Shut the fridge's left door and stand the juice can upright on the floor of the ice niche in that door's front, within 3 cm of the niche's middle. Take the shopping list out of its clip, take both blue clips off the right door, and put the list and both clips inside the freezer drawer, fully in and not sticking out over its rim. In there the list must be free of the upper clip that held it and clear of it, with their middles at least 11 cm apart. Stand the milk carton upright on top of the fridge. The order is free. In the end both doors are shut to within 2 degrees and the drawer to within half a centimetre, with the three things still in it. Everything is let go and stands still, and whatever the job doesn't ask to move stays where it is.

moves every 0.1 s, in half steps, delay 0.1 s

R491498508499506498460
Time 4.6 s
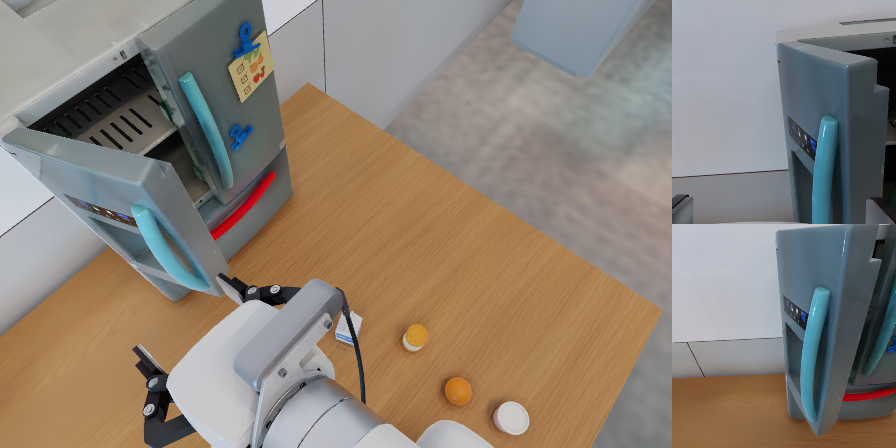C563 R458611280428537558566510575089e573634181

R483496517497514497460
R479496518498516494460
R478496517498514494460
R479496516499512496460
R480496517499512496464
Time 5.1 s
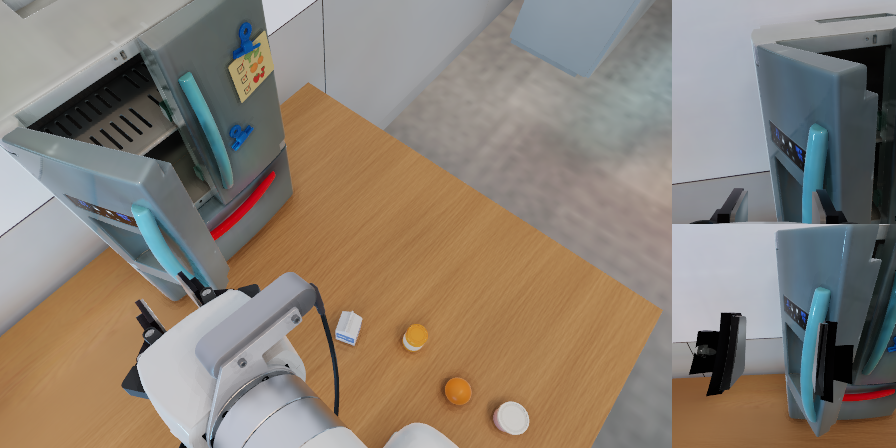C563 R453610285438541567576510564012e562627178

R479496518496514495480
R478496517496514495500
R476494518498514494500
R479496516499512496500
R479496516499512496500
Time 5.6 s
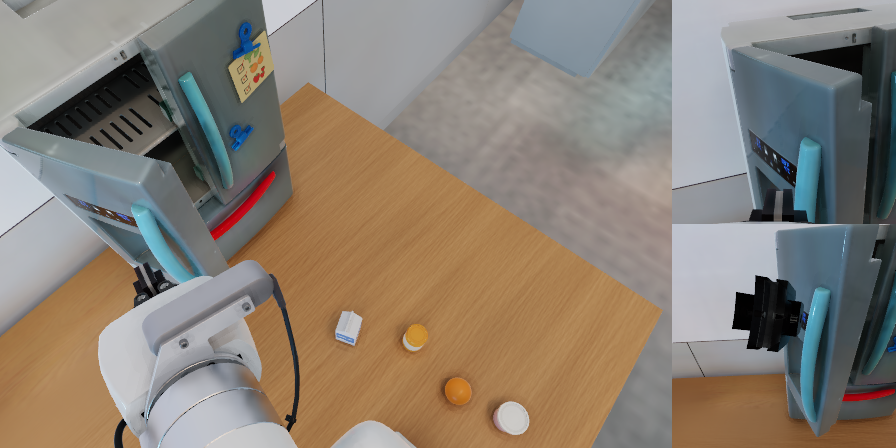C563 R448609289449545573584509553000e551620177

R480496517496514495500
R478494517496514495500
R476494518499514496500
R478494514499512496500
R478496514496512495500
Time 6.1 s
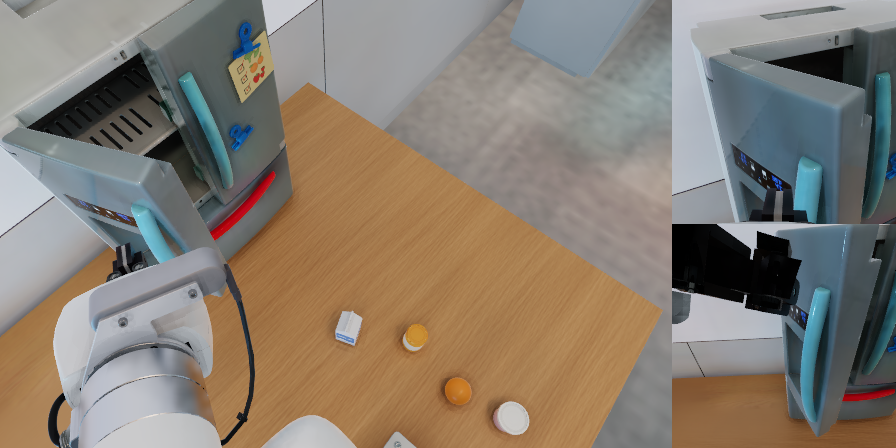C563 R444608293460549577590507542000e540616177

R478494517497514497500
R476494518499514496500
R476494515498514494500
R478494514497512497500
R476494515497510497500
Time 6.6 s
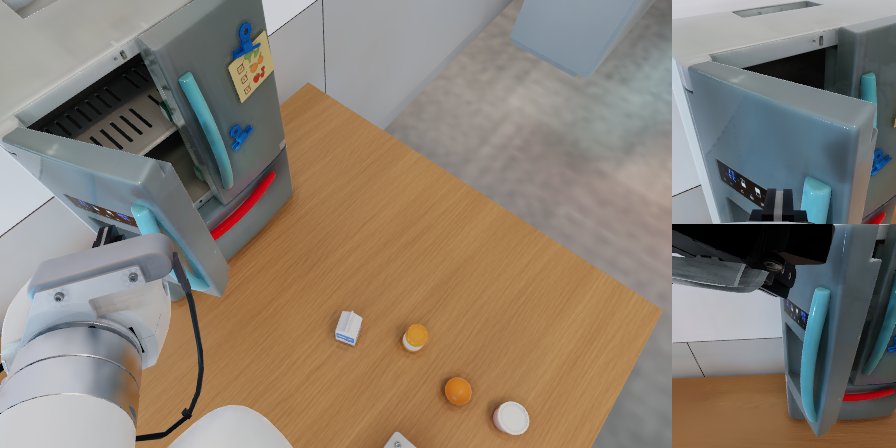C563 R439607298472552581595505529000e529612180

R478494517496512495500
R475494517497514497500
R473492515499514496500
R476494513498512494500
R480494517497506497500
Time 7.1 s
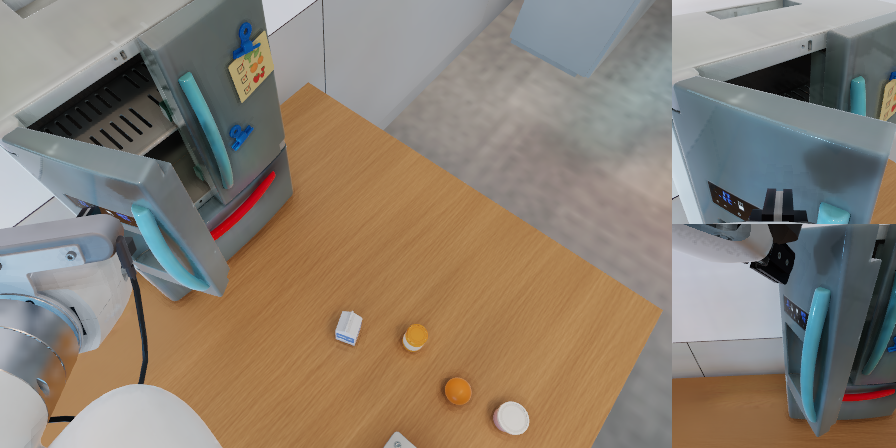C563 R434605303486555582599502516000e519608185

R486494523499504498500
R492498528497504497500
R490498528497504497500
R490496525497506500500
R497498524497496500500
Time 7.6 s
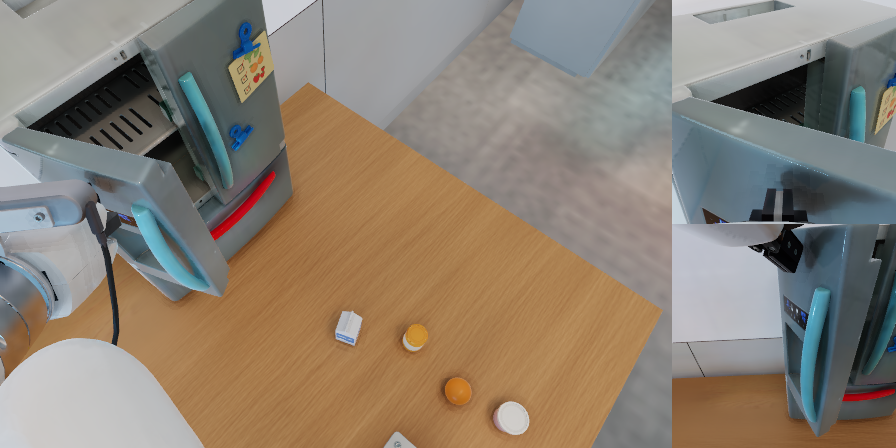C563 R432604310490557582599500512000e515605192

R505498524500488500500
R517502528498490501500
R517504528497490500500
R517504528500490500500
R514504528500490500500
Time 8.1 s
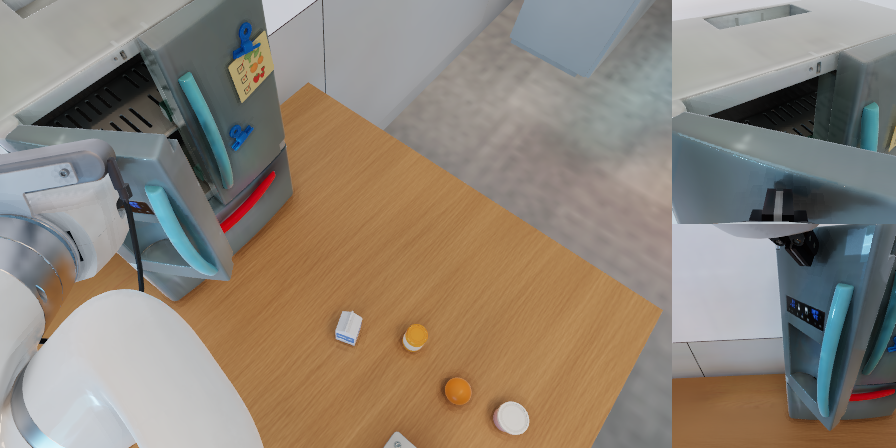C563 R433604315481557580597500523000e517603195

R512506529498488501500
R511504530498486501500
R514506531497486500500
R512504529498488501500
R509504529498490501500
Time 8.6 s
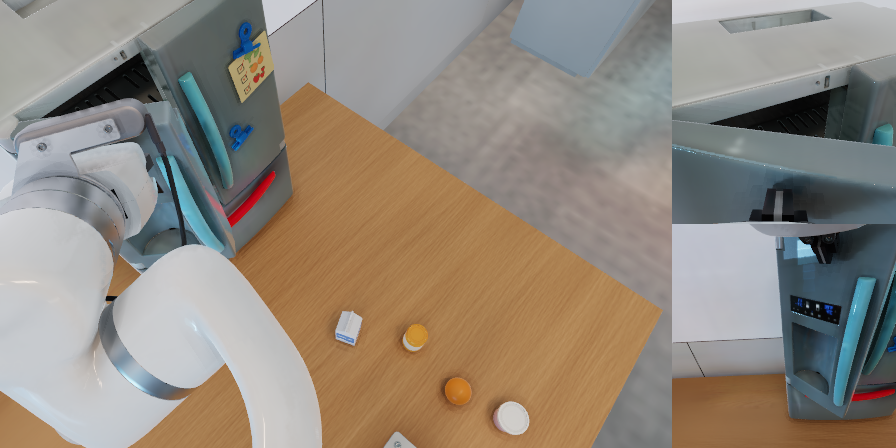C563 R435604322471557577593499536000e521602199

R505504527497488500500
R504504526498488501500
R504502526498490501500
R504504523498492501500
R503502521498492501500
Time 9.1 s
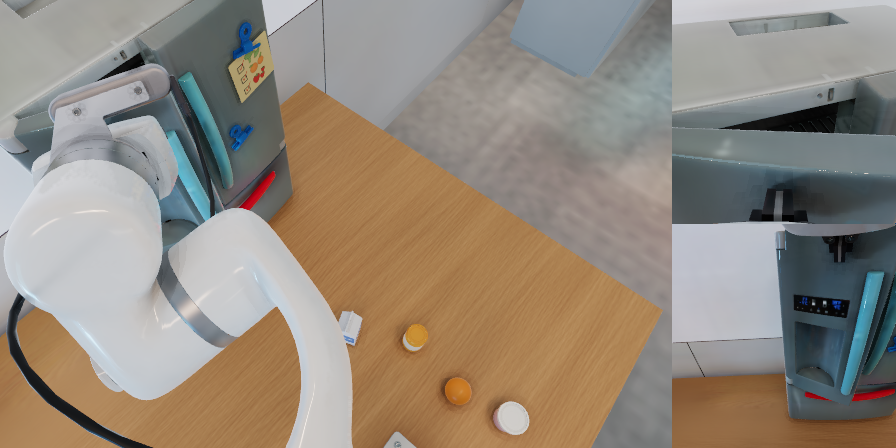C563 R436604328462557573589500546000e523600204

R502502514500494500500
R501500513500494500500
R498502513500494500500
R499502514498494501500
R498502513498494501500
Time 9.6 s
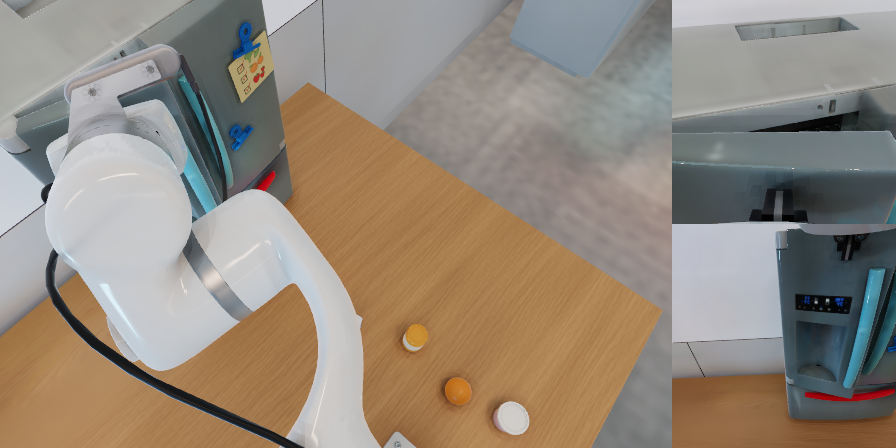C563 R435604331457557570585500552000e524599207

R501500513500496500500
R499502511500496500500
R498500510498496501500
R498500510500496500500
R499500511500496500500
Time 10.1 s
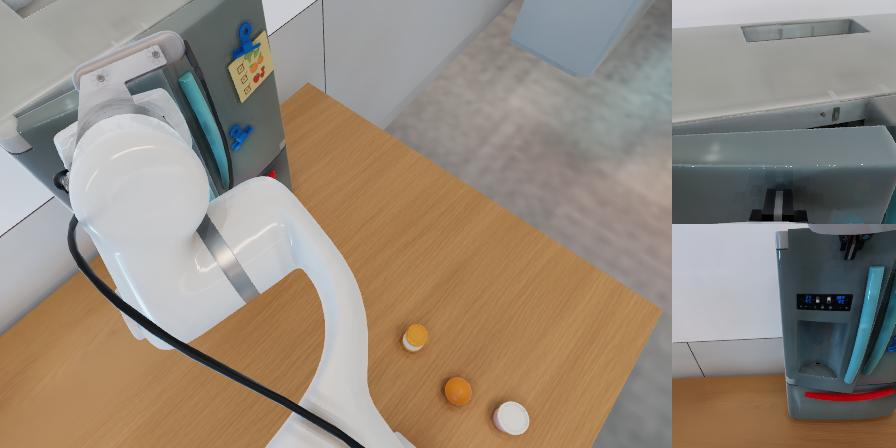C563 R435604334454557568583500556000e524598210

R498502510498496501500
R498502510498496501500
R498502510500494500500
R499500511
R501500510500496500500
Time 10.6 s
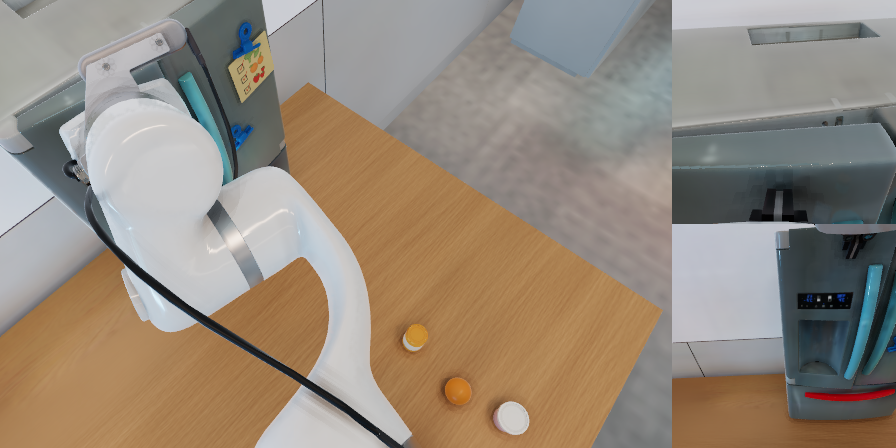C563 R434604336451557566580500560000e524598213

R500502506
hold
hold
hold
R498500504
R497500505500498500500
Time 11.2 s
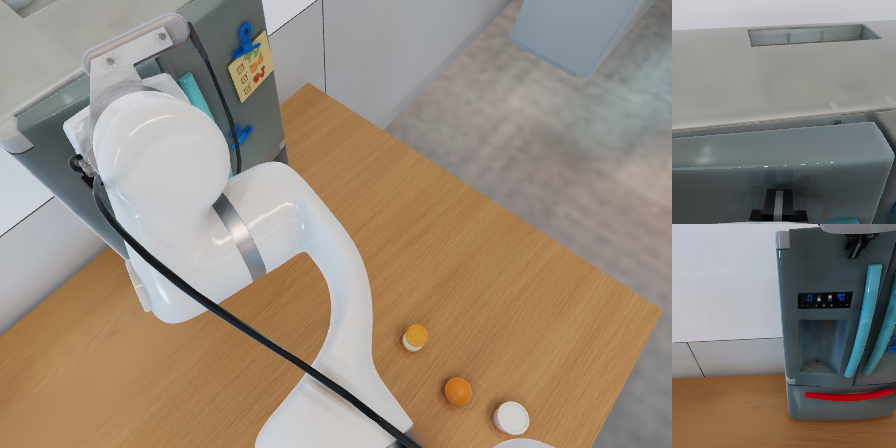C563 R434604337450557565579500561000e524598214

R497500505500496500500
R497500505498496501500
R497500508498496501500
R497500508
R500500500
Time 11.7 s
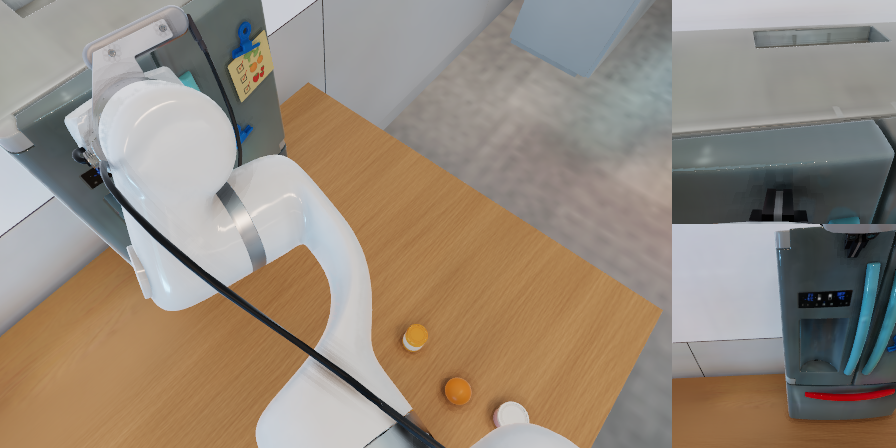C563 R433604338448557563577500563000e524598215

R500500500
R500500500
R502500499
R503500497
R503500495
R503498495
hold
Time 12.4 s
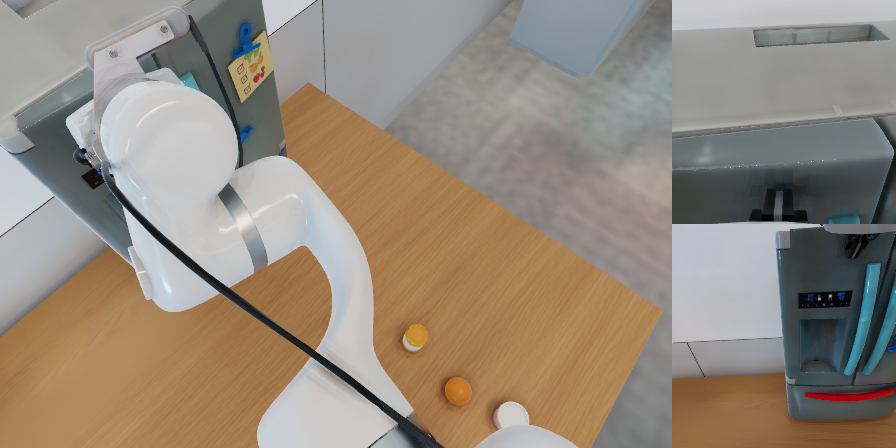C563 R434604338448557563577501563000e525598214

R520476477500500500540
R537454457500500500540
R546436449504500502540
R547438448503500500540
R529462469501500502535
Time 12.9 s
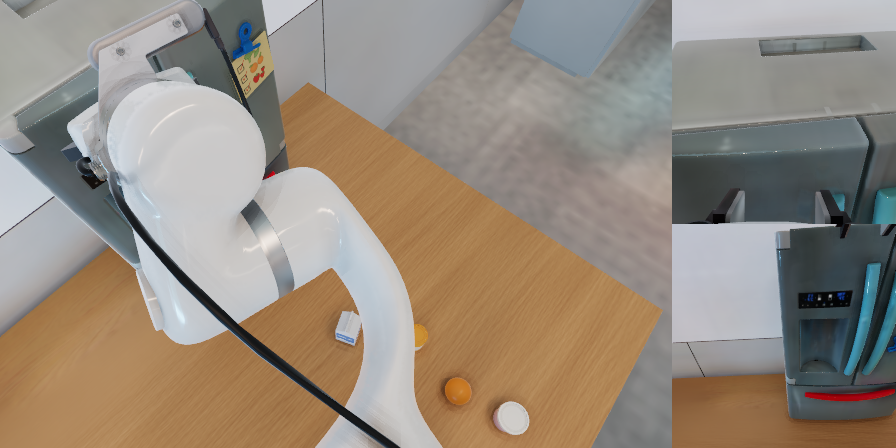C563 R443595328448558562577500564052e528599208

R508482493503500503523
R501502502500500500510
hold
hold
hold
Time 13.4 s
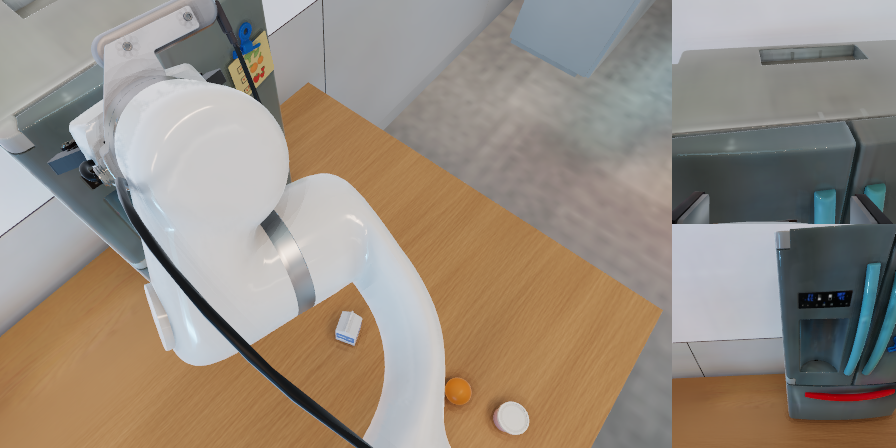C563 R444593327448558563577500563075e530600205

hold
R502500499e500500500
R510500496497502497500e502500499
R526502493493504492500e502500499
R539498490491504492500e503502497
R550496488488504489500e506502498
R565496483485506486500e507502496
R577494478484510488500e509502495
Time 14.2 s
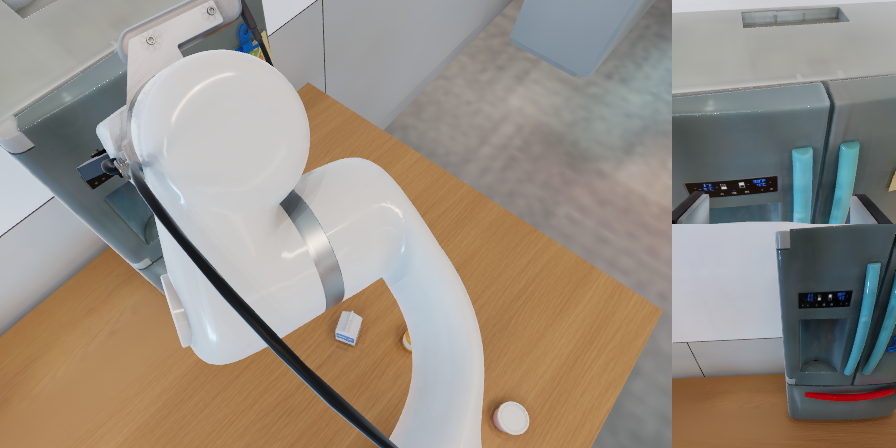C563 R457595323459571556580499560075e531600204

R587494472483512486500e510502494
R596496464480512486500e510502494
R605496456480514486500e512504492
R613494449477516486500e512504492
R613494441475516487500e510502494
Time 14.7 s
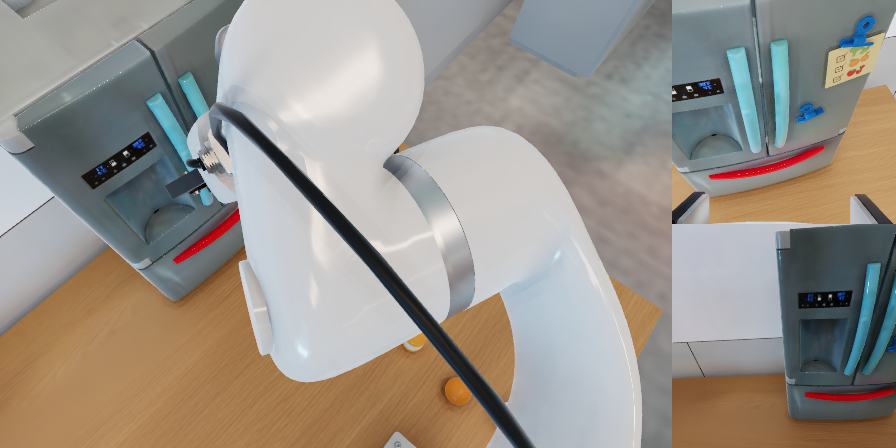C563 R482597312476587543586499551075e533601203

R615494437477518489500e510504494
R614494430477520489500e512504492
R607494425477520489500e510504494
R597492423478518493500e510504494
R587492424479518494500e510504494
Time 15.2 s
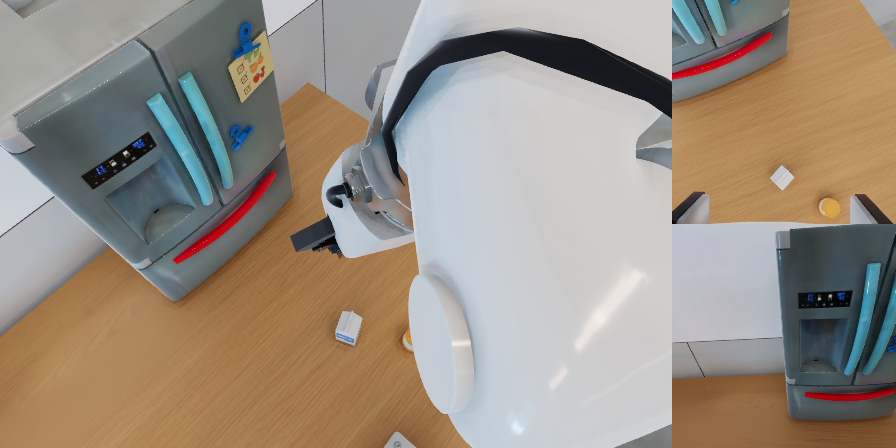C563 R513598289494598521594499534075e536602201

R577494427480518496500e509504495
R563496435483514496500e509502495
R552496447487510498500e507502496
R535496461492508499500e504502499
R520496477494506500500e502500499
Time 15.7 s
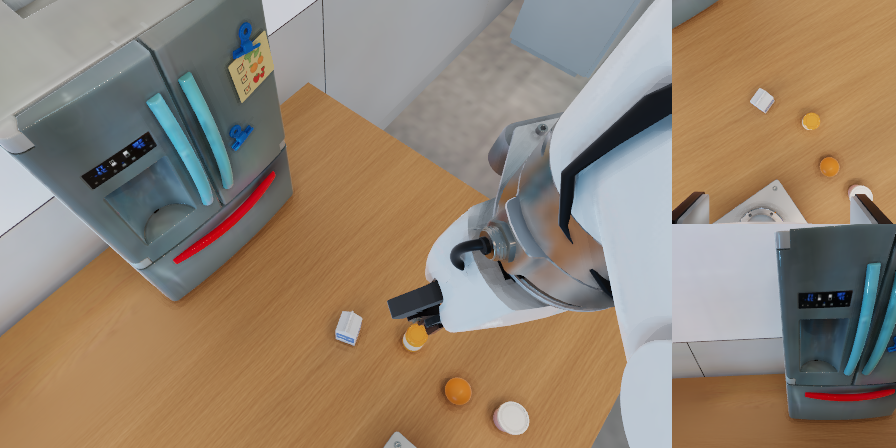C563 R527597275498600508597500524075e538602200

R506498492e501500502
hold
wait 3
R498502501e500500500
R497506505498496501500e497500500
R494512511498492501500e494500500
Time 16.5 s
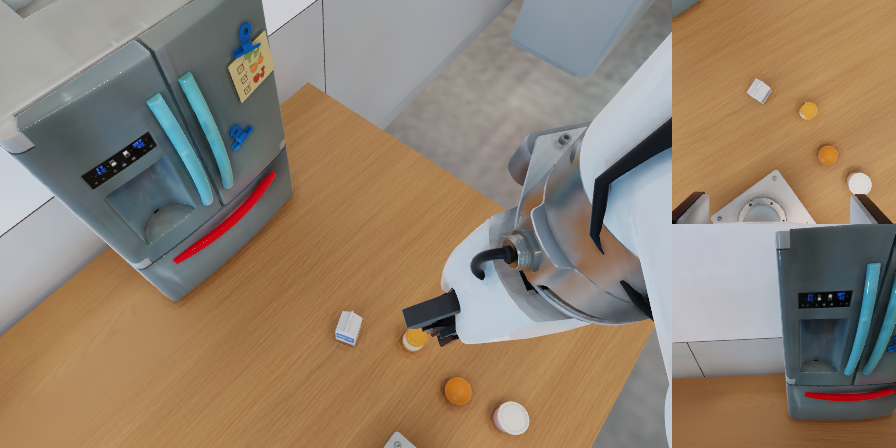C563 R527597274498600506597501525075e538602200

R490520516497490503500e493500498
R486528517495484504500e490498498
R487534522494482505500e487498498
R485542526492482507500e486498499
R484548530494480508500e484498500
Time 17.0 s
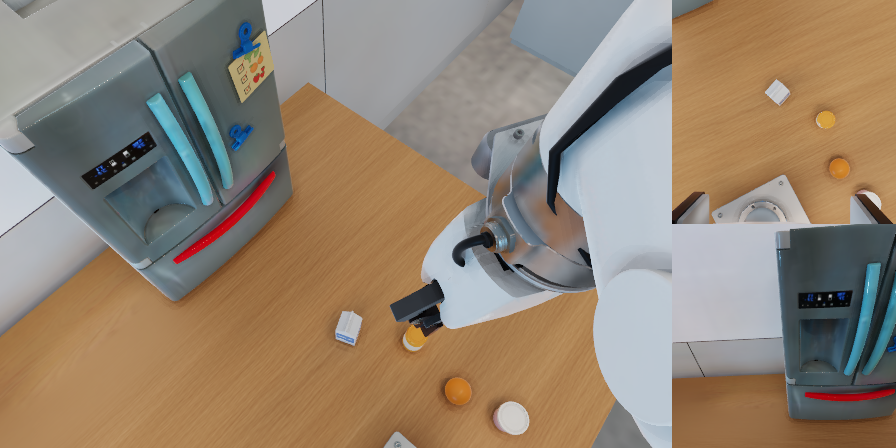C563 R524605280492600502592506540075e535602200

R482556531494478511500e483498499
R485562532493476514500e480498501
R488568535493476517500e480496504
R488572535495478518500e480496504
R491578535496478520500e478496506
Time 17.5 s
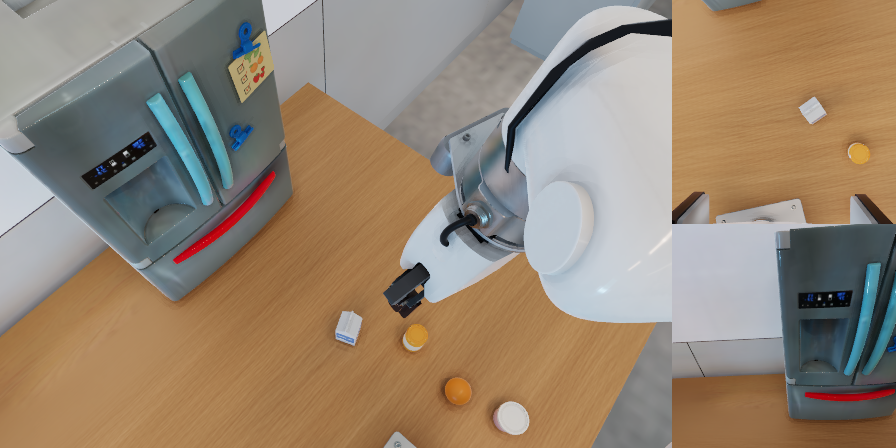C563 R519620290478597496577520561075e530601200

R495582534498480523500e478496506
R499586533501482526500e478498506
R502588530505486527500e477498507
R507590529507490529500e478498508
R512592526508492527500e481496511
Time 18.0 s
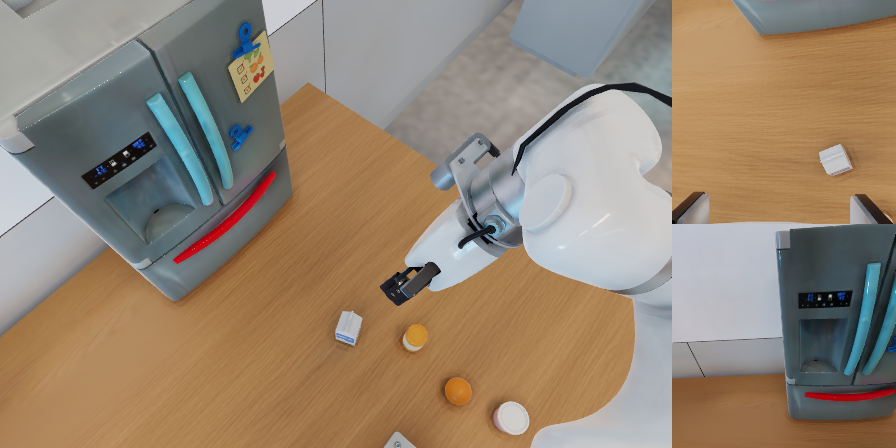C563 R519644301453588497556533576075e524600202

R515594524512496526500e479496513
R520594520515500527500e481498511
R524594516518502524500e482498513
R530594511518506521500e483498514
R532594504519512518500e485498516
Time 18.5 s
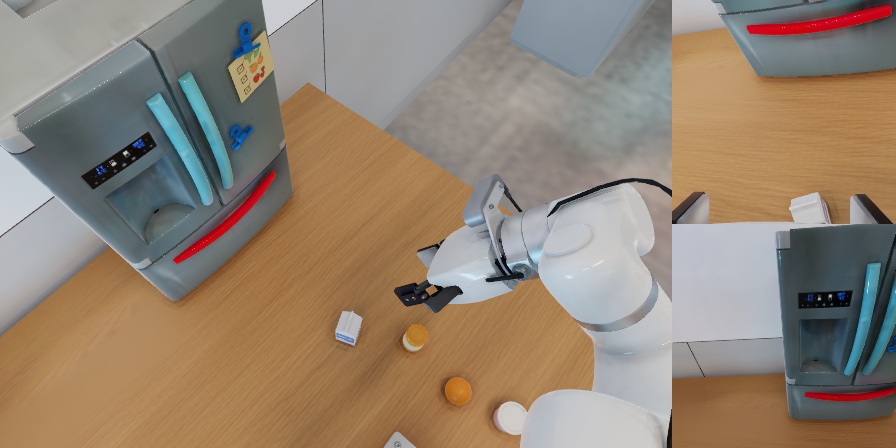C563 R525664307436576512549529582075e520600205

R533592498520514517500e486498515
R535592491519516513500e488498516
R538592486518518508500e490498516
R534590478517520507500e492498515
R532586472514522504500e492498515
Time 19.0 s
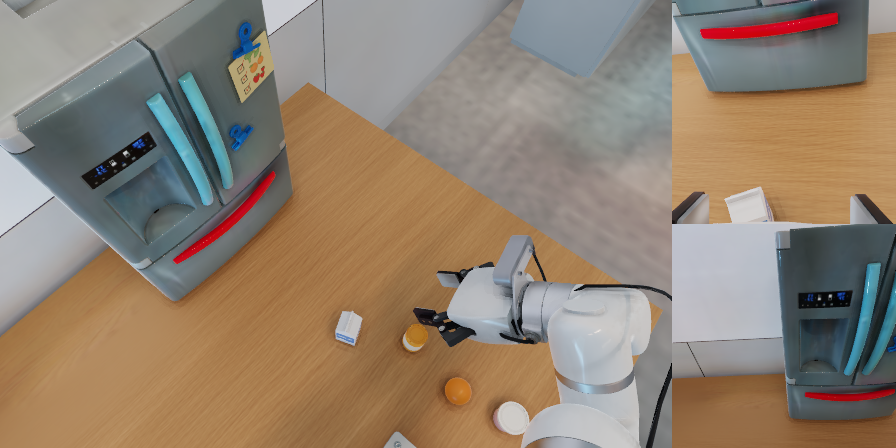C563 R535687306433564538559515579075e516599209

R528582468511520501500e493498514
R525578465510520499500e496498514
R521574460509520498500e496498514
R514568458506518498500e495498512
R510562460503518497500e499498511
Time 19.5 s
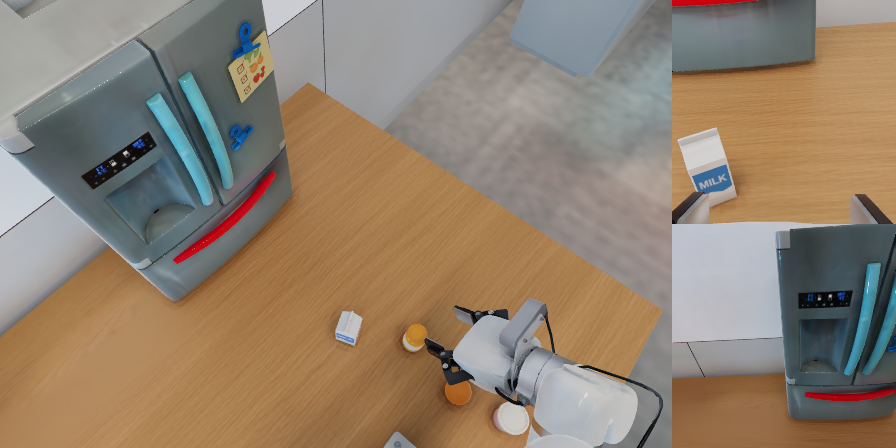C563 R543707298443560556573504569075e515599212

R507556462502516496500e499498508
R504548465500514497500e499498508
R501540467499512498500e499498508
R499532474500508497500e500500506
R497522481e501500504
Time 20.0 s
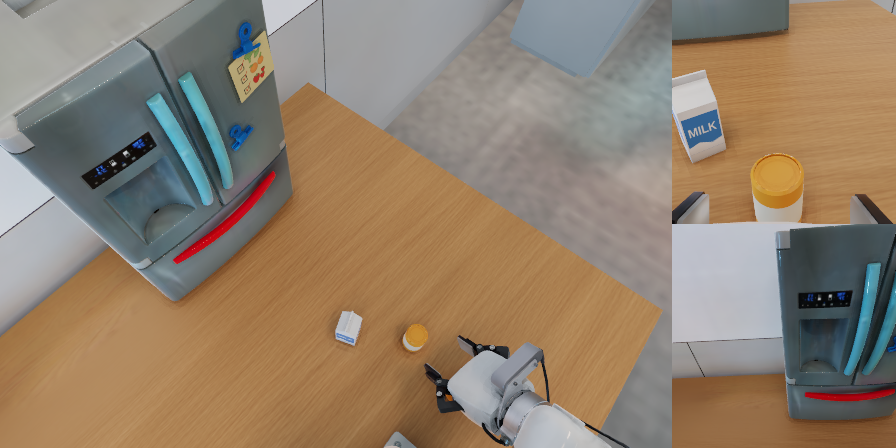C563 R545718289453561564580500560075e514599214

R498512489500504500500e500500503
R500504494e497500500
hold
hold
hold
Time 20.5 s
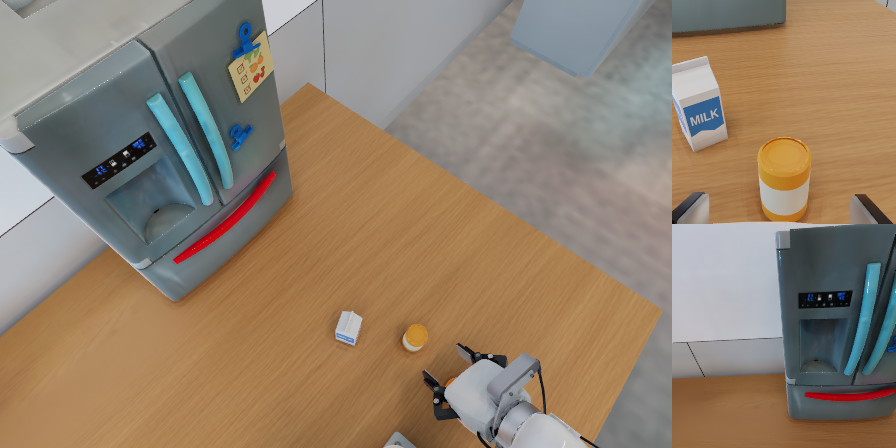C563 R545720288454561565581499558075e516598216

hold
R495508507
R490516516
R483520517
R483518517
R488514511
R489514509
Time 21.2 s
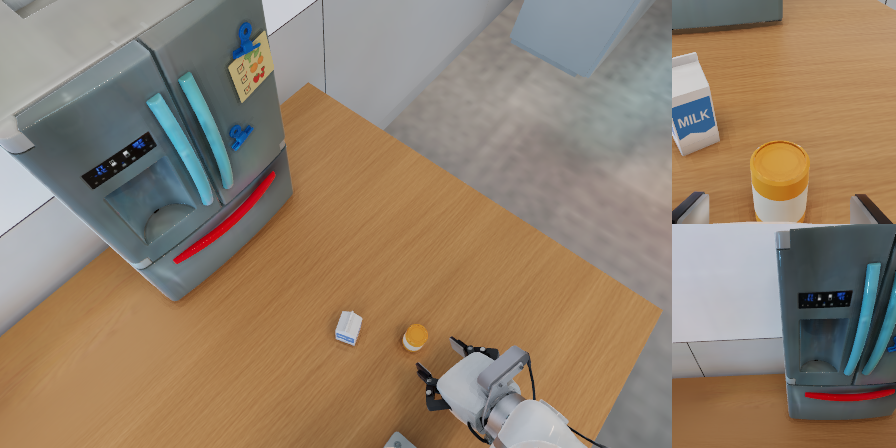C563 R542723292454561565581499558075e520598219

R488514513
R488514513
R489512512
R491512511
R491512508
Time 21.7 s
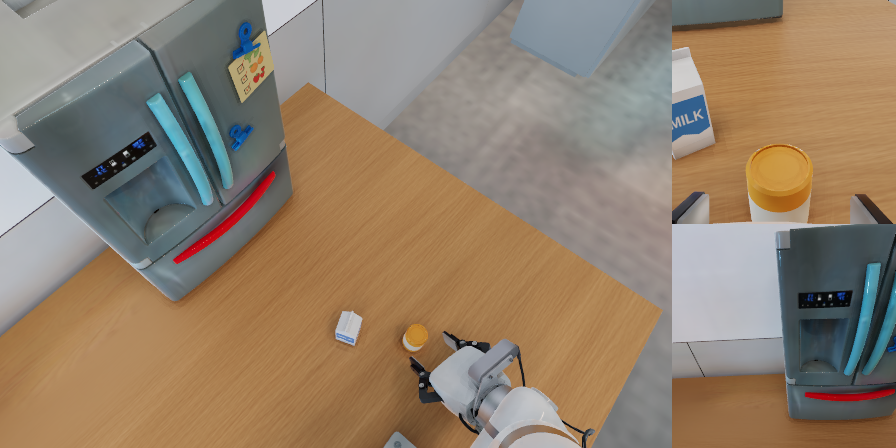C563 R540726296454561565582499558075e524597223

R492508507
R492506507
R494508508
R494508505
R494508505
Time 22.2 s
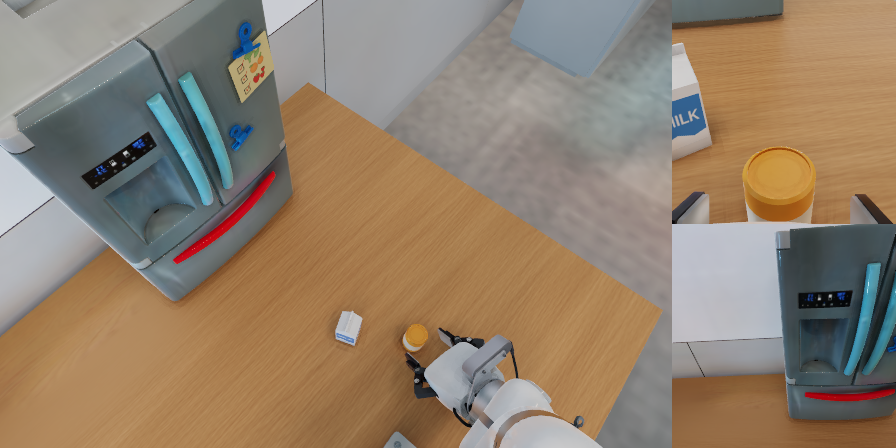C563 R538728297454561565581500558075e526597226

R495506507
R494506505
R494506505
R494506505
R495506507
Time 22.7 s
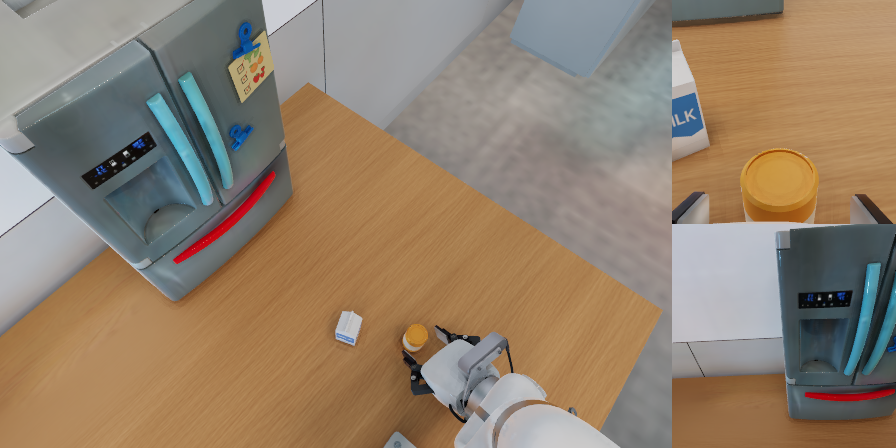C563 R537730299454561565581500558075e528598228

R497506505
R495508504
R494508505
R494506505
R497504503
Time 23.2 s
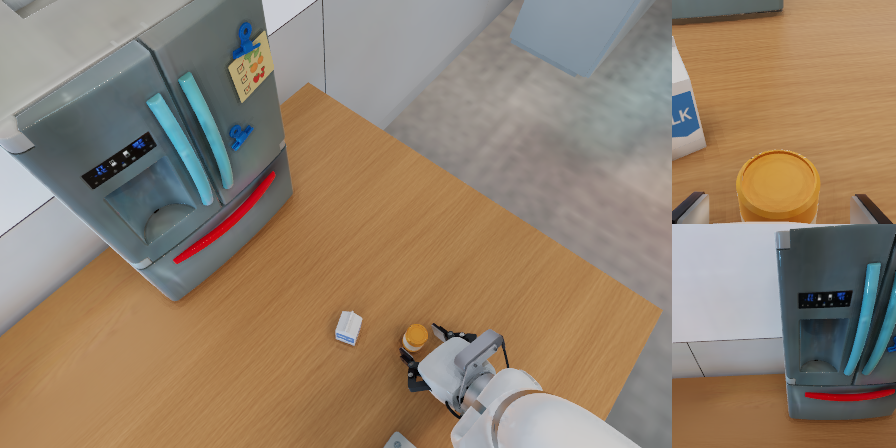C563 R536731300454561565581500558075e530598230

hold
hold
hold
hold
R498500501500500500460
R500500500500500500460
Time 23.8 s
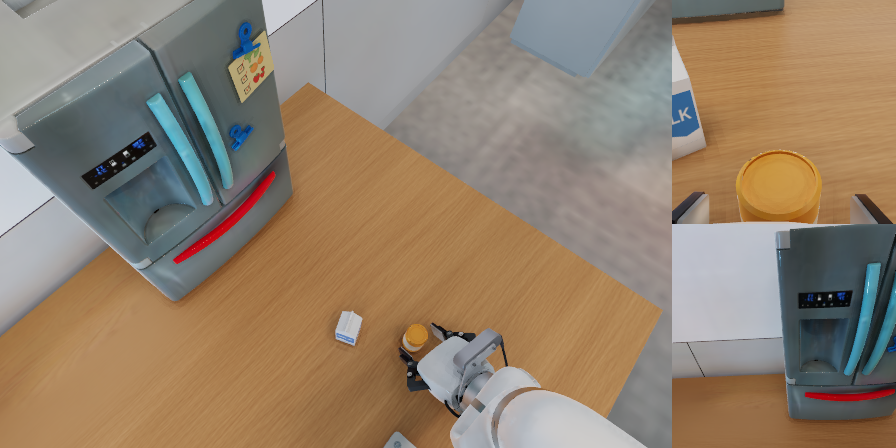C563 R536732301454561564581500558066e530598231

R500500500500500500465
R500500500500500500484
R500500500500500500490
R500500500500500500490
R500500500500500500490
R500452500
R500404500
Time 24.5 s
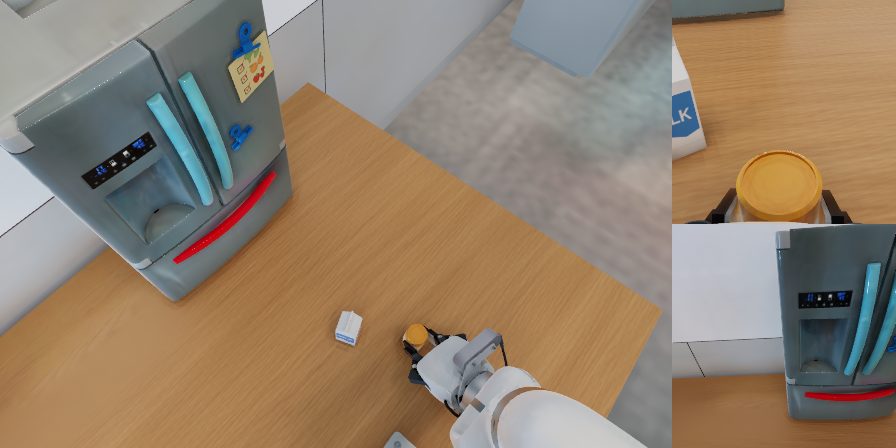C563 R535728300453562563581503558040e525599225

R507382508506500495490
R505384506506500495490
R507430505506500495490
R507476505503500495490
hold
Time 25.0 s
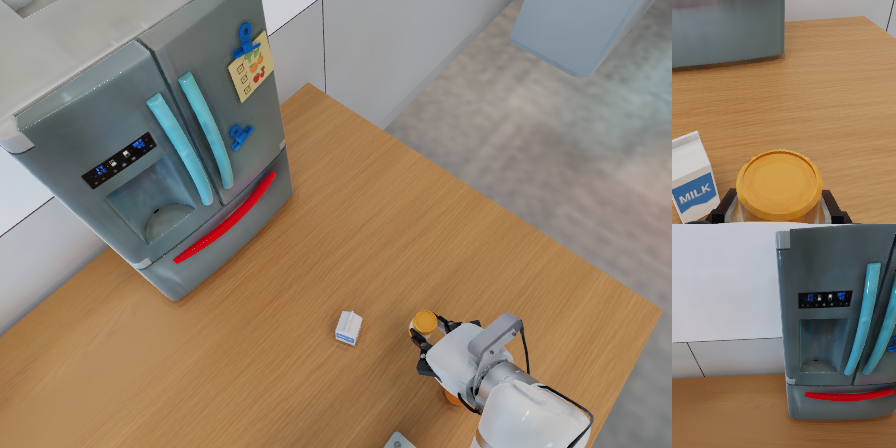C563 R536708301454562564581501558040e504603204

hold
hold
R501496504e500500500
R500488516499500498490e497500500
R496476532498500494490e492504497
R490464549495498491490e488506492
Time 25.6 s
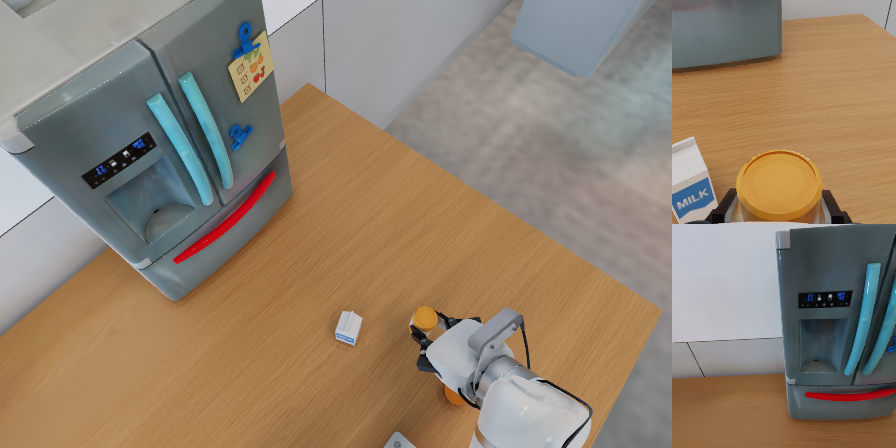C563 R536705304456563563582500557040e503604203

R476450564495498488490e485508489
R457436575498498489490e480512486
R431426582501496489490e477514483
R406420584501496489490e477516480
R374416578503494492490e477518477
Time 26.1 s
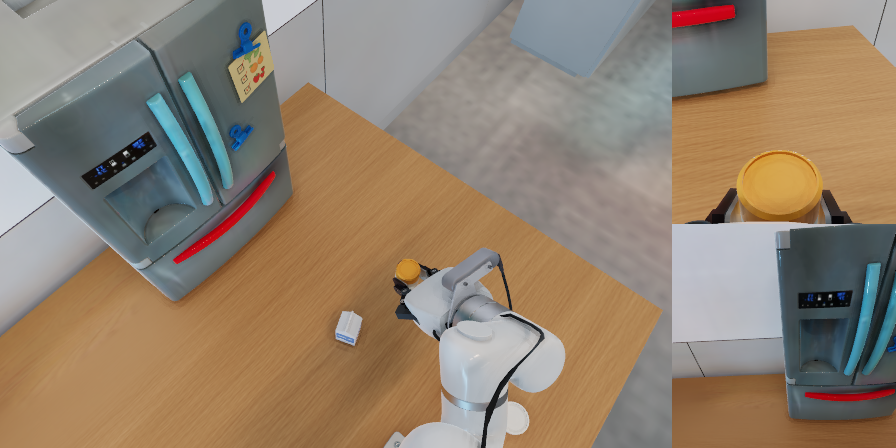C563 R520686326462568562583496556040e498607199

R344414567506494495490e476520473
R321420550506492495490e478522472
R302428529507488499490e479522470
R293442506505488503490e482524470
R297456483505488503490e485524471
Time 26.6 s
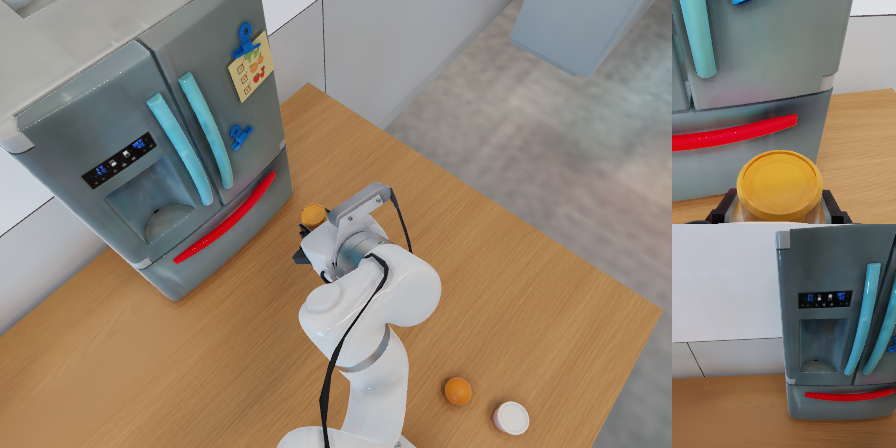C563 R477669335459565564582496558040e493611193

R308468466504488505490e488522471
R330480455501488507490e490520474
R360490452500490506490e494516478
R398496459500494503490e497512484
R439500473e498508491
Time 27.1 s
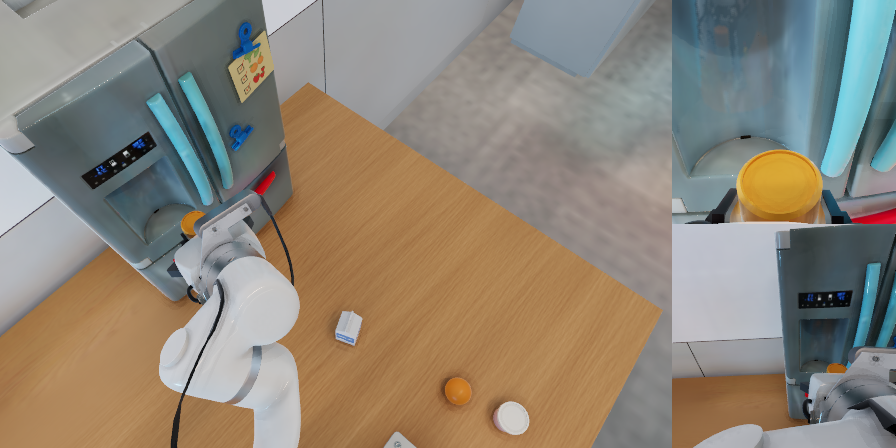C563 R438664325450562561578500563040e491616187

R477502489e499504496
R495500497
hold
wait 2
R492500509
R485502519500498500490
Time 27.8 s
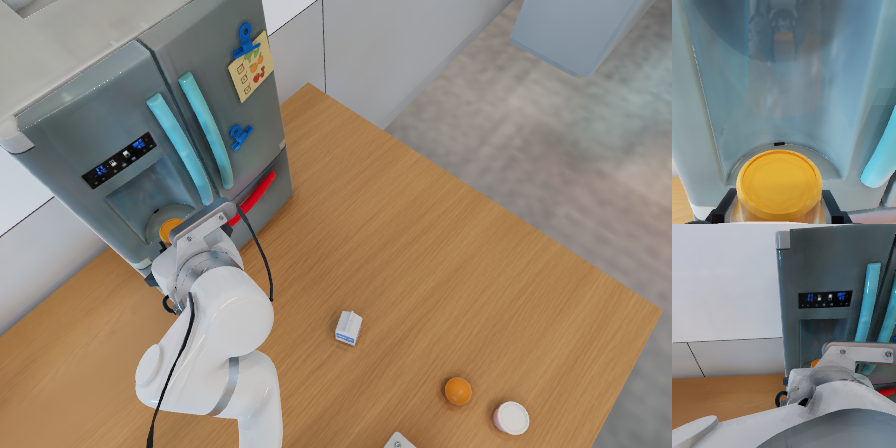C563 R434664324450562561577499564040e490616187

R482504521
R480504520
R483502517
R485502516
R485504516
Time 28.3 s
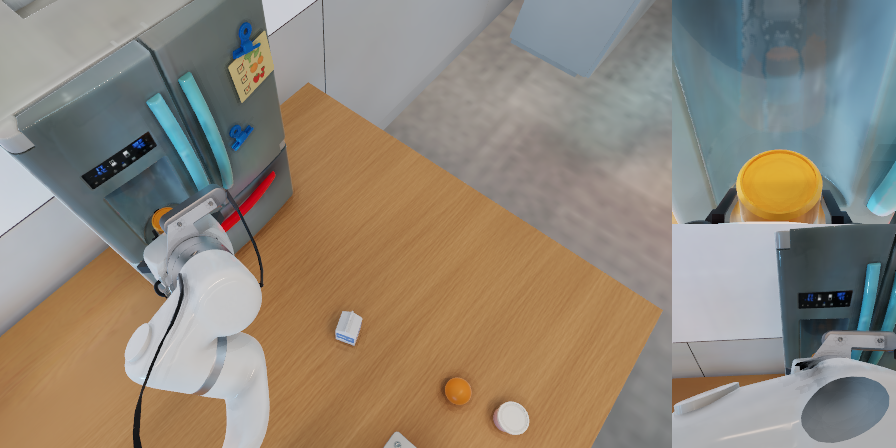C563 R430664330450562561577499564040e488615193

R485504513
R486502512
R488502513
R489502512
R491502511
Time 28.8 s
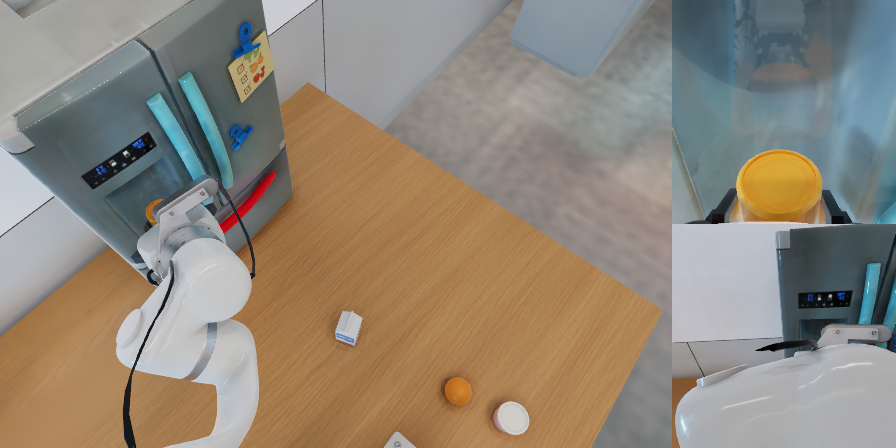C563 R427665333450562560577500564040e485614197

R492502509
R492502507
R494504505
R495504507
R495504507
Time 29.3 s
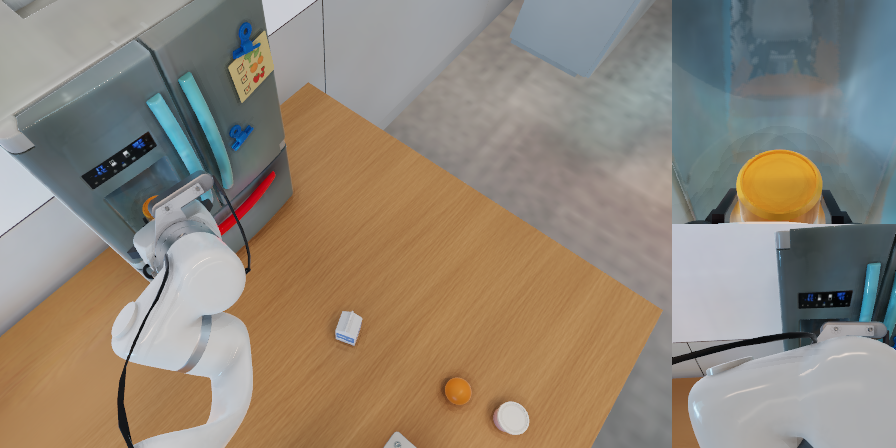C563 R426665335450562560577500564040e484614200

R494504508
R494504508
R494504505
R494502505
R495502507
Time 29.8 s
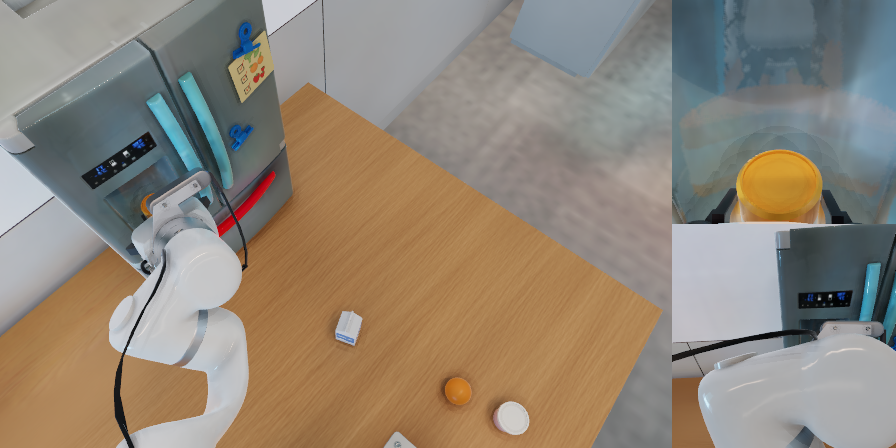C563 R424666337450562560576500564040e483614202

R495504507
R495504507
R495502504
R497502503
hold
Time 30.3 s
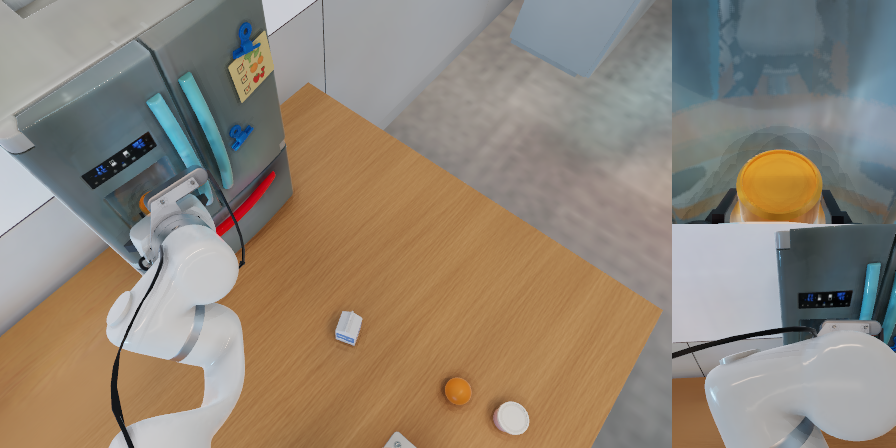C563 R423667338449562560576500564040e482614203

hold
hold
hold
R501500502500498500514
R500500500500498500510
R500500500498500501507
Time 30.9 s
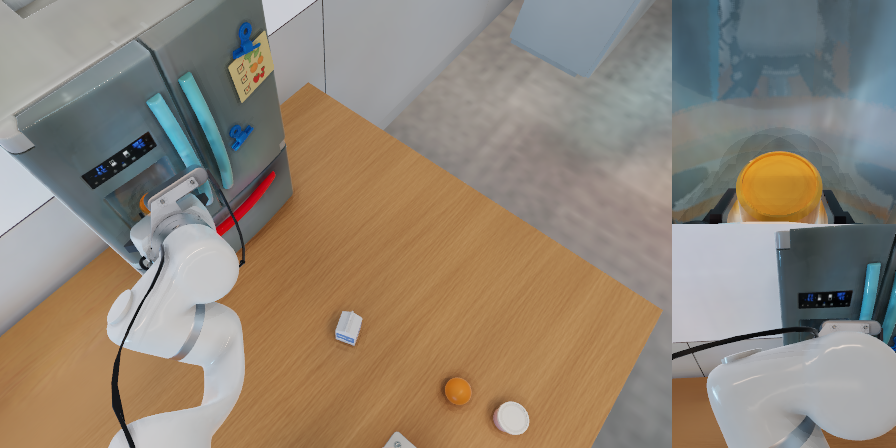C563 R423667338449562560576500565049e482614203

hold
hold
hold
R514484485
R525470470
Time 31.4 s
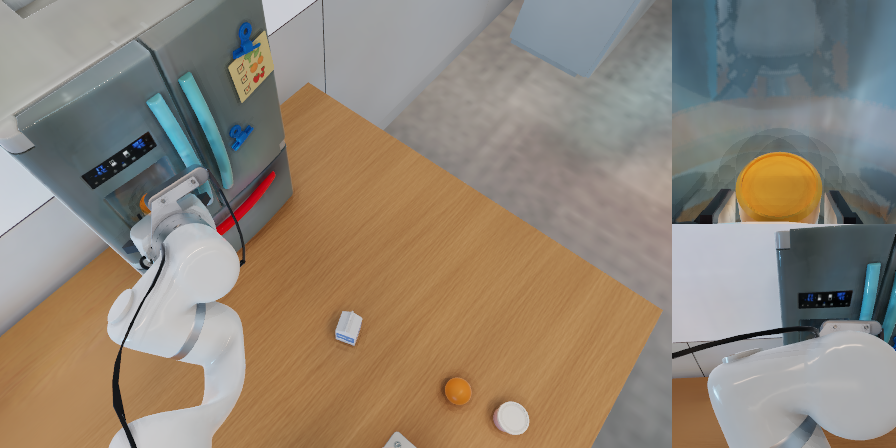C563 R424665336449562559576500565050e484614200

R533462468501502502526
R539460469501502502526
R547452459500502500518
R553442451501502502505
R534460475
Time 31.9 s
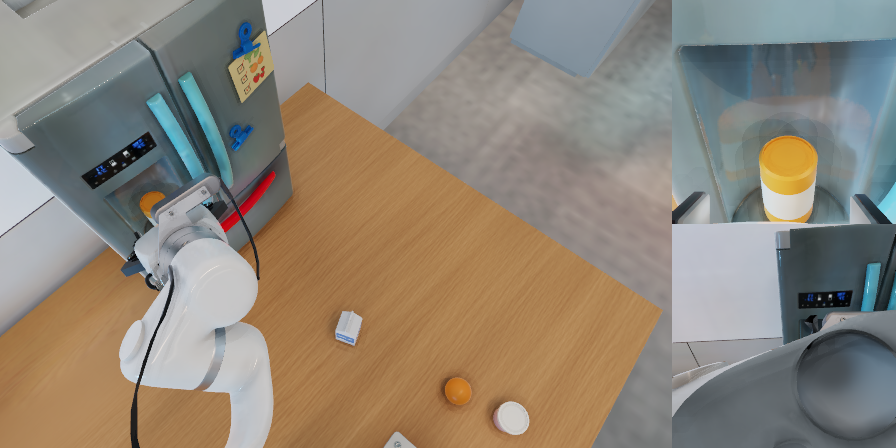C563 R433655325448562559575501566075e490615190

R516486500
hold
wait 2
R504498499e502500499
R515494502502498499500e507496502
R532488509502496499500e515488505
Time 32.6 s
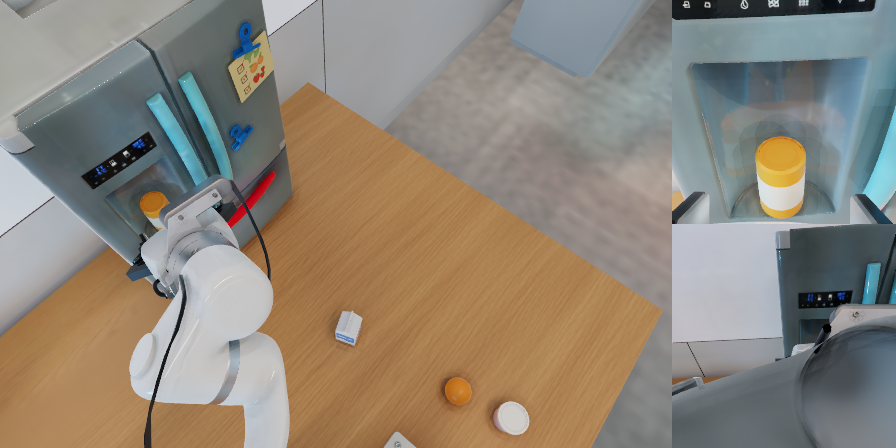C563 R437652325448561560575499566075e494615187

R549484516501494502500e522480510
R564484521501494502500e530476513
R578488522501494502500e537472515
R589496523501492502500e544470520
R603508524500492503500e546470526
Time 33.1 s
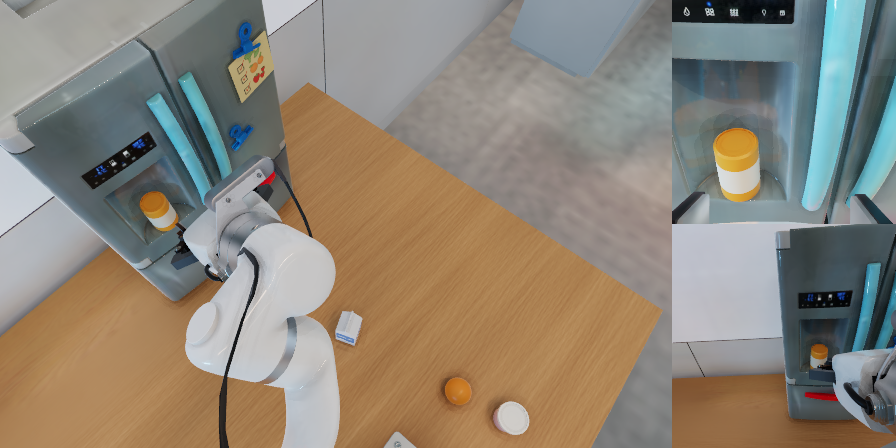C563 R453649329444560557569496572075e501610190

R610522523498490504500e550468530
R613538520498490504500e552470535
R615556513497490505500e553472539
R613572505495488504500e554474543
R609586497495488504500e554476546
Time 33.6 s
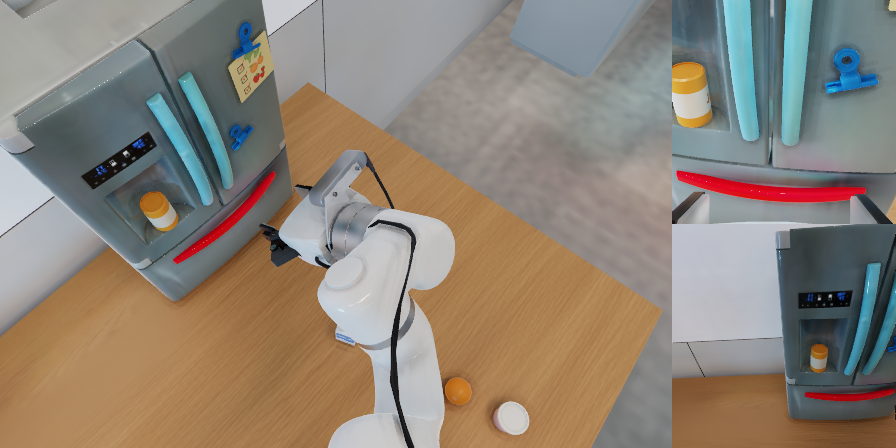C563 R481661333436560549558496581075e514603199

R603598487494490505500e551480549
R595606475492490507500e546484550
R586610465494488505500e542486551
R577610457495490507500e538490552
R566606448495492507500e532494549
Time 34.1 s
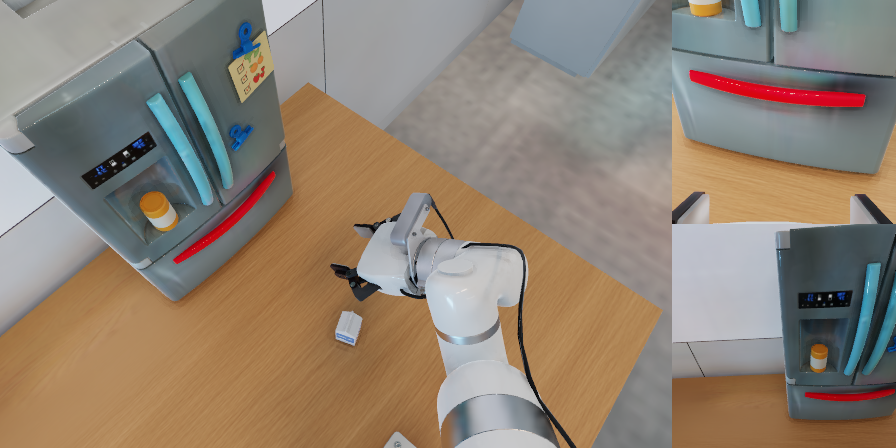C563 R505690324427558537544499590075e526598212

R558600439495492504500e530496546
R548590437497492505500e524498543
R538580437497494505500e520498544
R532570440498496504500e514500538
R525556444498496504500e512500532
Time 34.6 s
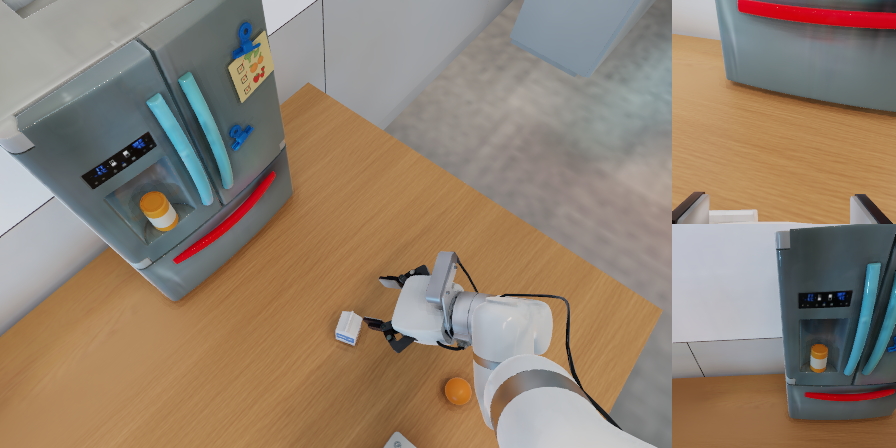C563 R514709309423556531536499593075e531598222

R522546452498498504500e508502527
R517534461500498503500e507502523
R512524471e505500514
R507514483e501500507
R502506493e501500504
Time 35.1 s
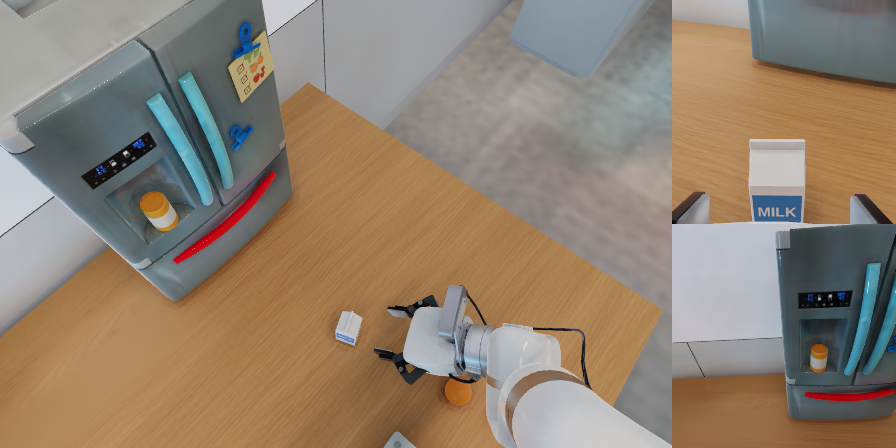C563 R518717300421554529534500594075e533598227

hold
hold
hold
hold
R490508504
R481514506
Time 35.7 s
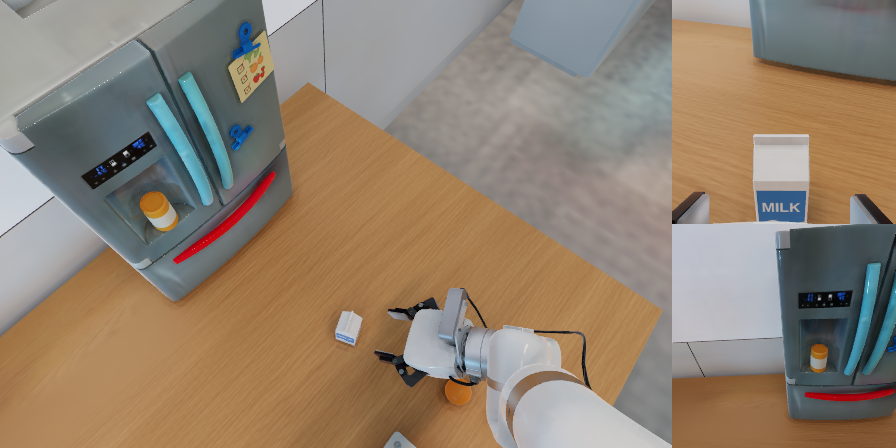C563 R517718300421554529535500594075e533598228

R477518504
R479516503
R479516503
R478516506
R478518506
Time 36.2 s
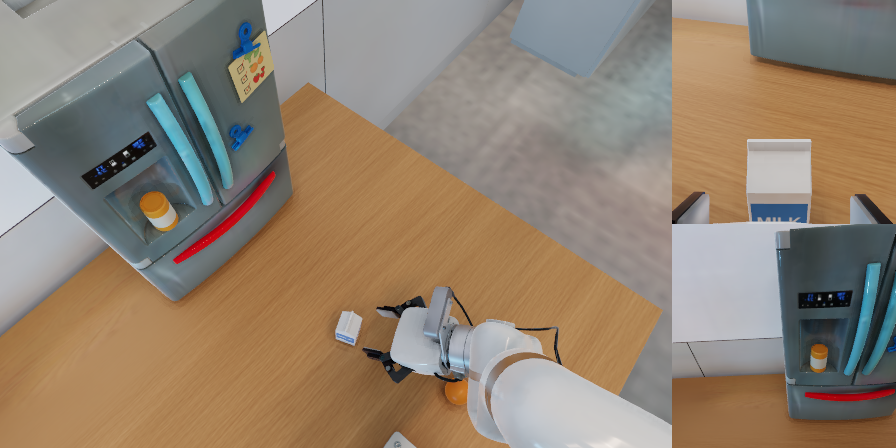C563 R511722302421554529535500594075e531598233

R478516506
R489510502
R490508501
R487510506
R486512505
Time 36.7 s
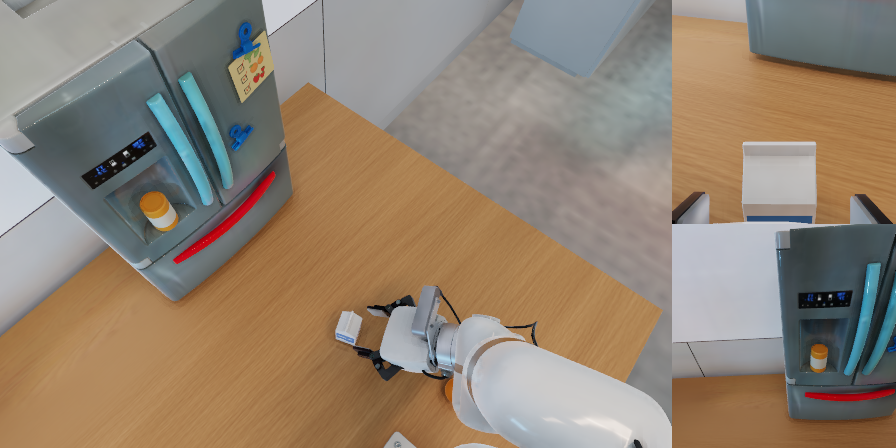C563 R507725304421554529535500594075e529599238

R487512503
R487510503
R489508502
R491506502
R491506502
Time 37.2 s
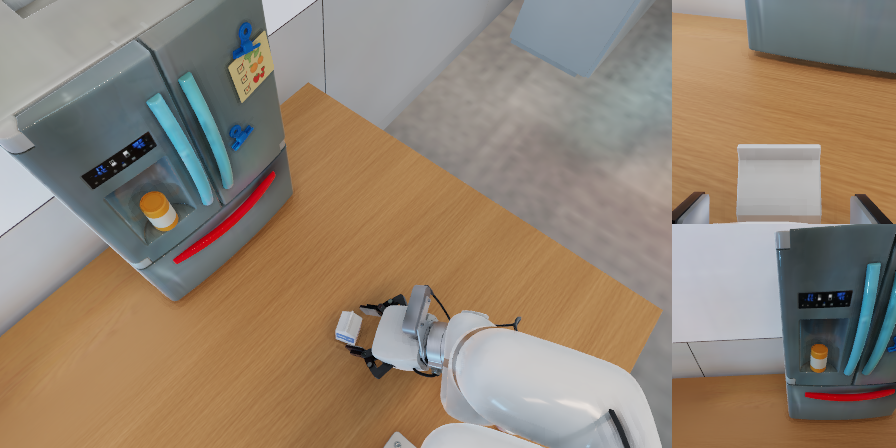C563 R504727305421554529535500594075e527600241

R491506502
R493506501500498500500
R494504502
R493504504
R491506502
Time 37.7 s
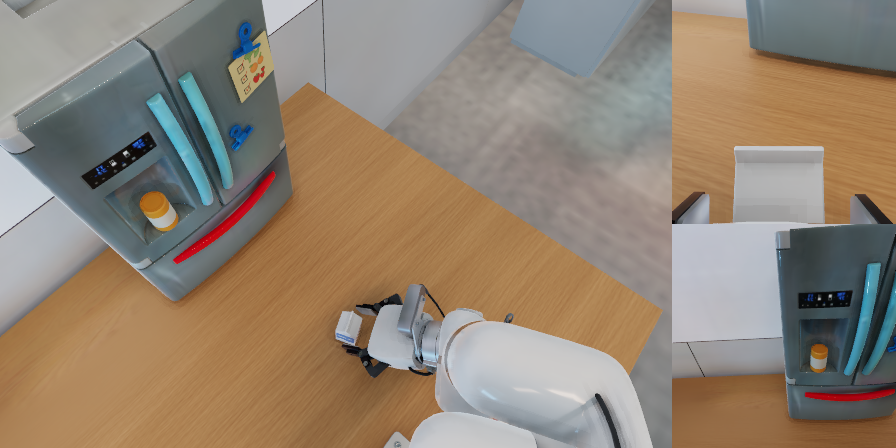C563 R502728305421554528534500594075e526600244

R493506501
R494506502
R493504504
R491506502
R491506502
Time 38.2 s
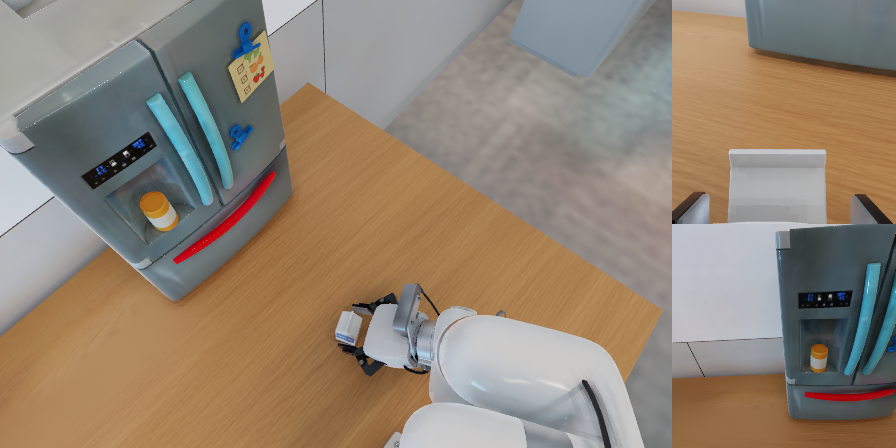C563 R501730306421554529534500594075e525601246

R493504501
hold
hold
hold
hold
R500502500500500500460
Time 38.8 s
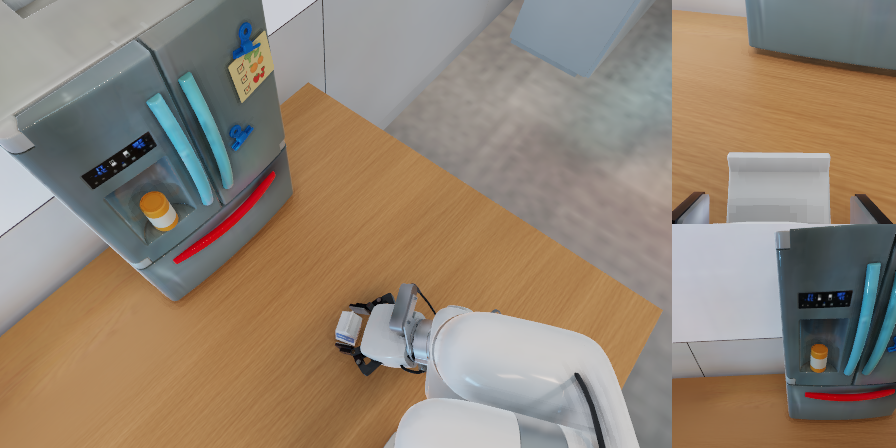C563 R500730306421554528534500594075e525601246

R500500500500500500460
R500500500500500500465
R500500500502500499484
R500500500500500500490
R500500500500500500490
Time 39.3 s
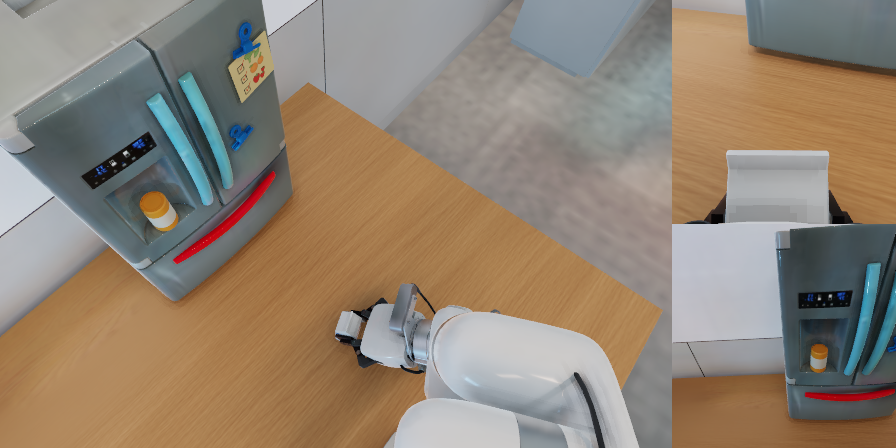C563 R500730306421554528534500594041e526600244

R501500502500500500490
R498452501500502500490
R497404503500504500490
R484374512507506502490
R478374511508506503490
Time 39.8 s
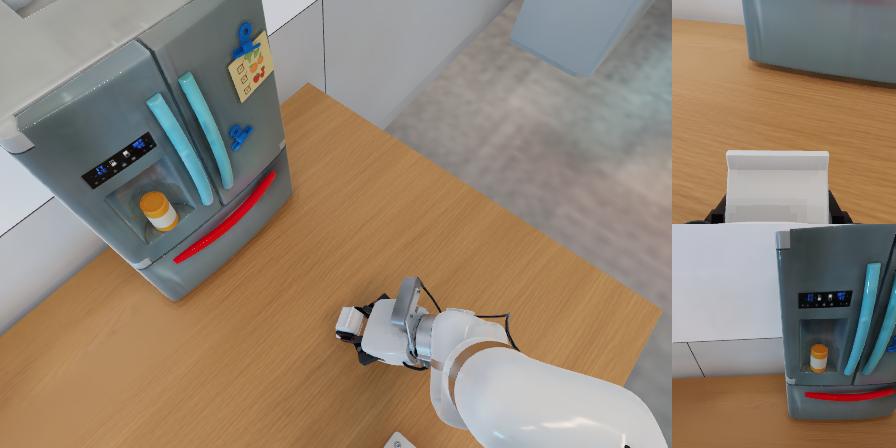C563 R500716306423557530537503593041e531599225

R468376512508502503490
R465380515507504502490
R457384514506502500490
R452390515507502499490
R449392518506502498490
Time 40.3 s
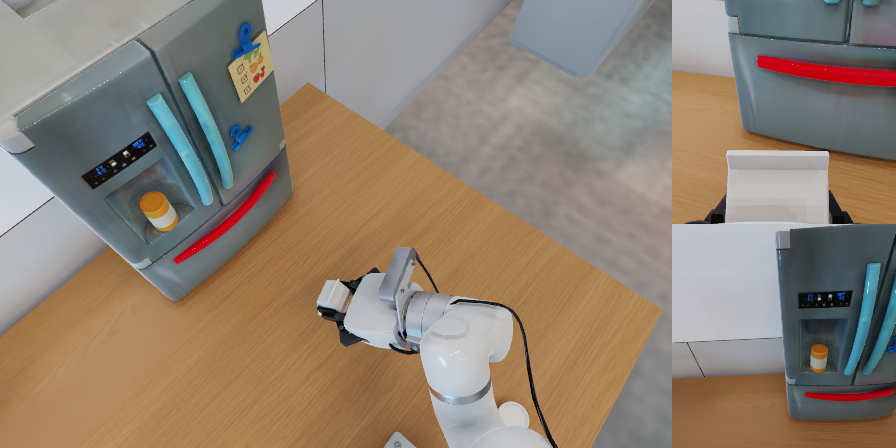C563 R490686310424555534542502591041e537604195

R448392516504502499490
R448392519506504498490
R446394518506502498490
R445394516504502499490
R448394516
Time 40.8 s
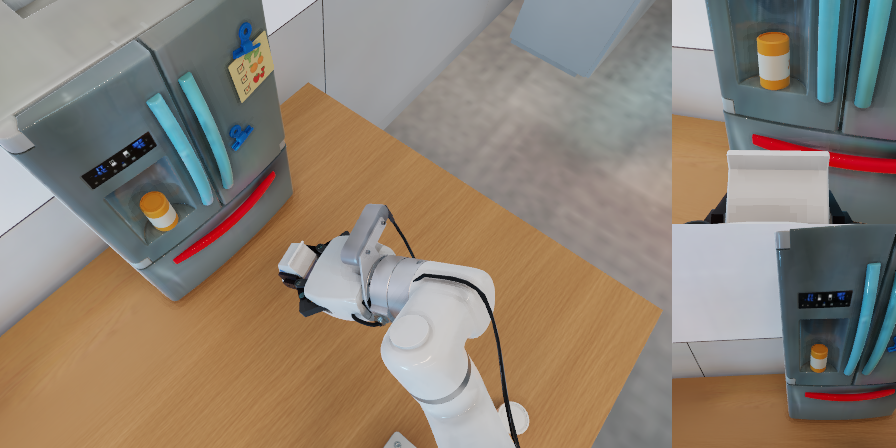C563 R477659314426555538547502588041e536608187

R448392516504502499490
R448394519504506499490
R446394518
R446394518502502499490
R448394519503504500490
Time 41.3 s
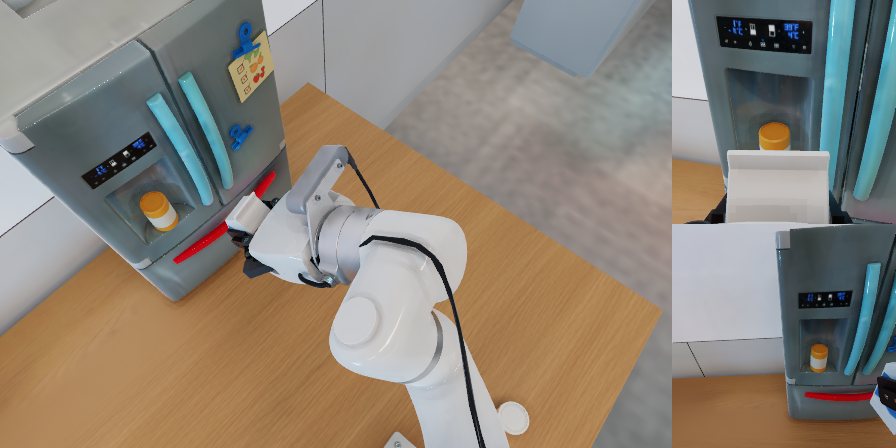C563 R462629319428555542551501586041e532606190

R446396518503504500490
R447396515502504499490
R446394518504504499490
R446392518503504500490
R445394516503504500490
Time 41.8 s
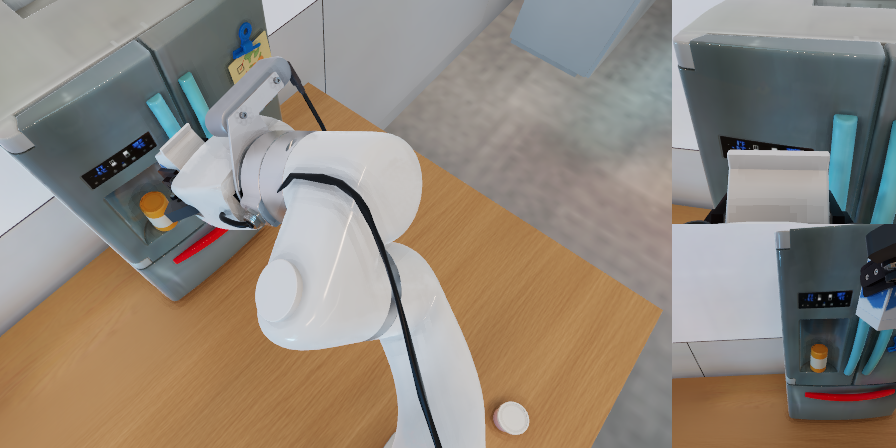C563 R450605323430555546555501583041e526602198

R443394520503504500490
R442396522
R437408537503502500490
R430416551503504500490
R421430556501502502490
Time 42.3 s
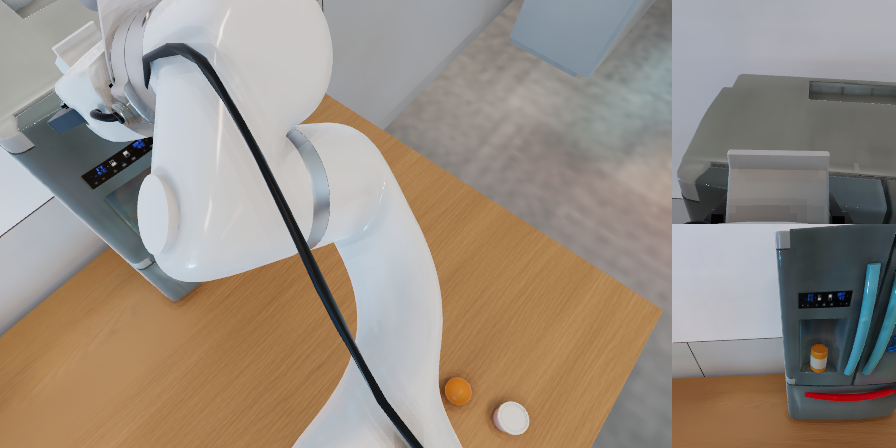C563 R435581332434555550560499580041e520599216

R421432561500502503490
R442458543
R463478524
R476488515501500502490
R478492517
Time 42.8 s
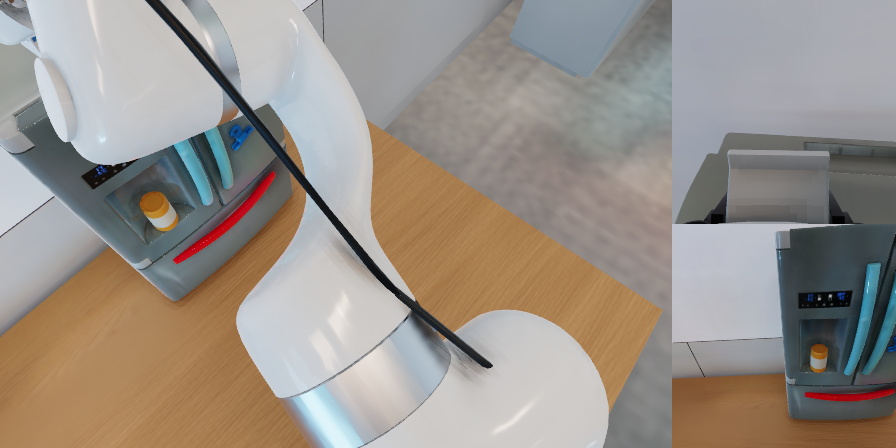C563 R423571342434555552562500579041e515600239

R478492517
R477492520
R476490518500502503490
R482492513
R488508511
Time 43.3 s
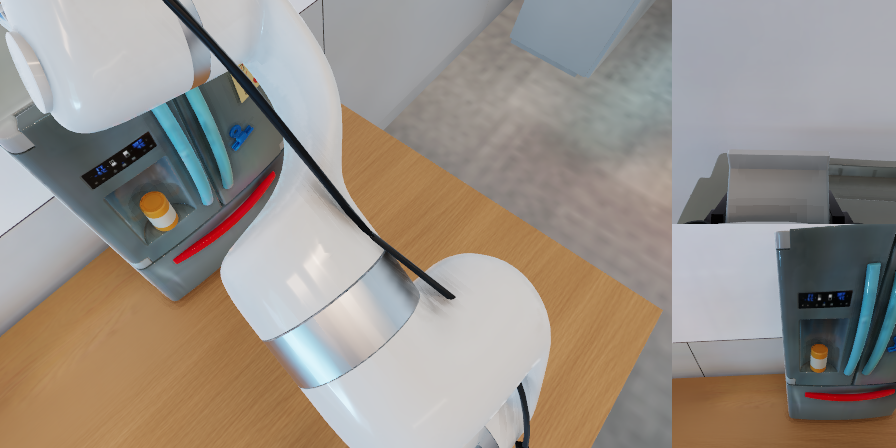C563 R418570346434554553562500578041e512602247

R489518512
R488526511
R488524511
R489526509
R489522509
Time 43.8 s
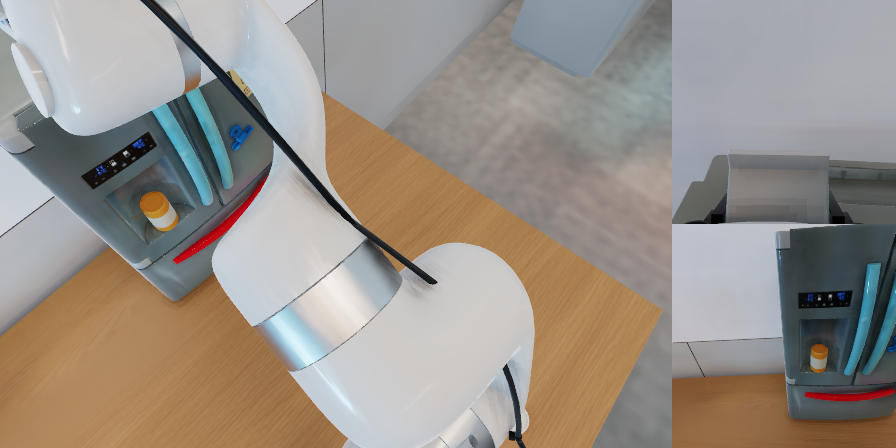C563 R414575349434554553562500578041e511603248

R491518508
R492516507
R492518507
R494514505
R495512504
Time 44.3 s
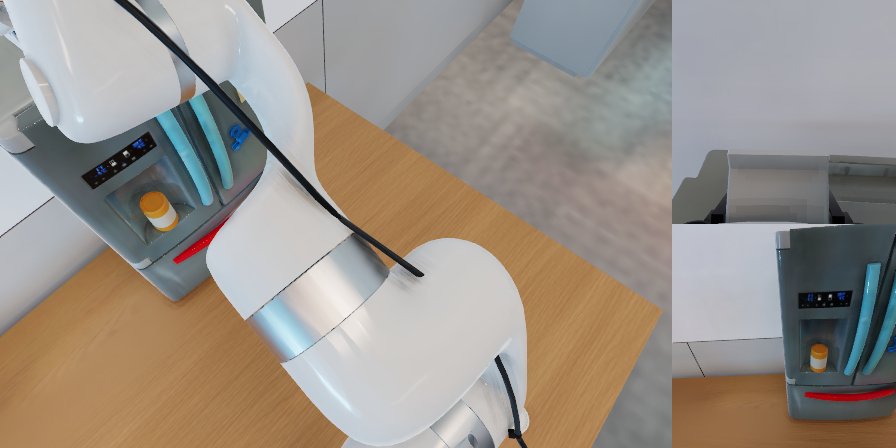C563 R413579351434554553563500578041e511603248

R497514503
R498514501
R500510500
R500508500
R500508500
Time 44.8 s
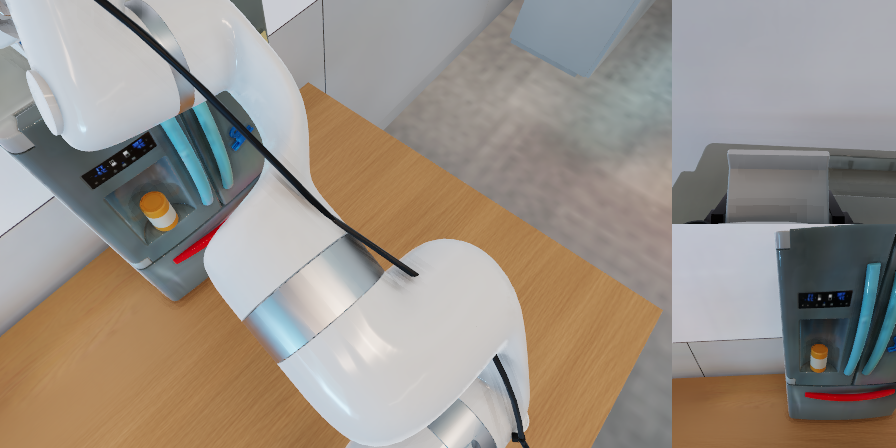C563 R412582351434554552562500578041e512603247

R501508502
R501508502
R501508502
R500508500
R500510500
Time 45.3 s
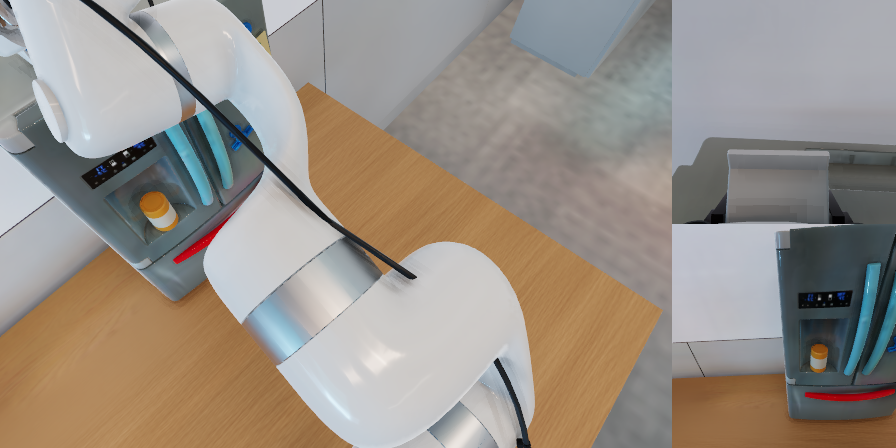C563 R412584351434554552562500578041e512602246

R500510500
R501508502
R501506502
hold
hold
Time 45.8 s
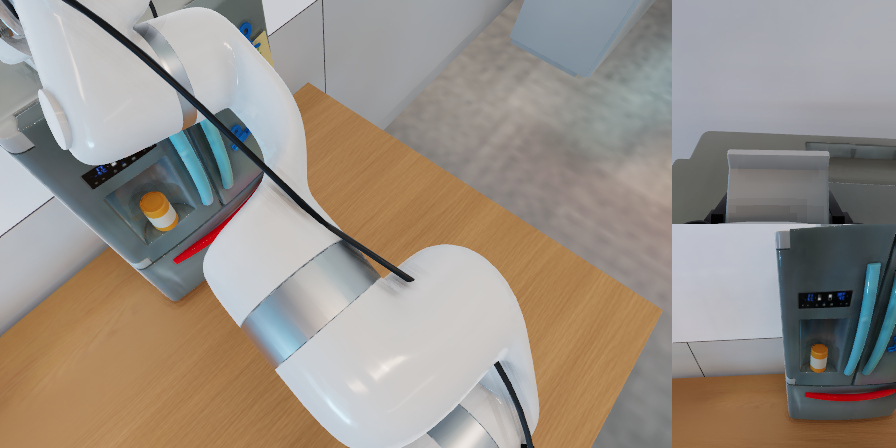C563 R411586352434554552562500578041e513602246

hold
hold
R500500500500500500520
R500500500500500500520
R500500500500500500516
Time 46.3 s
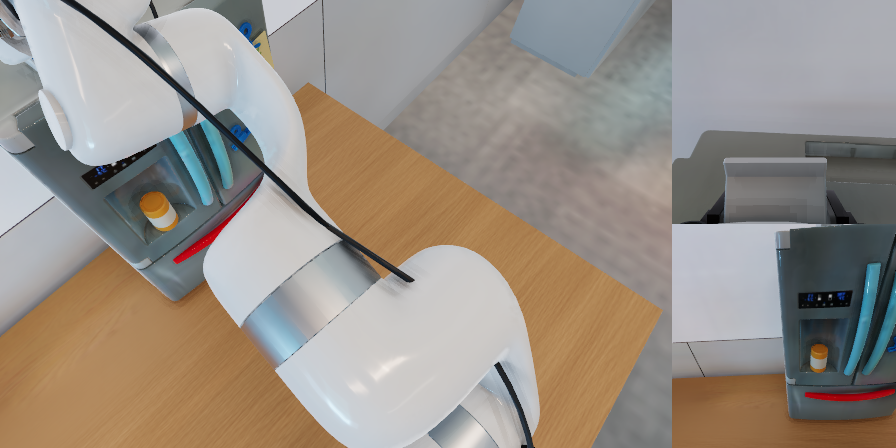C563 R412586352434554552562500578056e513602245

R500500500500500500505
hold
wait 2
R531474475
R561448452
R573428441
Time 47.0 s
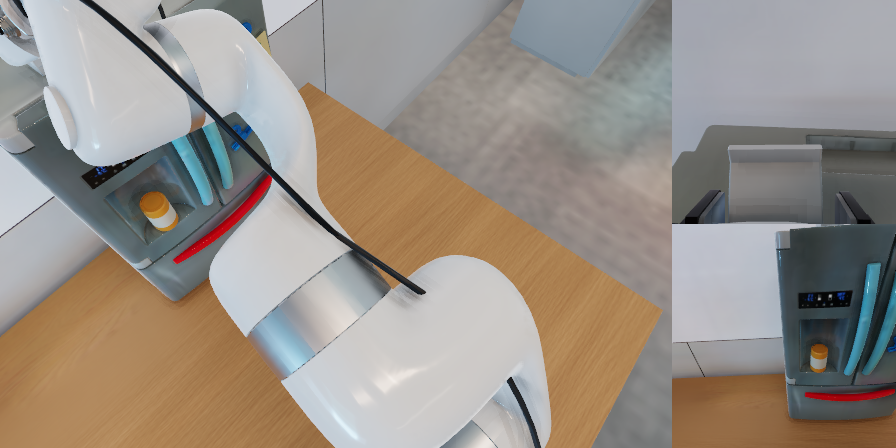C563 R418581347434554551562501578060e515600241

R573432441
R576434444
R576432444
R543458467
R513482494
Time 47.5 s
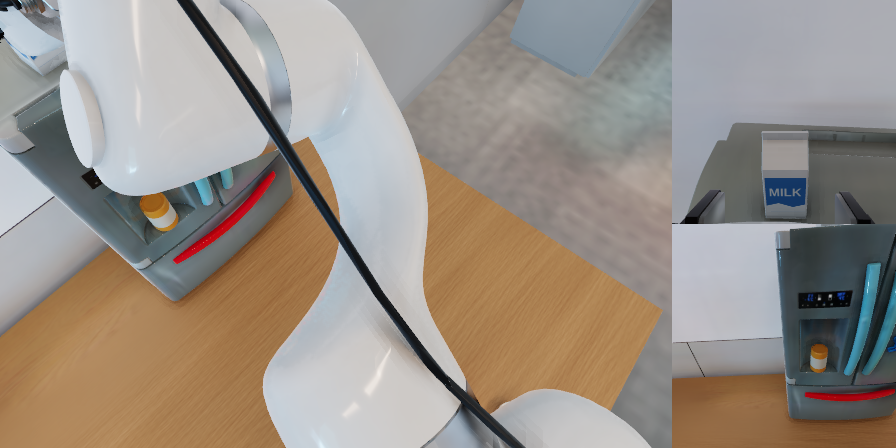C563 R435566333434554553562500578060e519598228

hold
hold
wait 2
Re500500503
R499502496500498500500e502500499
R500500494500496503500e505500493
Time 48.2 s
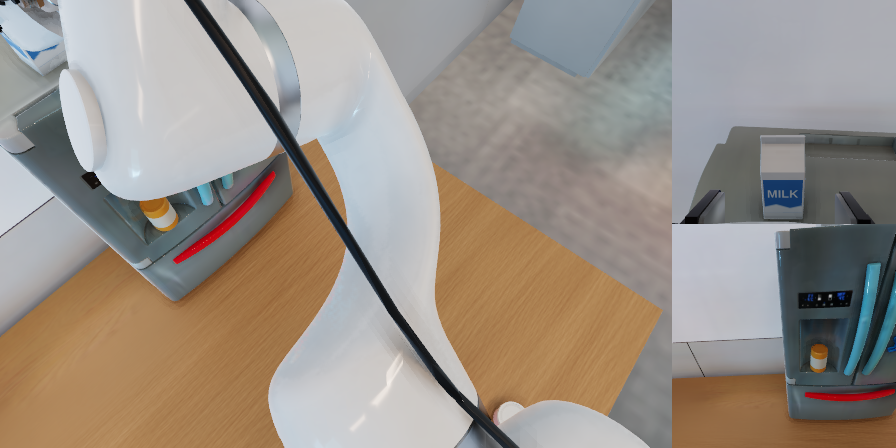C563 R434566333433554551561501579060e519598226

R502498490501494504500e506500489
R506496489501494507500e510498484
R509494489501494510500e514498480
R515492490501494513500e518500479
R523492490500494516500e524500476
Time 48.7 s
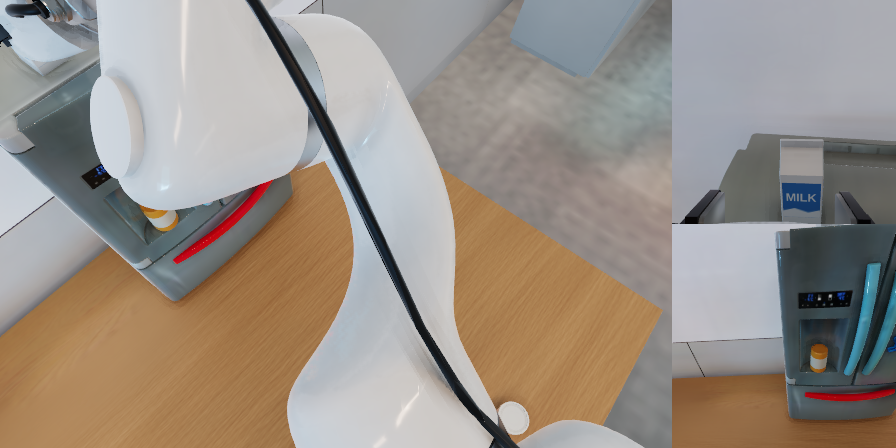C563 R434565329426548547555505583060e522597223

R534490494500494518500e530500477
R544490499497494521500e535502480
R553490506495496525500e541502483
R563494514495496528500e548504485
R572502522494496532500e553506488
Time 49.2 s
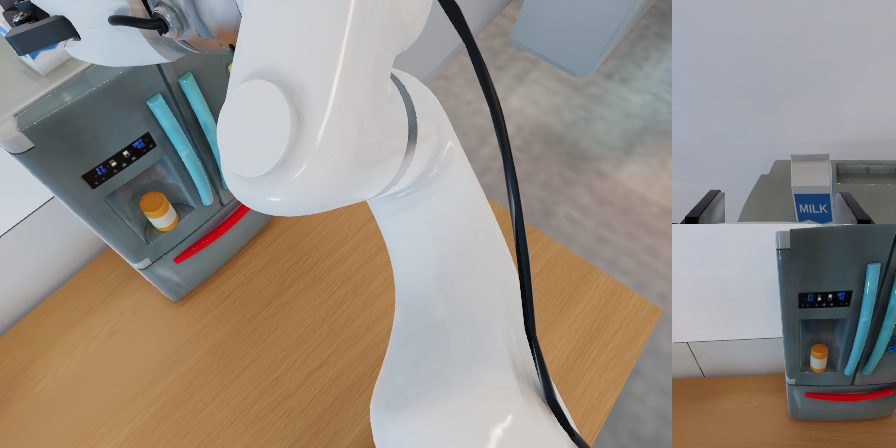C563 R444562328413530540546517587060e532598219

R581510532489500536500e557508493
R585524543485500537500e562512501
R586540553483500539500e565514510
R586564565479502540500e565518517
R579586572473504539500e566520527
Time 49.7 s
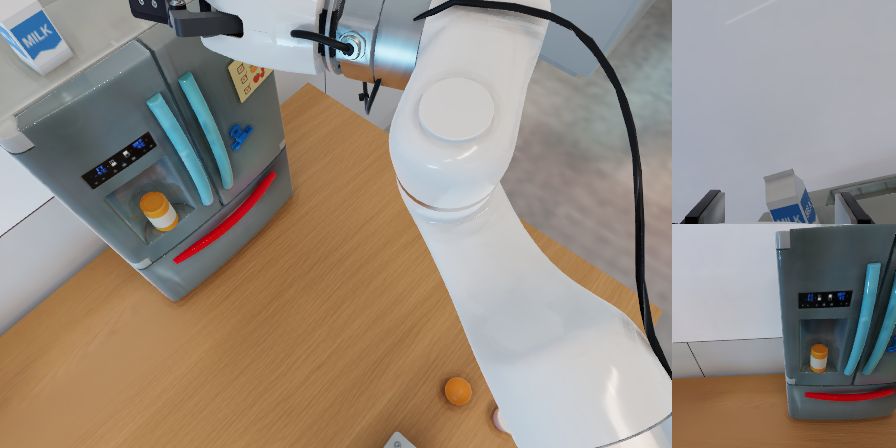C563 R463568339407502536533542584060e547601220

R569612575468504536500e563524535
R556636576465504533500e559526544
R540658574461506531500e555528550
R523680562456506528500e547530554
R505698549453504522500e541532559
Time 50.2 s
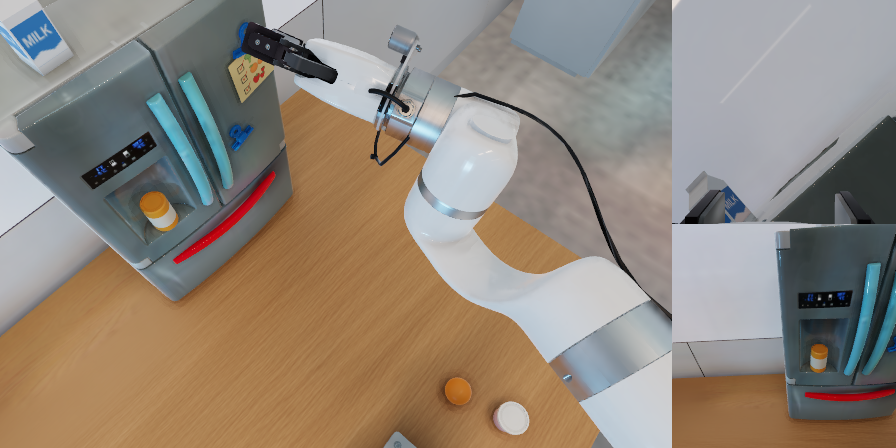C563 R474603357411486543518575563060e561608232

R489708533452502518500e534534563
R479712516452502512500e527534564
R472712495454502508500e520534562
R465704475454500505500e514532559
R460692460456500501500e506530556
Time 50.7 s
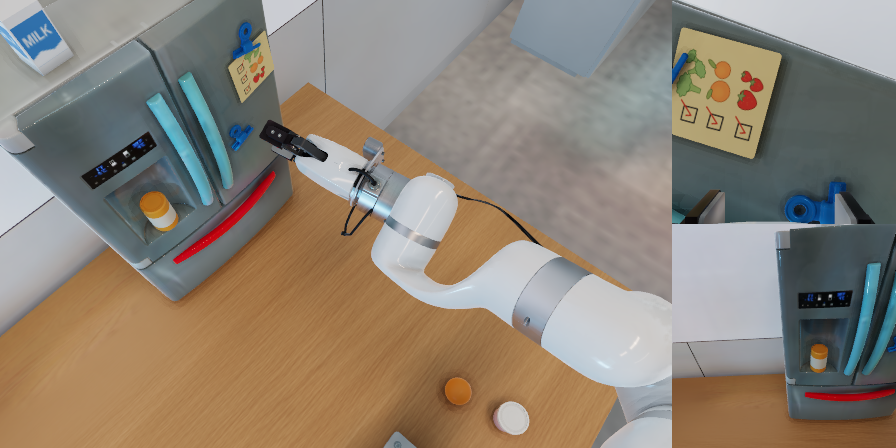C563 R467656360413495549510596527060e567616247

R462672451460498500500e502528551
R467650444465496499500e501526544
R475628447470498497500e500522537
R479602452475498495500e497518530
R484572461482498497500e497512521
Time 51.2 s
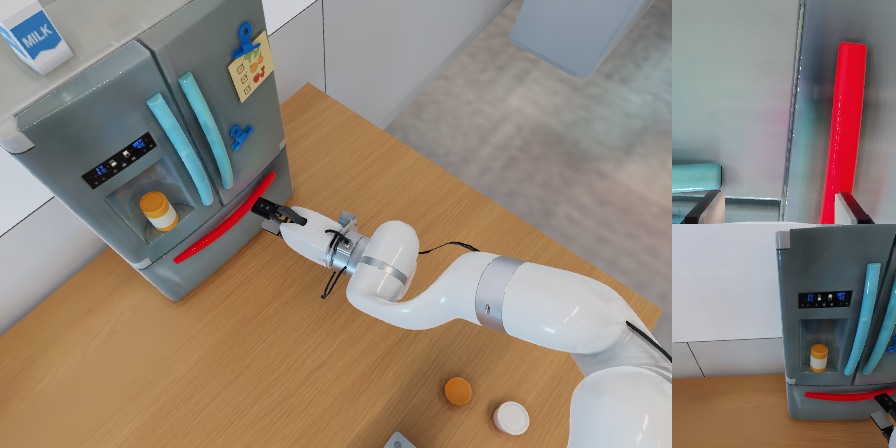C563 R459693347412511547512599498060e567622258

R492540475490498498500e499508511
R496518490e500504506
R497504497
hold
hold
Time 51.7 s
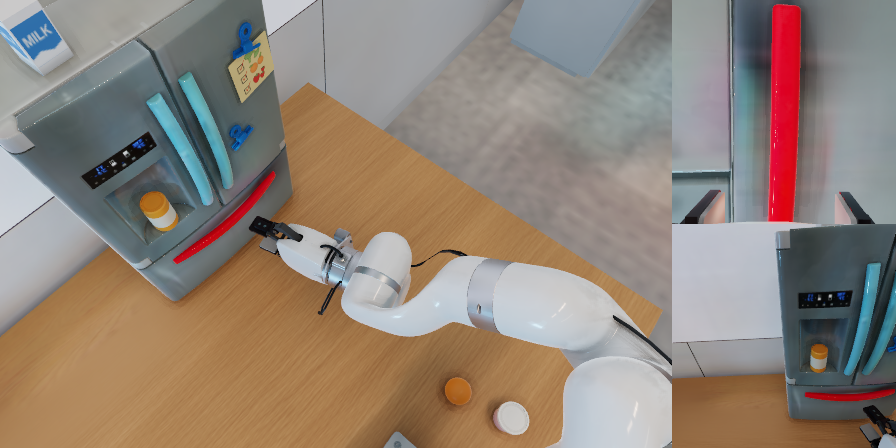C563 R458697344412514546513599494060e567623261

hold
R490504504500500500476
R479506510500500500476
R478504511500500500483
R481504511500500500495
R482504510
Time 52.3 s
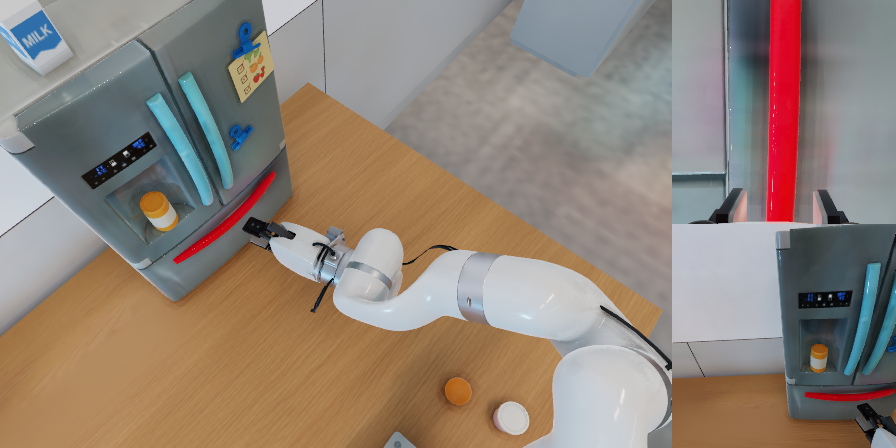C563 R453698346412514546513599494037e565624264

R485504510
R490502506
R490502506
R490502506
R490502506
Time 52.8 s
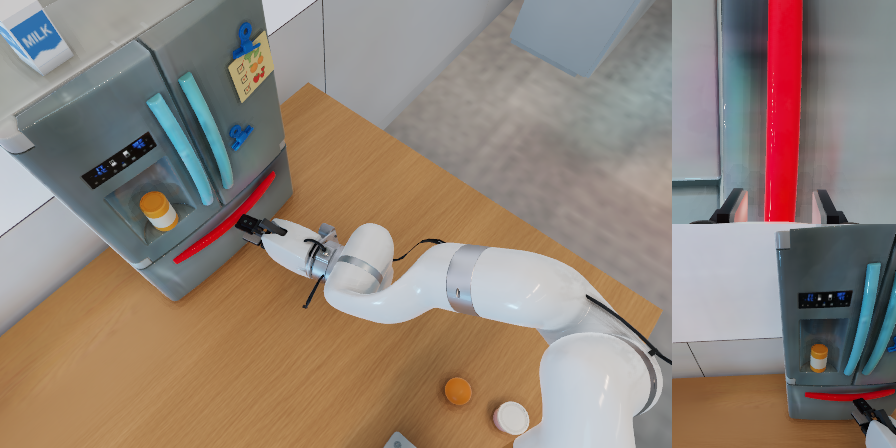C563 R450699347412514546513599494037e563625267

R490502506
R491502505
R493502504
R493504504
R491504505
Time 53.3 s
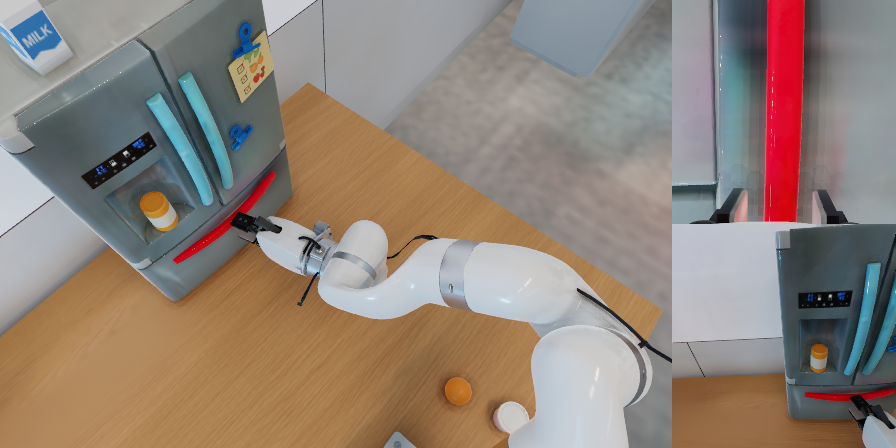C563 R448699349412514546513599494037e562626269

R491502505
R493502504
R493502504
R491502505
R491502505
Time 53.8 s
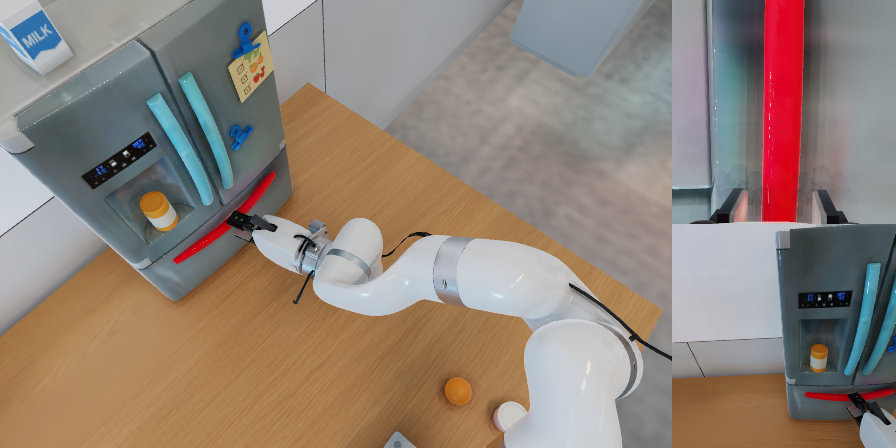C563 R446700350412514546513599494037e560627271

R493502504
R494502502
hold
hold
hold
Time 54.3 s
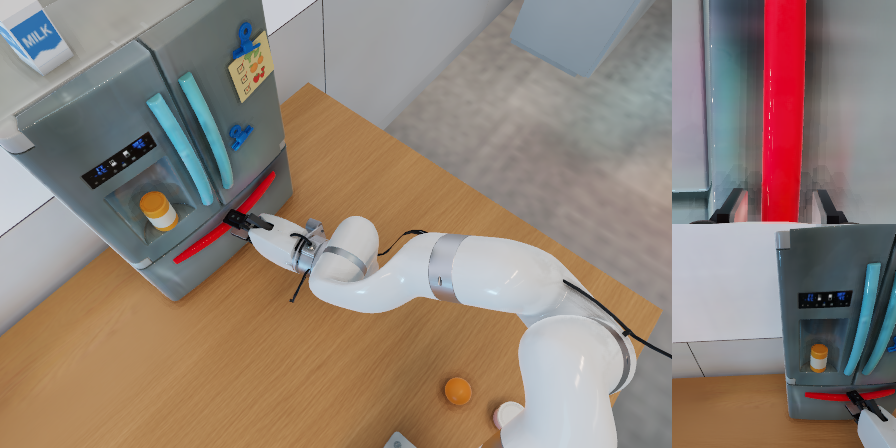C563 R444700350412514546513599494037e559627272

hold
R500500500500500500478
R500500500500500500478
R500500500500500500485
R500500500500500500494
R500500500500500500494
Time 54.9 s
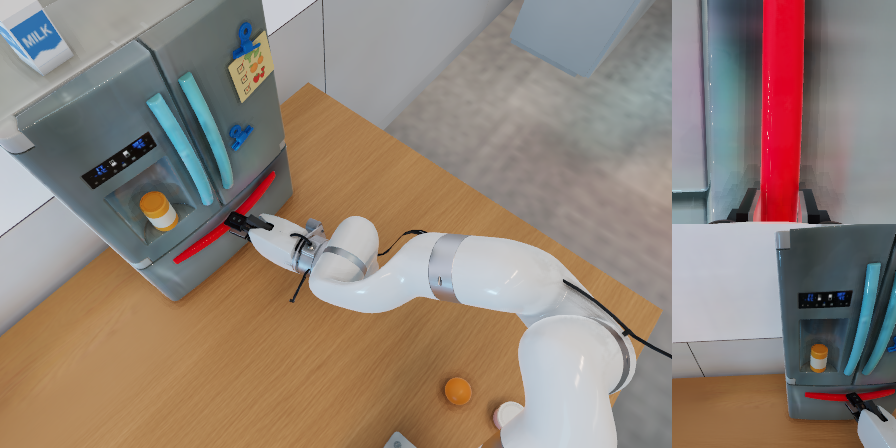C563 R444700350412514546513599494021e560627271

R500500500500500500494
R509500492500500500504
R518500484
R521500482
R521500482
R523500480
R523500480
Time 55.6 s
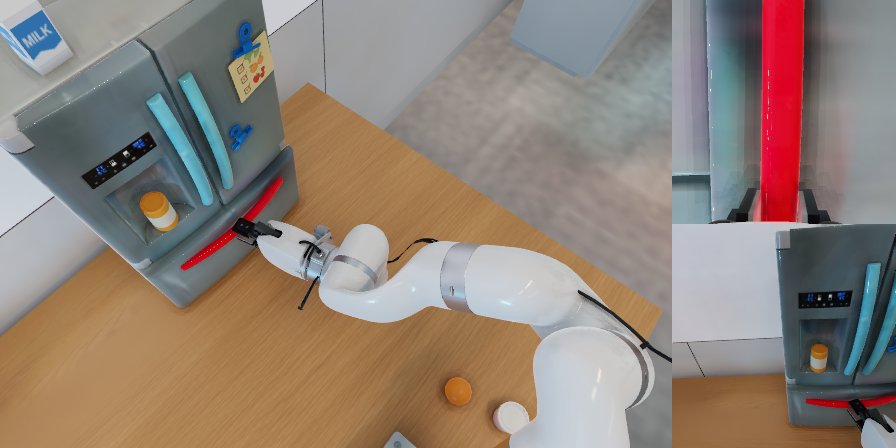C563 R450700346412514546512599494021e563625267

R521500482
R521500482
R521500482
R521500482
R521500482
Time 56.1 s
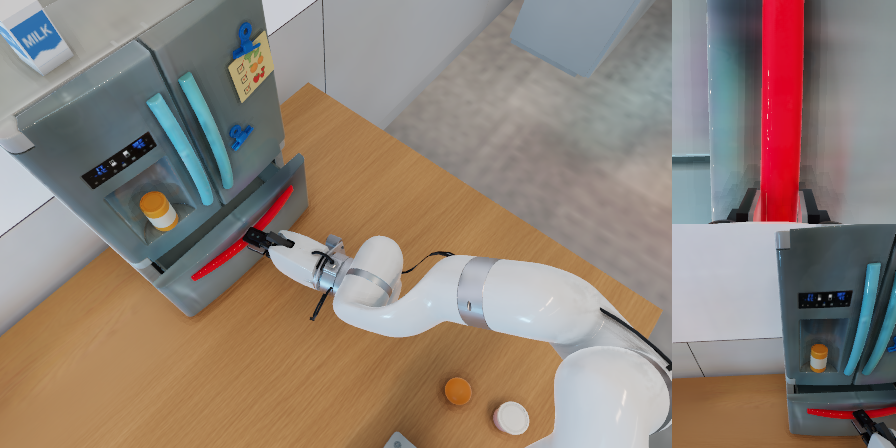C563 R456700340412514545512599494021e567623261

R521500482
R521500482
R523500480
R521500482
R521500482
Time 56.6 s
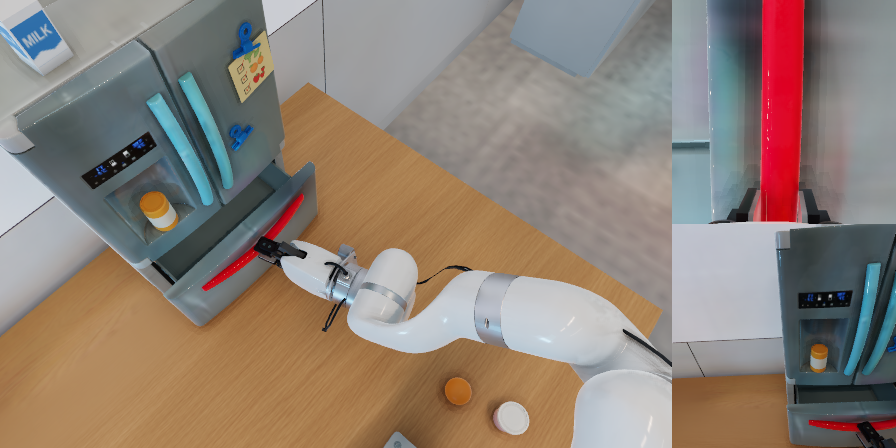C563 R461700336412514545513599494021e570622255

R521500482
R518500484
R517500486
R515500487
R514500488
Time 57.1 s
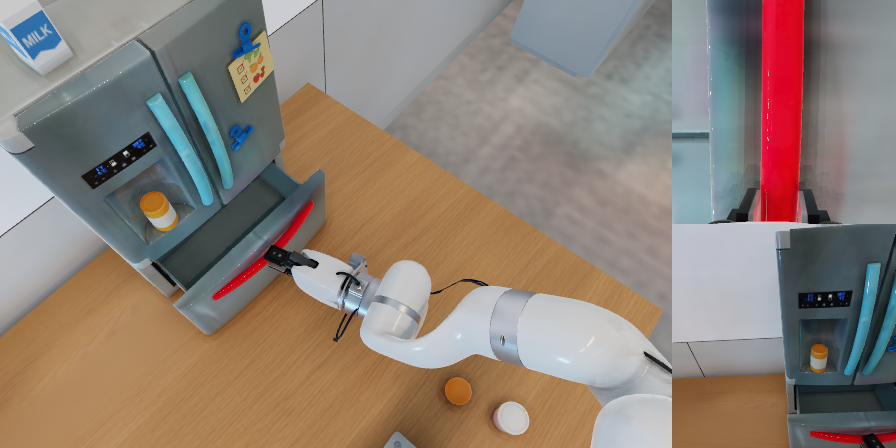C563 R466700331412514545513599494021e572621250

R511500491
R509500492
R509500492
R511500491
R509500492
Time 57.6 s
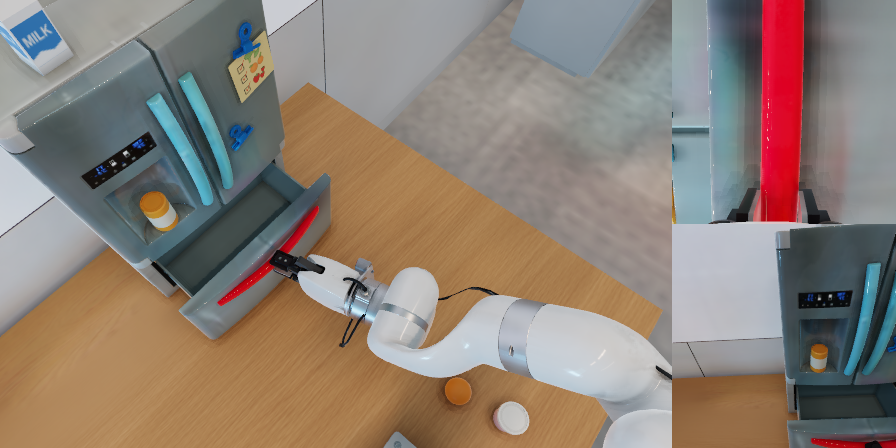C563 R468700329412514546513599494021e573620247

R508500493
R508500493
R508500493
R506500495
R506500495
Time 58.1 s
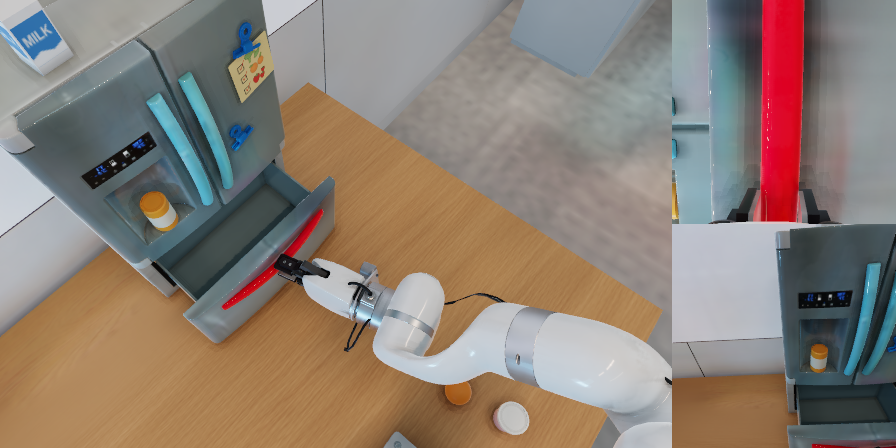C563 R470700328412514546513599494021e574620244

R508500493
R508500493
R508500493
R508500493
R506500495
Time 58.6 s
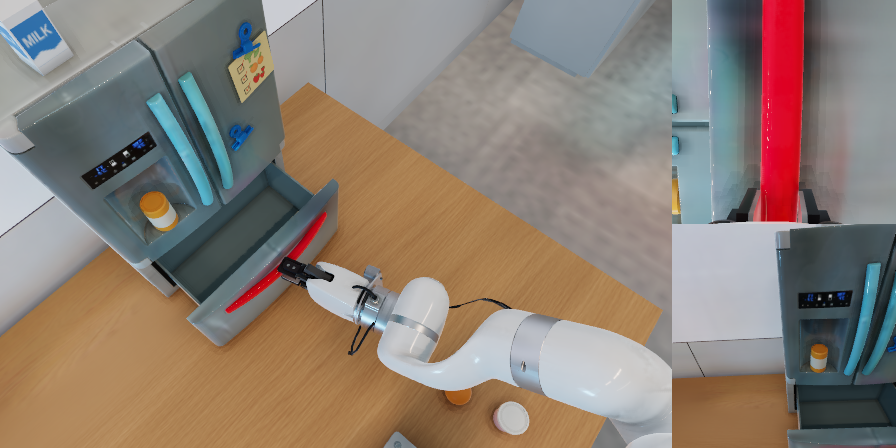C563 R472700326412514546513599494021e574619242

R505500496
hold
hold
hold
hold
R501500502500502500528
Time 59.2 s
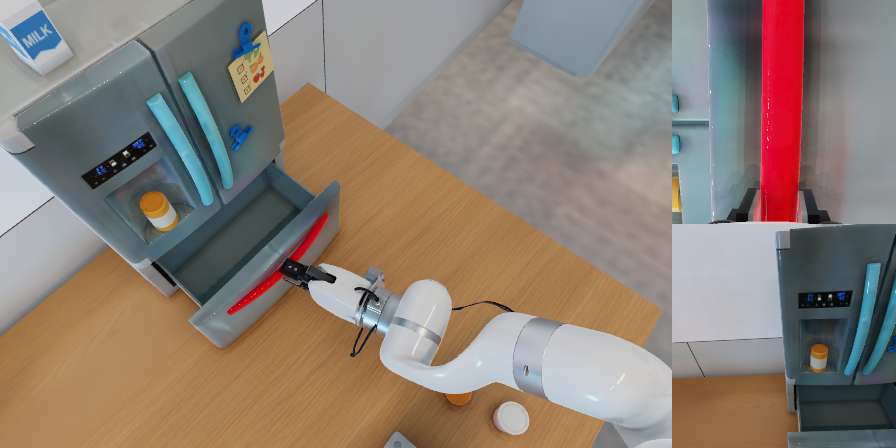C563 R472700326412514546513599494021e574619241

R500500500500502500528
R500500500500500500521
R500500500500500500506
hold
hold
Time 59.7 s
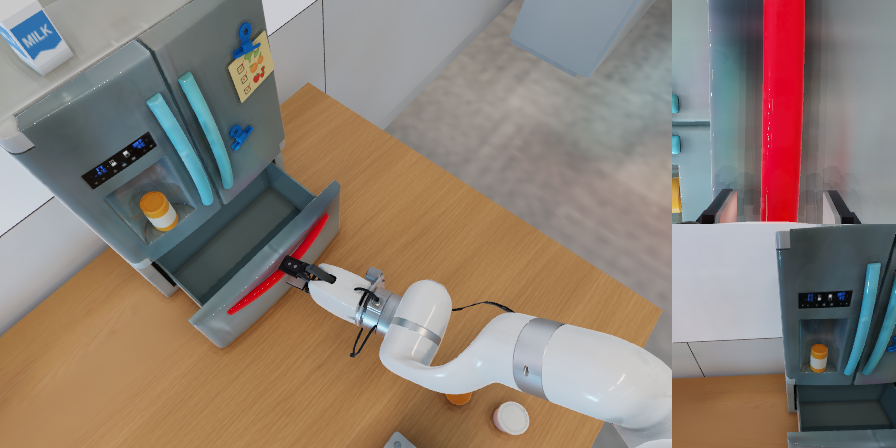C563 R472700326412514546513599494048e574619238

hold
R525468480504500499500
R549436462509500495500
R529430475524498487500
R502430496534496481500
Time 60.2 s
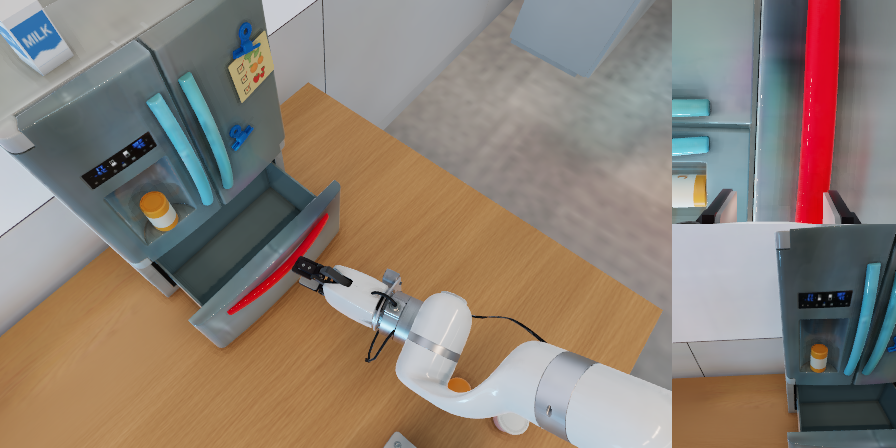C563 R480690322413514548517599502048e574616225

R499426508534498481500
R501424510535498483500
R499428514537498484540
R499432520537498484540
R498438528534500484530
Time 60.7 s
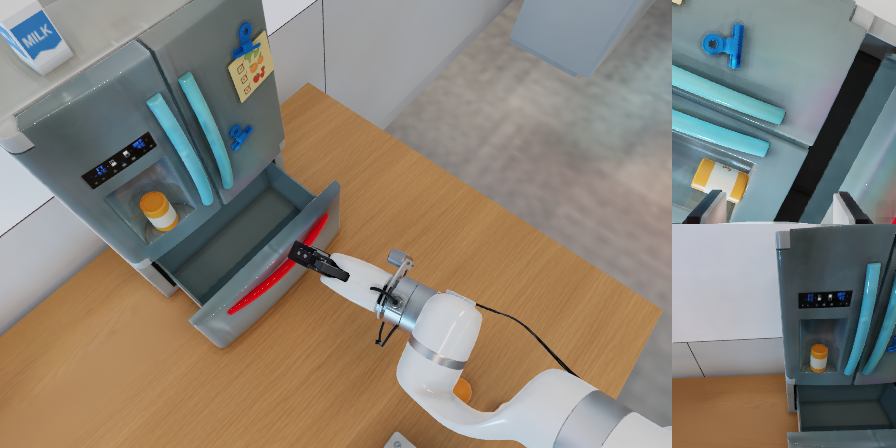C563 R481673325415513551533588533077e573616214

R499440535534500484512
R496446544532500482500
R495450549532500482500
R494454553532500482500
R495456558532500482500
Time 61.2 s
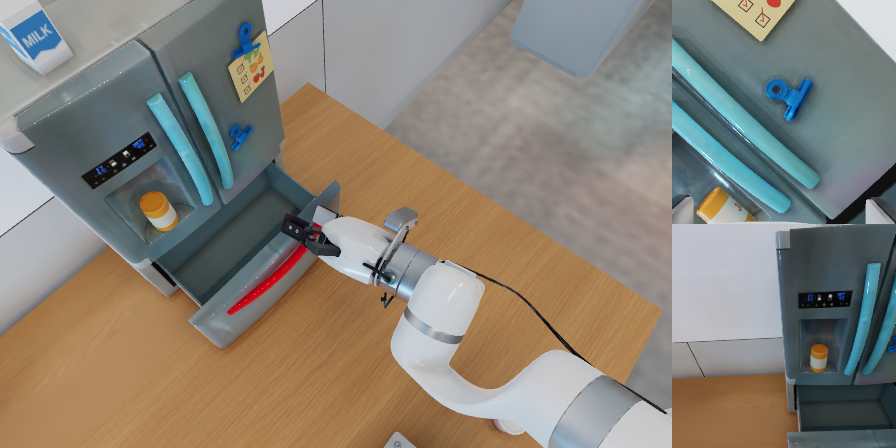C563 R480659337417510555547566559089e569613218

R493458559532500482500
R496458559532502482500
R496460559532500482500
R496458559532500482500
R497460561532502482500
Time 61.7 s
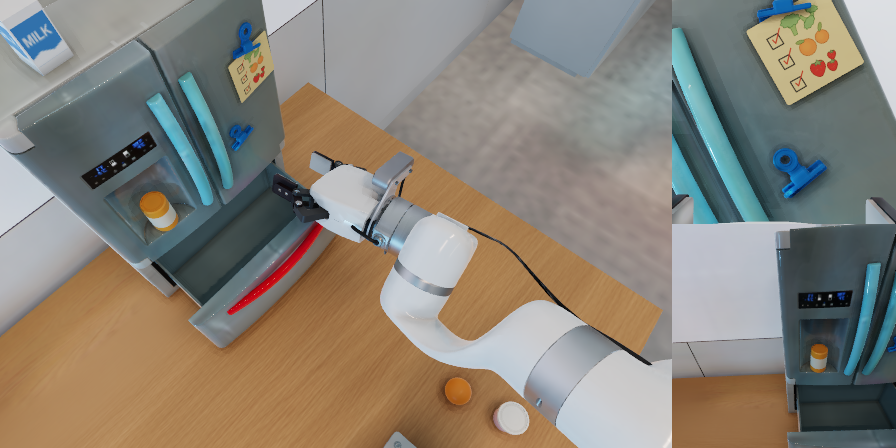C563 R477648352418506557555536576089e561607227

R496458559532502482500
R499460559532502482500
R497458561534500481500
R499460559532502482500
R500458561532502482500
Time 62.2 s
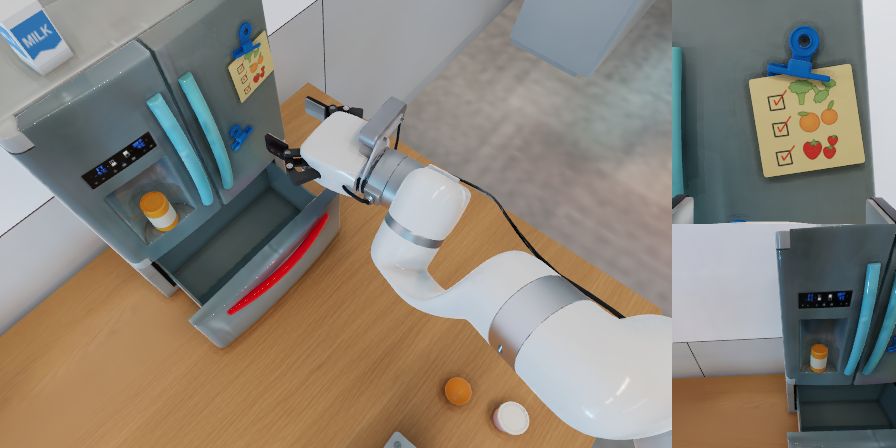C563 R475637366418501558558500582089e552603235

R503478537518502490500
R510494515505504496500
R505500503
hold
hold
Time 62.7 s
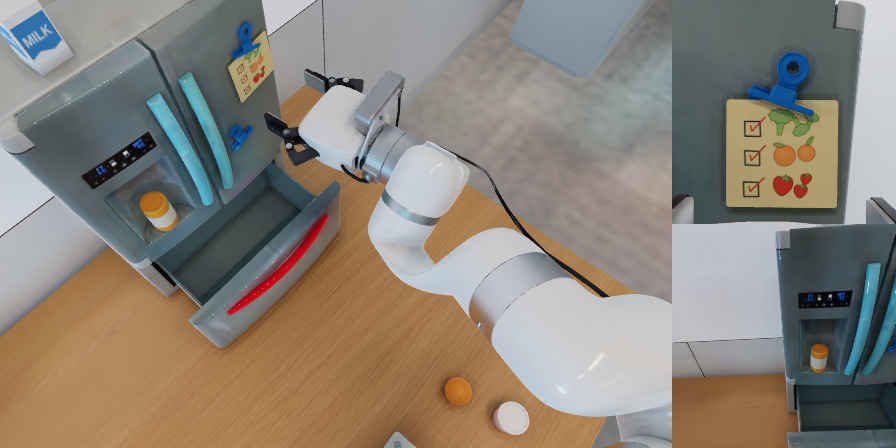C563 R475634371419500559558491581089e546602239

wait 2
R482482510
R465464520
R459456526
R464458529
R480474520
R495490512
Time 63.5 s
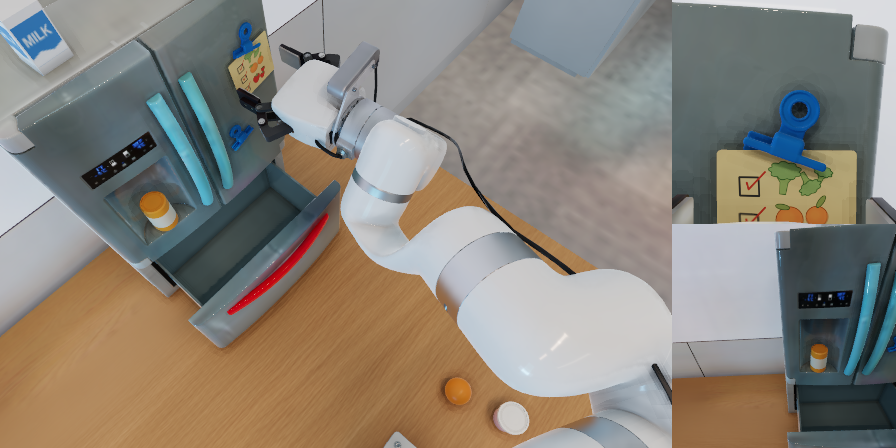C563 R465625376419500558558491581089e541602242

R499498508
R494498505
R495498507
R495498507
R497498505
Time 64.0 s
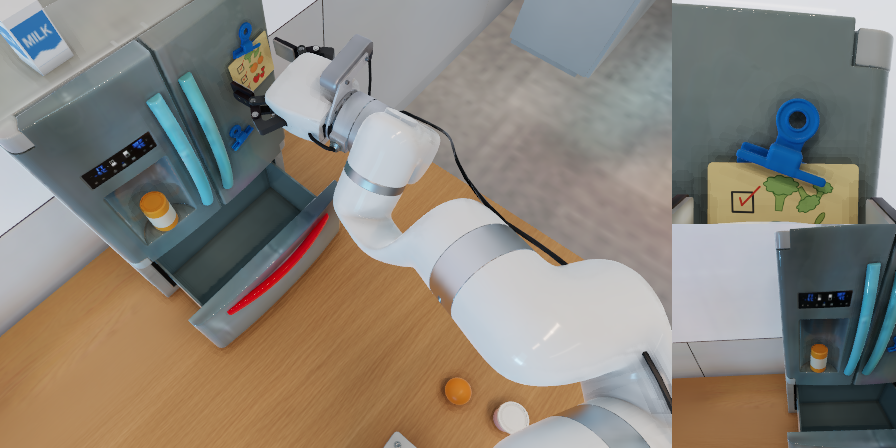C563 R464625378419500559558491581089e540602244

R494498505
R494498505
R495498507
R495498507
R498498504
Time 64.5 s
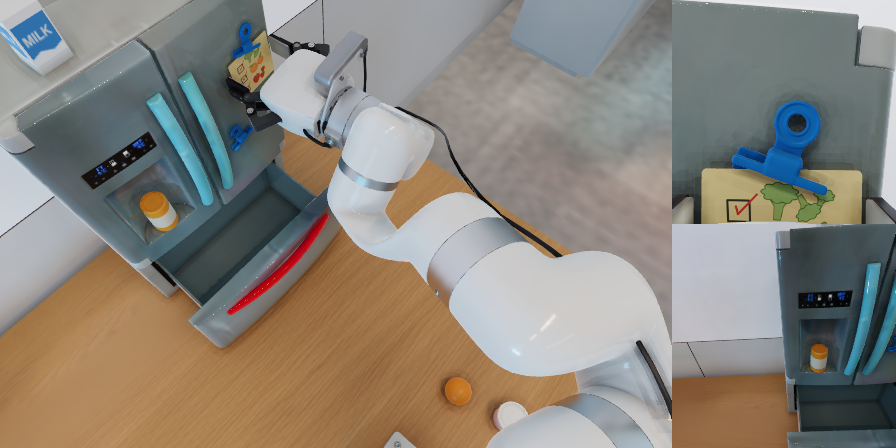C563 R462624379419500559558491581089e541603246

hold
hold
hold
hold
R500500500500498500485
R500500500500498500485
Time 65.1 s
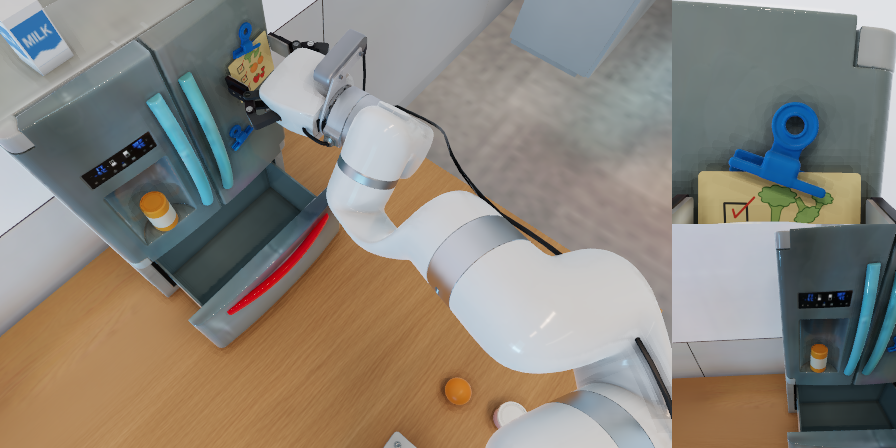C563 R462624379419500558558491581085e541603246

R501500502500500503488
R500500500500500500494
R500500500500500500494
R500500500500500500494
R500512500500500500504
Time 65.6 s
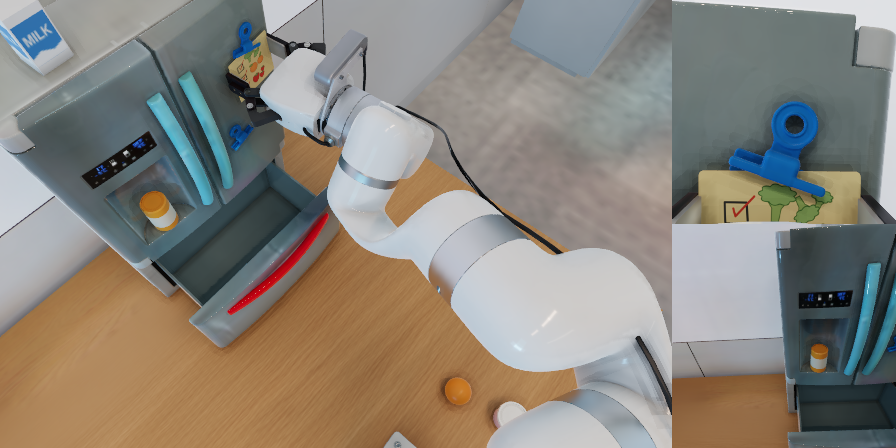C563 R462624380419500558558491581080e541603247

R501524502
R503528500
R500500500
R500500500500500500500
R494498500506500498500
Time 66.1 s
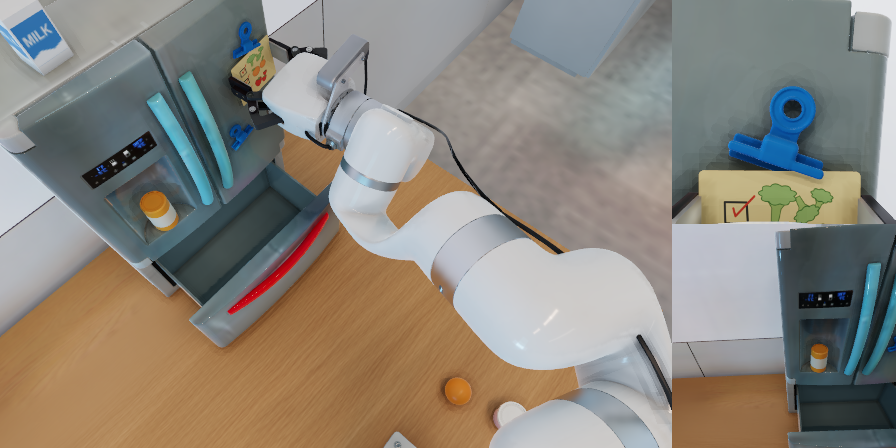C563 R462625379419499559558490581080e542603247

hold
hold
hold
R503514500
R506524500
R506528500
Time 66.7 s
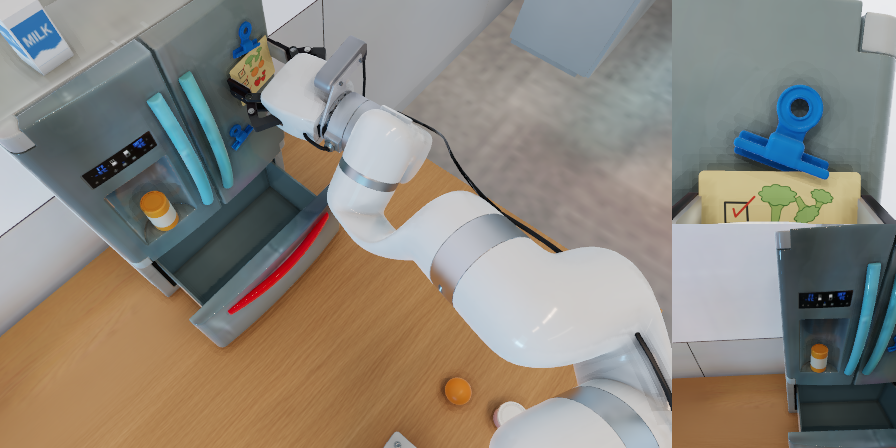C563 R463628380419499559558489581080e542603247

R510522494495500494500
R517518486491502489500
R517512483494502487500
R513514481494500487500
R517516483492500488500
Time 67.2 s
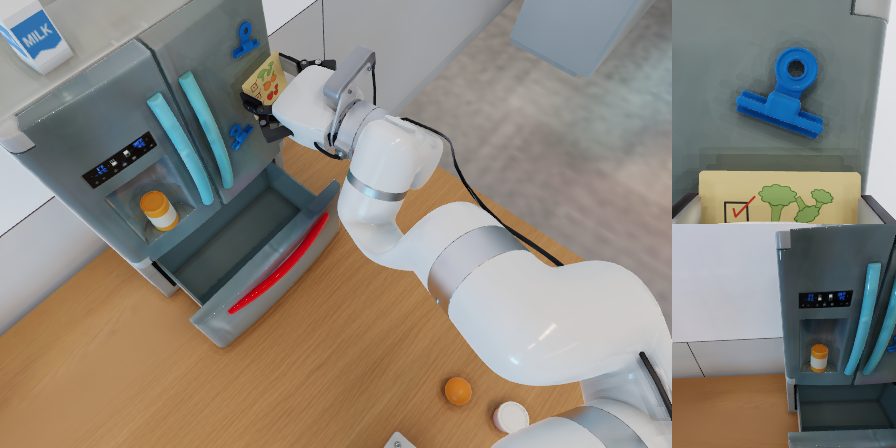C563 R467632377420509559559490580080e539601242

R512514484494500490500
R503514482494502490500
R493518477492500488500
R486520472491498487500
R490518474491500489500
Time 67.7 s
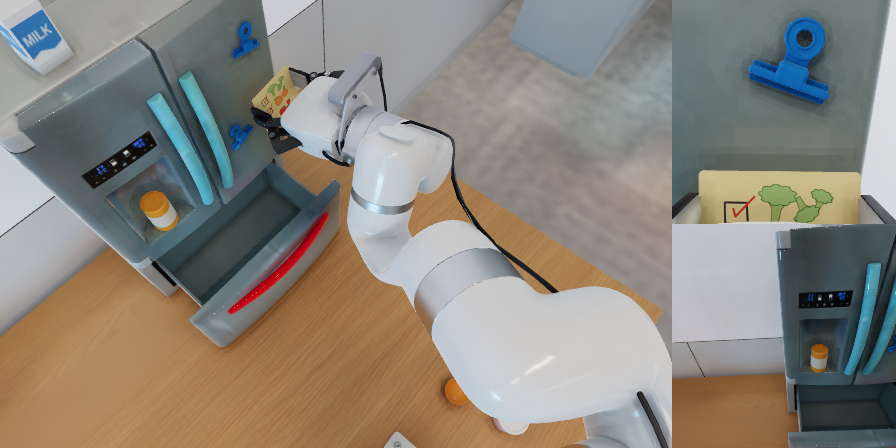C563 R470637372423523559559490580080e535599236

R493514474492500491500
R485516473491500492500
R482514476491500492500
R479516476492500491500
R483516478493500492500
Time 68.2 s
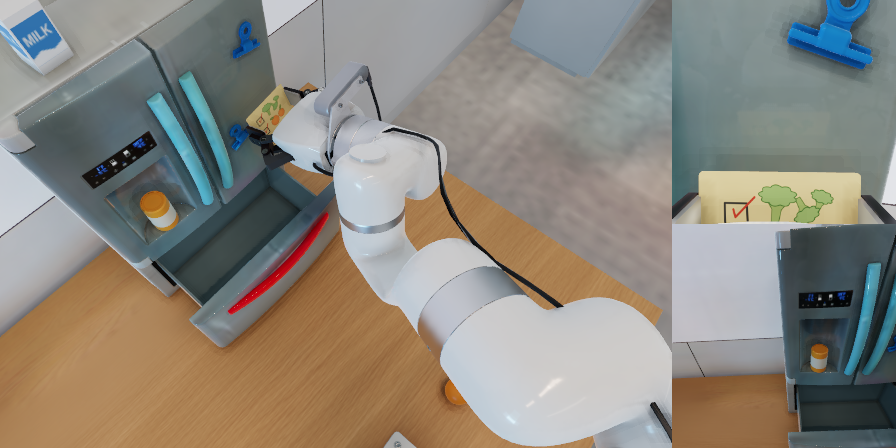C563 R468642366427535558560492580080e538599233

R482518476492500494500
R486516478491502492500
R486512481493500492500
R484512482495498494500
R486516481493500492500
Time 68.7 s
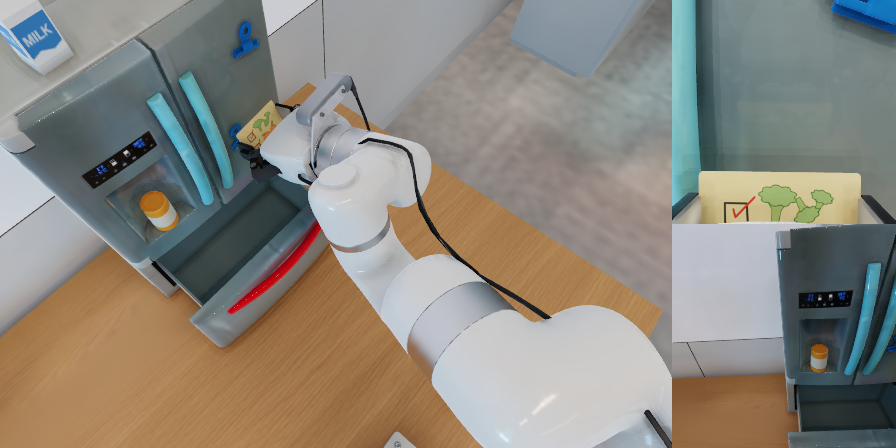C563 R465645362429543556560494580080e538599231

R487518479492502491500
R485518476492500491500
R483518478492500491500
R483518478491500492500
R487514482495500494500
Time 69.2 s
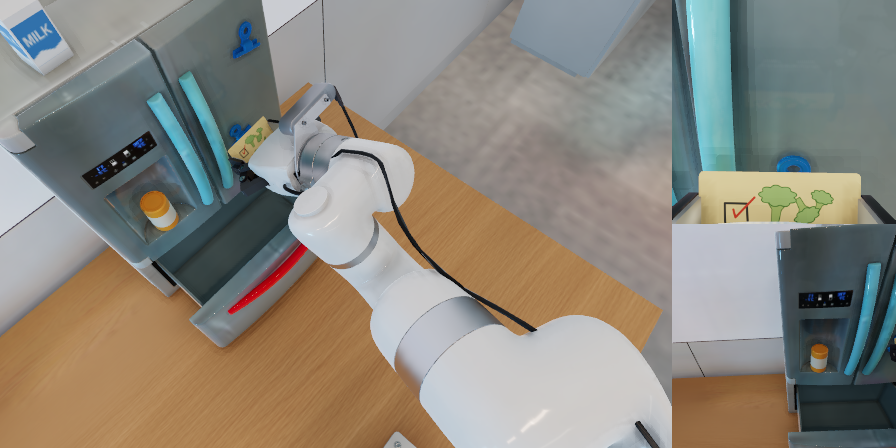C563 R462649357434553554561495579080e537599229

R488514484495500494500
R487518479492502491500
R486520478492502491500
R482520476492500491500
R484518479492500491500
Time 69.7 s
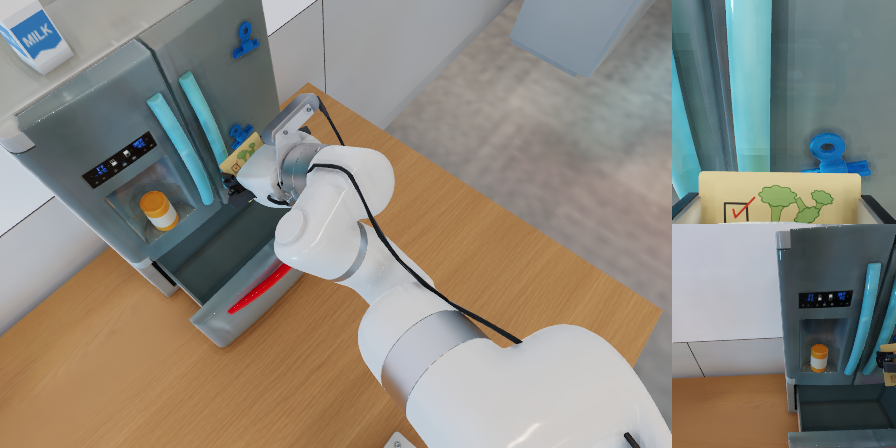C563 R459653352439561551562496578080e536598227

R484518479492500491500
R488516484493500492500
R487516482495500494500
R489518481493502492500
R486518478492500491500
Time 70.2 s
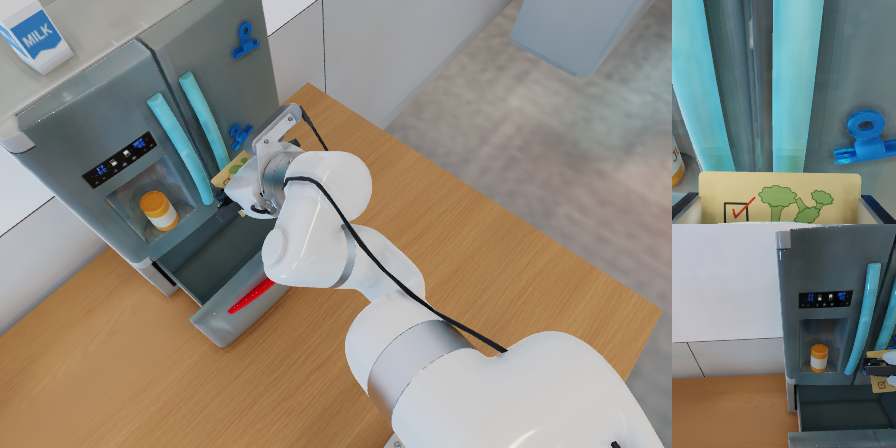C563 R456657347444568548563497577080e534598225

R486518478491500492500
R487518479491502492500
R487518479492500491500
R488514484493500492500
R490514485493502492500
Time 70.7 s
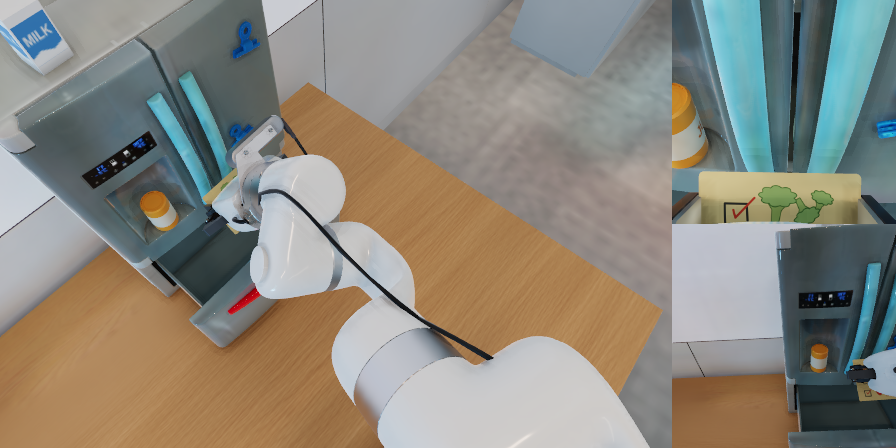C563 R453661342450575543564499577080e532598224

R488516484493500492500
R486518481492500491500
R489518481492502491500
R486518481492500491500
R486520481492500491500
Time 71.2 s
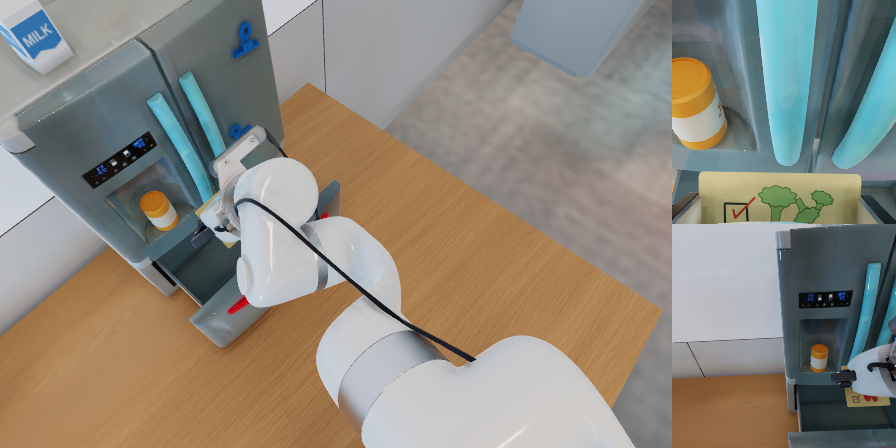C563 R450666337457582538565499576080e530598225

R489514488495502494500
R494518490495502494500
R492524491493500492500
R491528489493500492500
R491526489493500492500
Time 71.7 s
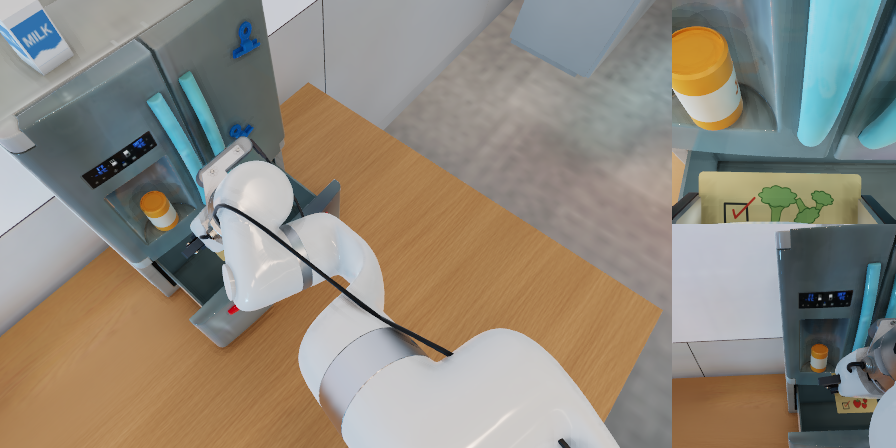C563 R447671334463586534566499575080e527597226

R491528489493500492500
R491526492493502492500
R493522492495500494500
R495522497497498497500
R497528500496500495500
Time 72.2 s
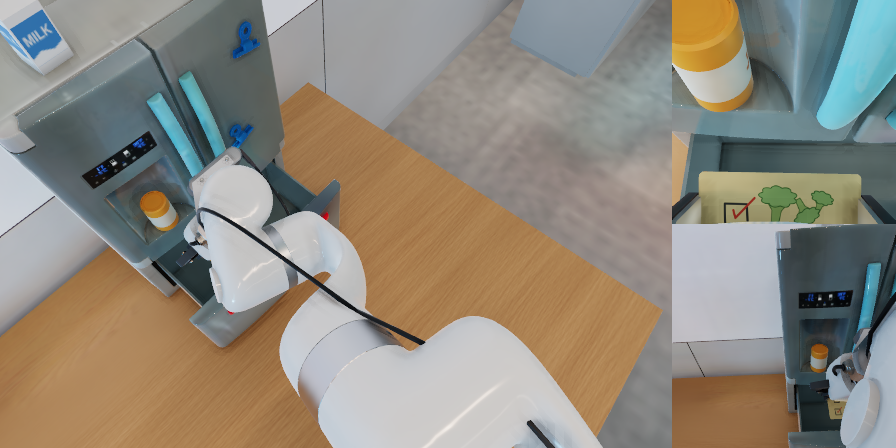C563 R445676332467590529566500575080e524598229

R497532500496502495500
R496530501496500495500
R497532500495500494500
R498524501
R498522501
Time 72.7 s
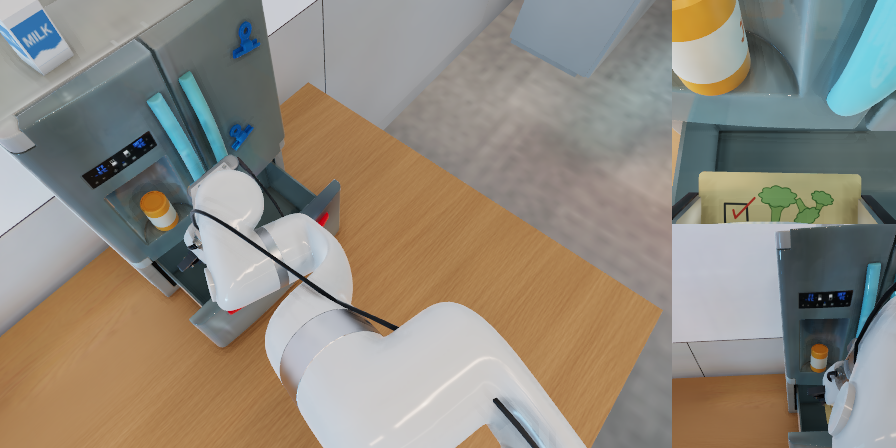C563 R444684332471592527566500575080e520598232

R497526503497500497500
R498534501496500495500
R497532503496500495500
R498532501496500495500
R498520501
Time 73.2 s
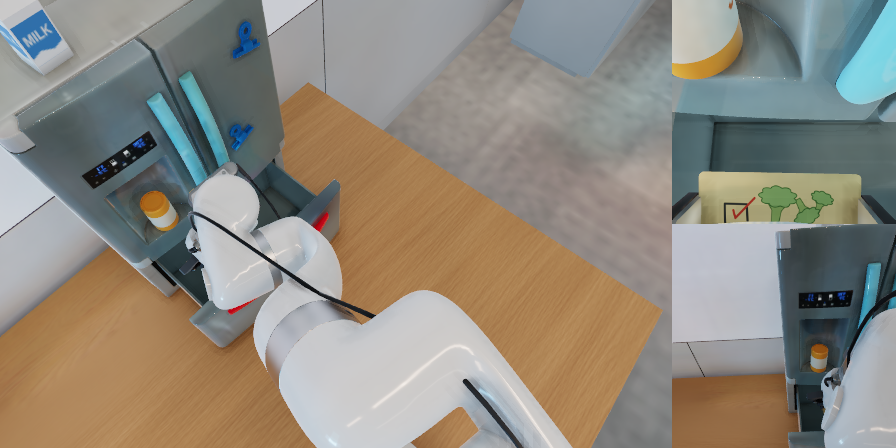C563 R444691333473593524566500575080e516599235

R500520503
R498524504
R500532500497500497500
R500534500
R498526501
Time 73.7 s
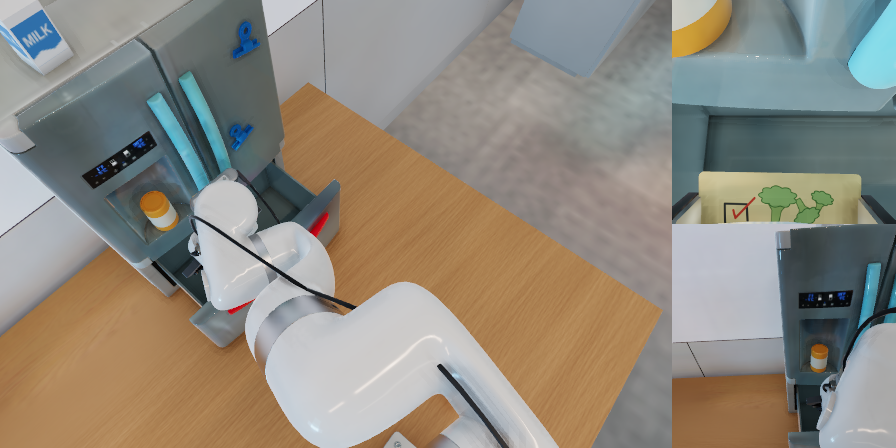C563 R443696334474593524566500575080e513600237

R500526500
R498528501
R498532501
R498532501
R499522498
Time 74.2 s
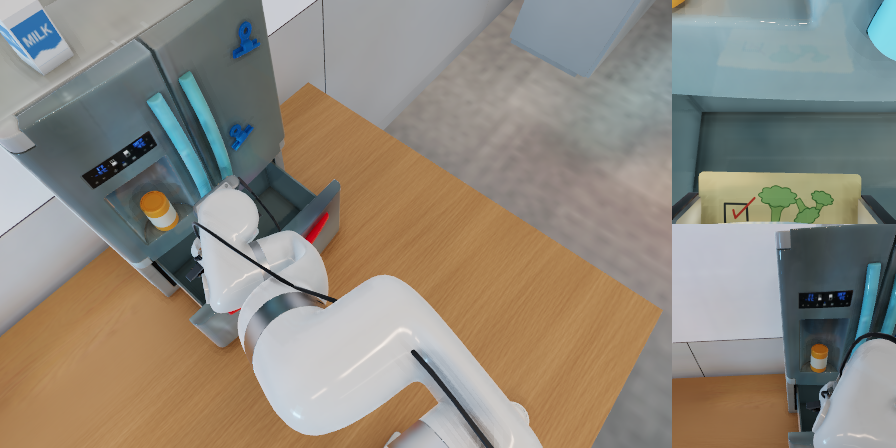C563 R442703334474594524566500575080e509601240

R500522497497500497500
R500528500
R498532501
R499532498497500497500
R500522497
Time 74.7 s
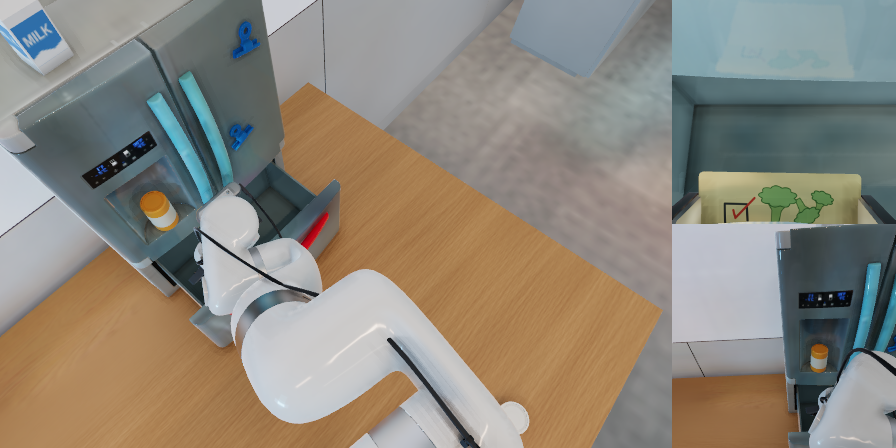C563 R442709335475594522567500575080e506602242

R500520500497500497500
R498526501496500495500
R500532500496500495500
R500530500496500495500
R500520500
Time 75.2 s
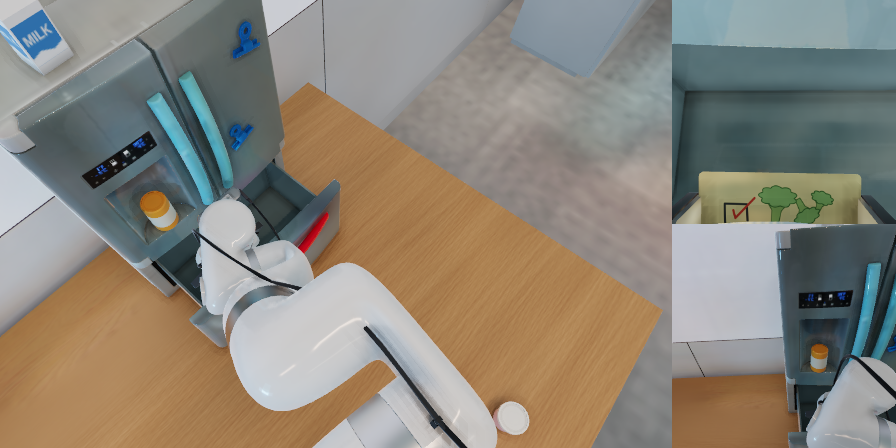C563 R442716335478596520567500575080e502604245

R500518500
R500522500497500497500
R502526499496500495500
R500520500
R500518500497500497500
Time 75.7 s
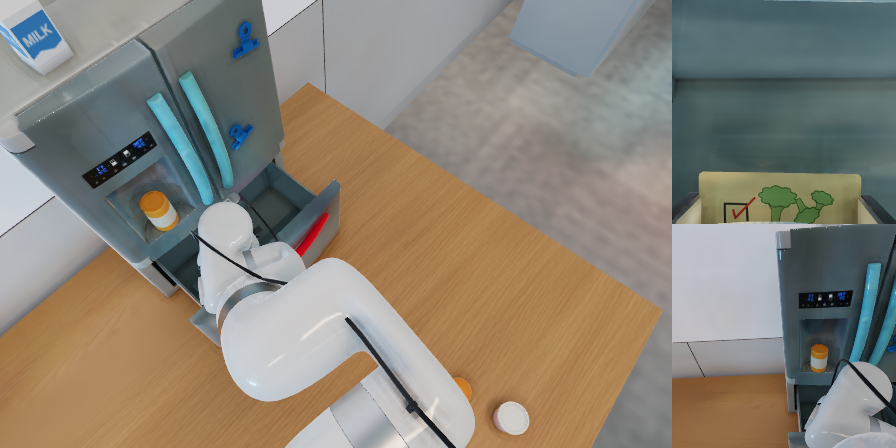C563 R442720335480596518567500575080e499606247

R500518500
R500514500
R502512499497500497500
R502512499
R500512503
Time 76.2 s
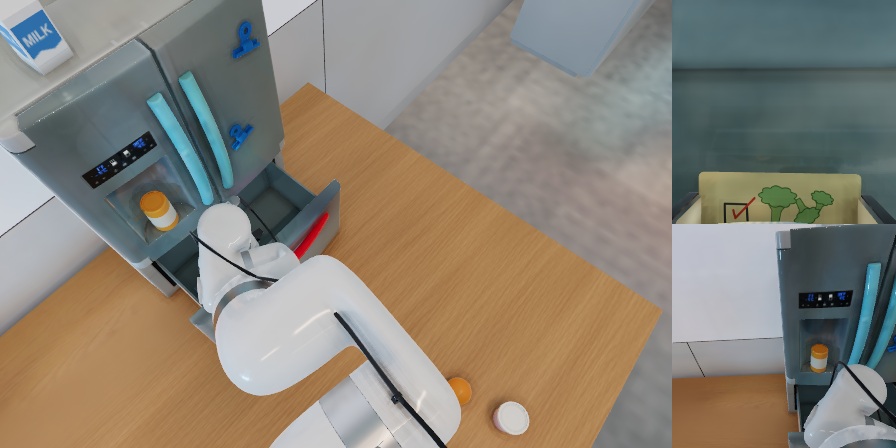C563 R442724335482597516567500575080e497607248

R500512500
R500512500499500498500
R502512499
R502512499497500497500
R502510499
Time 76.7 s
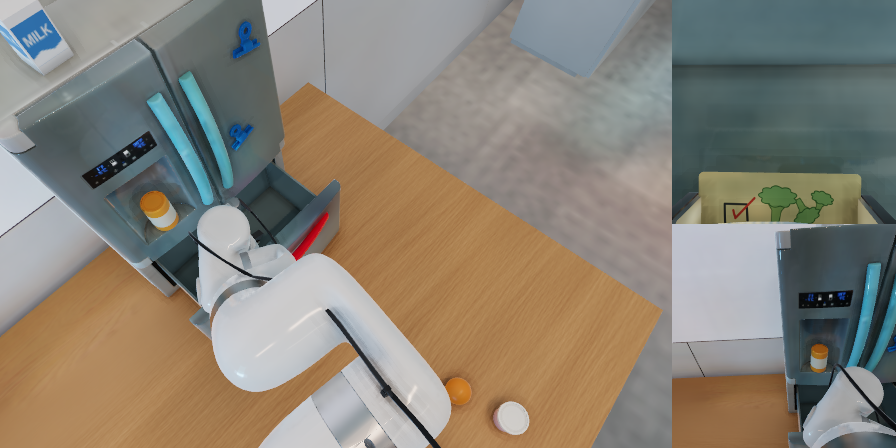C563 R442726335483597515566500575080e495608249

R500510503
R500512500
R502512499497500497500
R503510500
R500508503
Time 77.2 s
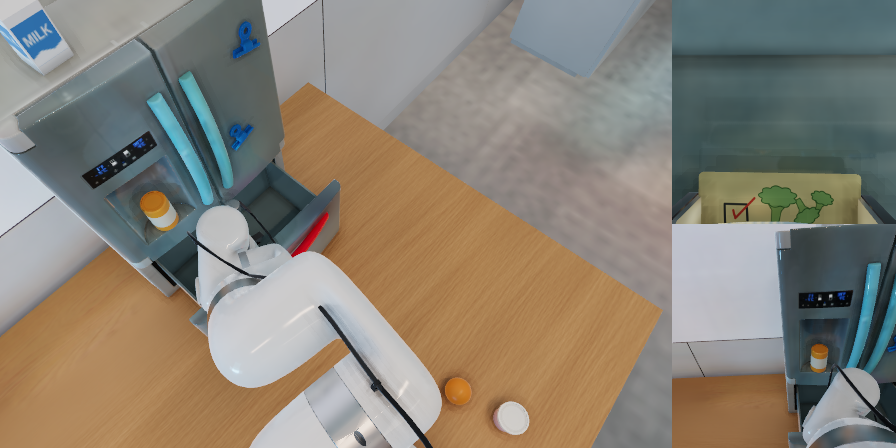C563 R441728335484598514566500575080e494609250

R500506500
hold
hold
hold
R500500500500500500514
R500500500500500500510
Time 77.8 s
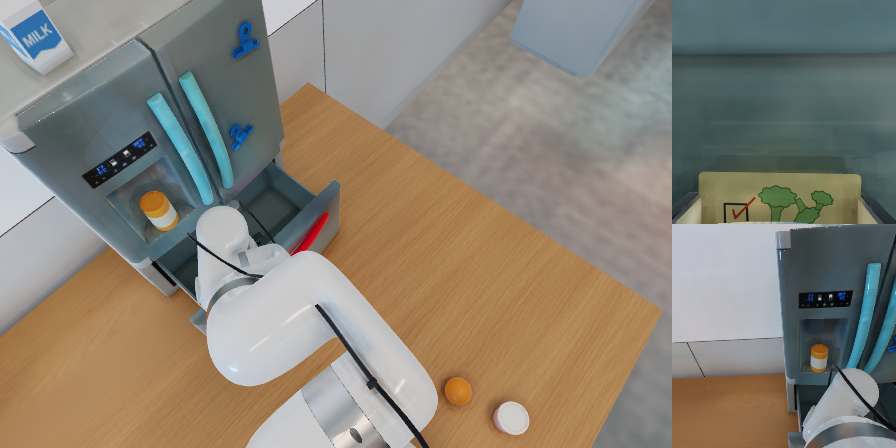C563 R441729335484598514566500575084e493610251

R500500500500500500508
hold
hold
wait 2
R502466499504500505500
R502434499508500509500
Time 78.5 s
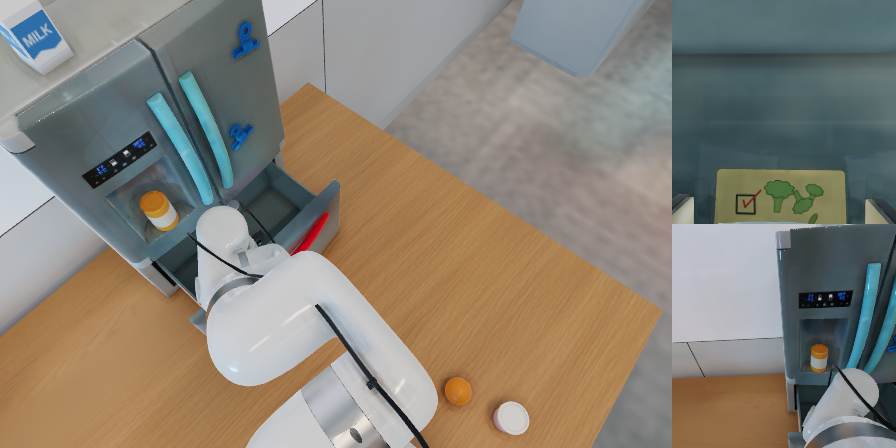C563 R442727334484598515566500575088e496608249

R501416502511500512500
R503418497511500512500
R508412493508500509500
R512406489507500508500
R519396491507500508460
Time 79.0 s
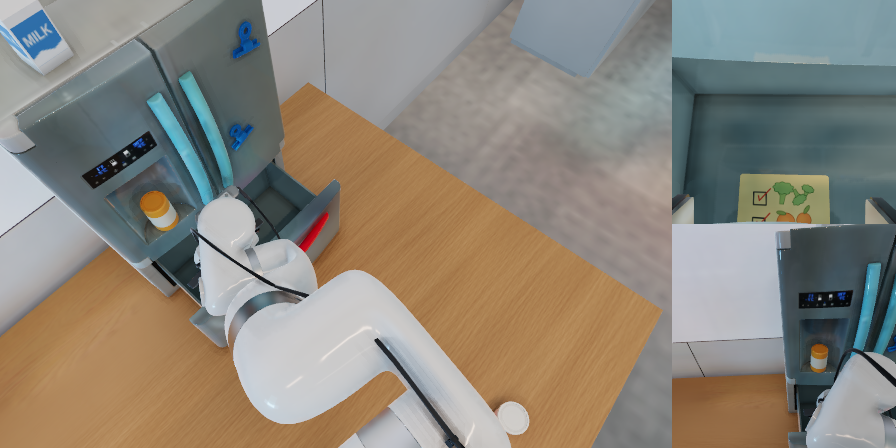C563 R443705333475594523566499575088e509601239

R526394488502500506460
R535398504510500515460
R541402520520500525476
R548418522519500528489
R546426526519498528500
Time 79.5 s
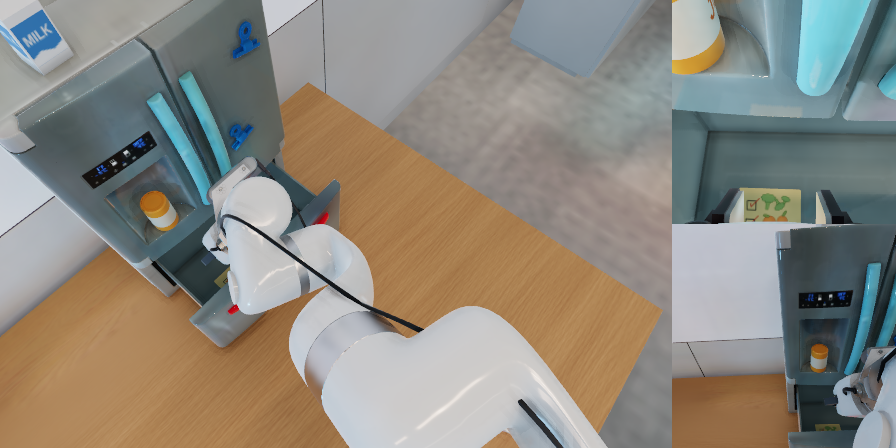C563 R452679336461586533565500576038e528598230

R542430533519498528500
R537426537521500530500
R536428541519500528500
R534428542519498528500
R535424546521500530500
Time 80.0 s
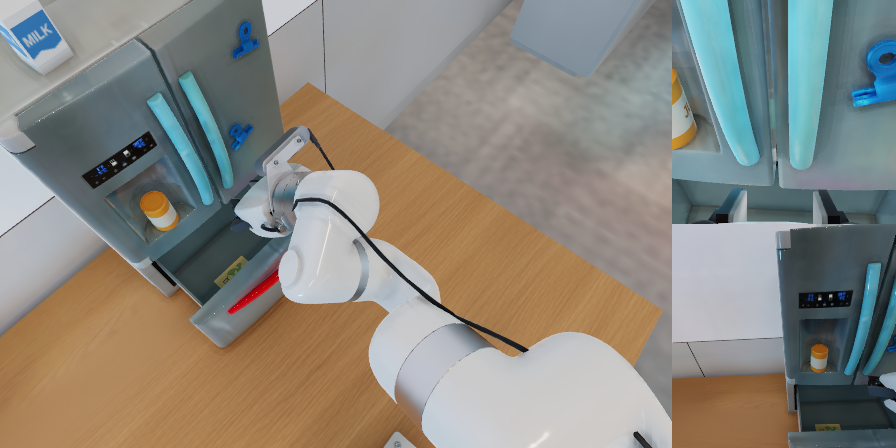C563 R461658347438562548562500579037e546601228

R535424546521500530500
R534426545521500530500
R535426546519500531500
R535426546519498531500
R536424548519498531500
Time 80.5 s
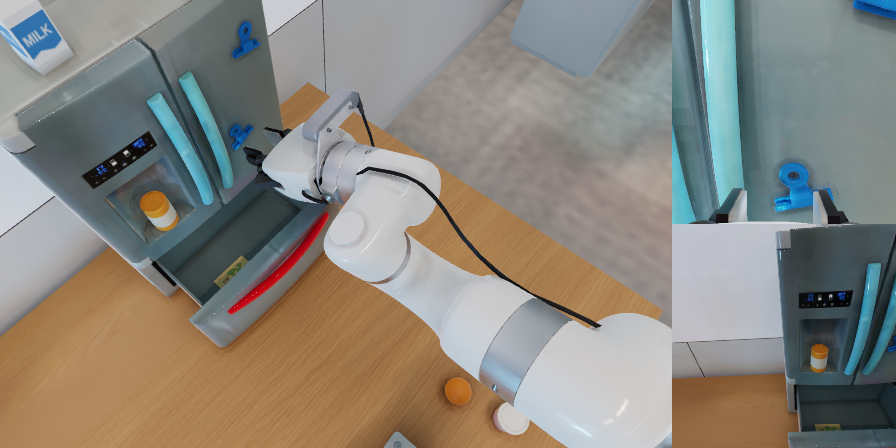C563 R469638358424533557560499580037e564612237

R535424546519498531500
R535424546520498533500
R535424546519498534500
R535424546518498532500
R522456526511498519500
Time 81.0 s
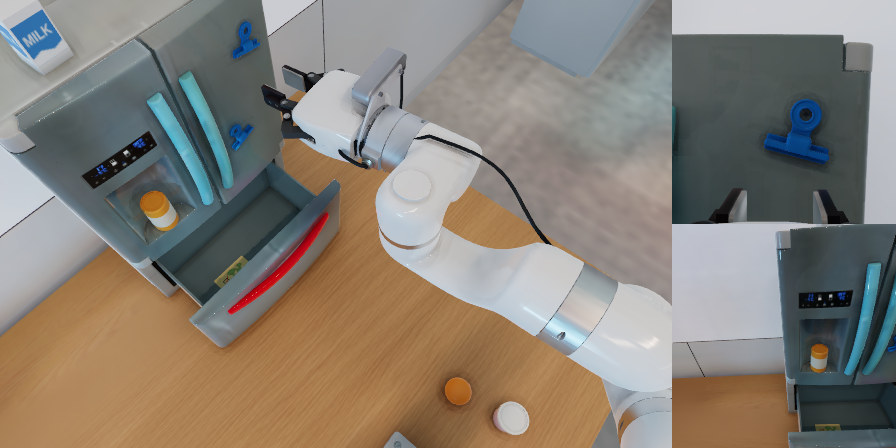C563 R477619369419501558558499581037e578626248

R511490509501500507500
hold
hold
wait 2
R482484510
R464466523
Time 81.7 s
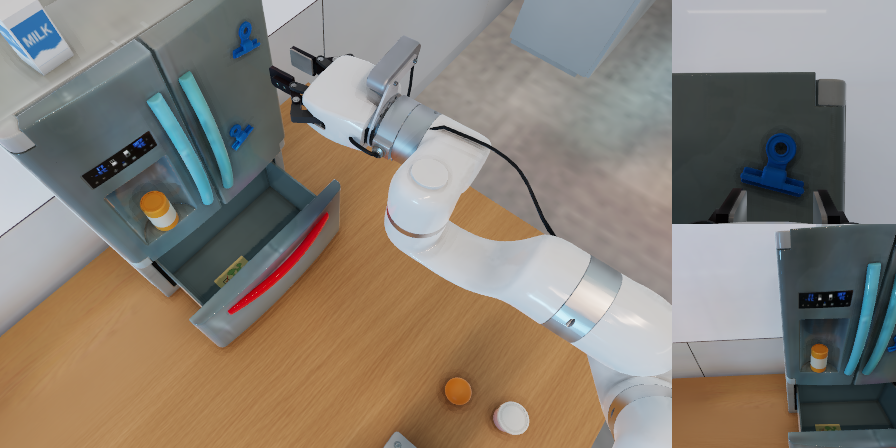C563 R475616371418500558558501582037e577629253

R458460528
R463464530
R477480520
R491492511
R497498508
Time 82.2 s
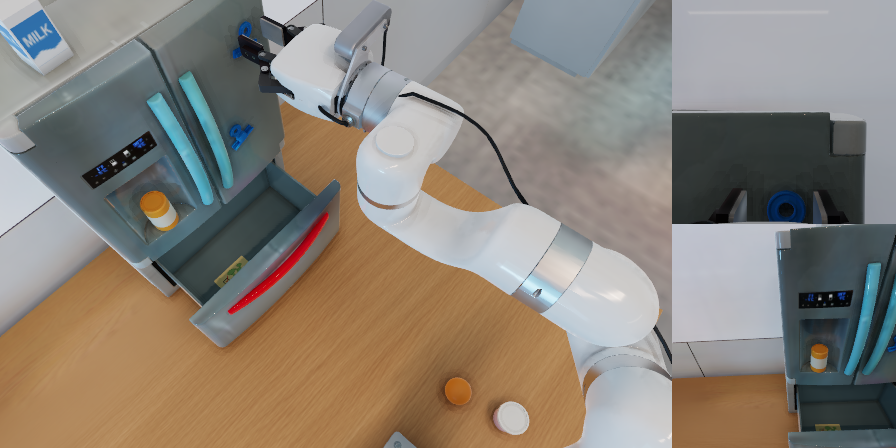C563 R468611376419500558558500581037e571625257

R494498505
R494500505
R492500507
R492498507
R494498505
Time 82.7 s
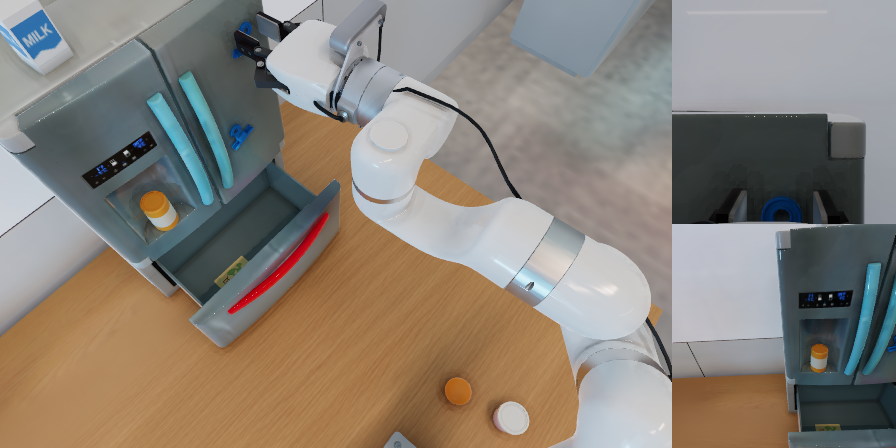C563 R466610378418500558558500582037e569624259

R494500505
R494500505
R494498505
R498498504
hold
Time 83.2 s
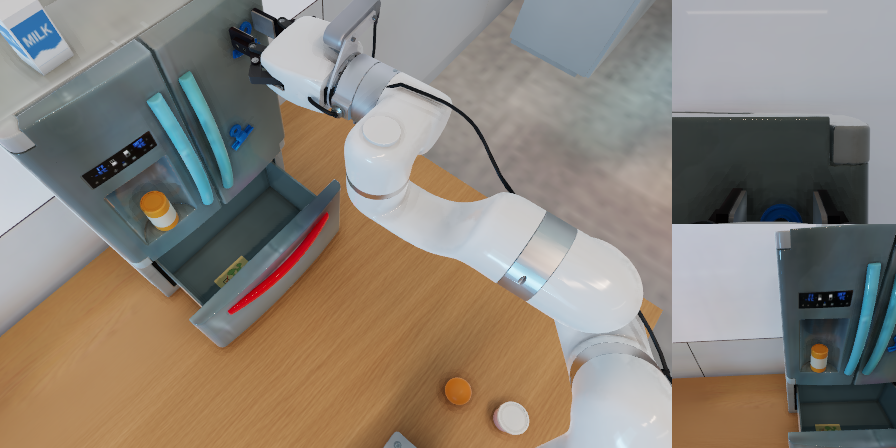C563 R465610379418500558558500582037e568624260

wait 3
R500500500
R498500501
R498500501500500500475
R499500498500500500475
R499502498500500500482
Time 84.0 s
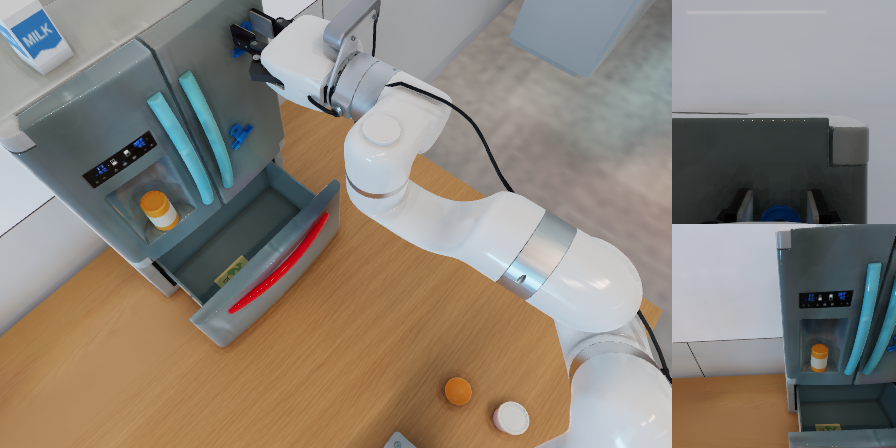C563 R465610379419500558558500581022e568624260

R499502498500500500491
R499500498500500500491
R499500498500500500491
R500500497492500488490
R502500496483500475490
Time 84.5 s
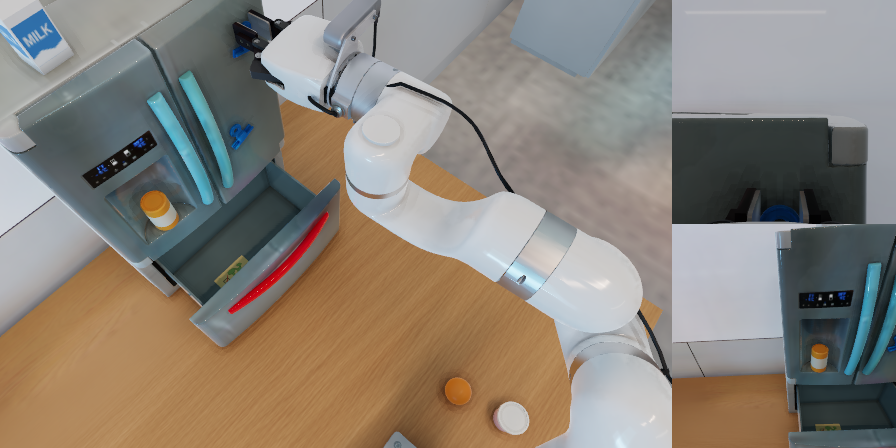C563 R465610379418503557558502582022e564620257

R502500499484502466490
R502498499484502466490
R509494498484502466490
R517490498485502468490
R531482496485504471490
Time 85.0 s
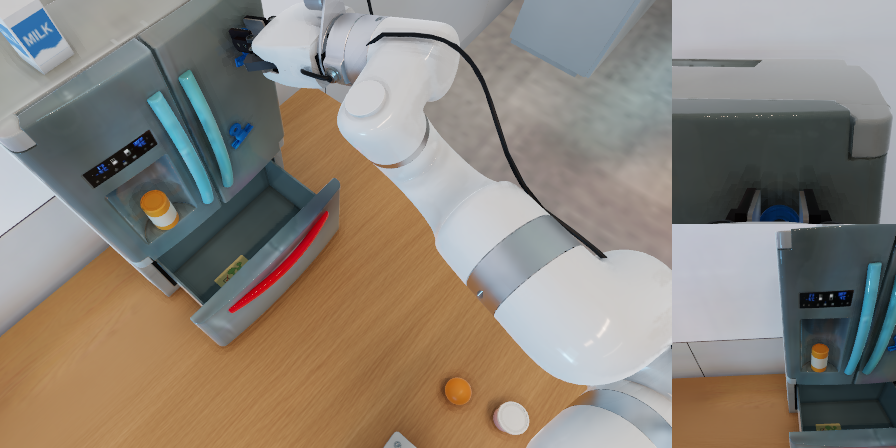C563 R465611376423538552556502583022e546604246

R537476491485504471490
R539470487485504471490
R541466486485504471490
R529472496494502484490
R515480508
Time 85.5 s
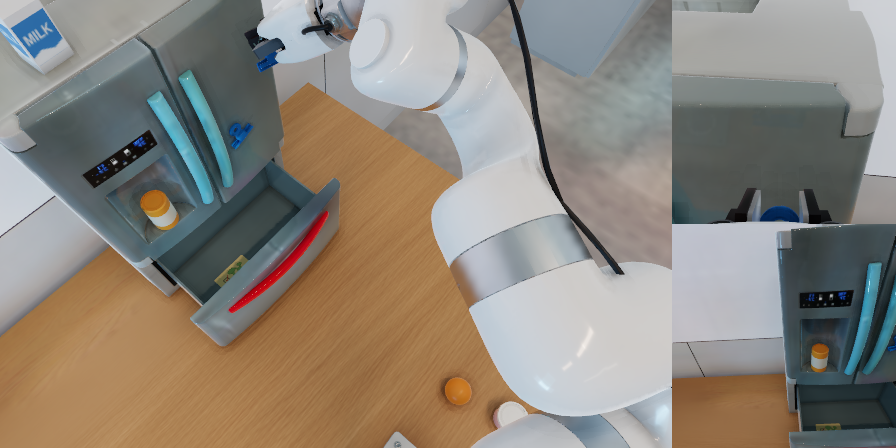C563 R473606372436562545558500582022e536601244

R507498505
hold
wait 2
R503508503500502500490e500500500
R508536509495506497490e505502506
R513576515486508491490e512506514
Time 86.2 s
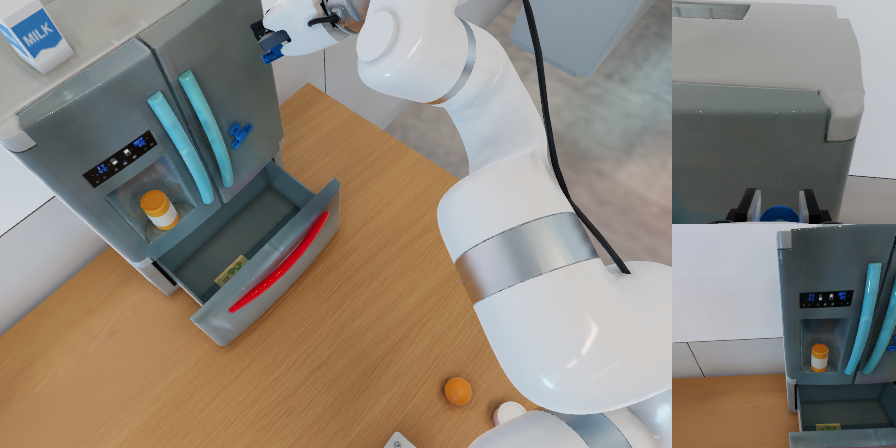C563 R474611374439565546560501580022e538602247

R514610519481510487490e518512524
R517638520477514486490e522516528
R511662512476512484490e525518534
R500678503476508481490e523522538
R489686491477506480490e520526544
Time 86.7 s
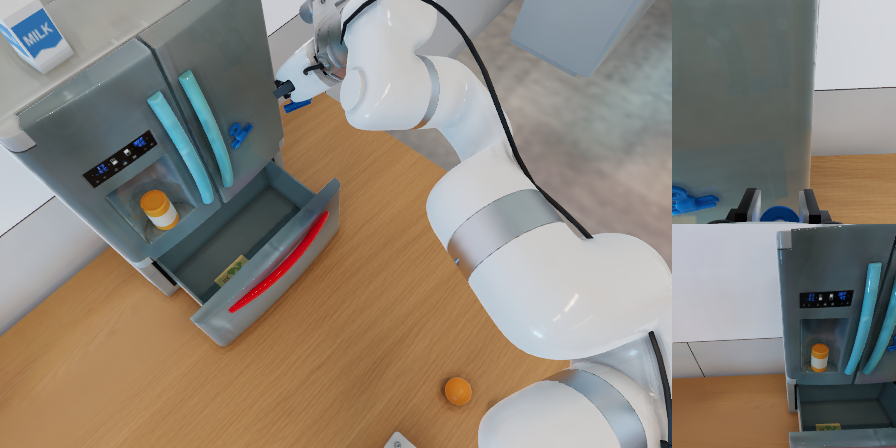C563 R477645378454580539569504572022e542606253

R482688479479504479490e518528545
R470684465482500479490e515530548
R461670455484496482490e513532545
R456654443487492485490e507530542
R457634442491492489490e505528536
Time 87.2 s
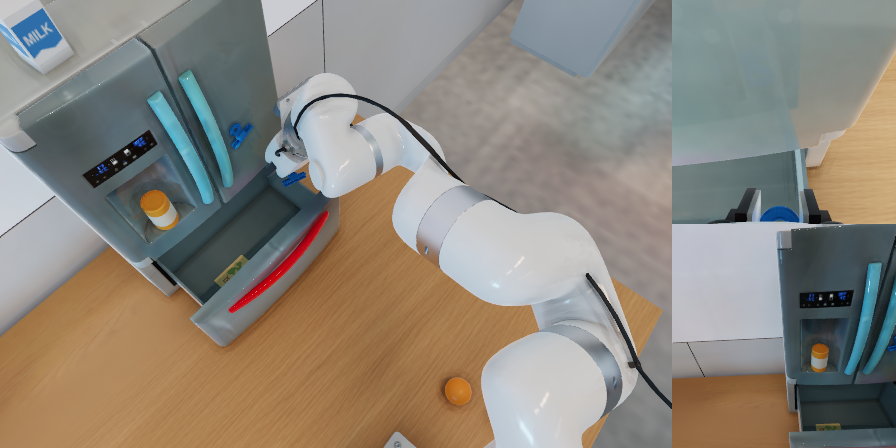C563 R470690370471592528570500571022e545613264

R461610444492492491490e502524530
R472580453492492494490e501518523
R481546472496494498490e501510513
R494518490e501504504
R499504496
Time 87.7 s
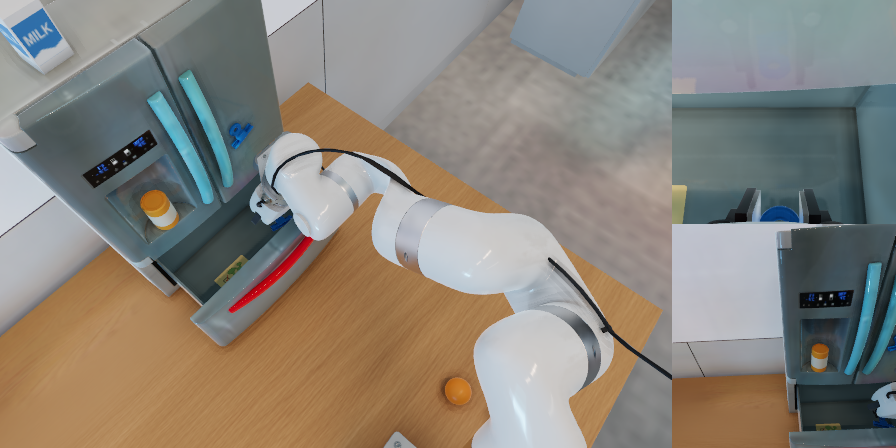C563 R463707360474594523566500575022e545617270

hold
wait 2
R501512502499502498490
R501524502497502497490
R502530499496500495490
R502522499
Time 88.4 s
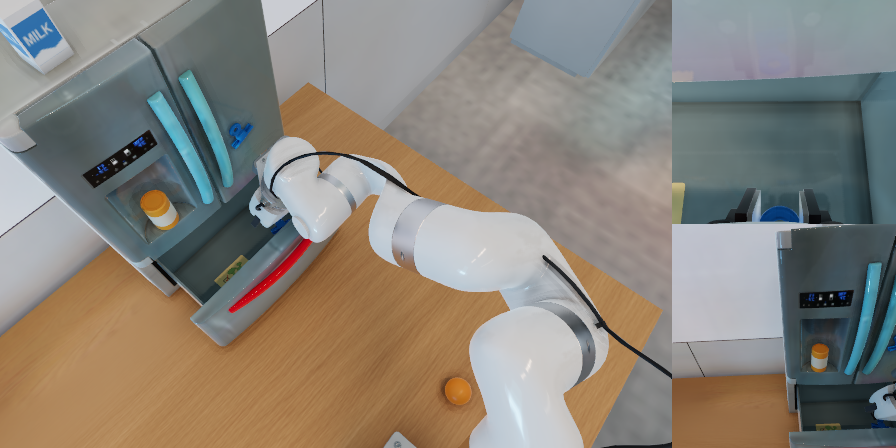C563 R463711360476595521567500575022e544618271

R500522500497500497490
R501526502496500495490
R502526499
R503522500497500497490
R502522499
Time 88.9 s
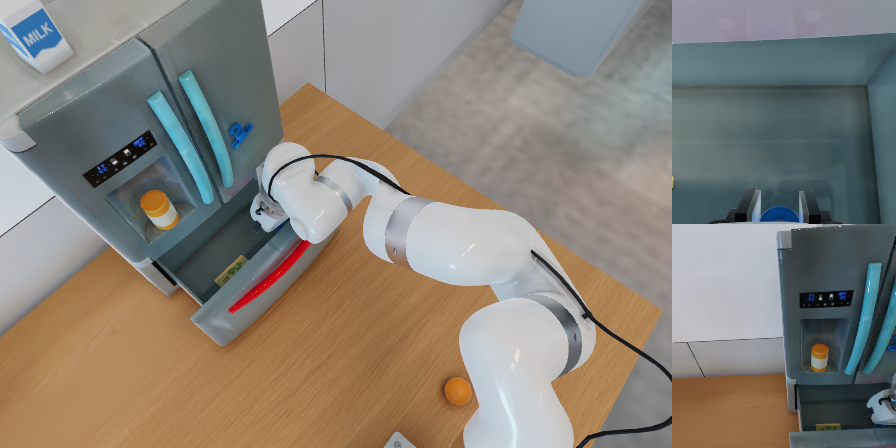C563 R463717360479596519566500575022e543621274

R498520501497500497490
R501518502
R500514500497500500490
R502514499
R500514500497500497490
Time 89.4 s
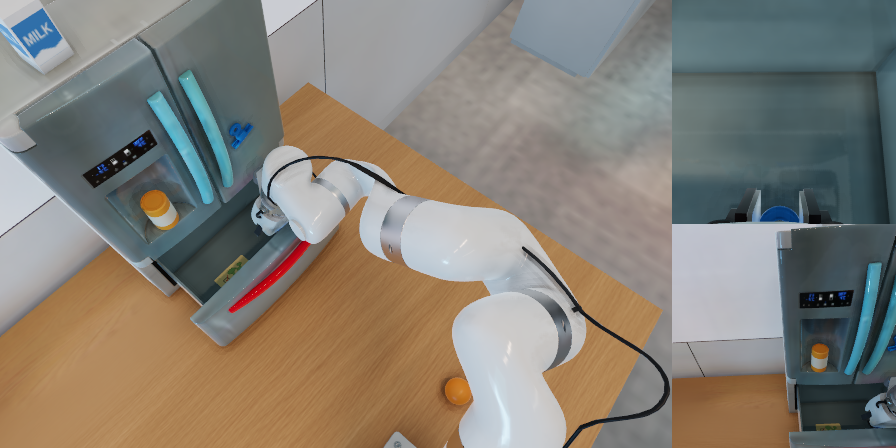C563 R463721360481597517566500575022e542622276

R500512500
R498508501
R501510502
R500510500
R500510500499500498490
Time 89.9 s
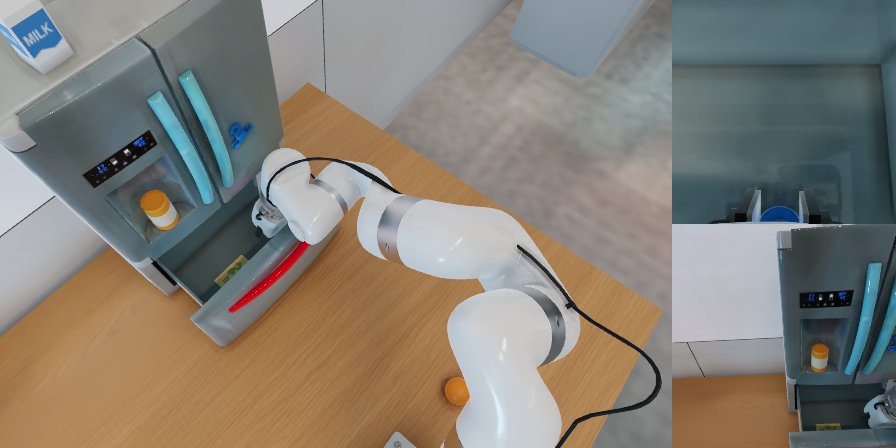C563 R464724360482597516566500575022e541624278

R499510498
R499508498499500498490
R500510500
R500510500499500498490
R500510500
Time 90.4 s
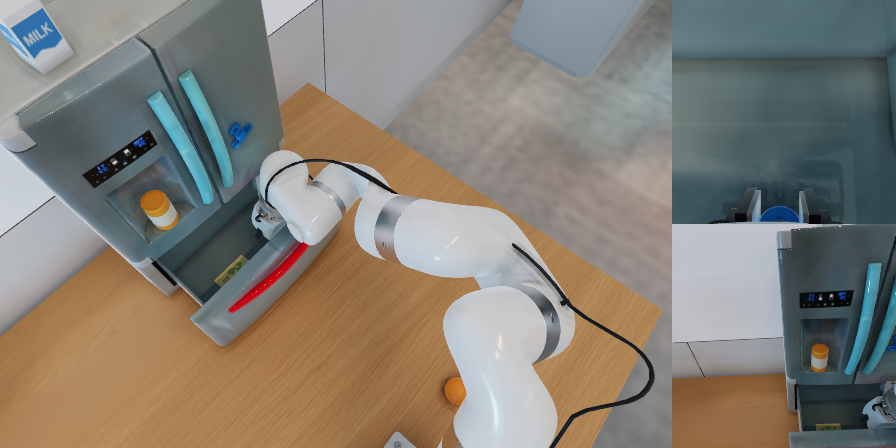C563 R464726360483597515566500575022e540625279

R500508500499500498490
R500508500
R500504500
hold
hold
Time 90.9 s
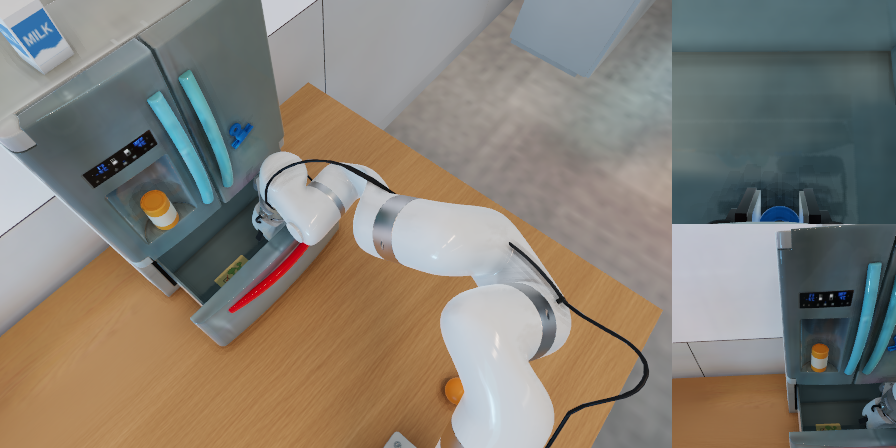C563 R464728360484598514566500575022e540625279

hold
R500500500499500498514
R500500500499500498513
R498500501500500500510
hold
hold
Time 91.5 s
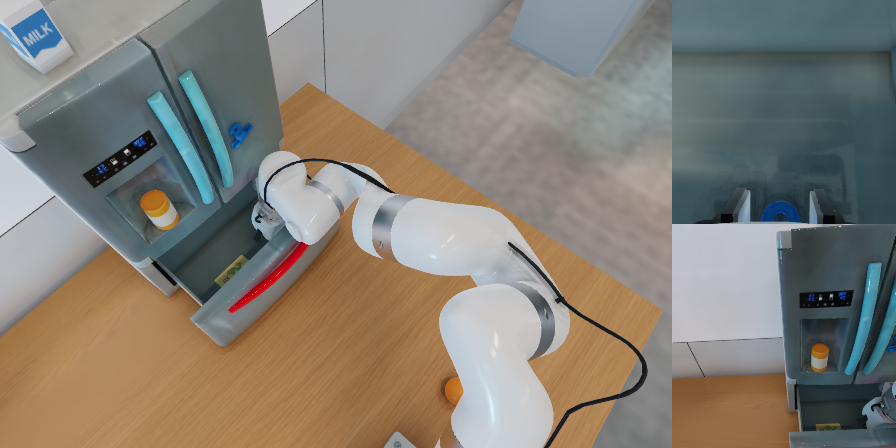C563 R464728360485598514566500575034e541624278

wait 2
R500466500505500506500
R500430500509500511500
R501414502512500511500
R496412498512498511500
R505406490507498508500
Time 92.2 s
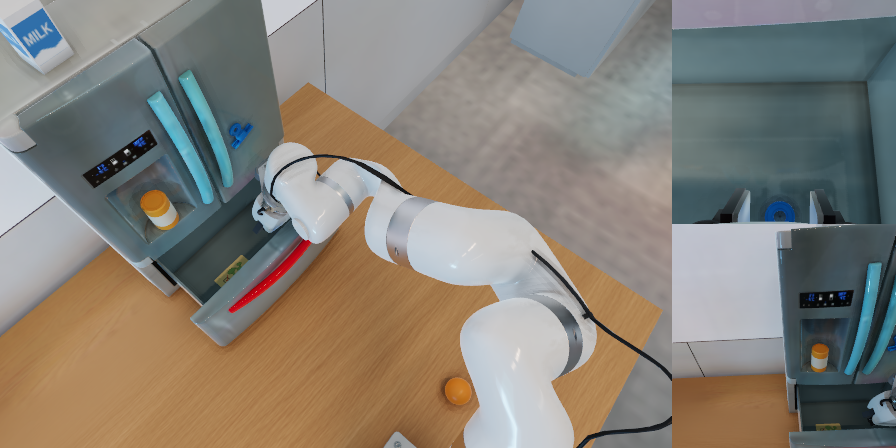C563 R464712360476595521567500575034e545619271

R511398485505500506500
R512394484511500509500
R513398481516498512500
R507422483520496520500
R500444484522496526500
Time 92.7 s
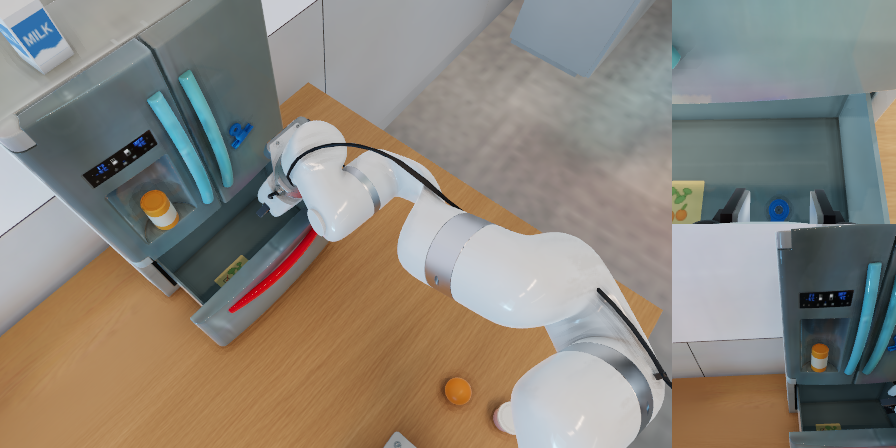C563 R468687357465588531566500575034e553612256

R501462483522498528500
R500468484522496528500
R498472486521496527500
R499472490522498528500
R498472491522498528500
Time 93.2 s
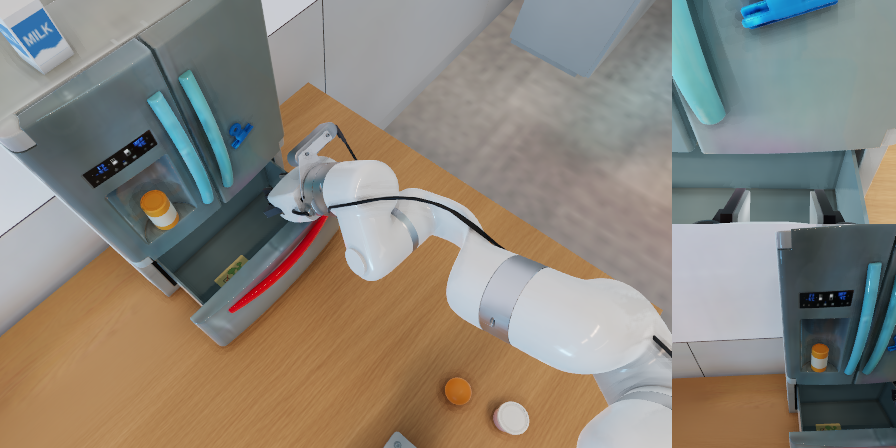C563 R469676356443566549565500576034e565614248

R499474493519498528500
R499474496519498528500
R500472500521498527500
R497474500521498527500
R496474501521500530500
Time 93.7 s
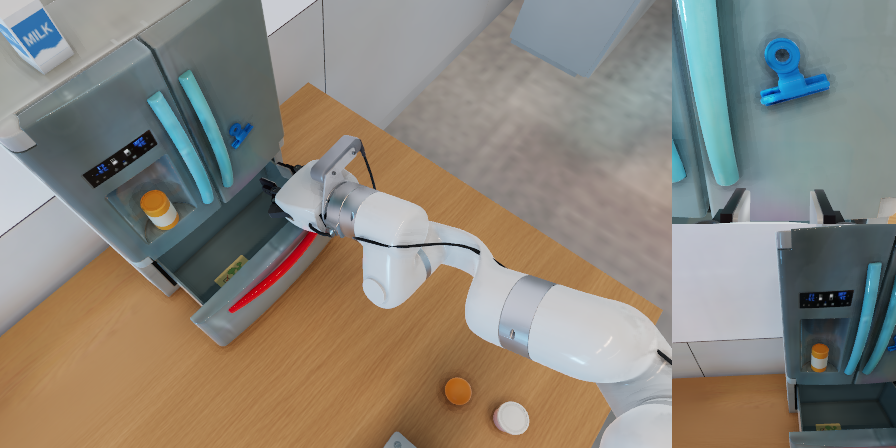C563 R468666356428536559563500577034e572622250

R495476504519500528500
R495476504521498527500
R495472507522498528500
R497472508519500528500
R500488506509500516500
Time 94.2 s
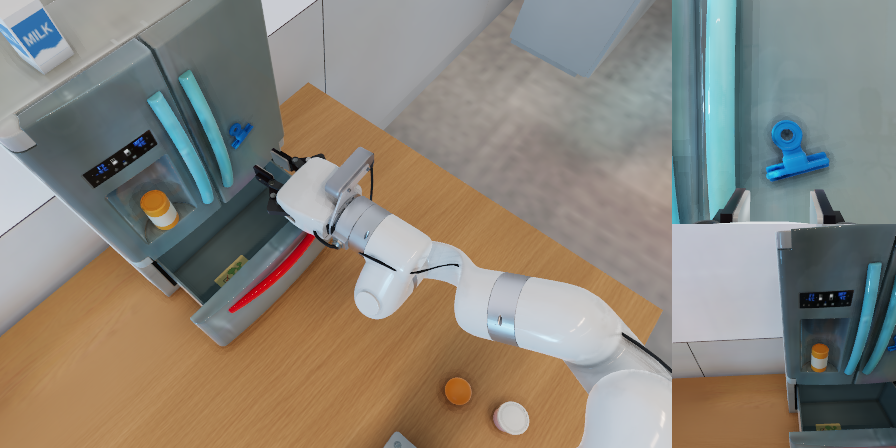C563 R466657357422502562562499578034e575630258

hold
hold
hold
hold
R485482513
R470466526
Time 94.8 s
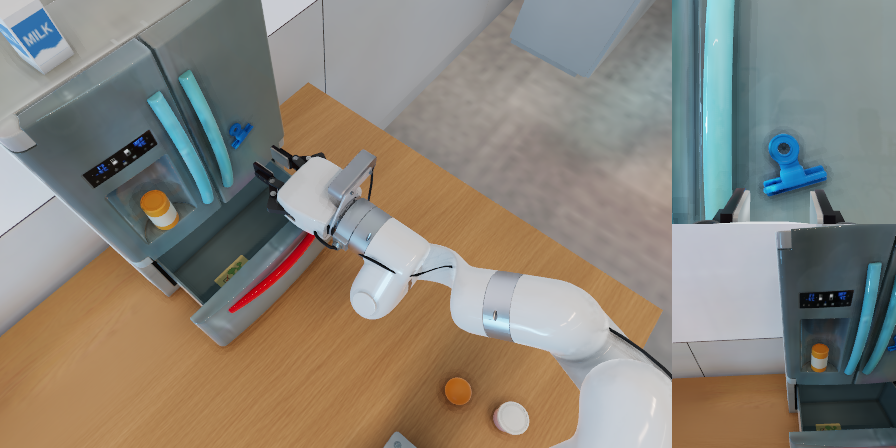C563 R466656358422501563563501578034e575633262

R460458530
R464462532
R476476521
R489490509
R495498507
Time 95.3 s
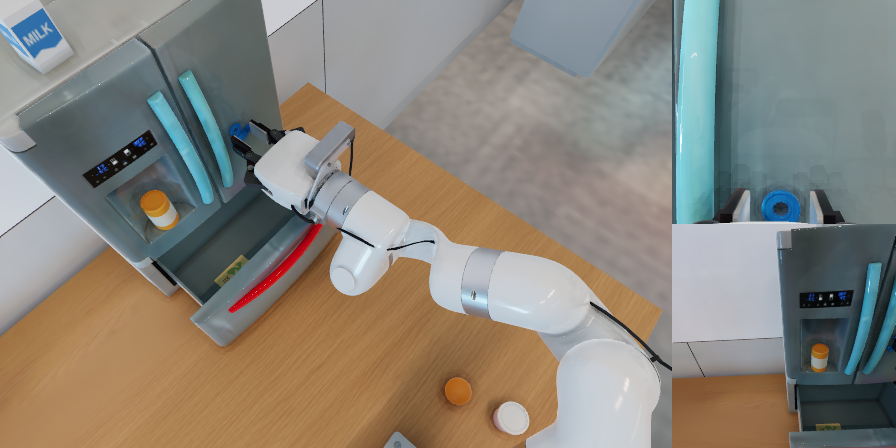C563 R458649364422500562562500578034e569631266

R492498507
R492498507
R494500505
R494500505
R492500507
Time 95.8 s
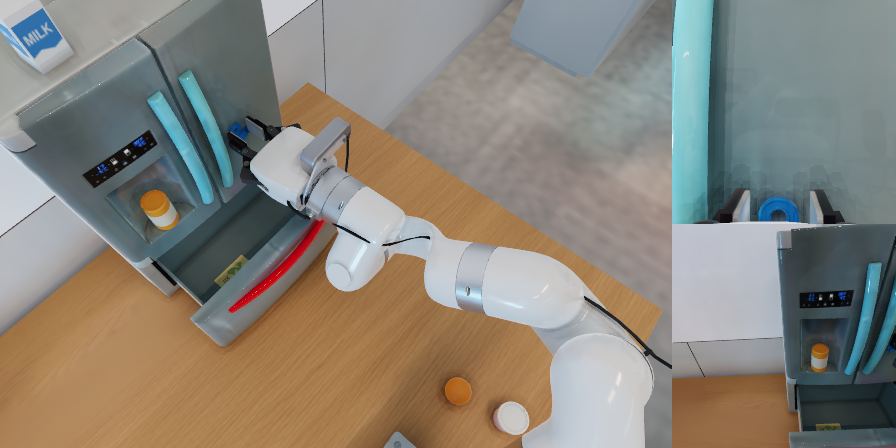C563 R456649366422500562562500578034e568631268

R491498505
R494498505
R495498504
hold
hold
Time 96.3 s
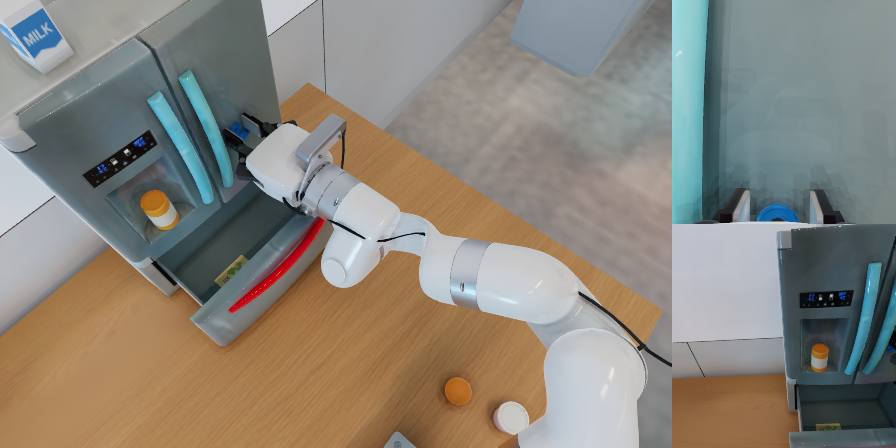C563 R455648367422500562562500578034e567631269

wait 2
R497500500
R494500500
R497500500500498500478
R500500500500498500478
R501500502498500501484
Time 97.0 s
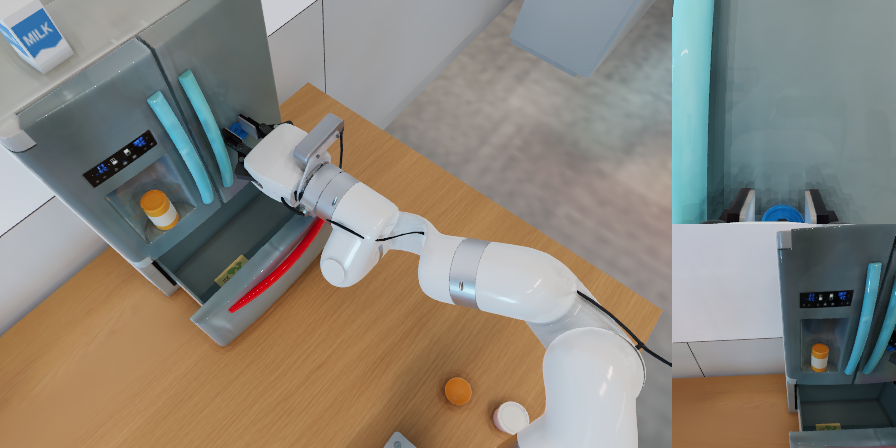C563 R455648367421500562562500579023e566631269

R499500498500500500490
R499500498500500500490
R499500498500500500490
R499500498491500489490
R500500497482500476490
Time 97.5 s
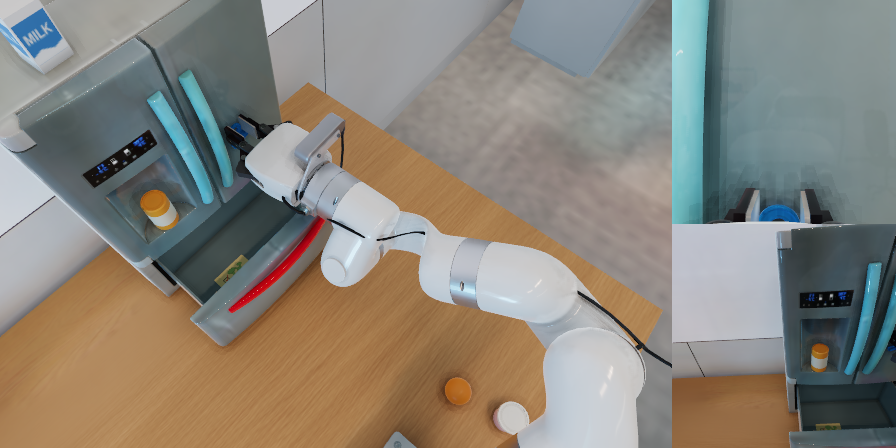C563 R455648367422504562562501578023e566629267

R503496495481500472490
R503496495481500472490
R506496492481500472490
R511494491481500472490
R525470480483500475490
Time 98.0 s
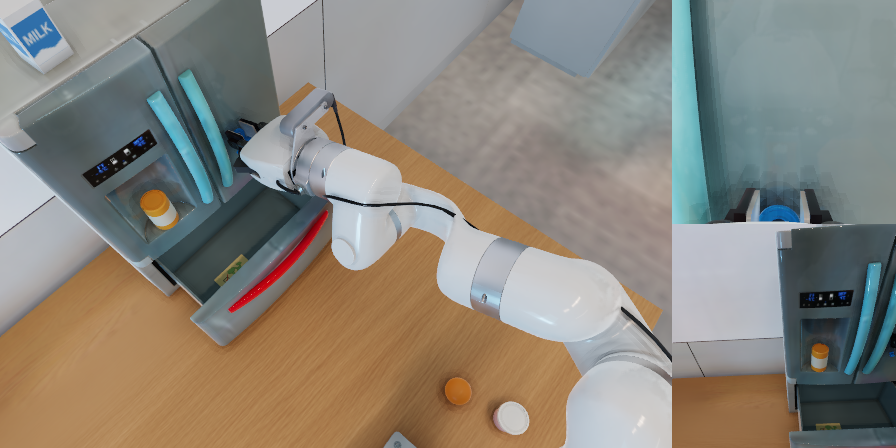C563 R456650365427539557562501578023e566619255

R539456471483500475490
R545448466483500475490
R545442463485500476490
R525458480492500488490
R503476497
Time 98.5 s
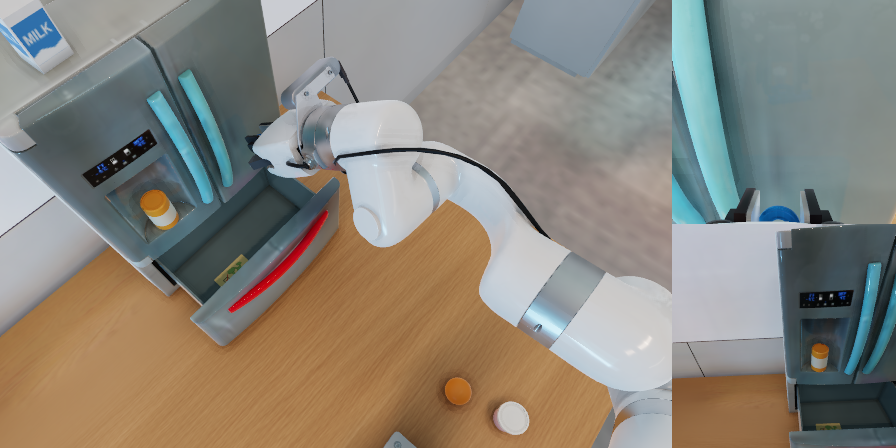C563 R467641357438562549562500578023e569617246

hold
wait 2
R495512497497498497490e501504507
R481550487486498491490e502512527
R466596474474498483490e499524551
R460632466468498475490e494532569
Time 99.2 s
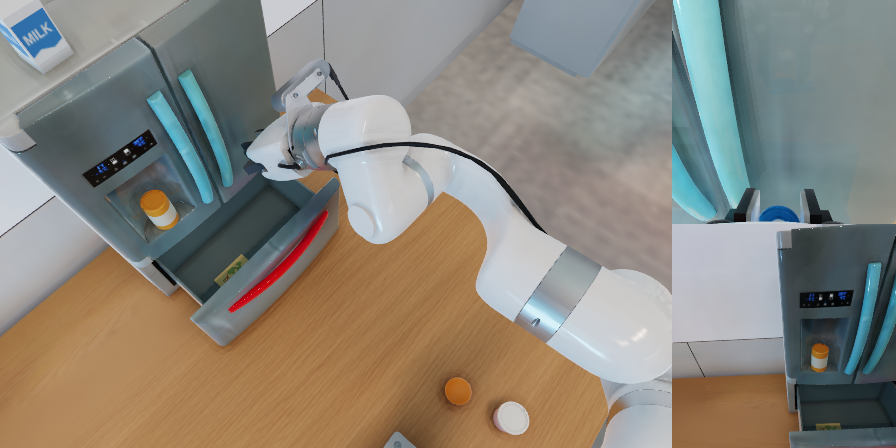C563 R463652354444572541561503579023e568619251

R461652462468500469490e483538581
R471656464471504464490e476542582
R480642467477506464490e469540577
R485610476485506471490e470532560
R492568485491504484490e481520536
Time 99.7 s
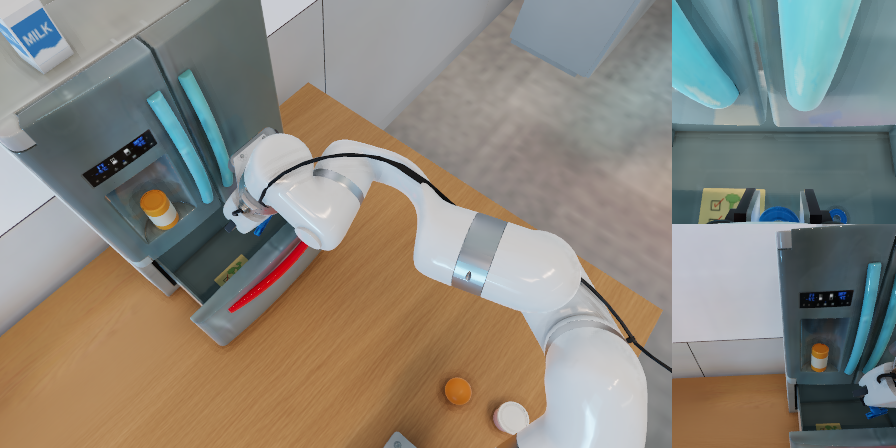C563 R456689345472593524566500575023e563627268

R496524495e493508514
R503506500
hold
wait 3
R498512504
R495524504
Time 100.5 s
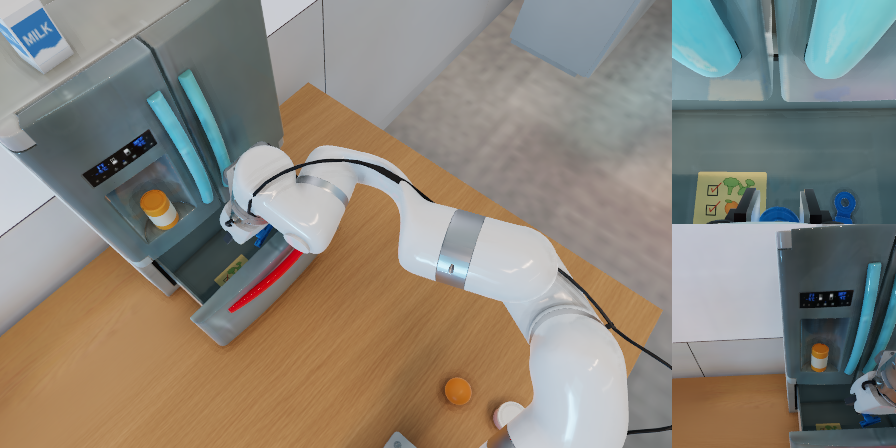C563 R455694345474594523566500575023e561630273

R495530504
R495530504
R498518501
R497518500
R494522502
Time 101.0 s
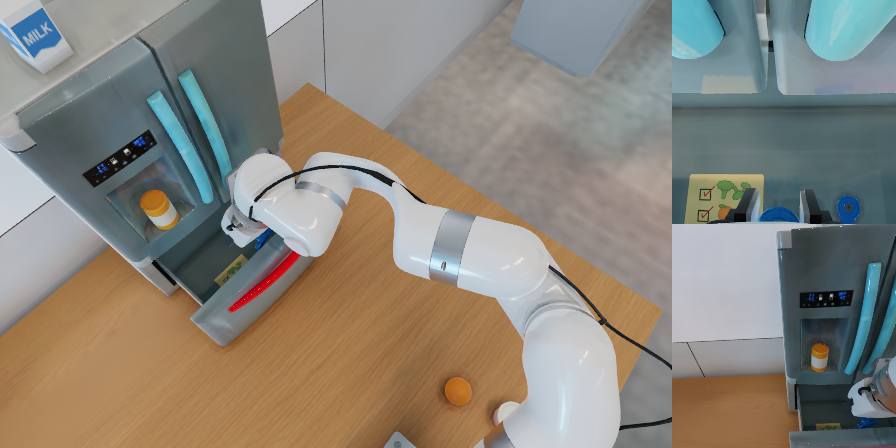C563 R454699345474594523567500575023e560631274

R494530502
R495530504
R497518503
R498518501499500498490
R497524503
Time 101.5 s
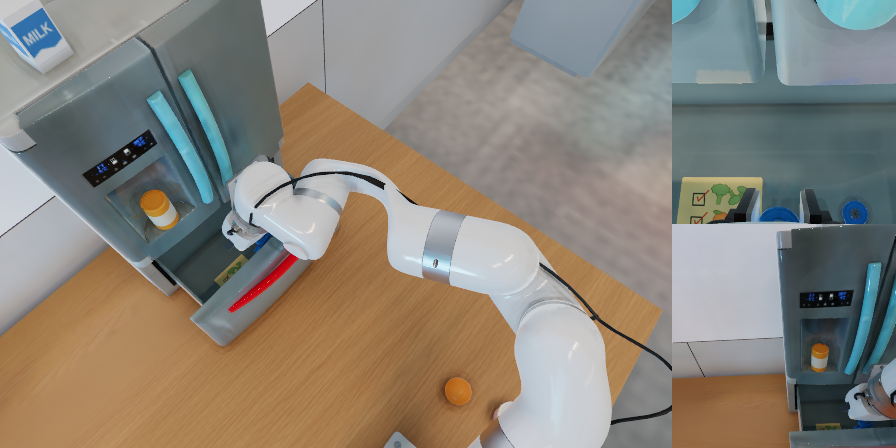C563 R453705346474594523566500575023e559633277

R497530503497500497490
R497530503
R497528503497500497490
R501530502496500495490
R501530502
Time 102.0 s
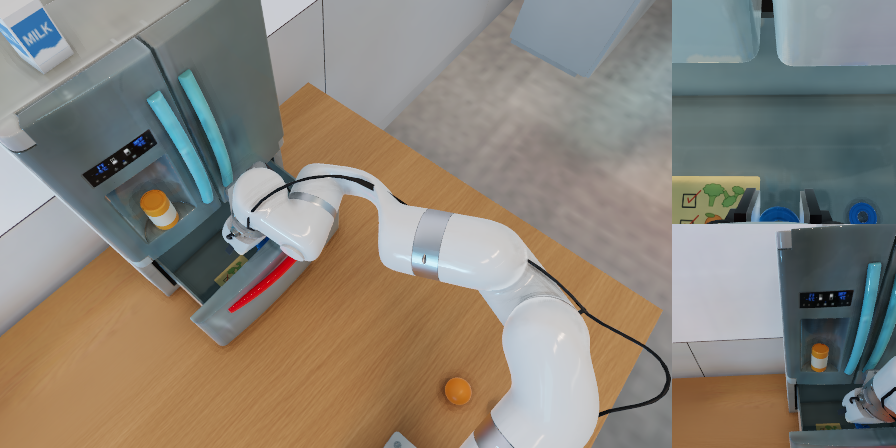C563 R452712347477595521566500575023e557634279

R501528502496500495490
R500518500
R497514503
R498520501497500497490
R499522498
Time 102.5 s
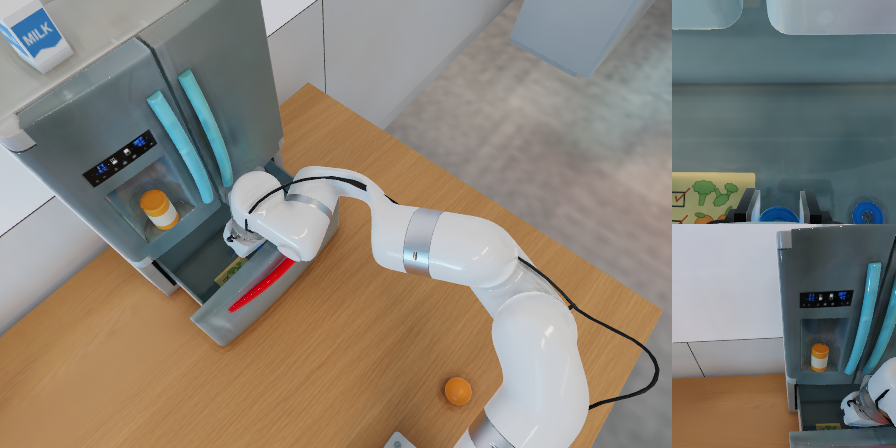C563 R452718347480596518566500575023e554636282

R500518500
R501518502497500497490
R500516500
R498510501
R500510500499500498490
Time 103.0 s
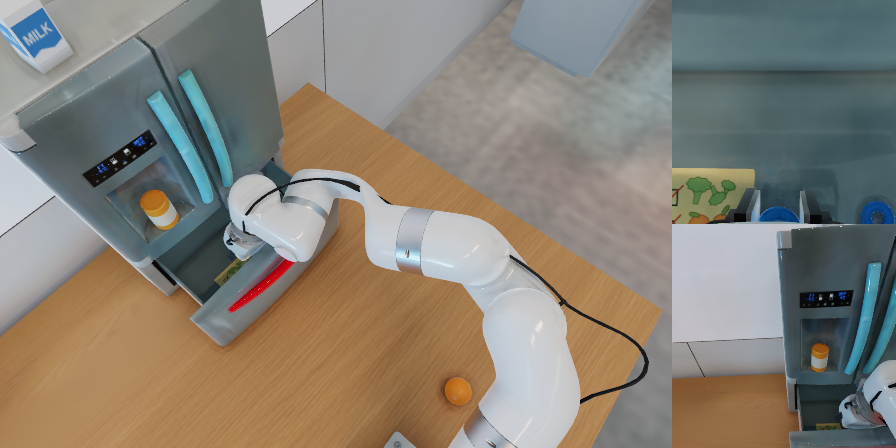C563 R452722347481597517566500575023e553638283

R500510500
R500510500499500498490
R498510501
R498510501499500498490
R500510500
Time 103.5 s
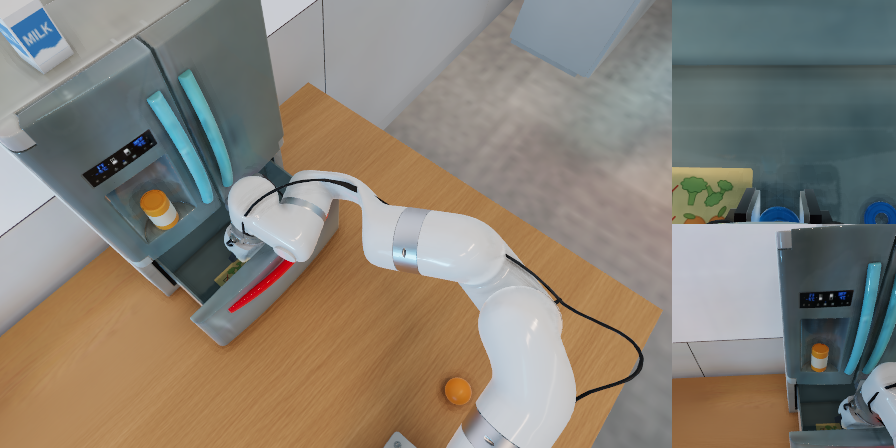C563 R452724347483597516566500575023e552639284

R500510500499500498490
R500510500
R500510500497500500490
R500510500
R498510501499500498490
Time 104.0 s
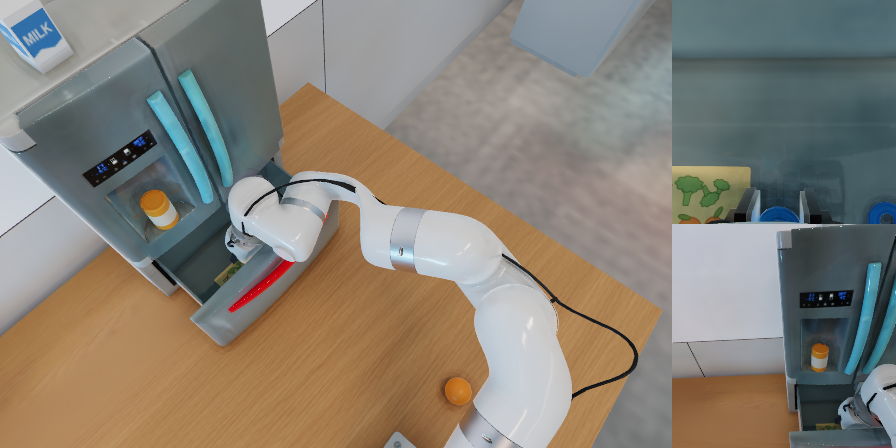C563 R452727347483597514566500575023e551640285

R498510501
R500506500
hold
hold
hold
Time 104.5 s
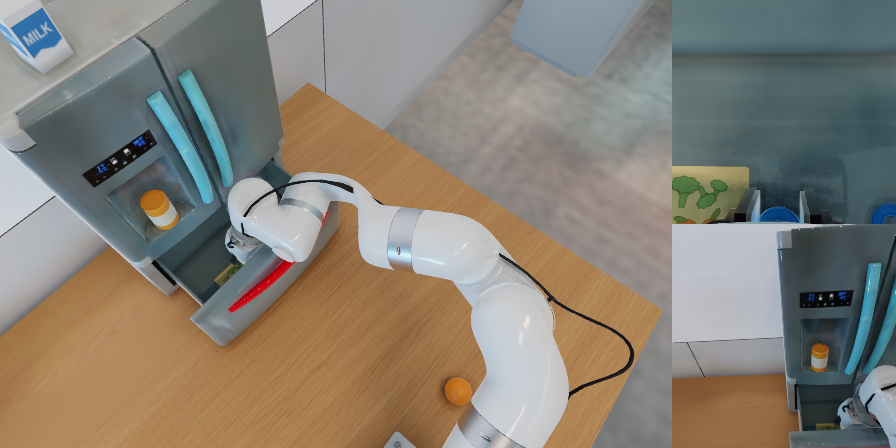C563 R452728347484598514566500575023e551640285

hold
R500500500499500498514
R500500500499500498512
R498500501500500500509
hold
hold
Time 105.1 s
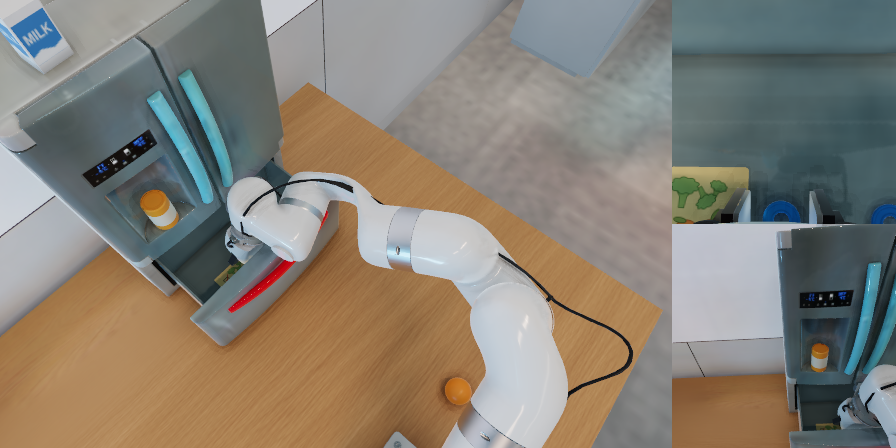C563 R452728347484598514566500575033e551639285

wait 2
R500468500504500505500
R502438499508500509500
R502424499511500509500
R499424496511500509500
R500418494509500508500
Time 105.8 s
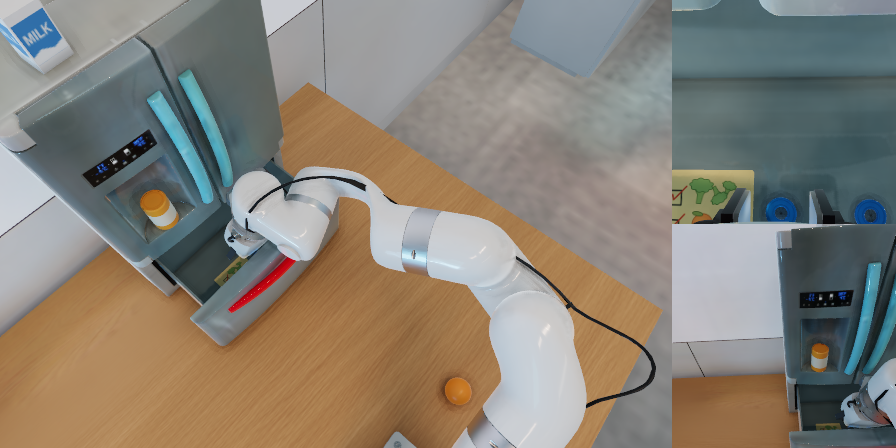C563 R452714347477595520567500575033e556635280

R505414493507498508500
R508406488504498505500
R512402484
R505398475505500503500
R502402466507500505500
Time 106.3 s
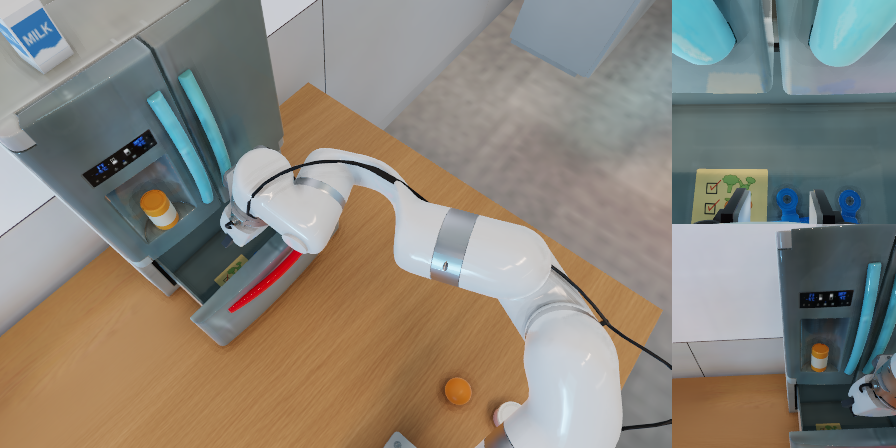C563 R455688342473594522567501574033e563629269

R516414454505498503500
R530420450505498503500
R547432448505498503500
R556440448505498503500
R532468470
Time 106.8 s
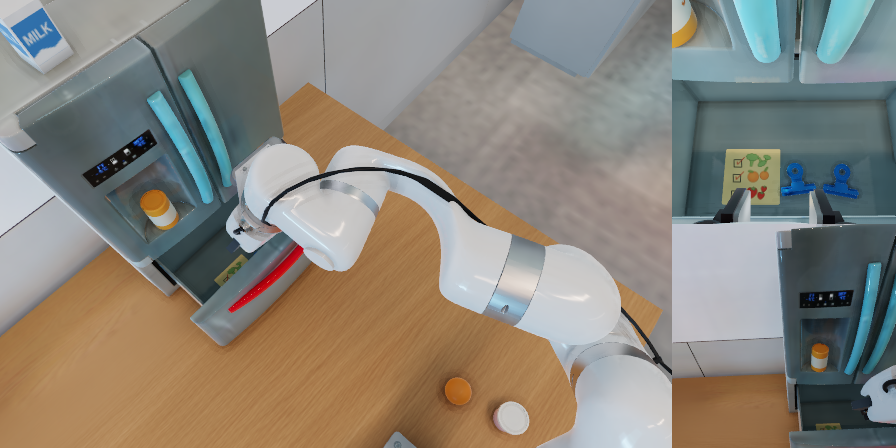C563 R466671330471592526567500575033e571626259

R504488489
hold
hold
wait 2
R509506495501500502500
R518514490
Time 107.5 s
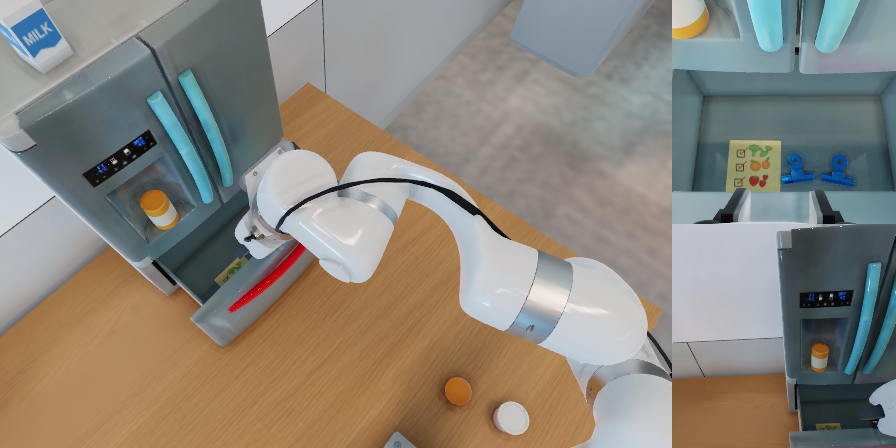C563 R467671329471592526566500575033e576628255

R519518486503500503500
R517516486504500505500
R518516484
R518516484501500504500
R517516486
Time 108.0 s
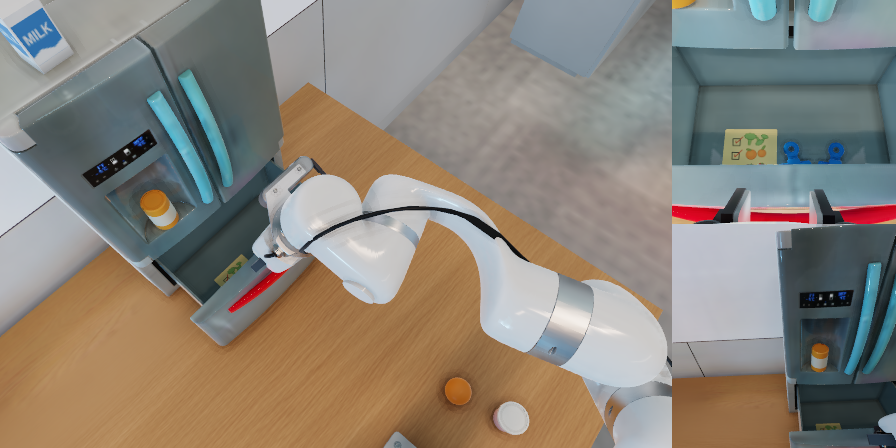C563 R472675326468590529567500575033e581632250

R517516486503498503500
R514516488
R514520488503500503500
R512524489504500505500
R514526488
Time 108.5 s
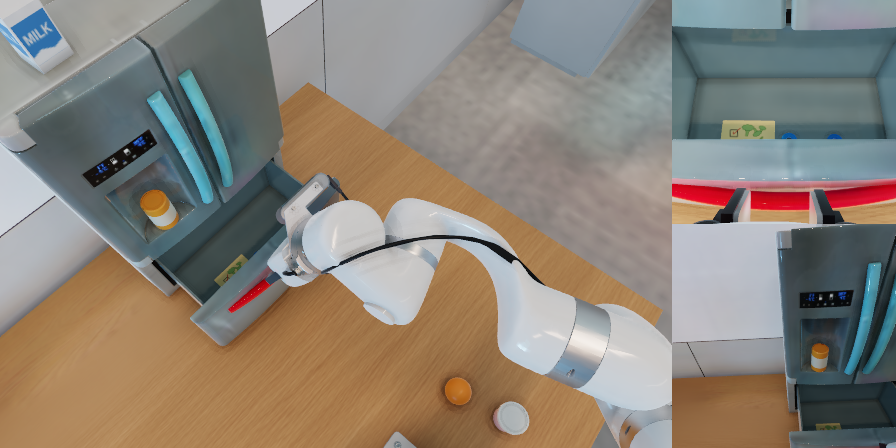C563 R477680323465588532566499575033e587637245

R514526488501500504500
R512522489
R512524487503500503500
R511520491
R505524493501500504500
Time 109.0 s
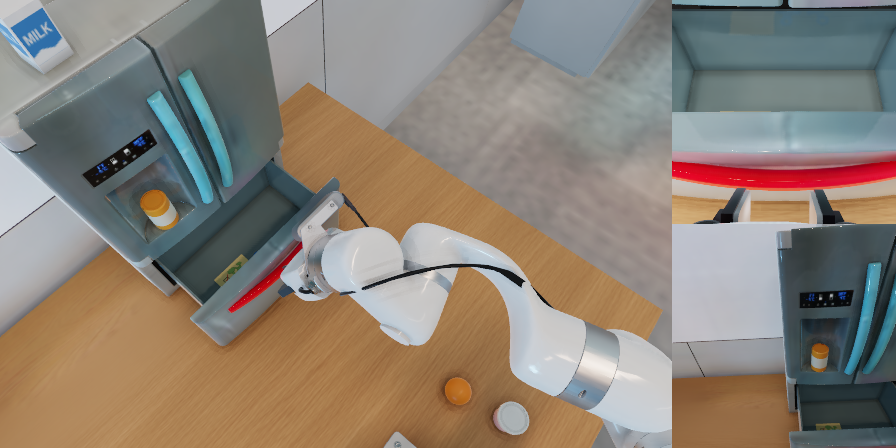C563 R480685320463587534566499575033e591642239

R500526497
R502532496500500503500
R502530499503500503500
R500532497503500503500
R500532497501500504500
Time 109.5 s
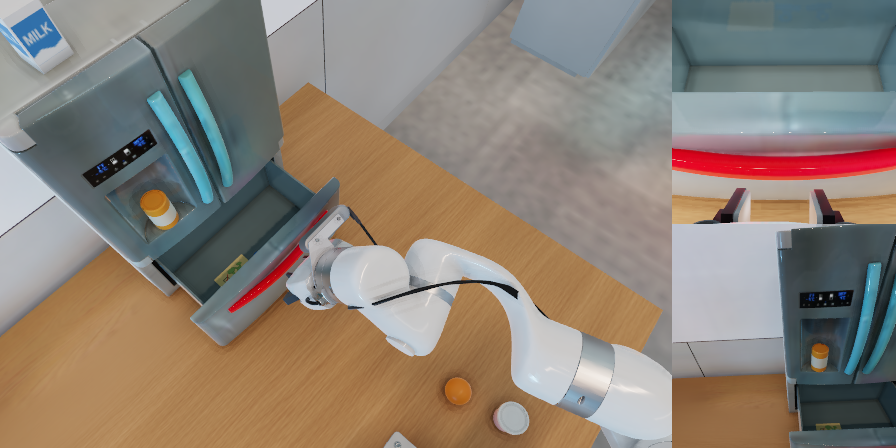C563 R480692321460584536566499575033e592645237

R500532497
R500528497500500503500
R493522504
R486518512501500502500
R482518516
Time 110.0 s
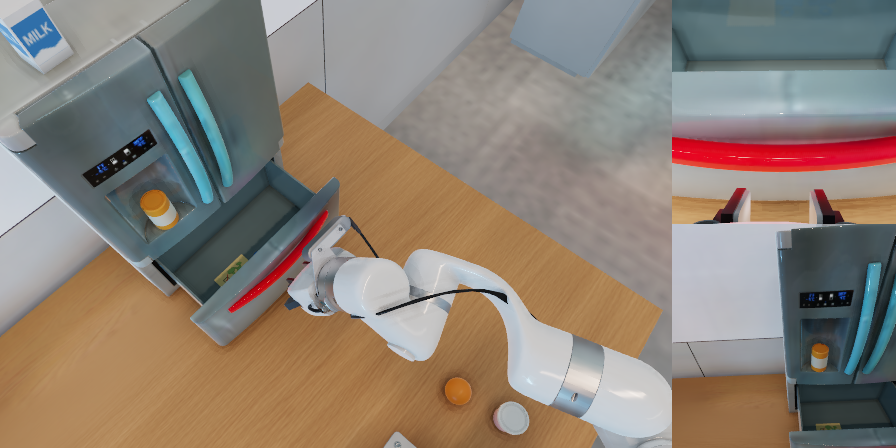C563 R479698322458582538566500575033e593646239

R483518514501500502500
R486516515
R485510516
R480504517
R480500520
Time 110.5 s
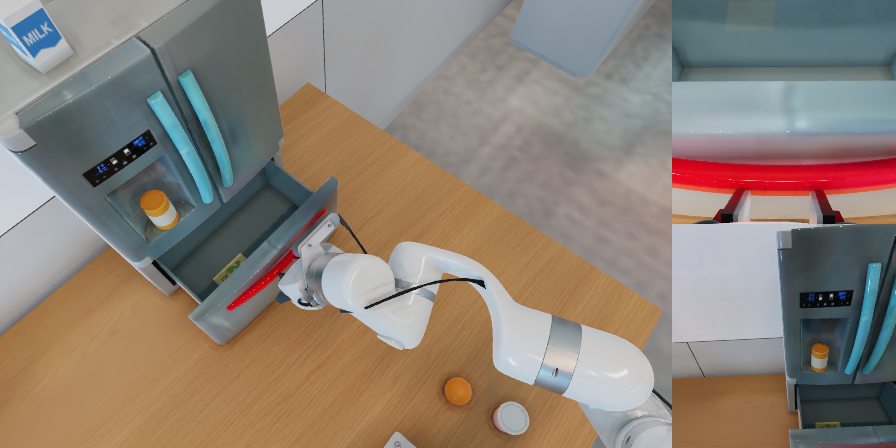C563 R474701326457582538566500575033e590645246

R479500521
R482500519
R482500519
R480500520
R480500520
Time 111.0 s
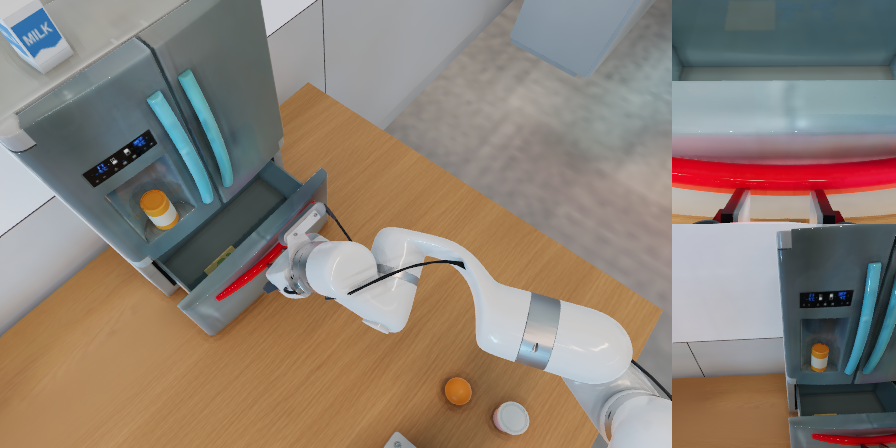C563 R468701330457582538566500575034e586643254

R482500521
R483500520
R482500519
R480500520
R479500521
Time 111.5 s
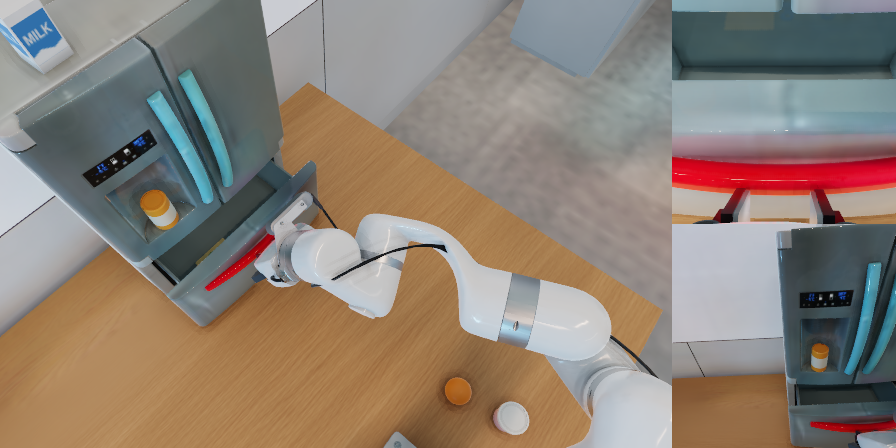C563 R463701335457582538566500575034e582642260

R479500521
R483500520
R485498519
R482498519
R482500519
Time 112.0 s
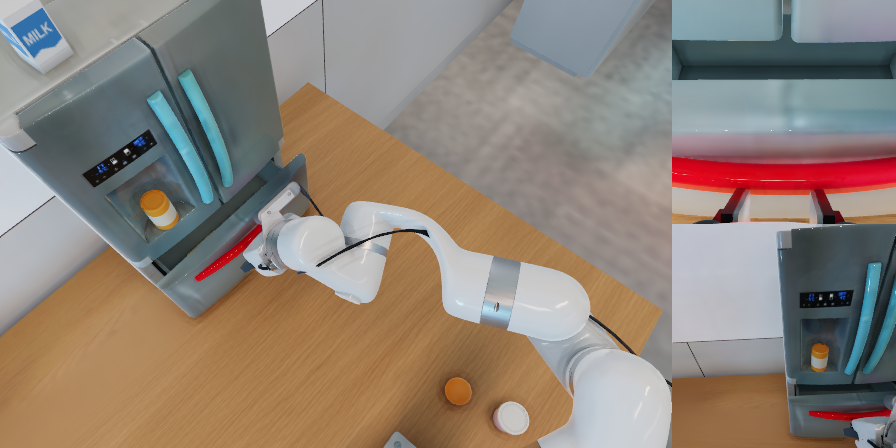C563 R457701340457582538566500575034e577642267

R485500516
R489500515
R488500513
R491500511
R492500509
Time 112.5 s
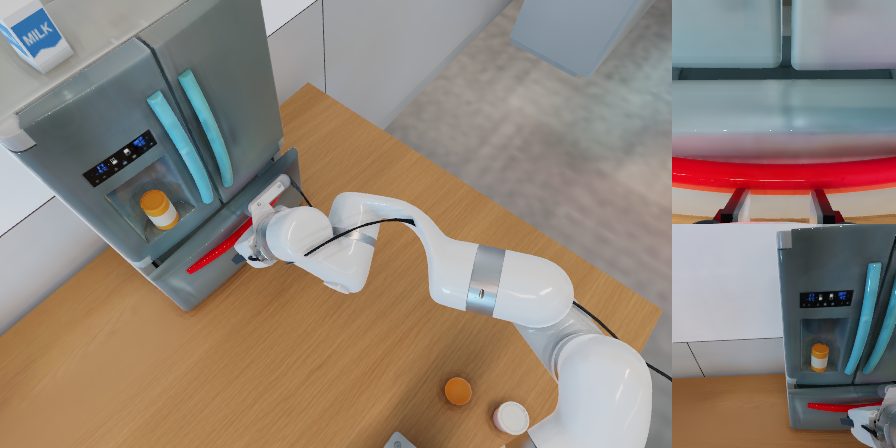C563 R454701343457582538566500575034e574642270

R492500509
R492500509
R492500509
R494498508
R494498508
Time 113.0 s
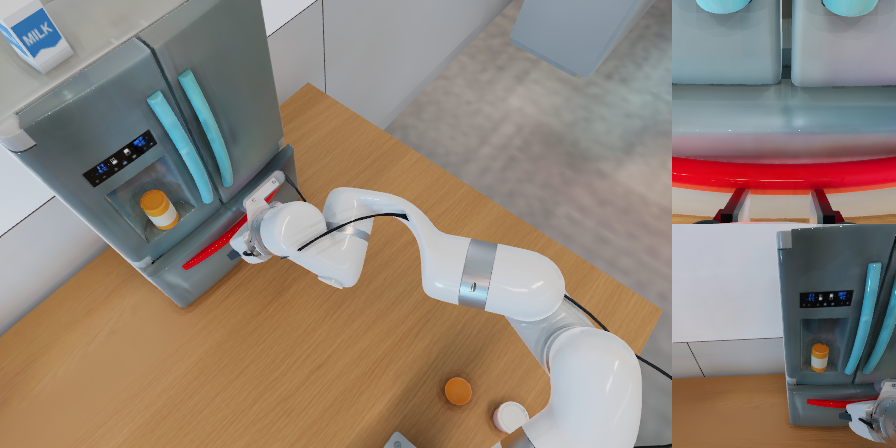C563 R452701345457582538566500575034e572642272

R494500508
R494500508
R494500508
R494500508
R494500508
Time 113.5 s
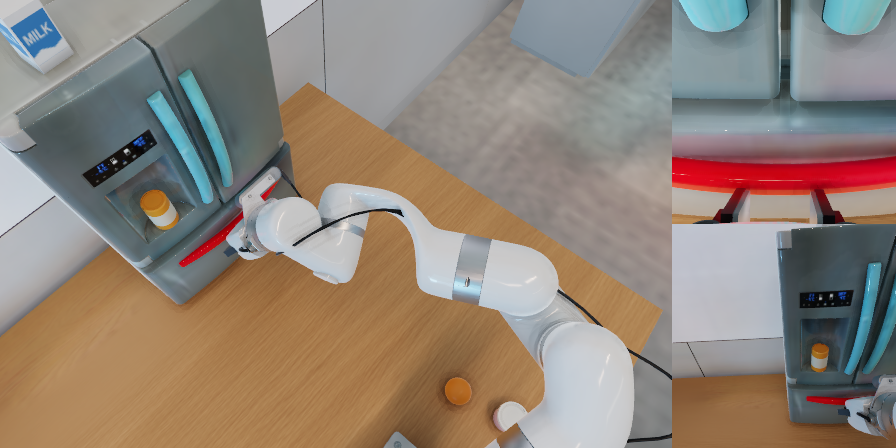C563 R450701346457582538566500575034e570642274

R492500507
R492500507
R492500507
R497500505
R500500503
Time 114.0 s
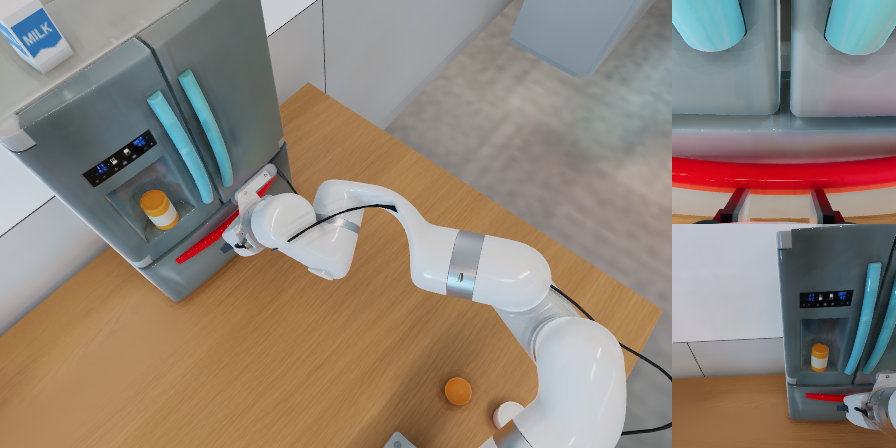C563 R449701348457582538566500575034e569642276

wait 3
R498498501
R495498504
R495500504
R495500504
R495500504
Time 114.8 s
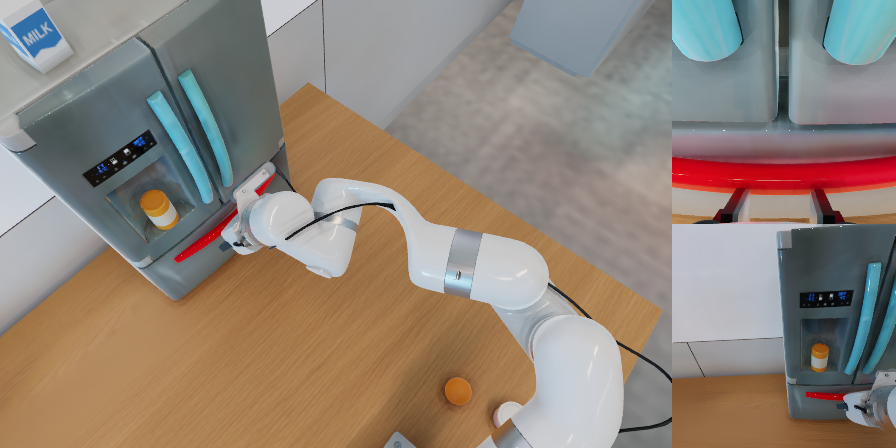C563 R448701349457582538566500575034e568643276

R500500500
R500500500
hold
hold
R514470488500500500540
R527442476500500500540
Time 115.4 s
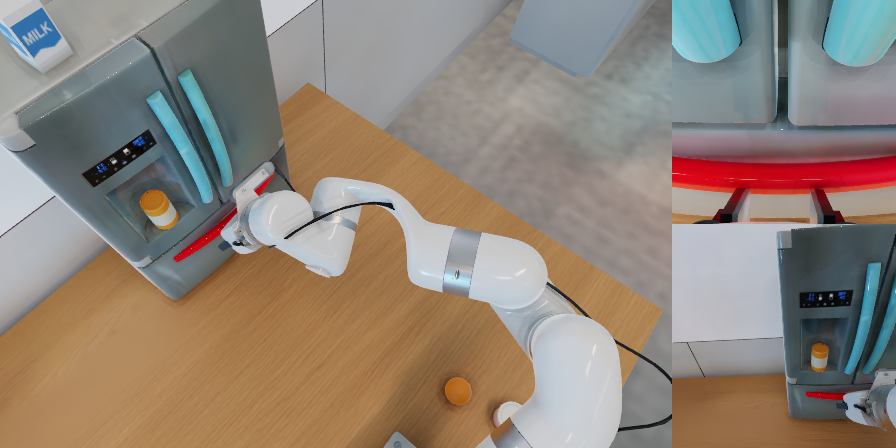C563 R449699348457582537566500575045e569642274

R530426474503500500540
R526426469503498500526
R527426471503498500514
R527426471501500502505
R514456483
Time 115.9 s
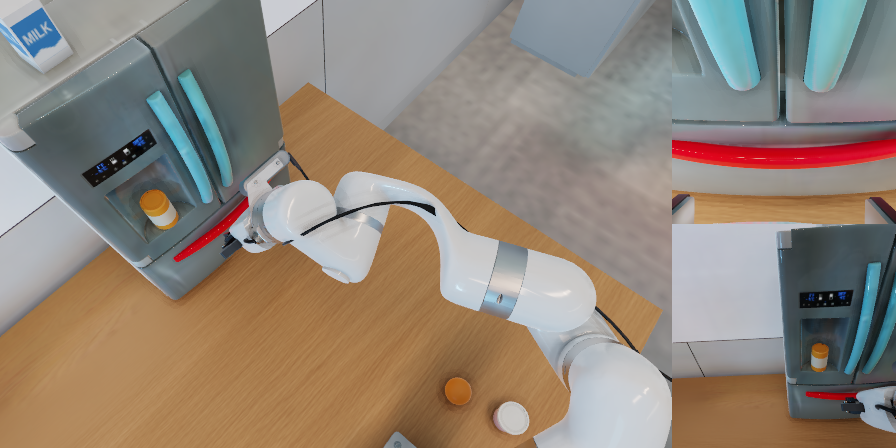C563 R458681340457582538567500575089e576638265

R502486496
hold
hold
hold
hold
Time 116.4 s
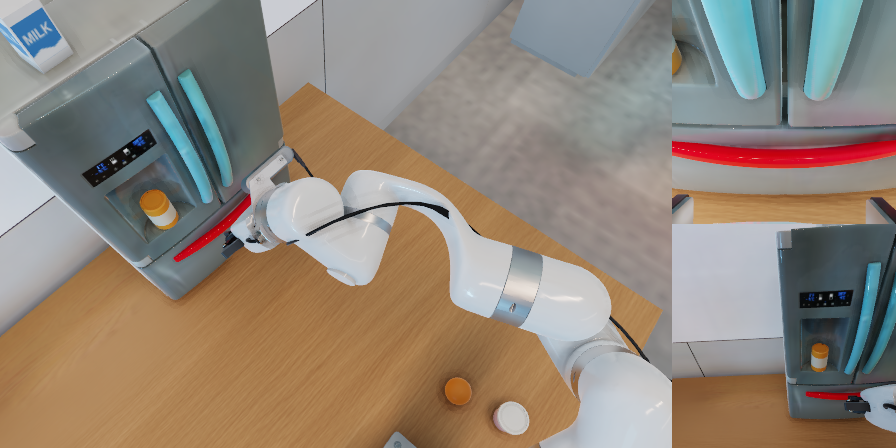C563 R458679340457582538566500575089e577637263

hold
hold
hold
hold
hold
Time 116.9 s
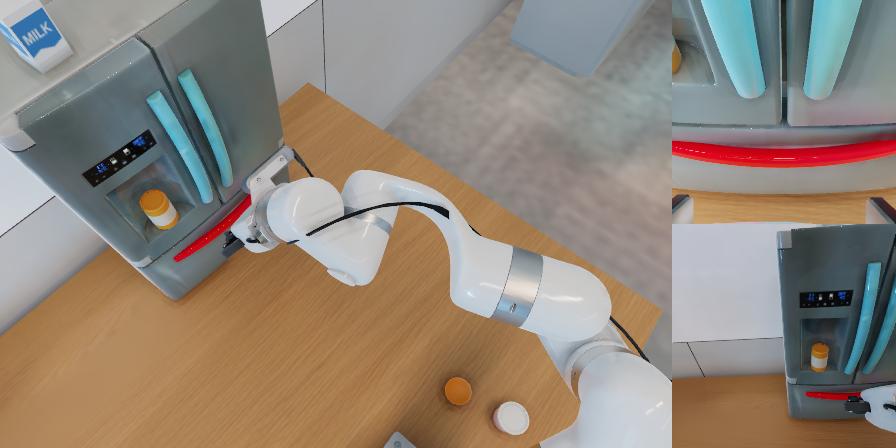C563 R458679340457582538566500575089e577637263

hold
hold
hold
hold
hold
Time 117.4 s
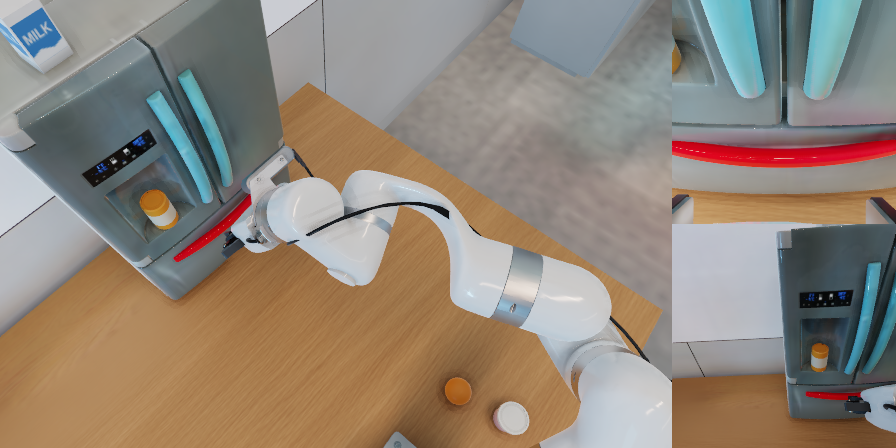C563 R458679340457582538566500575089e577637263

done
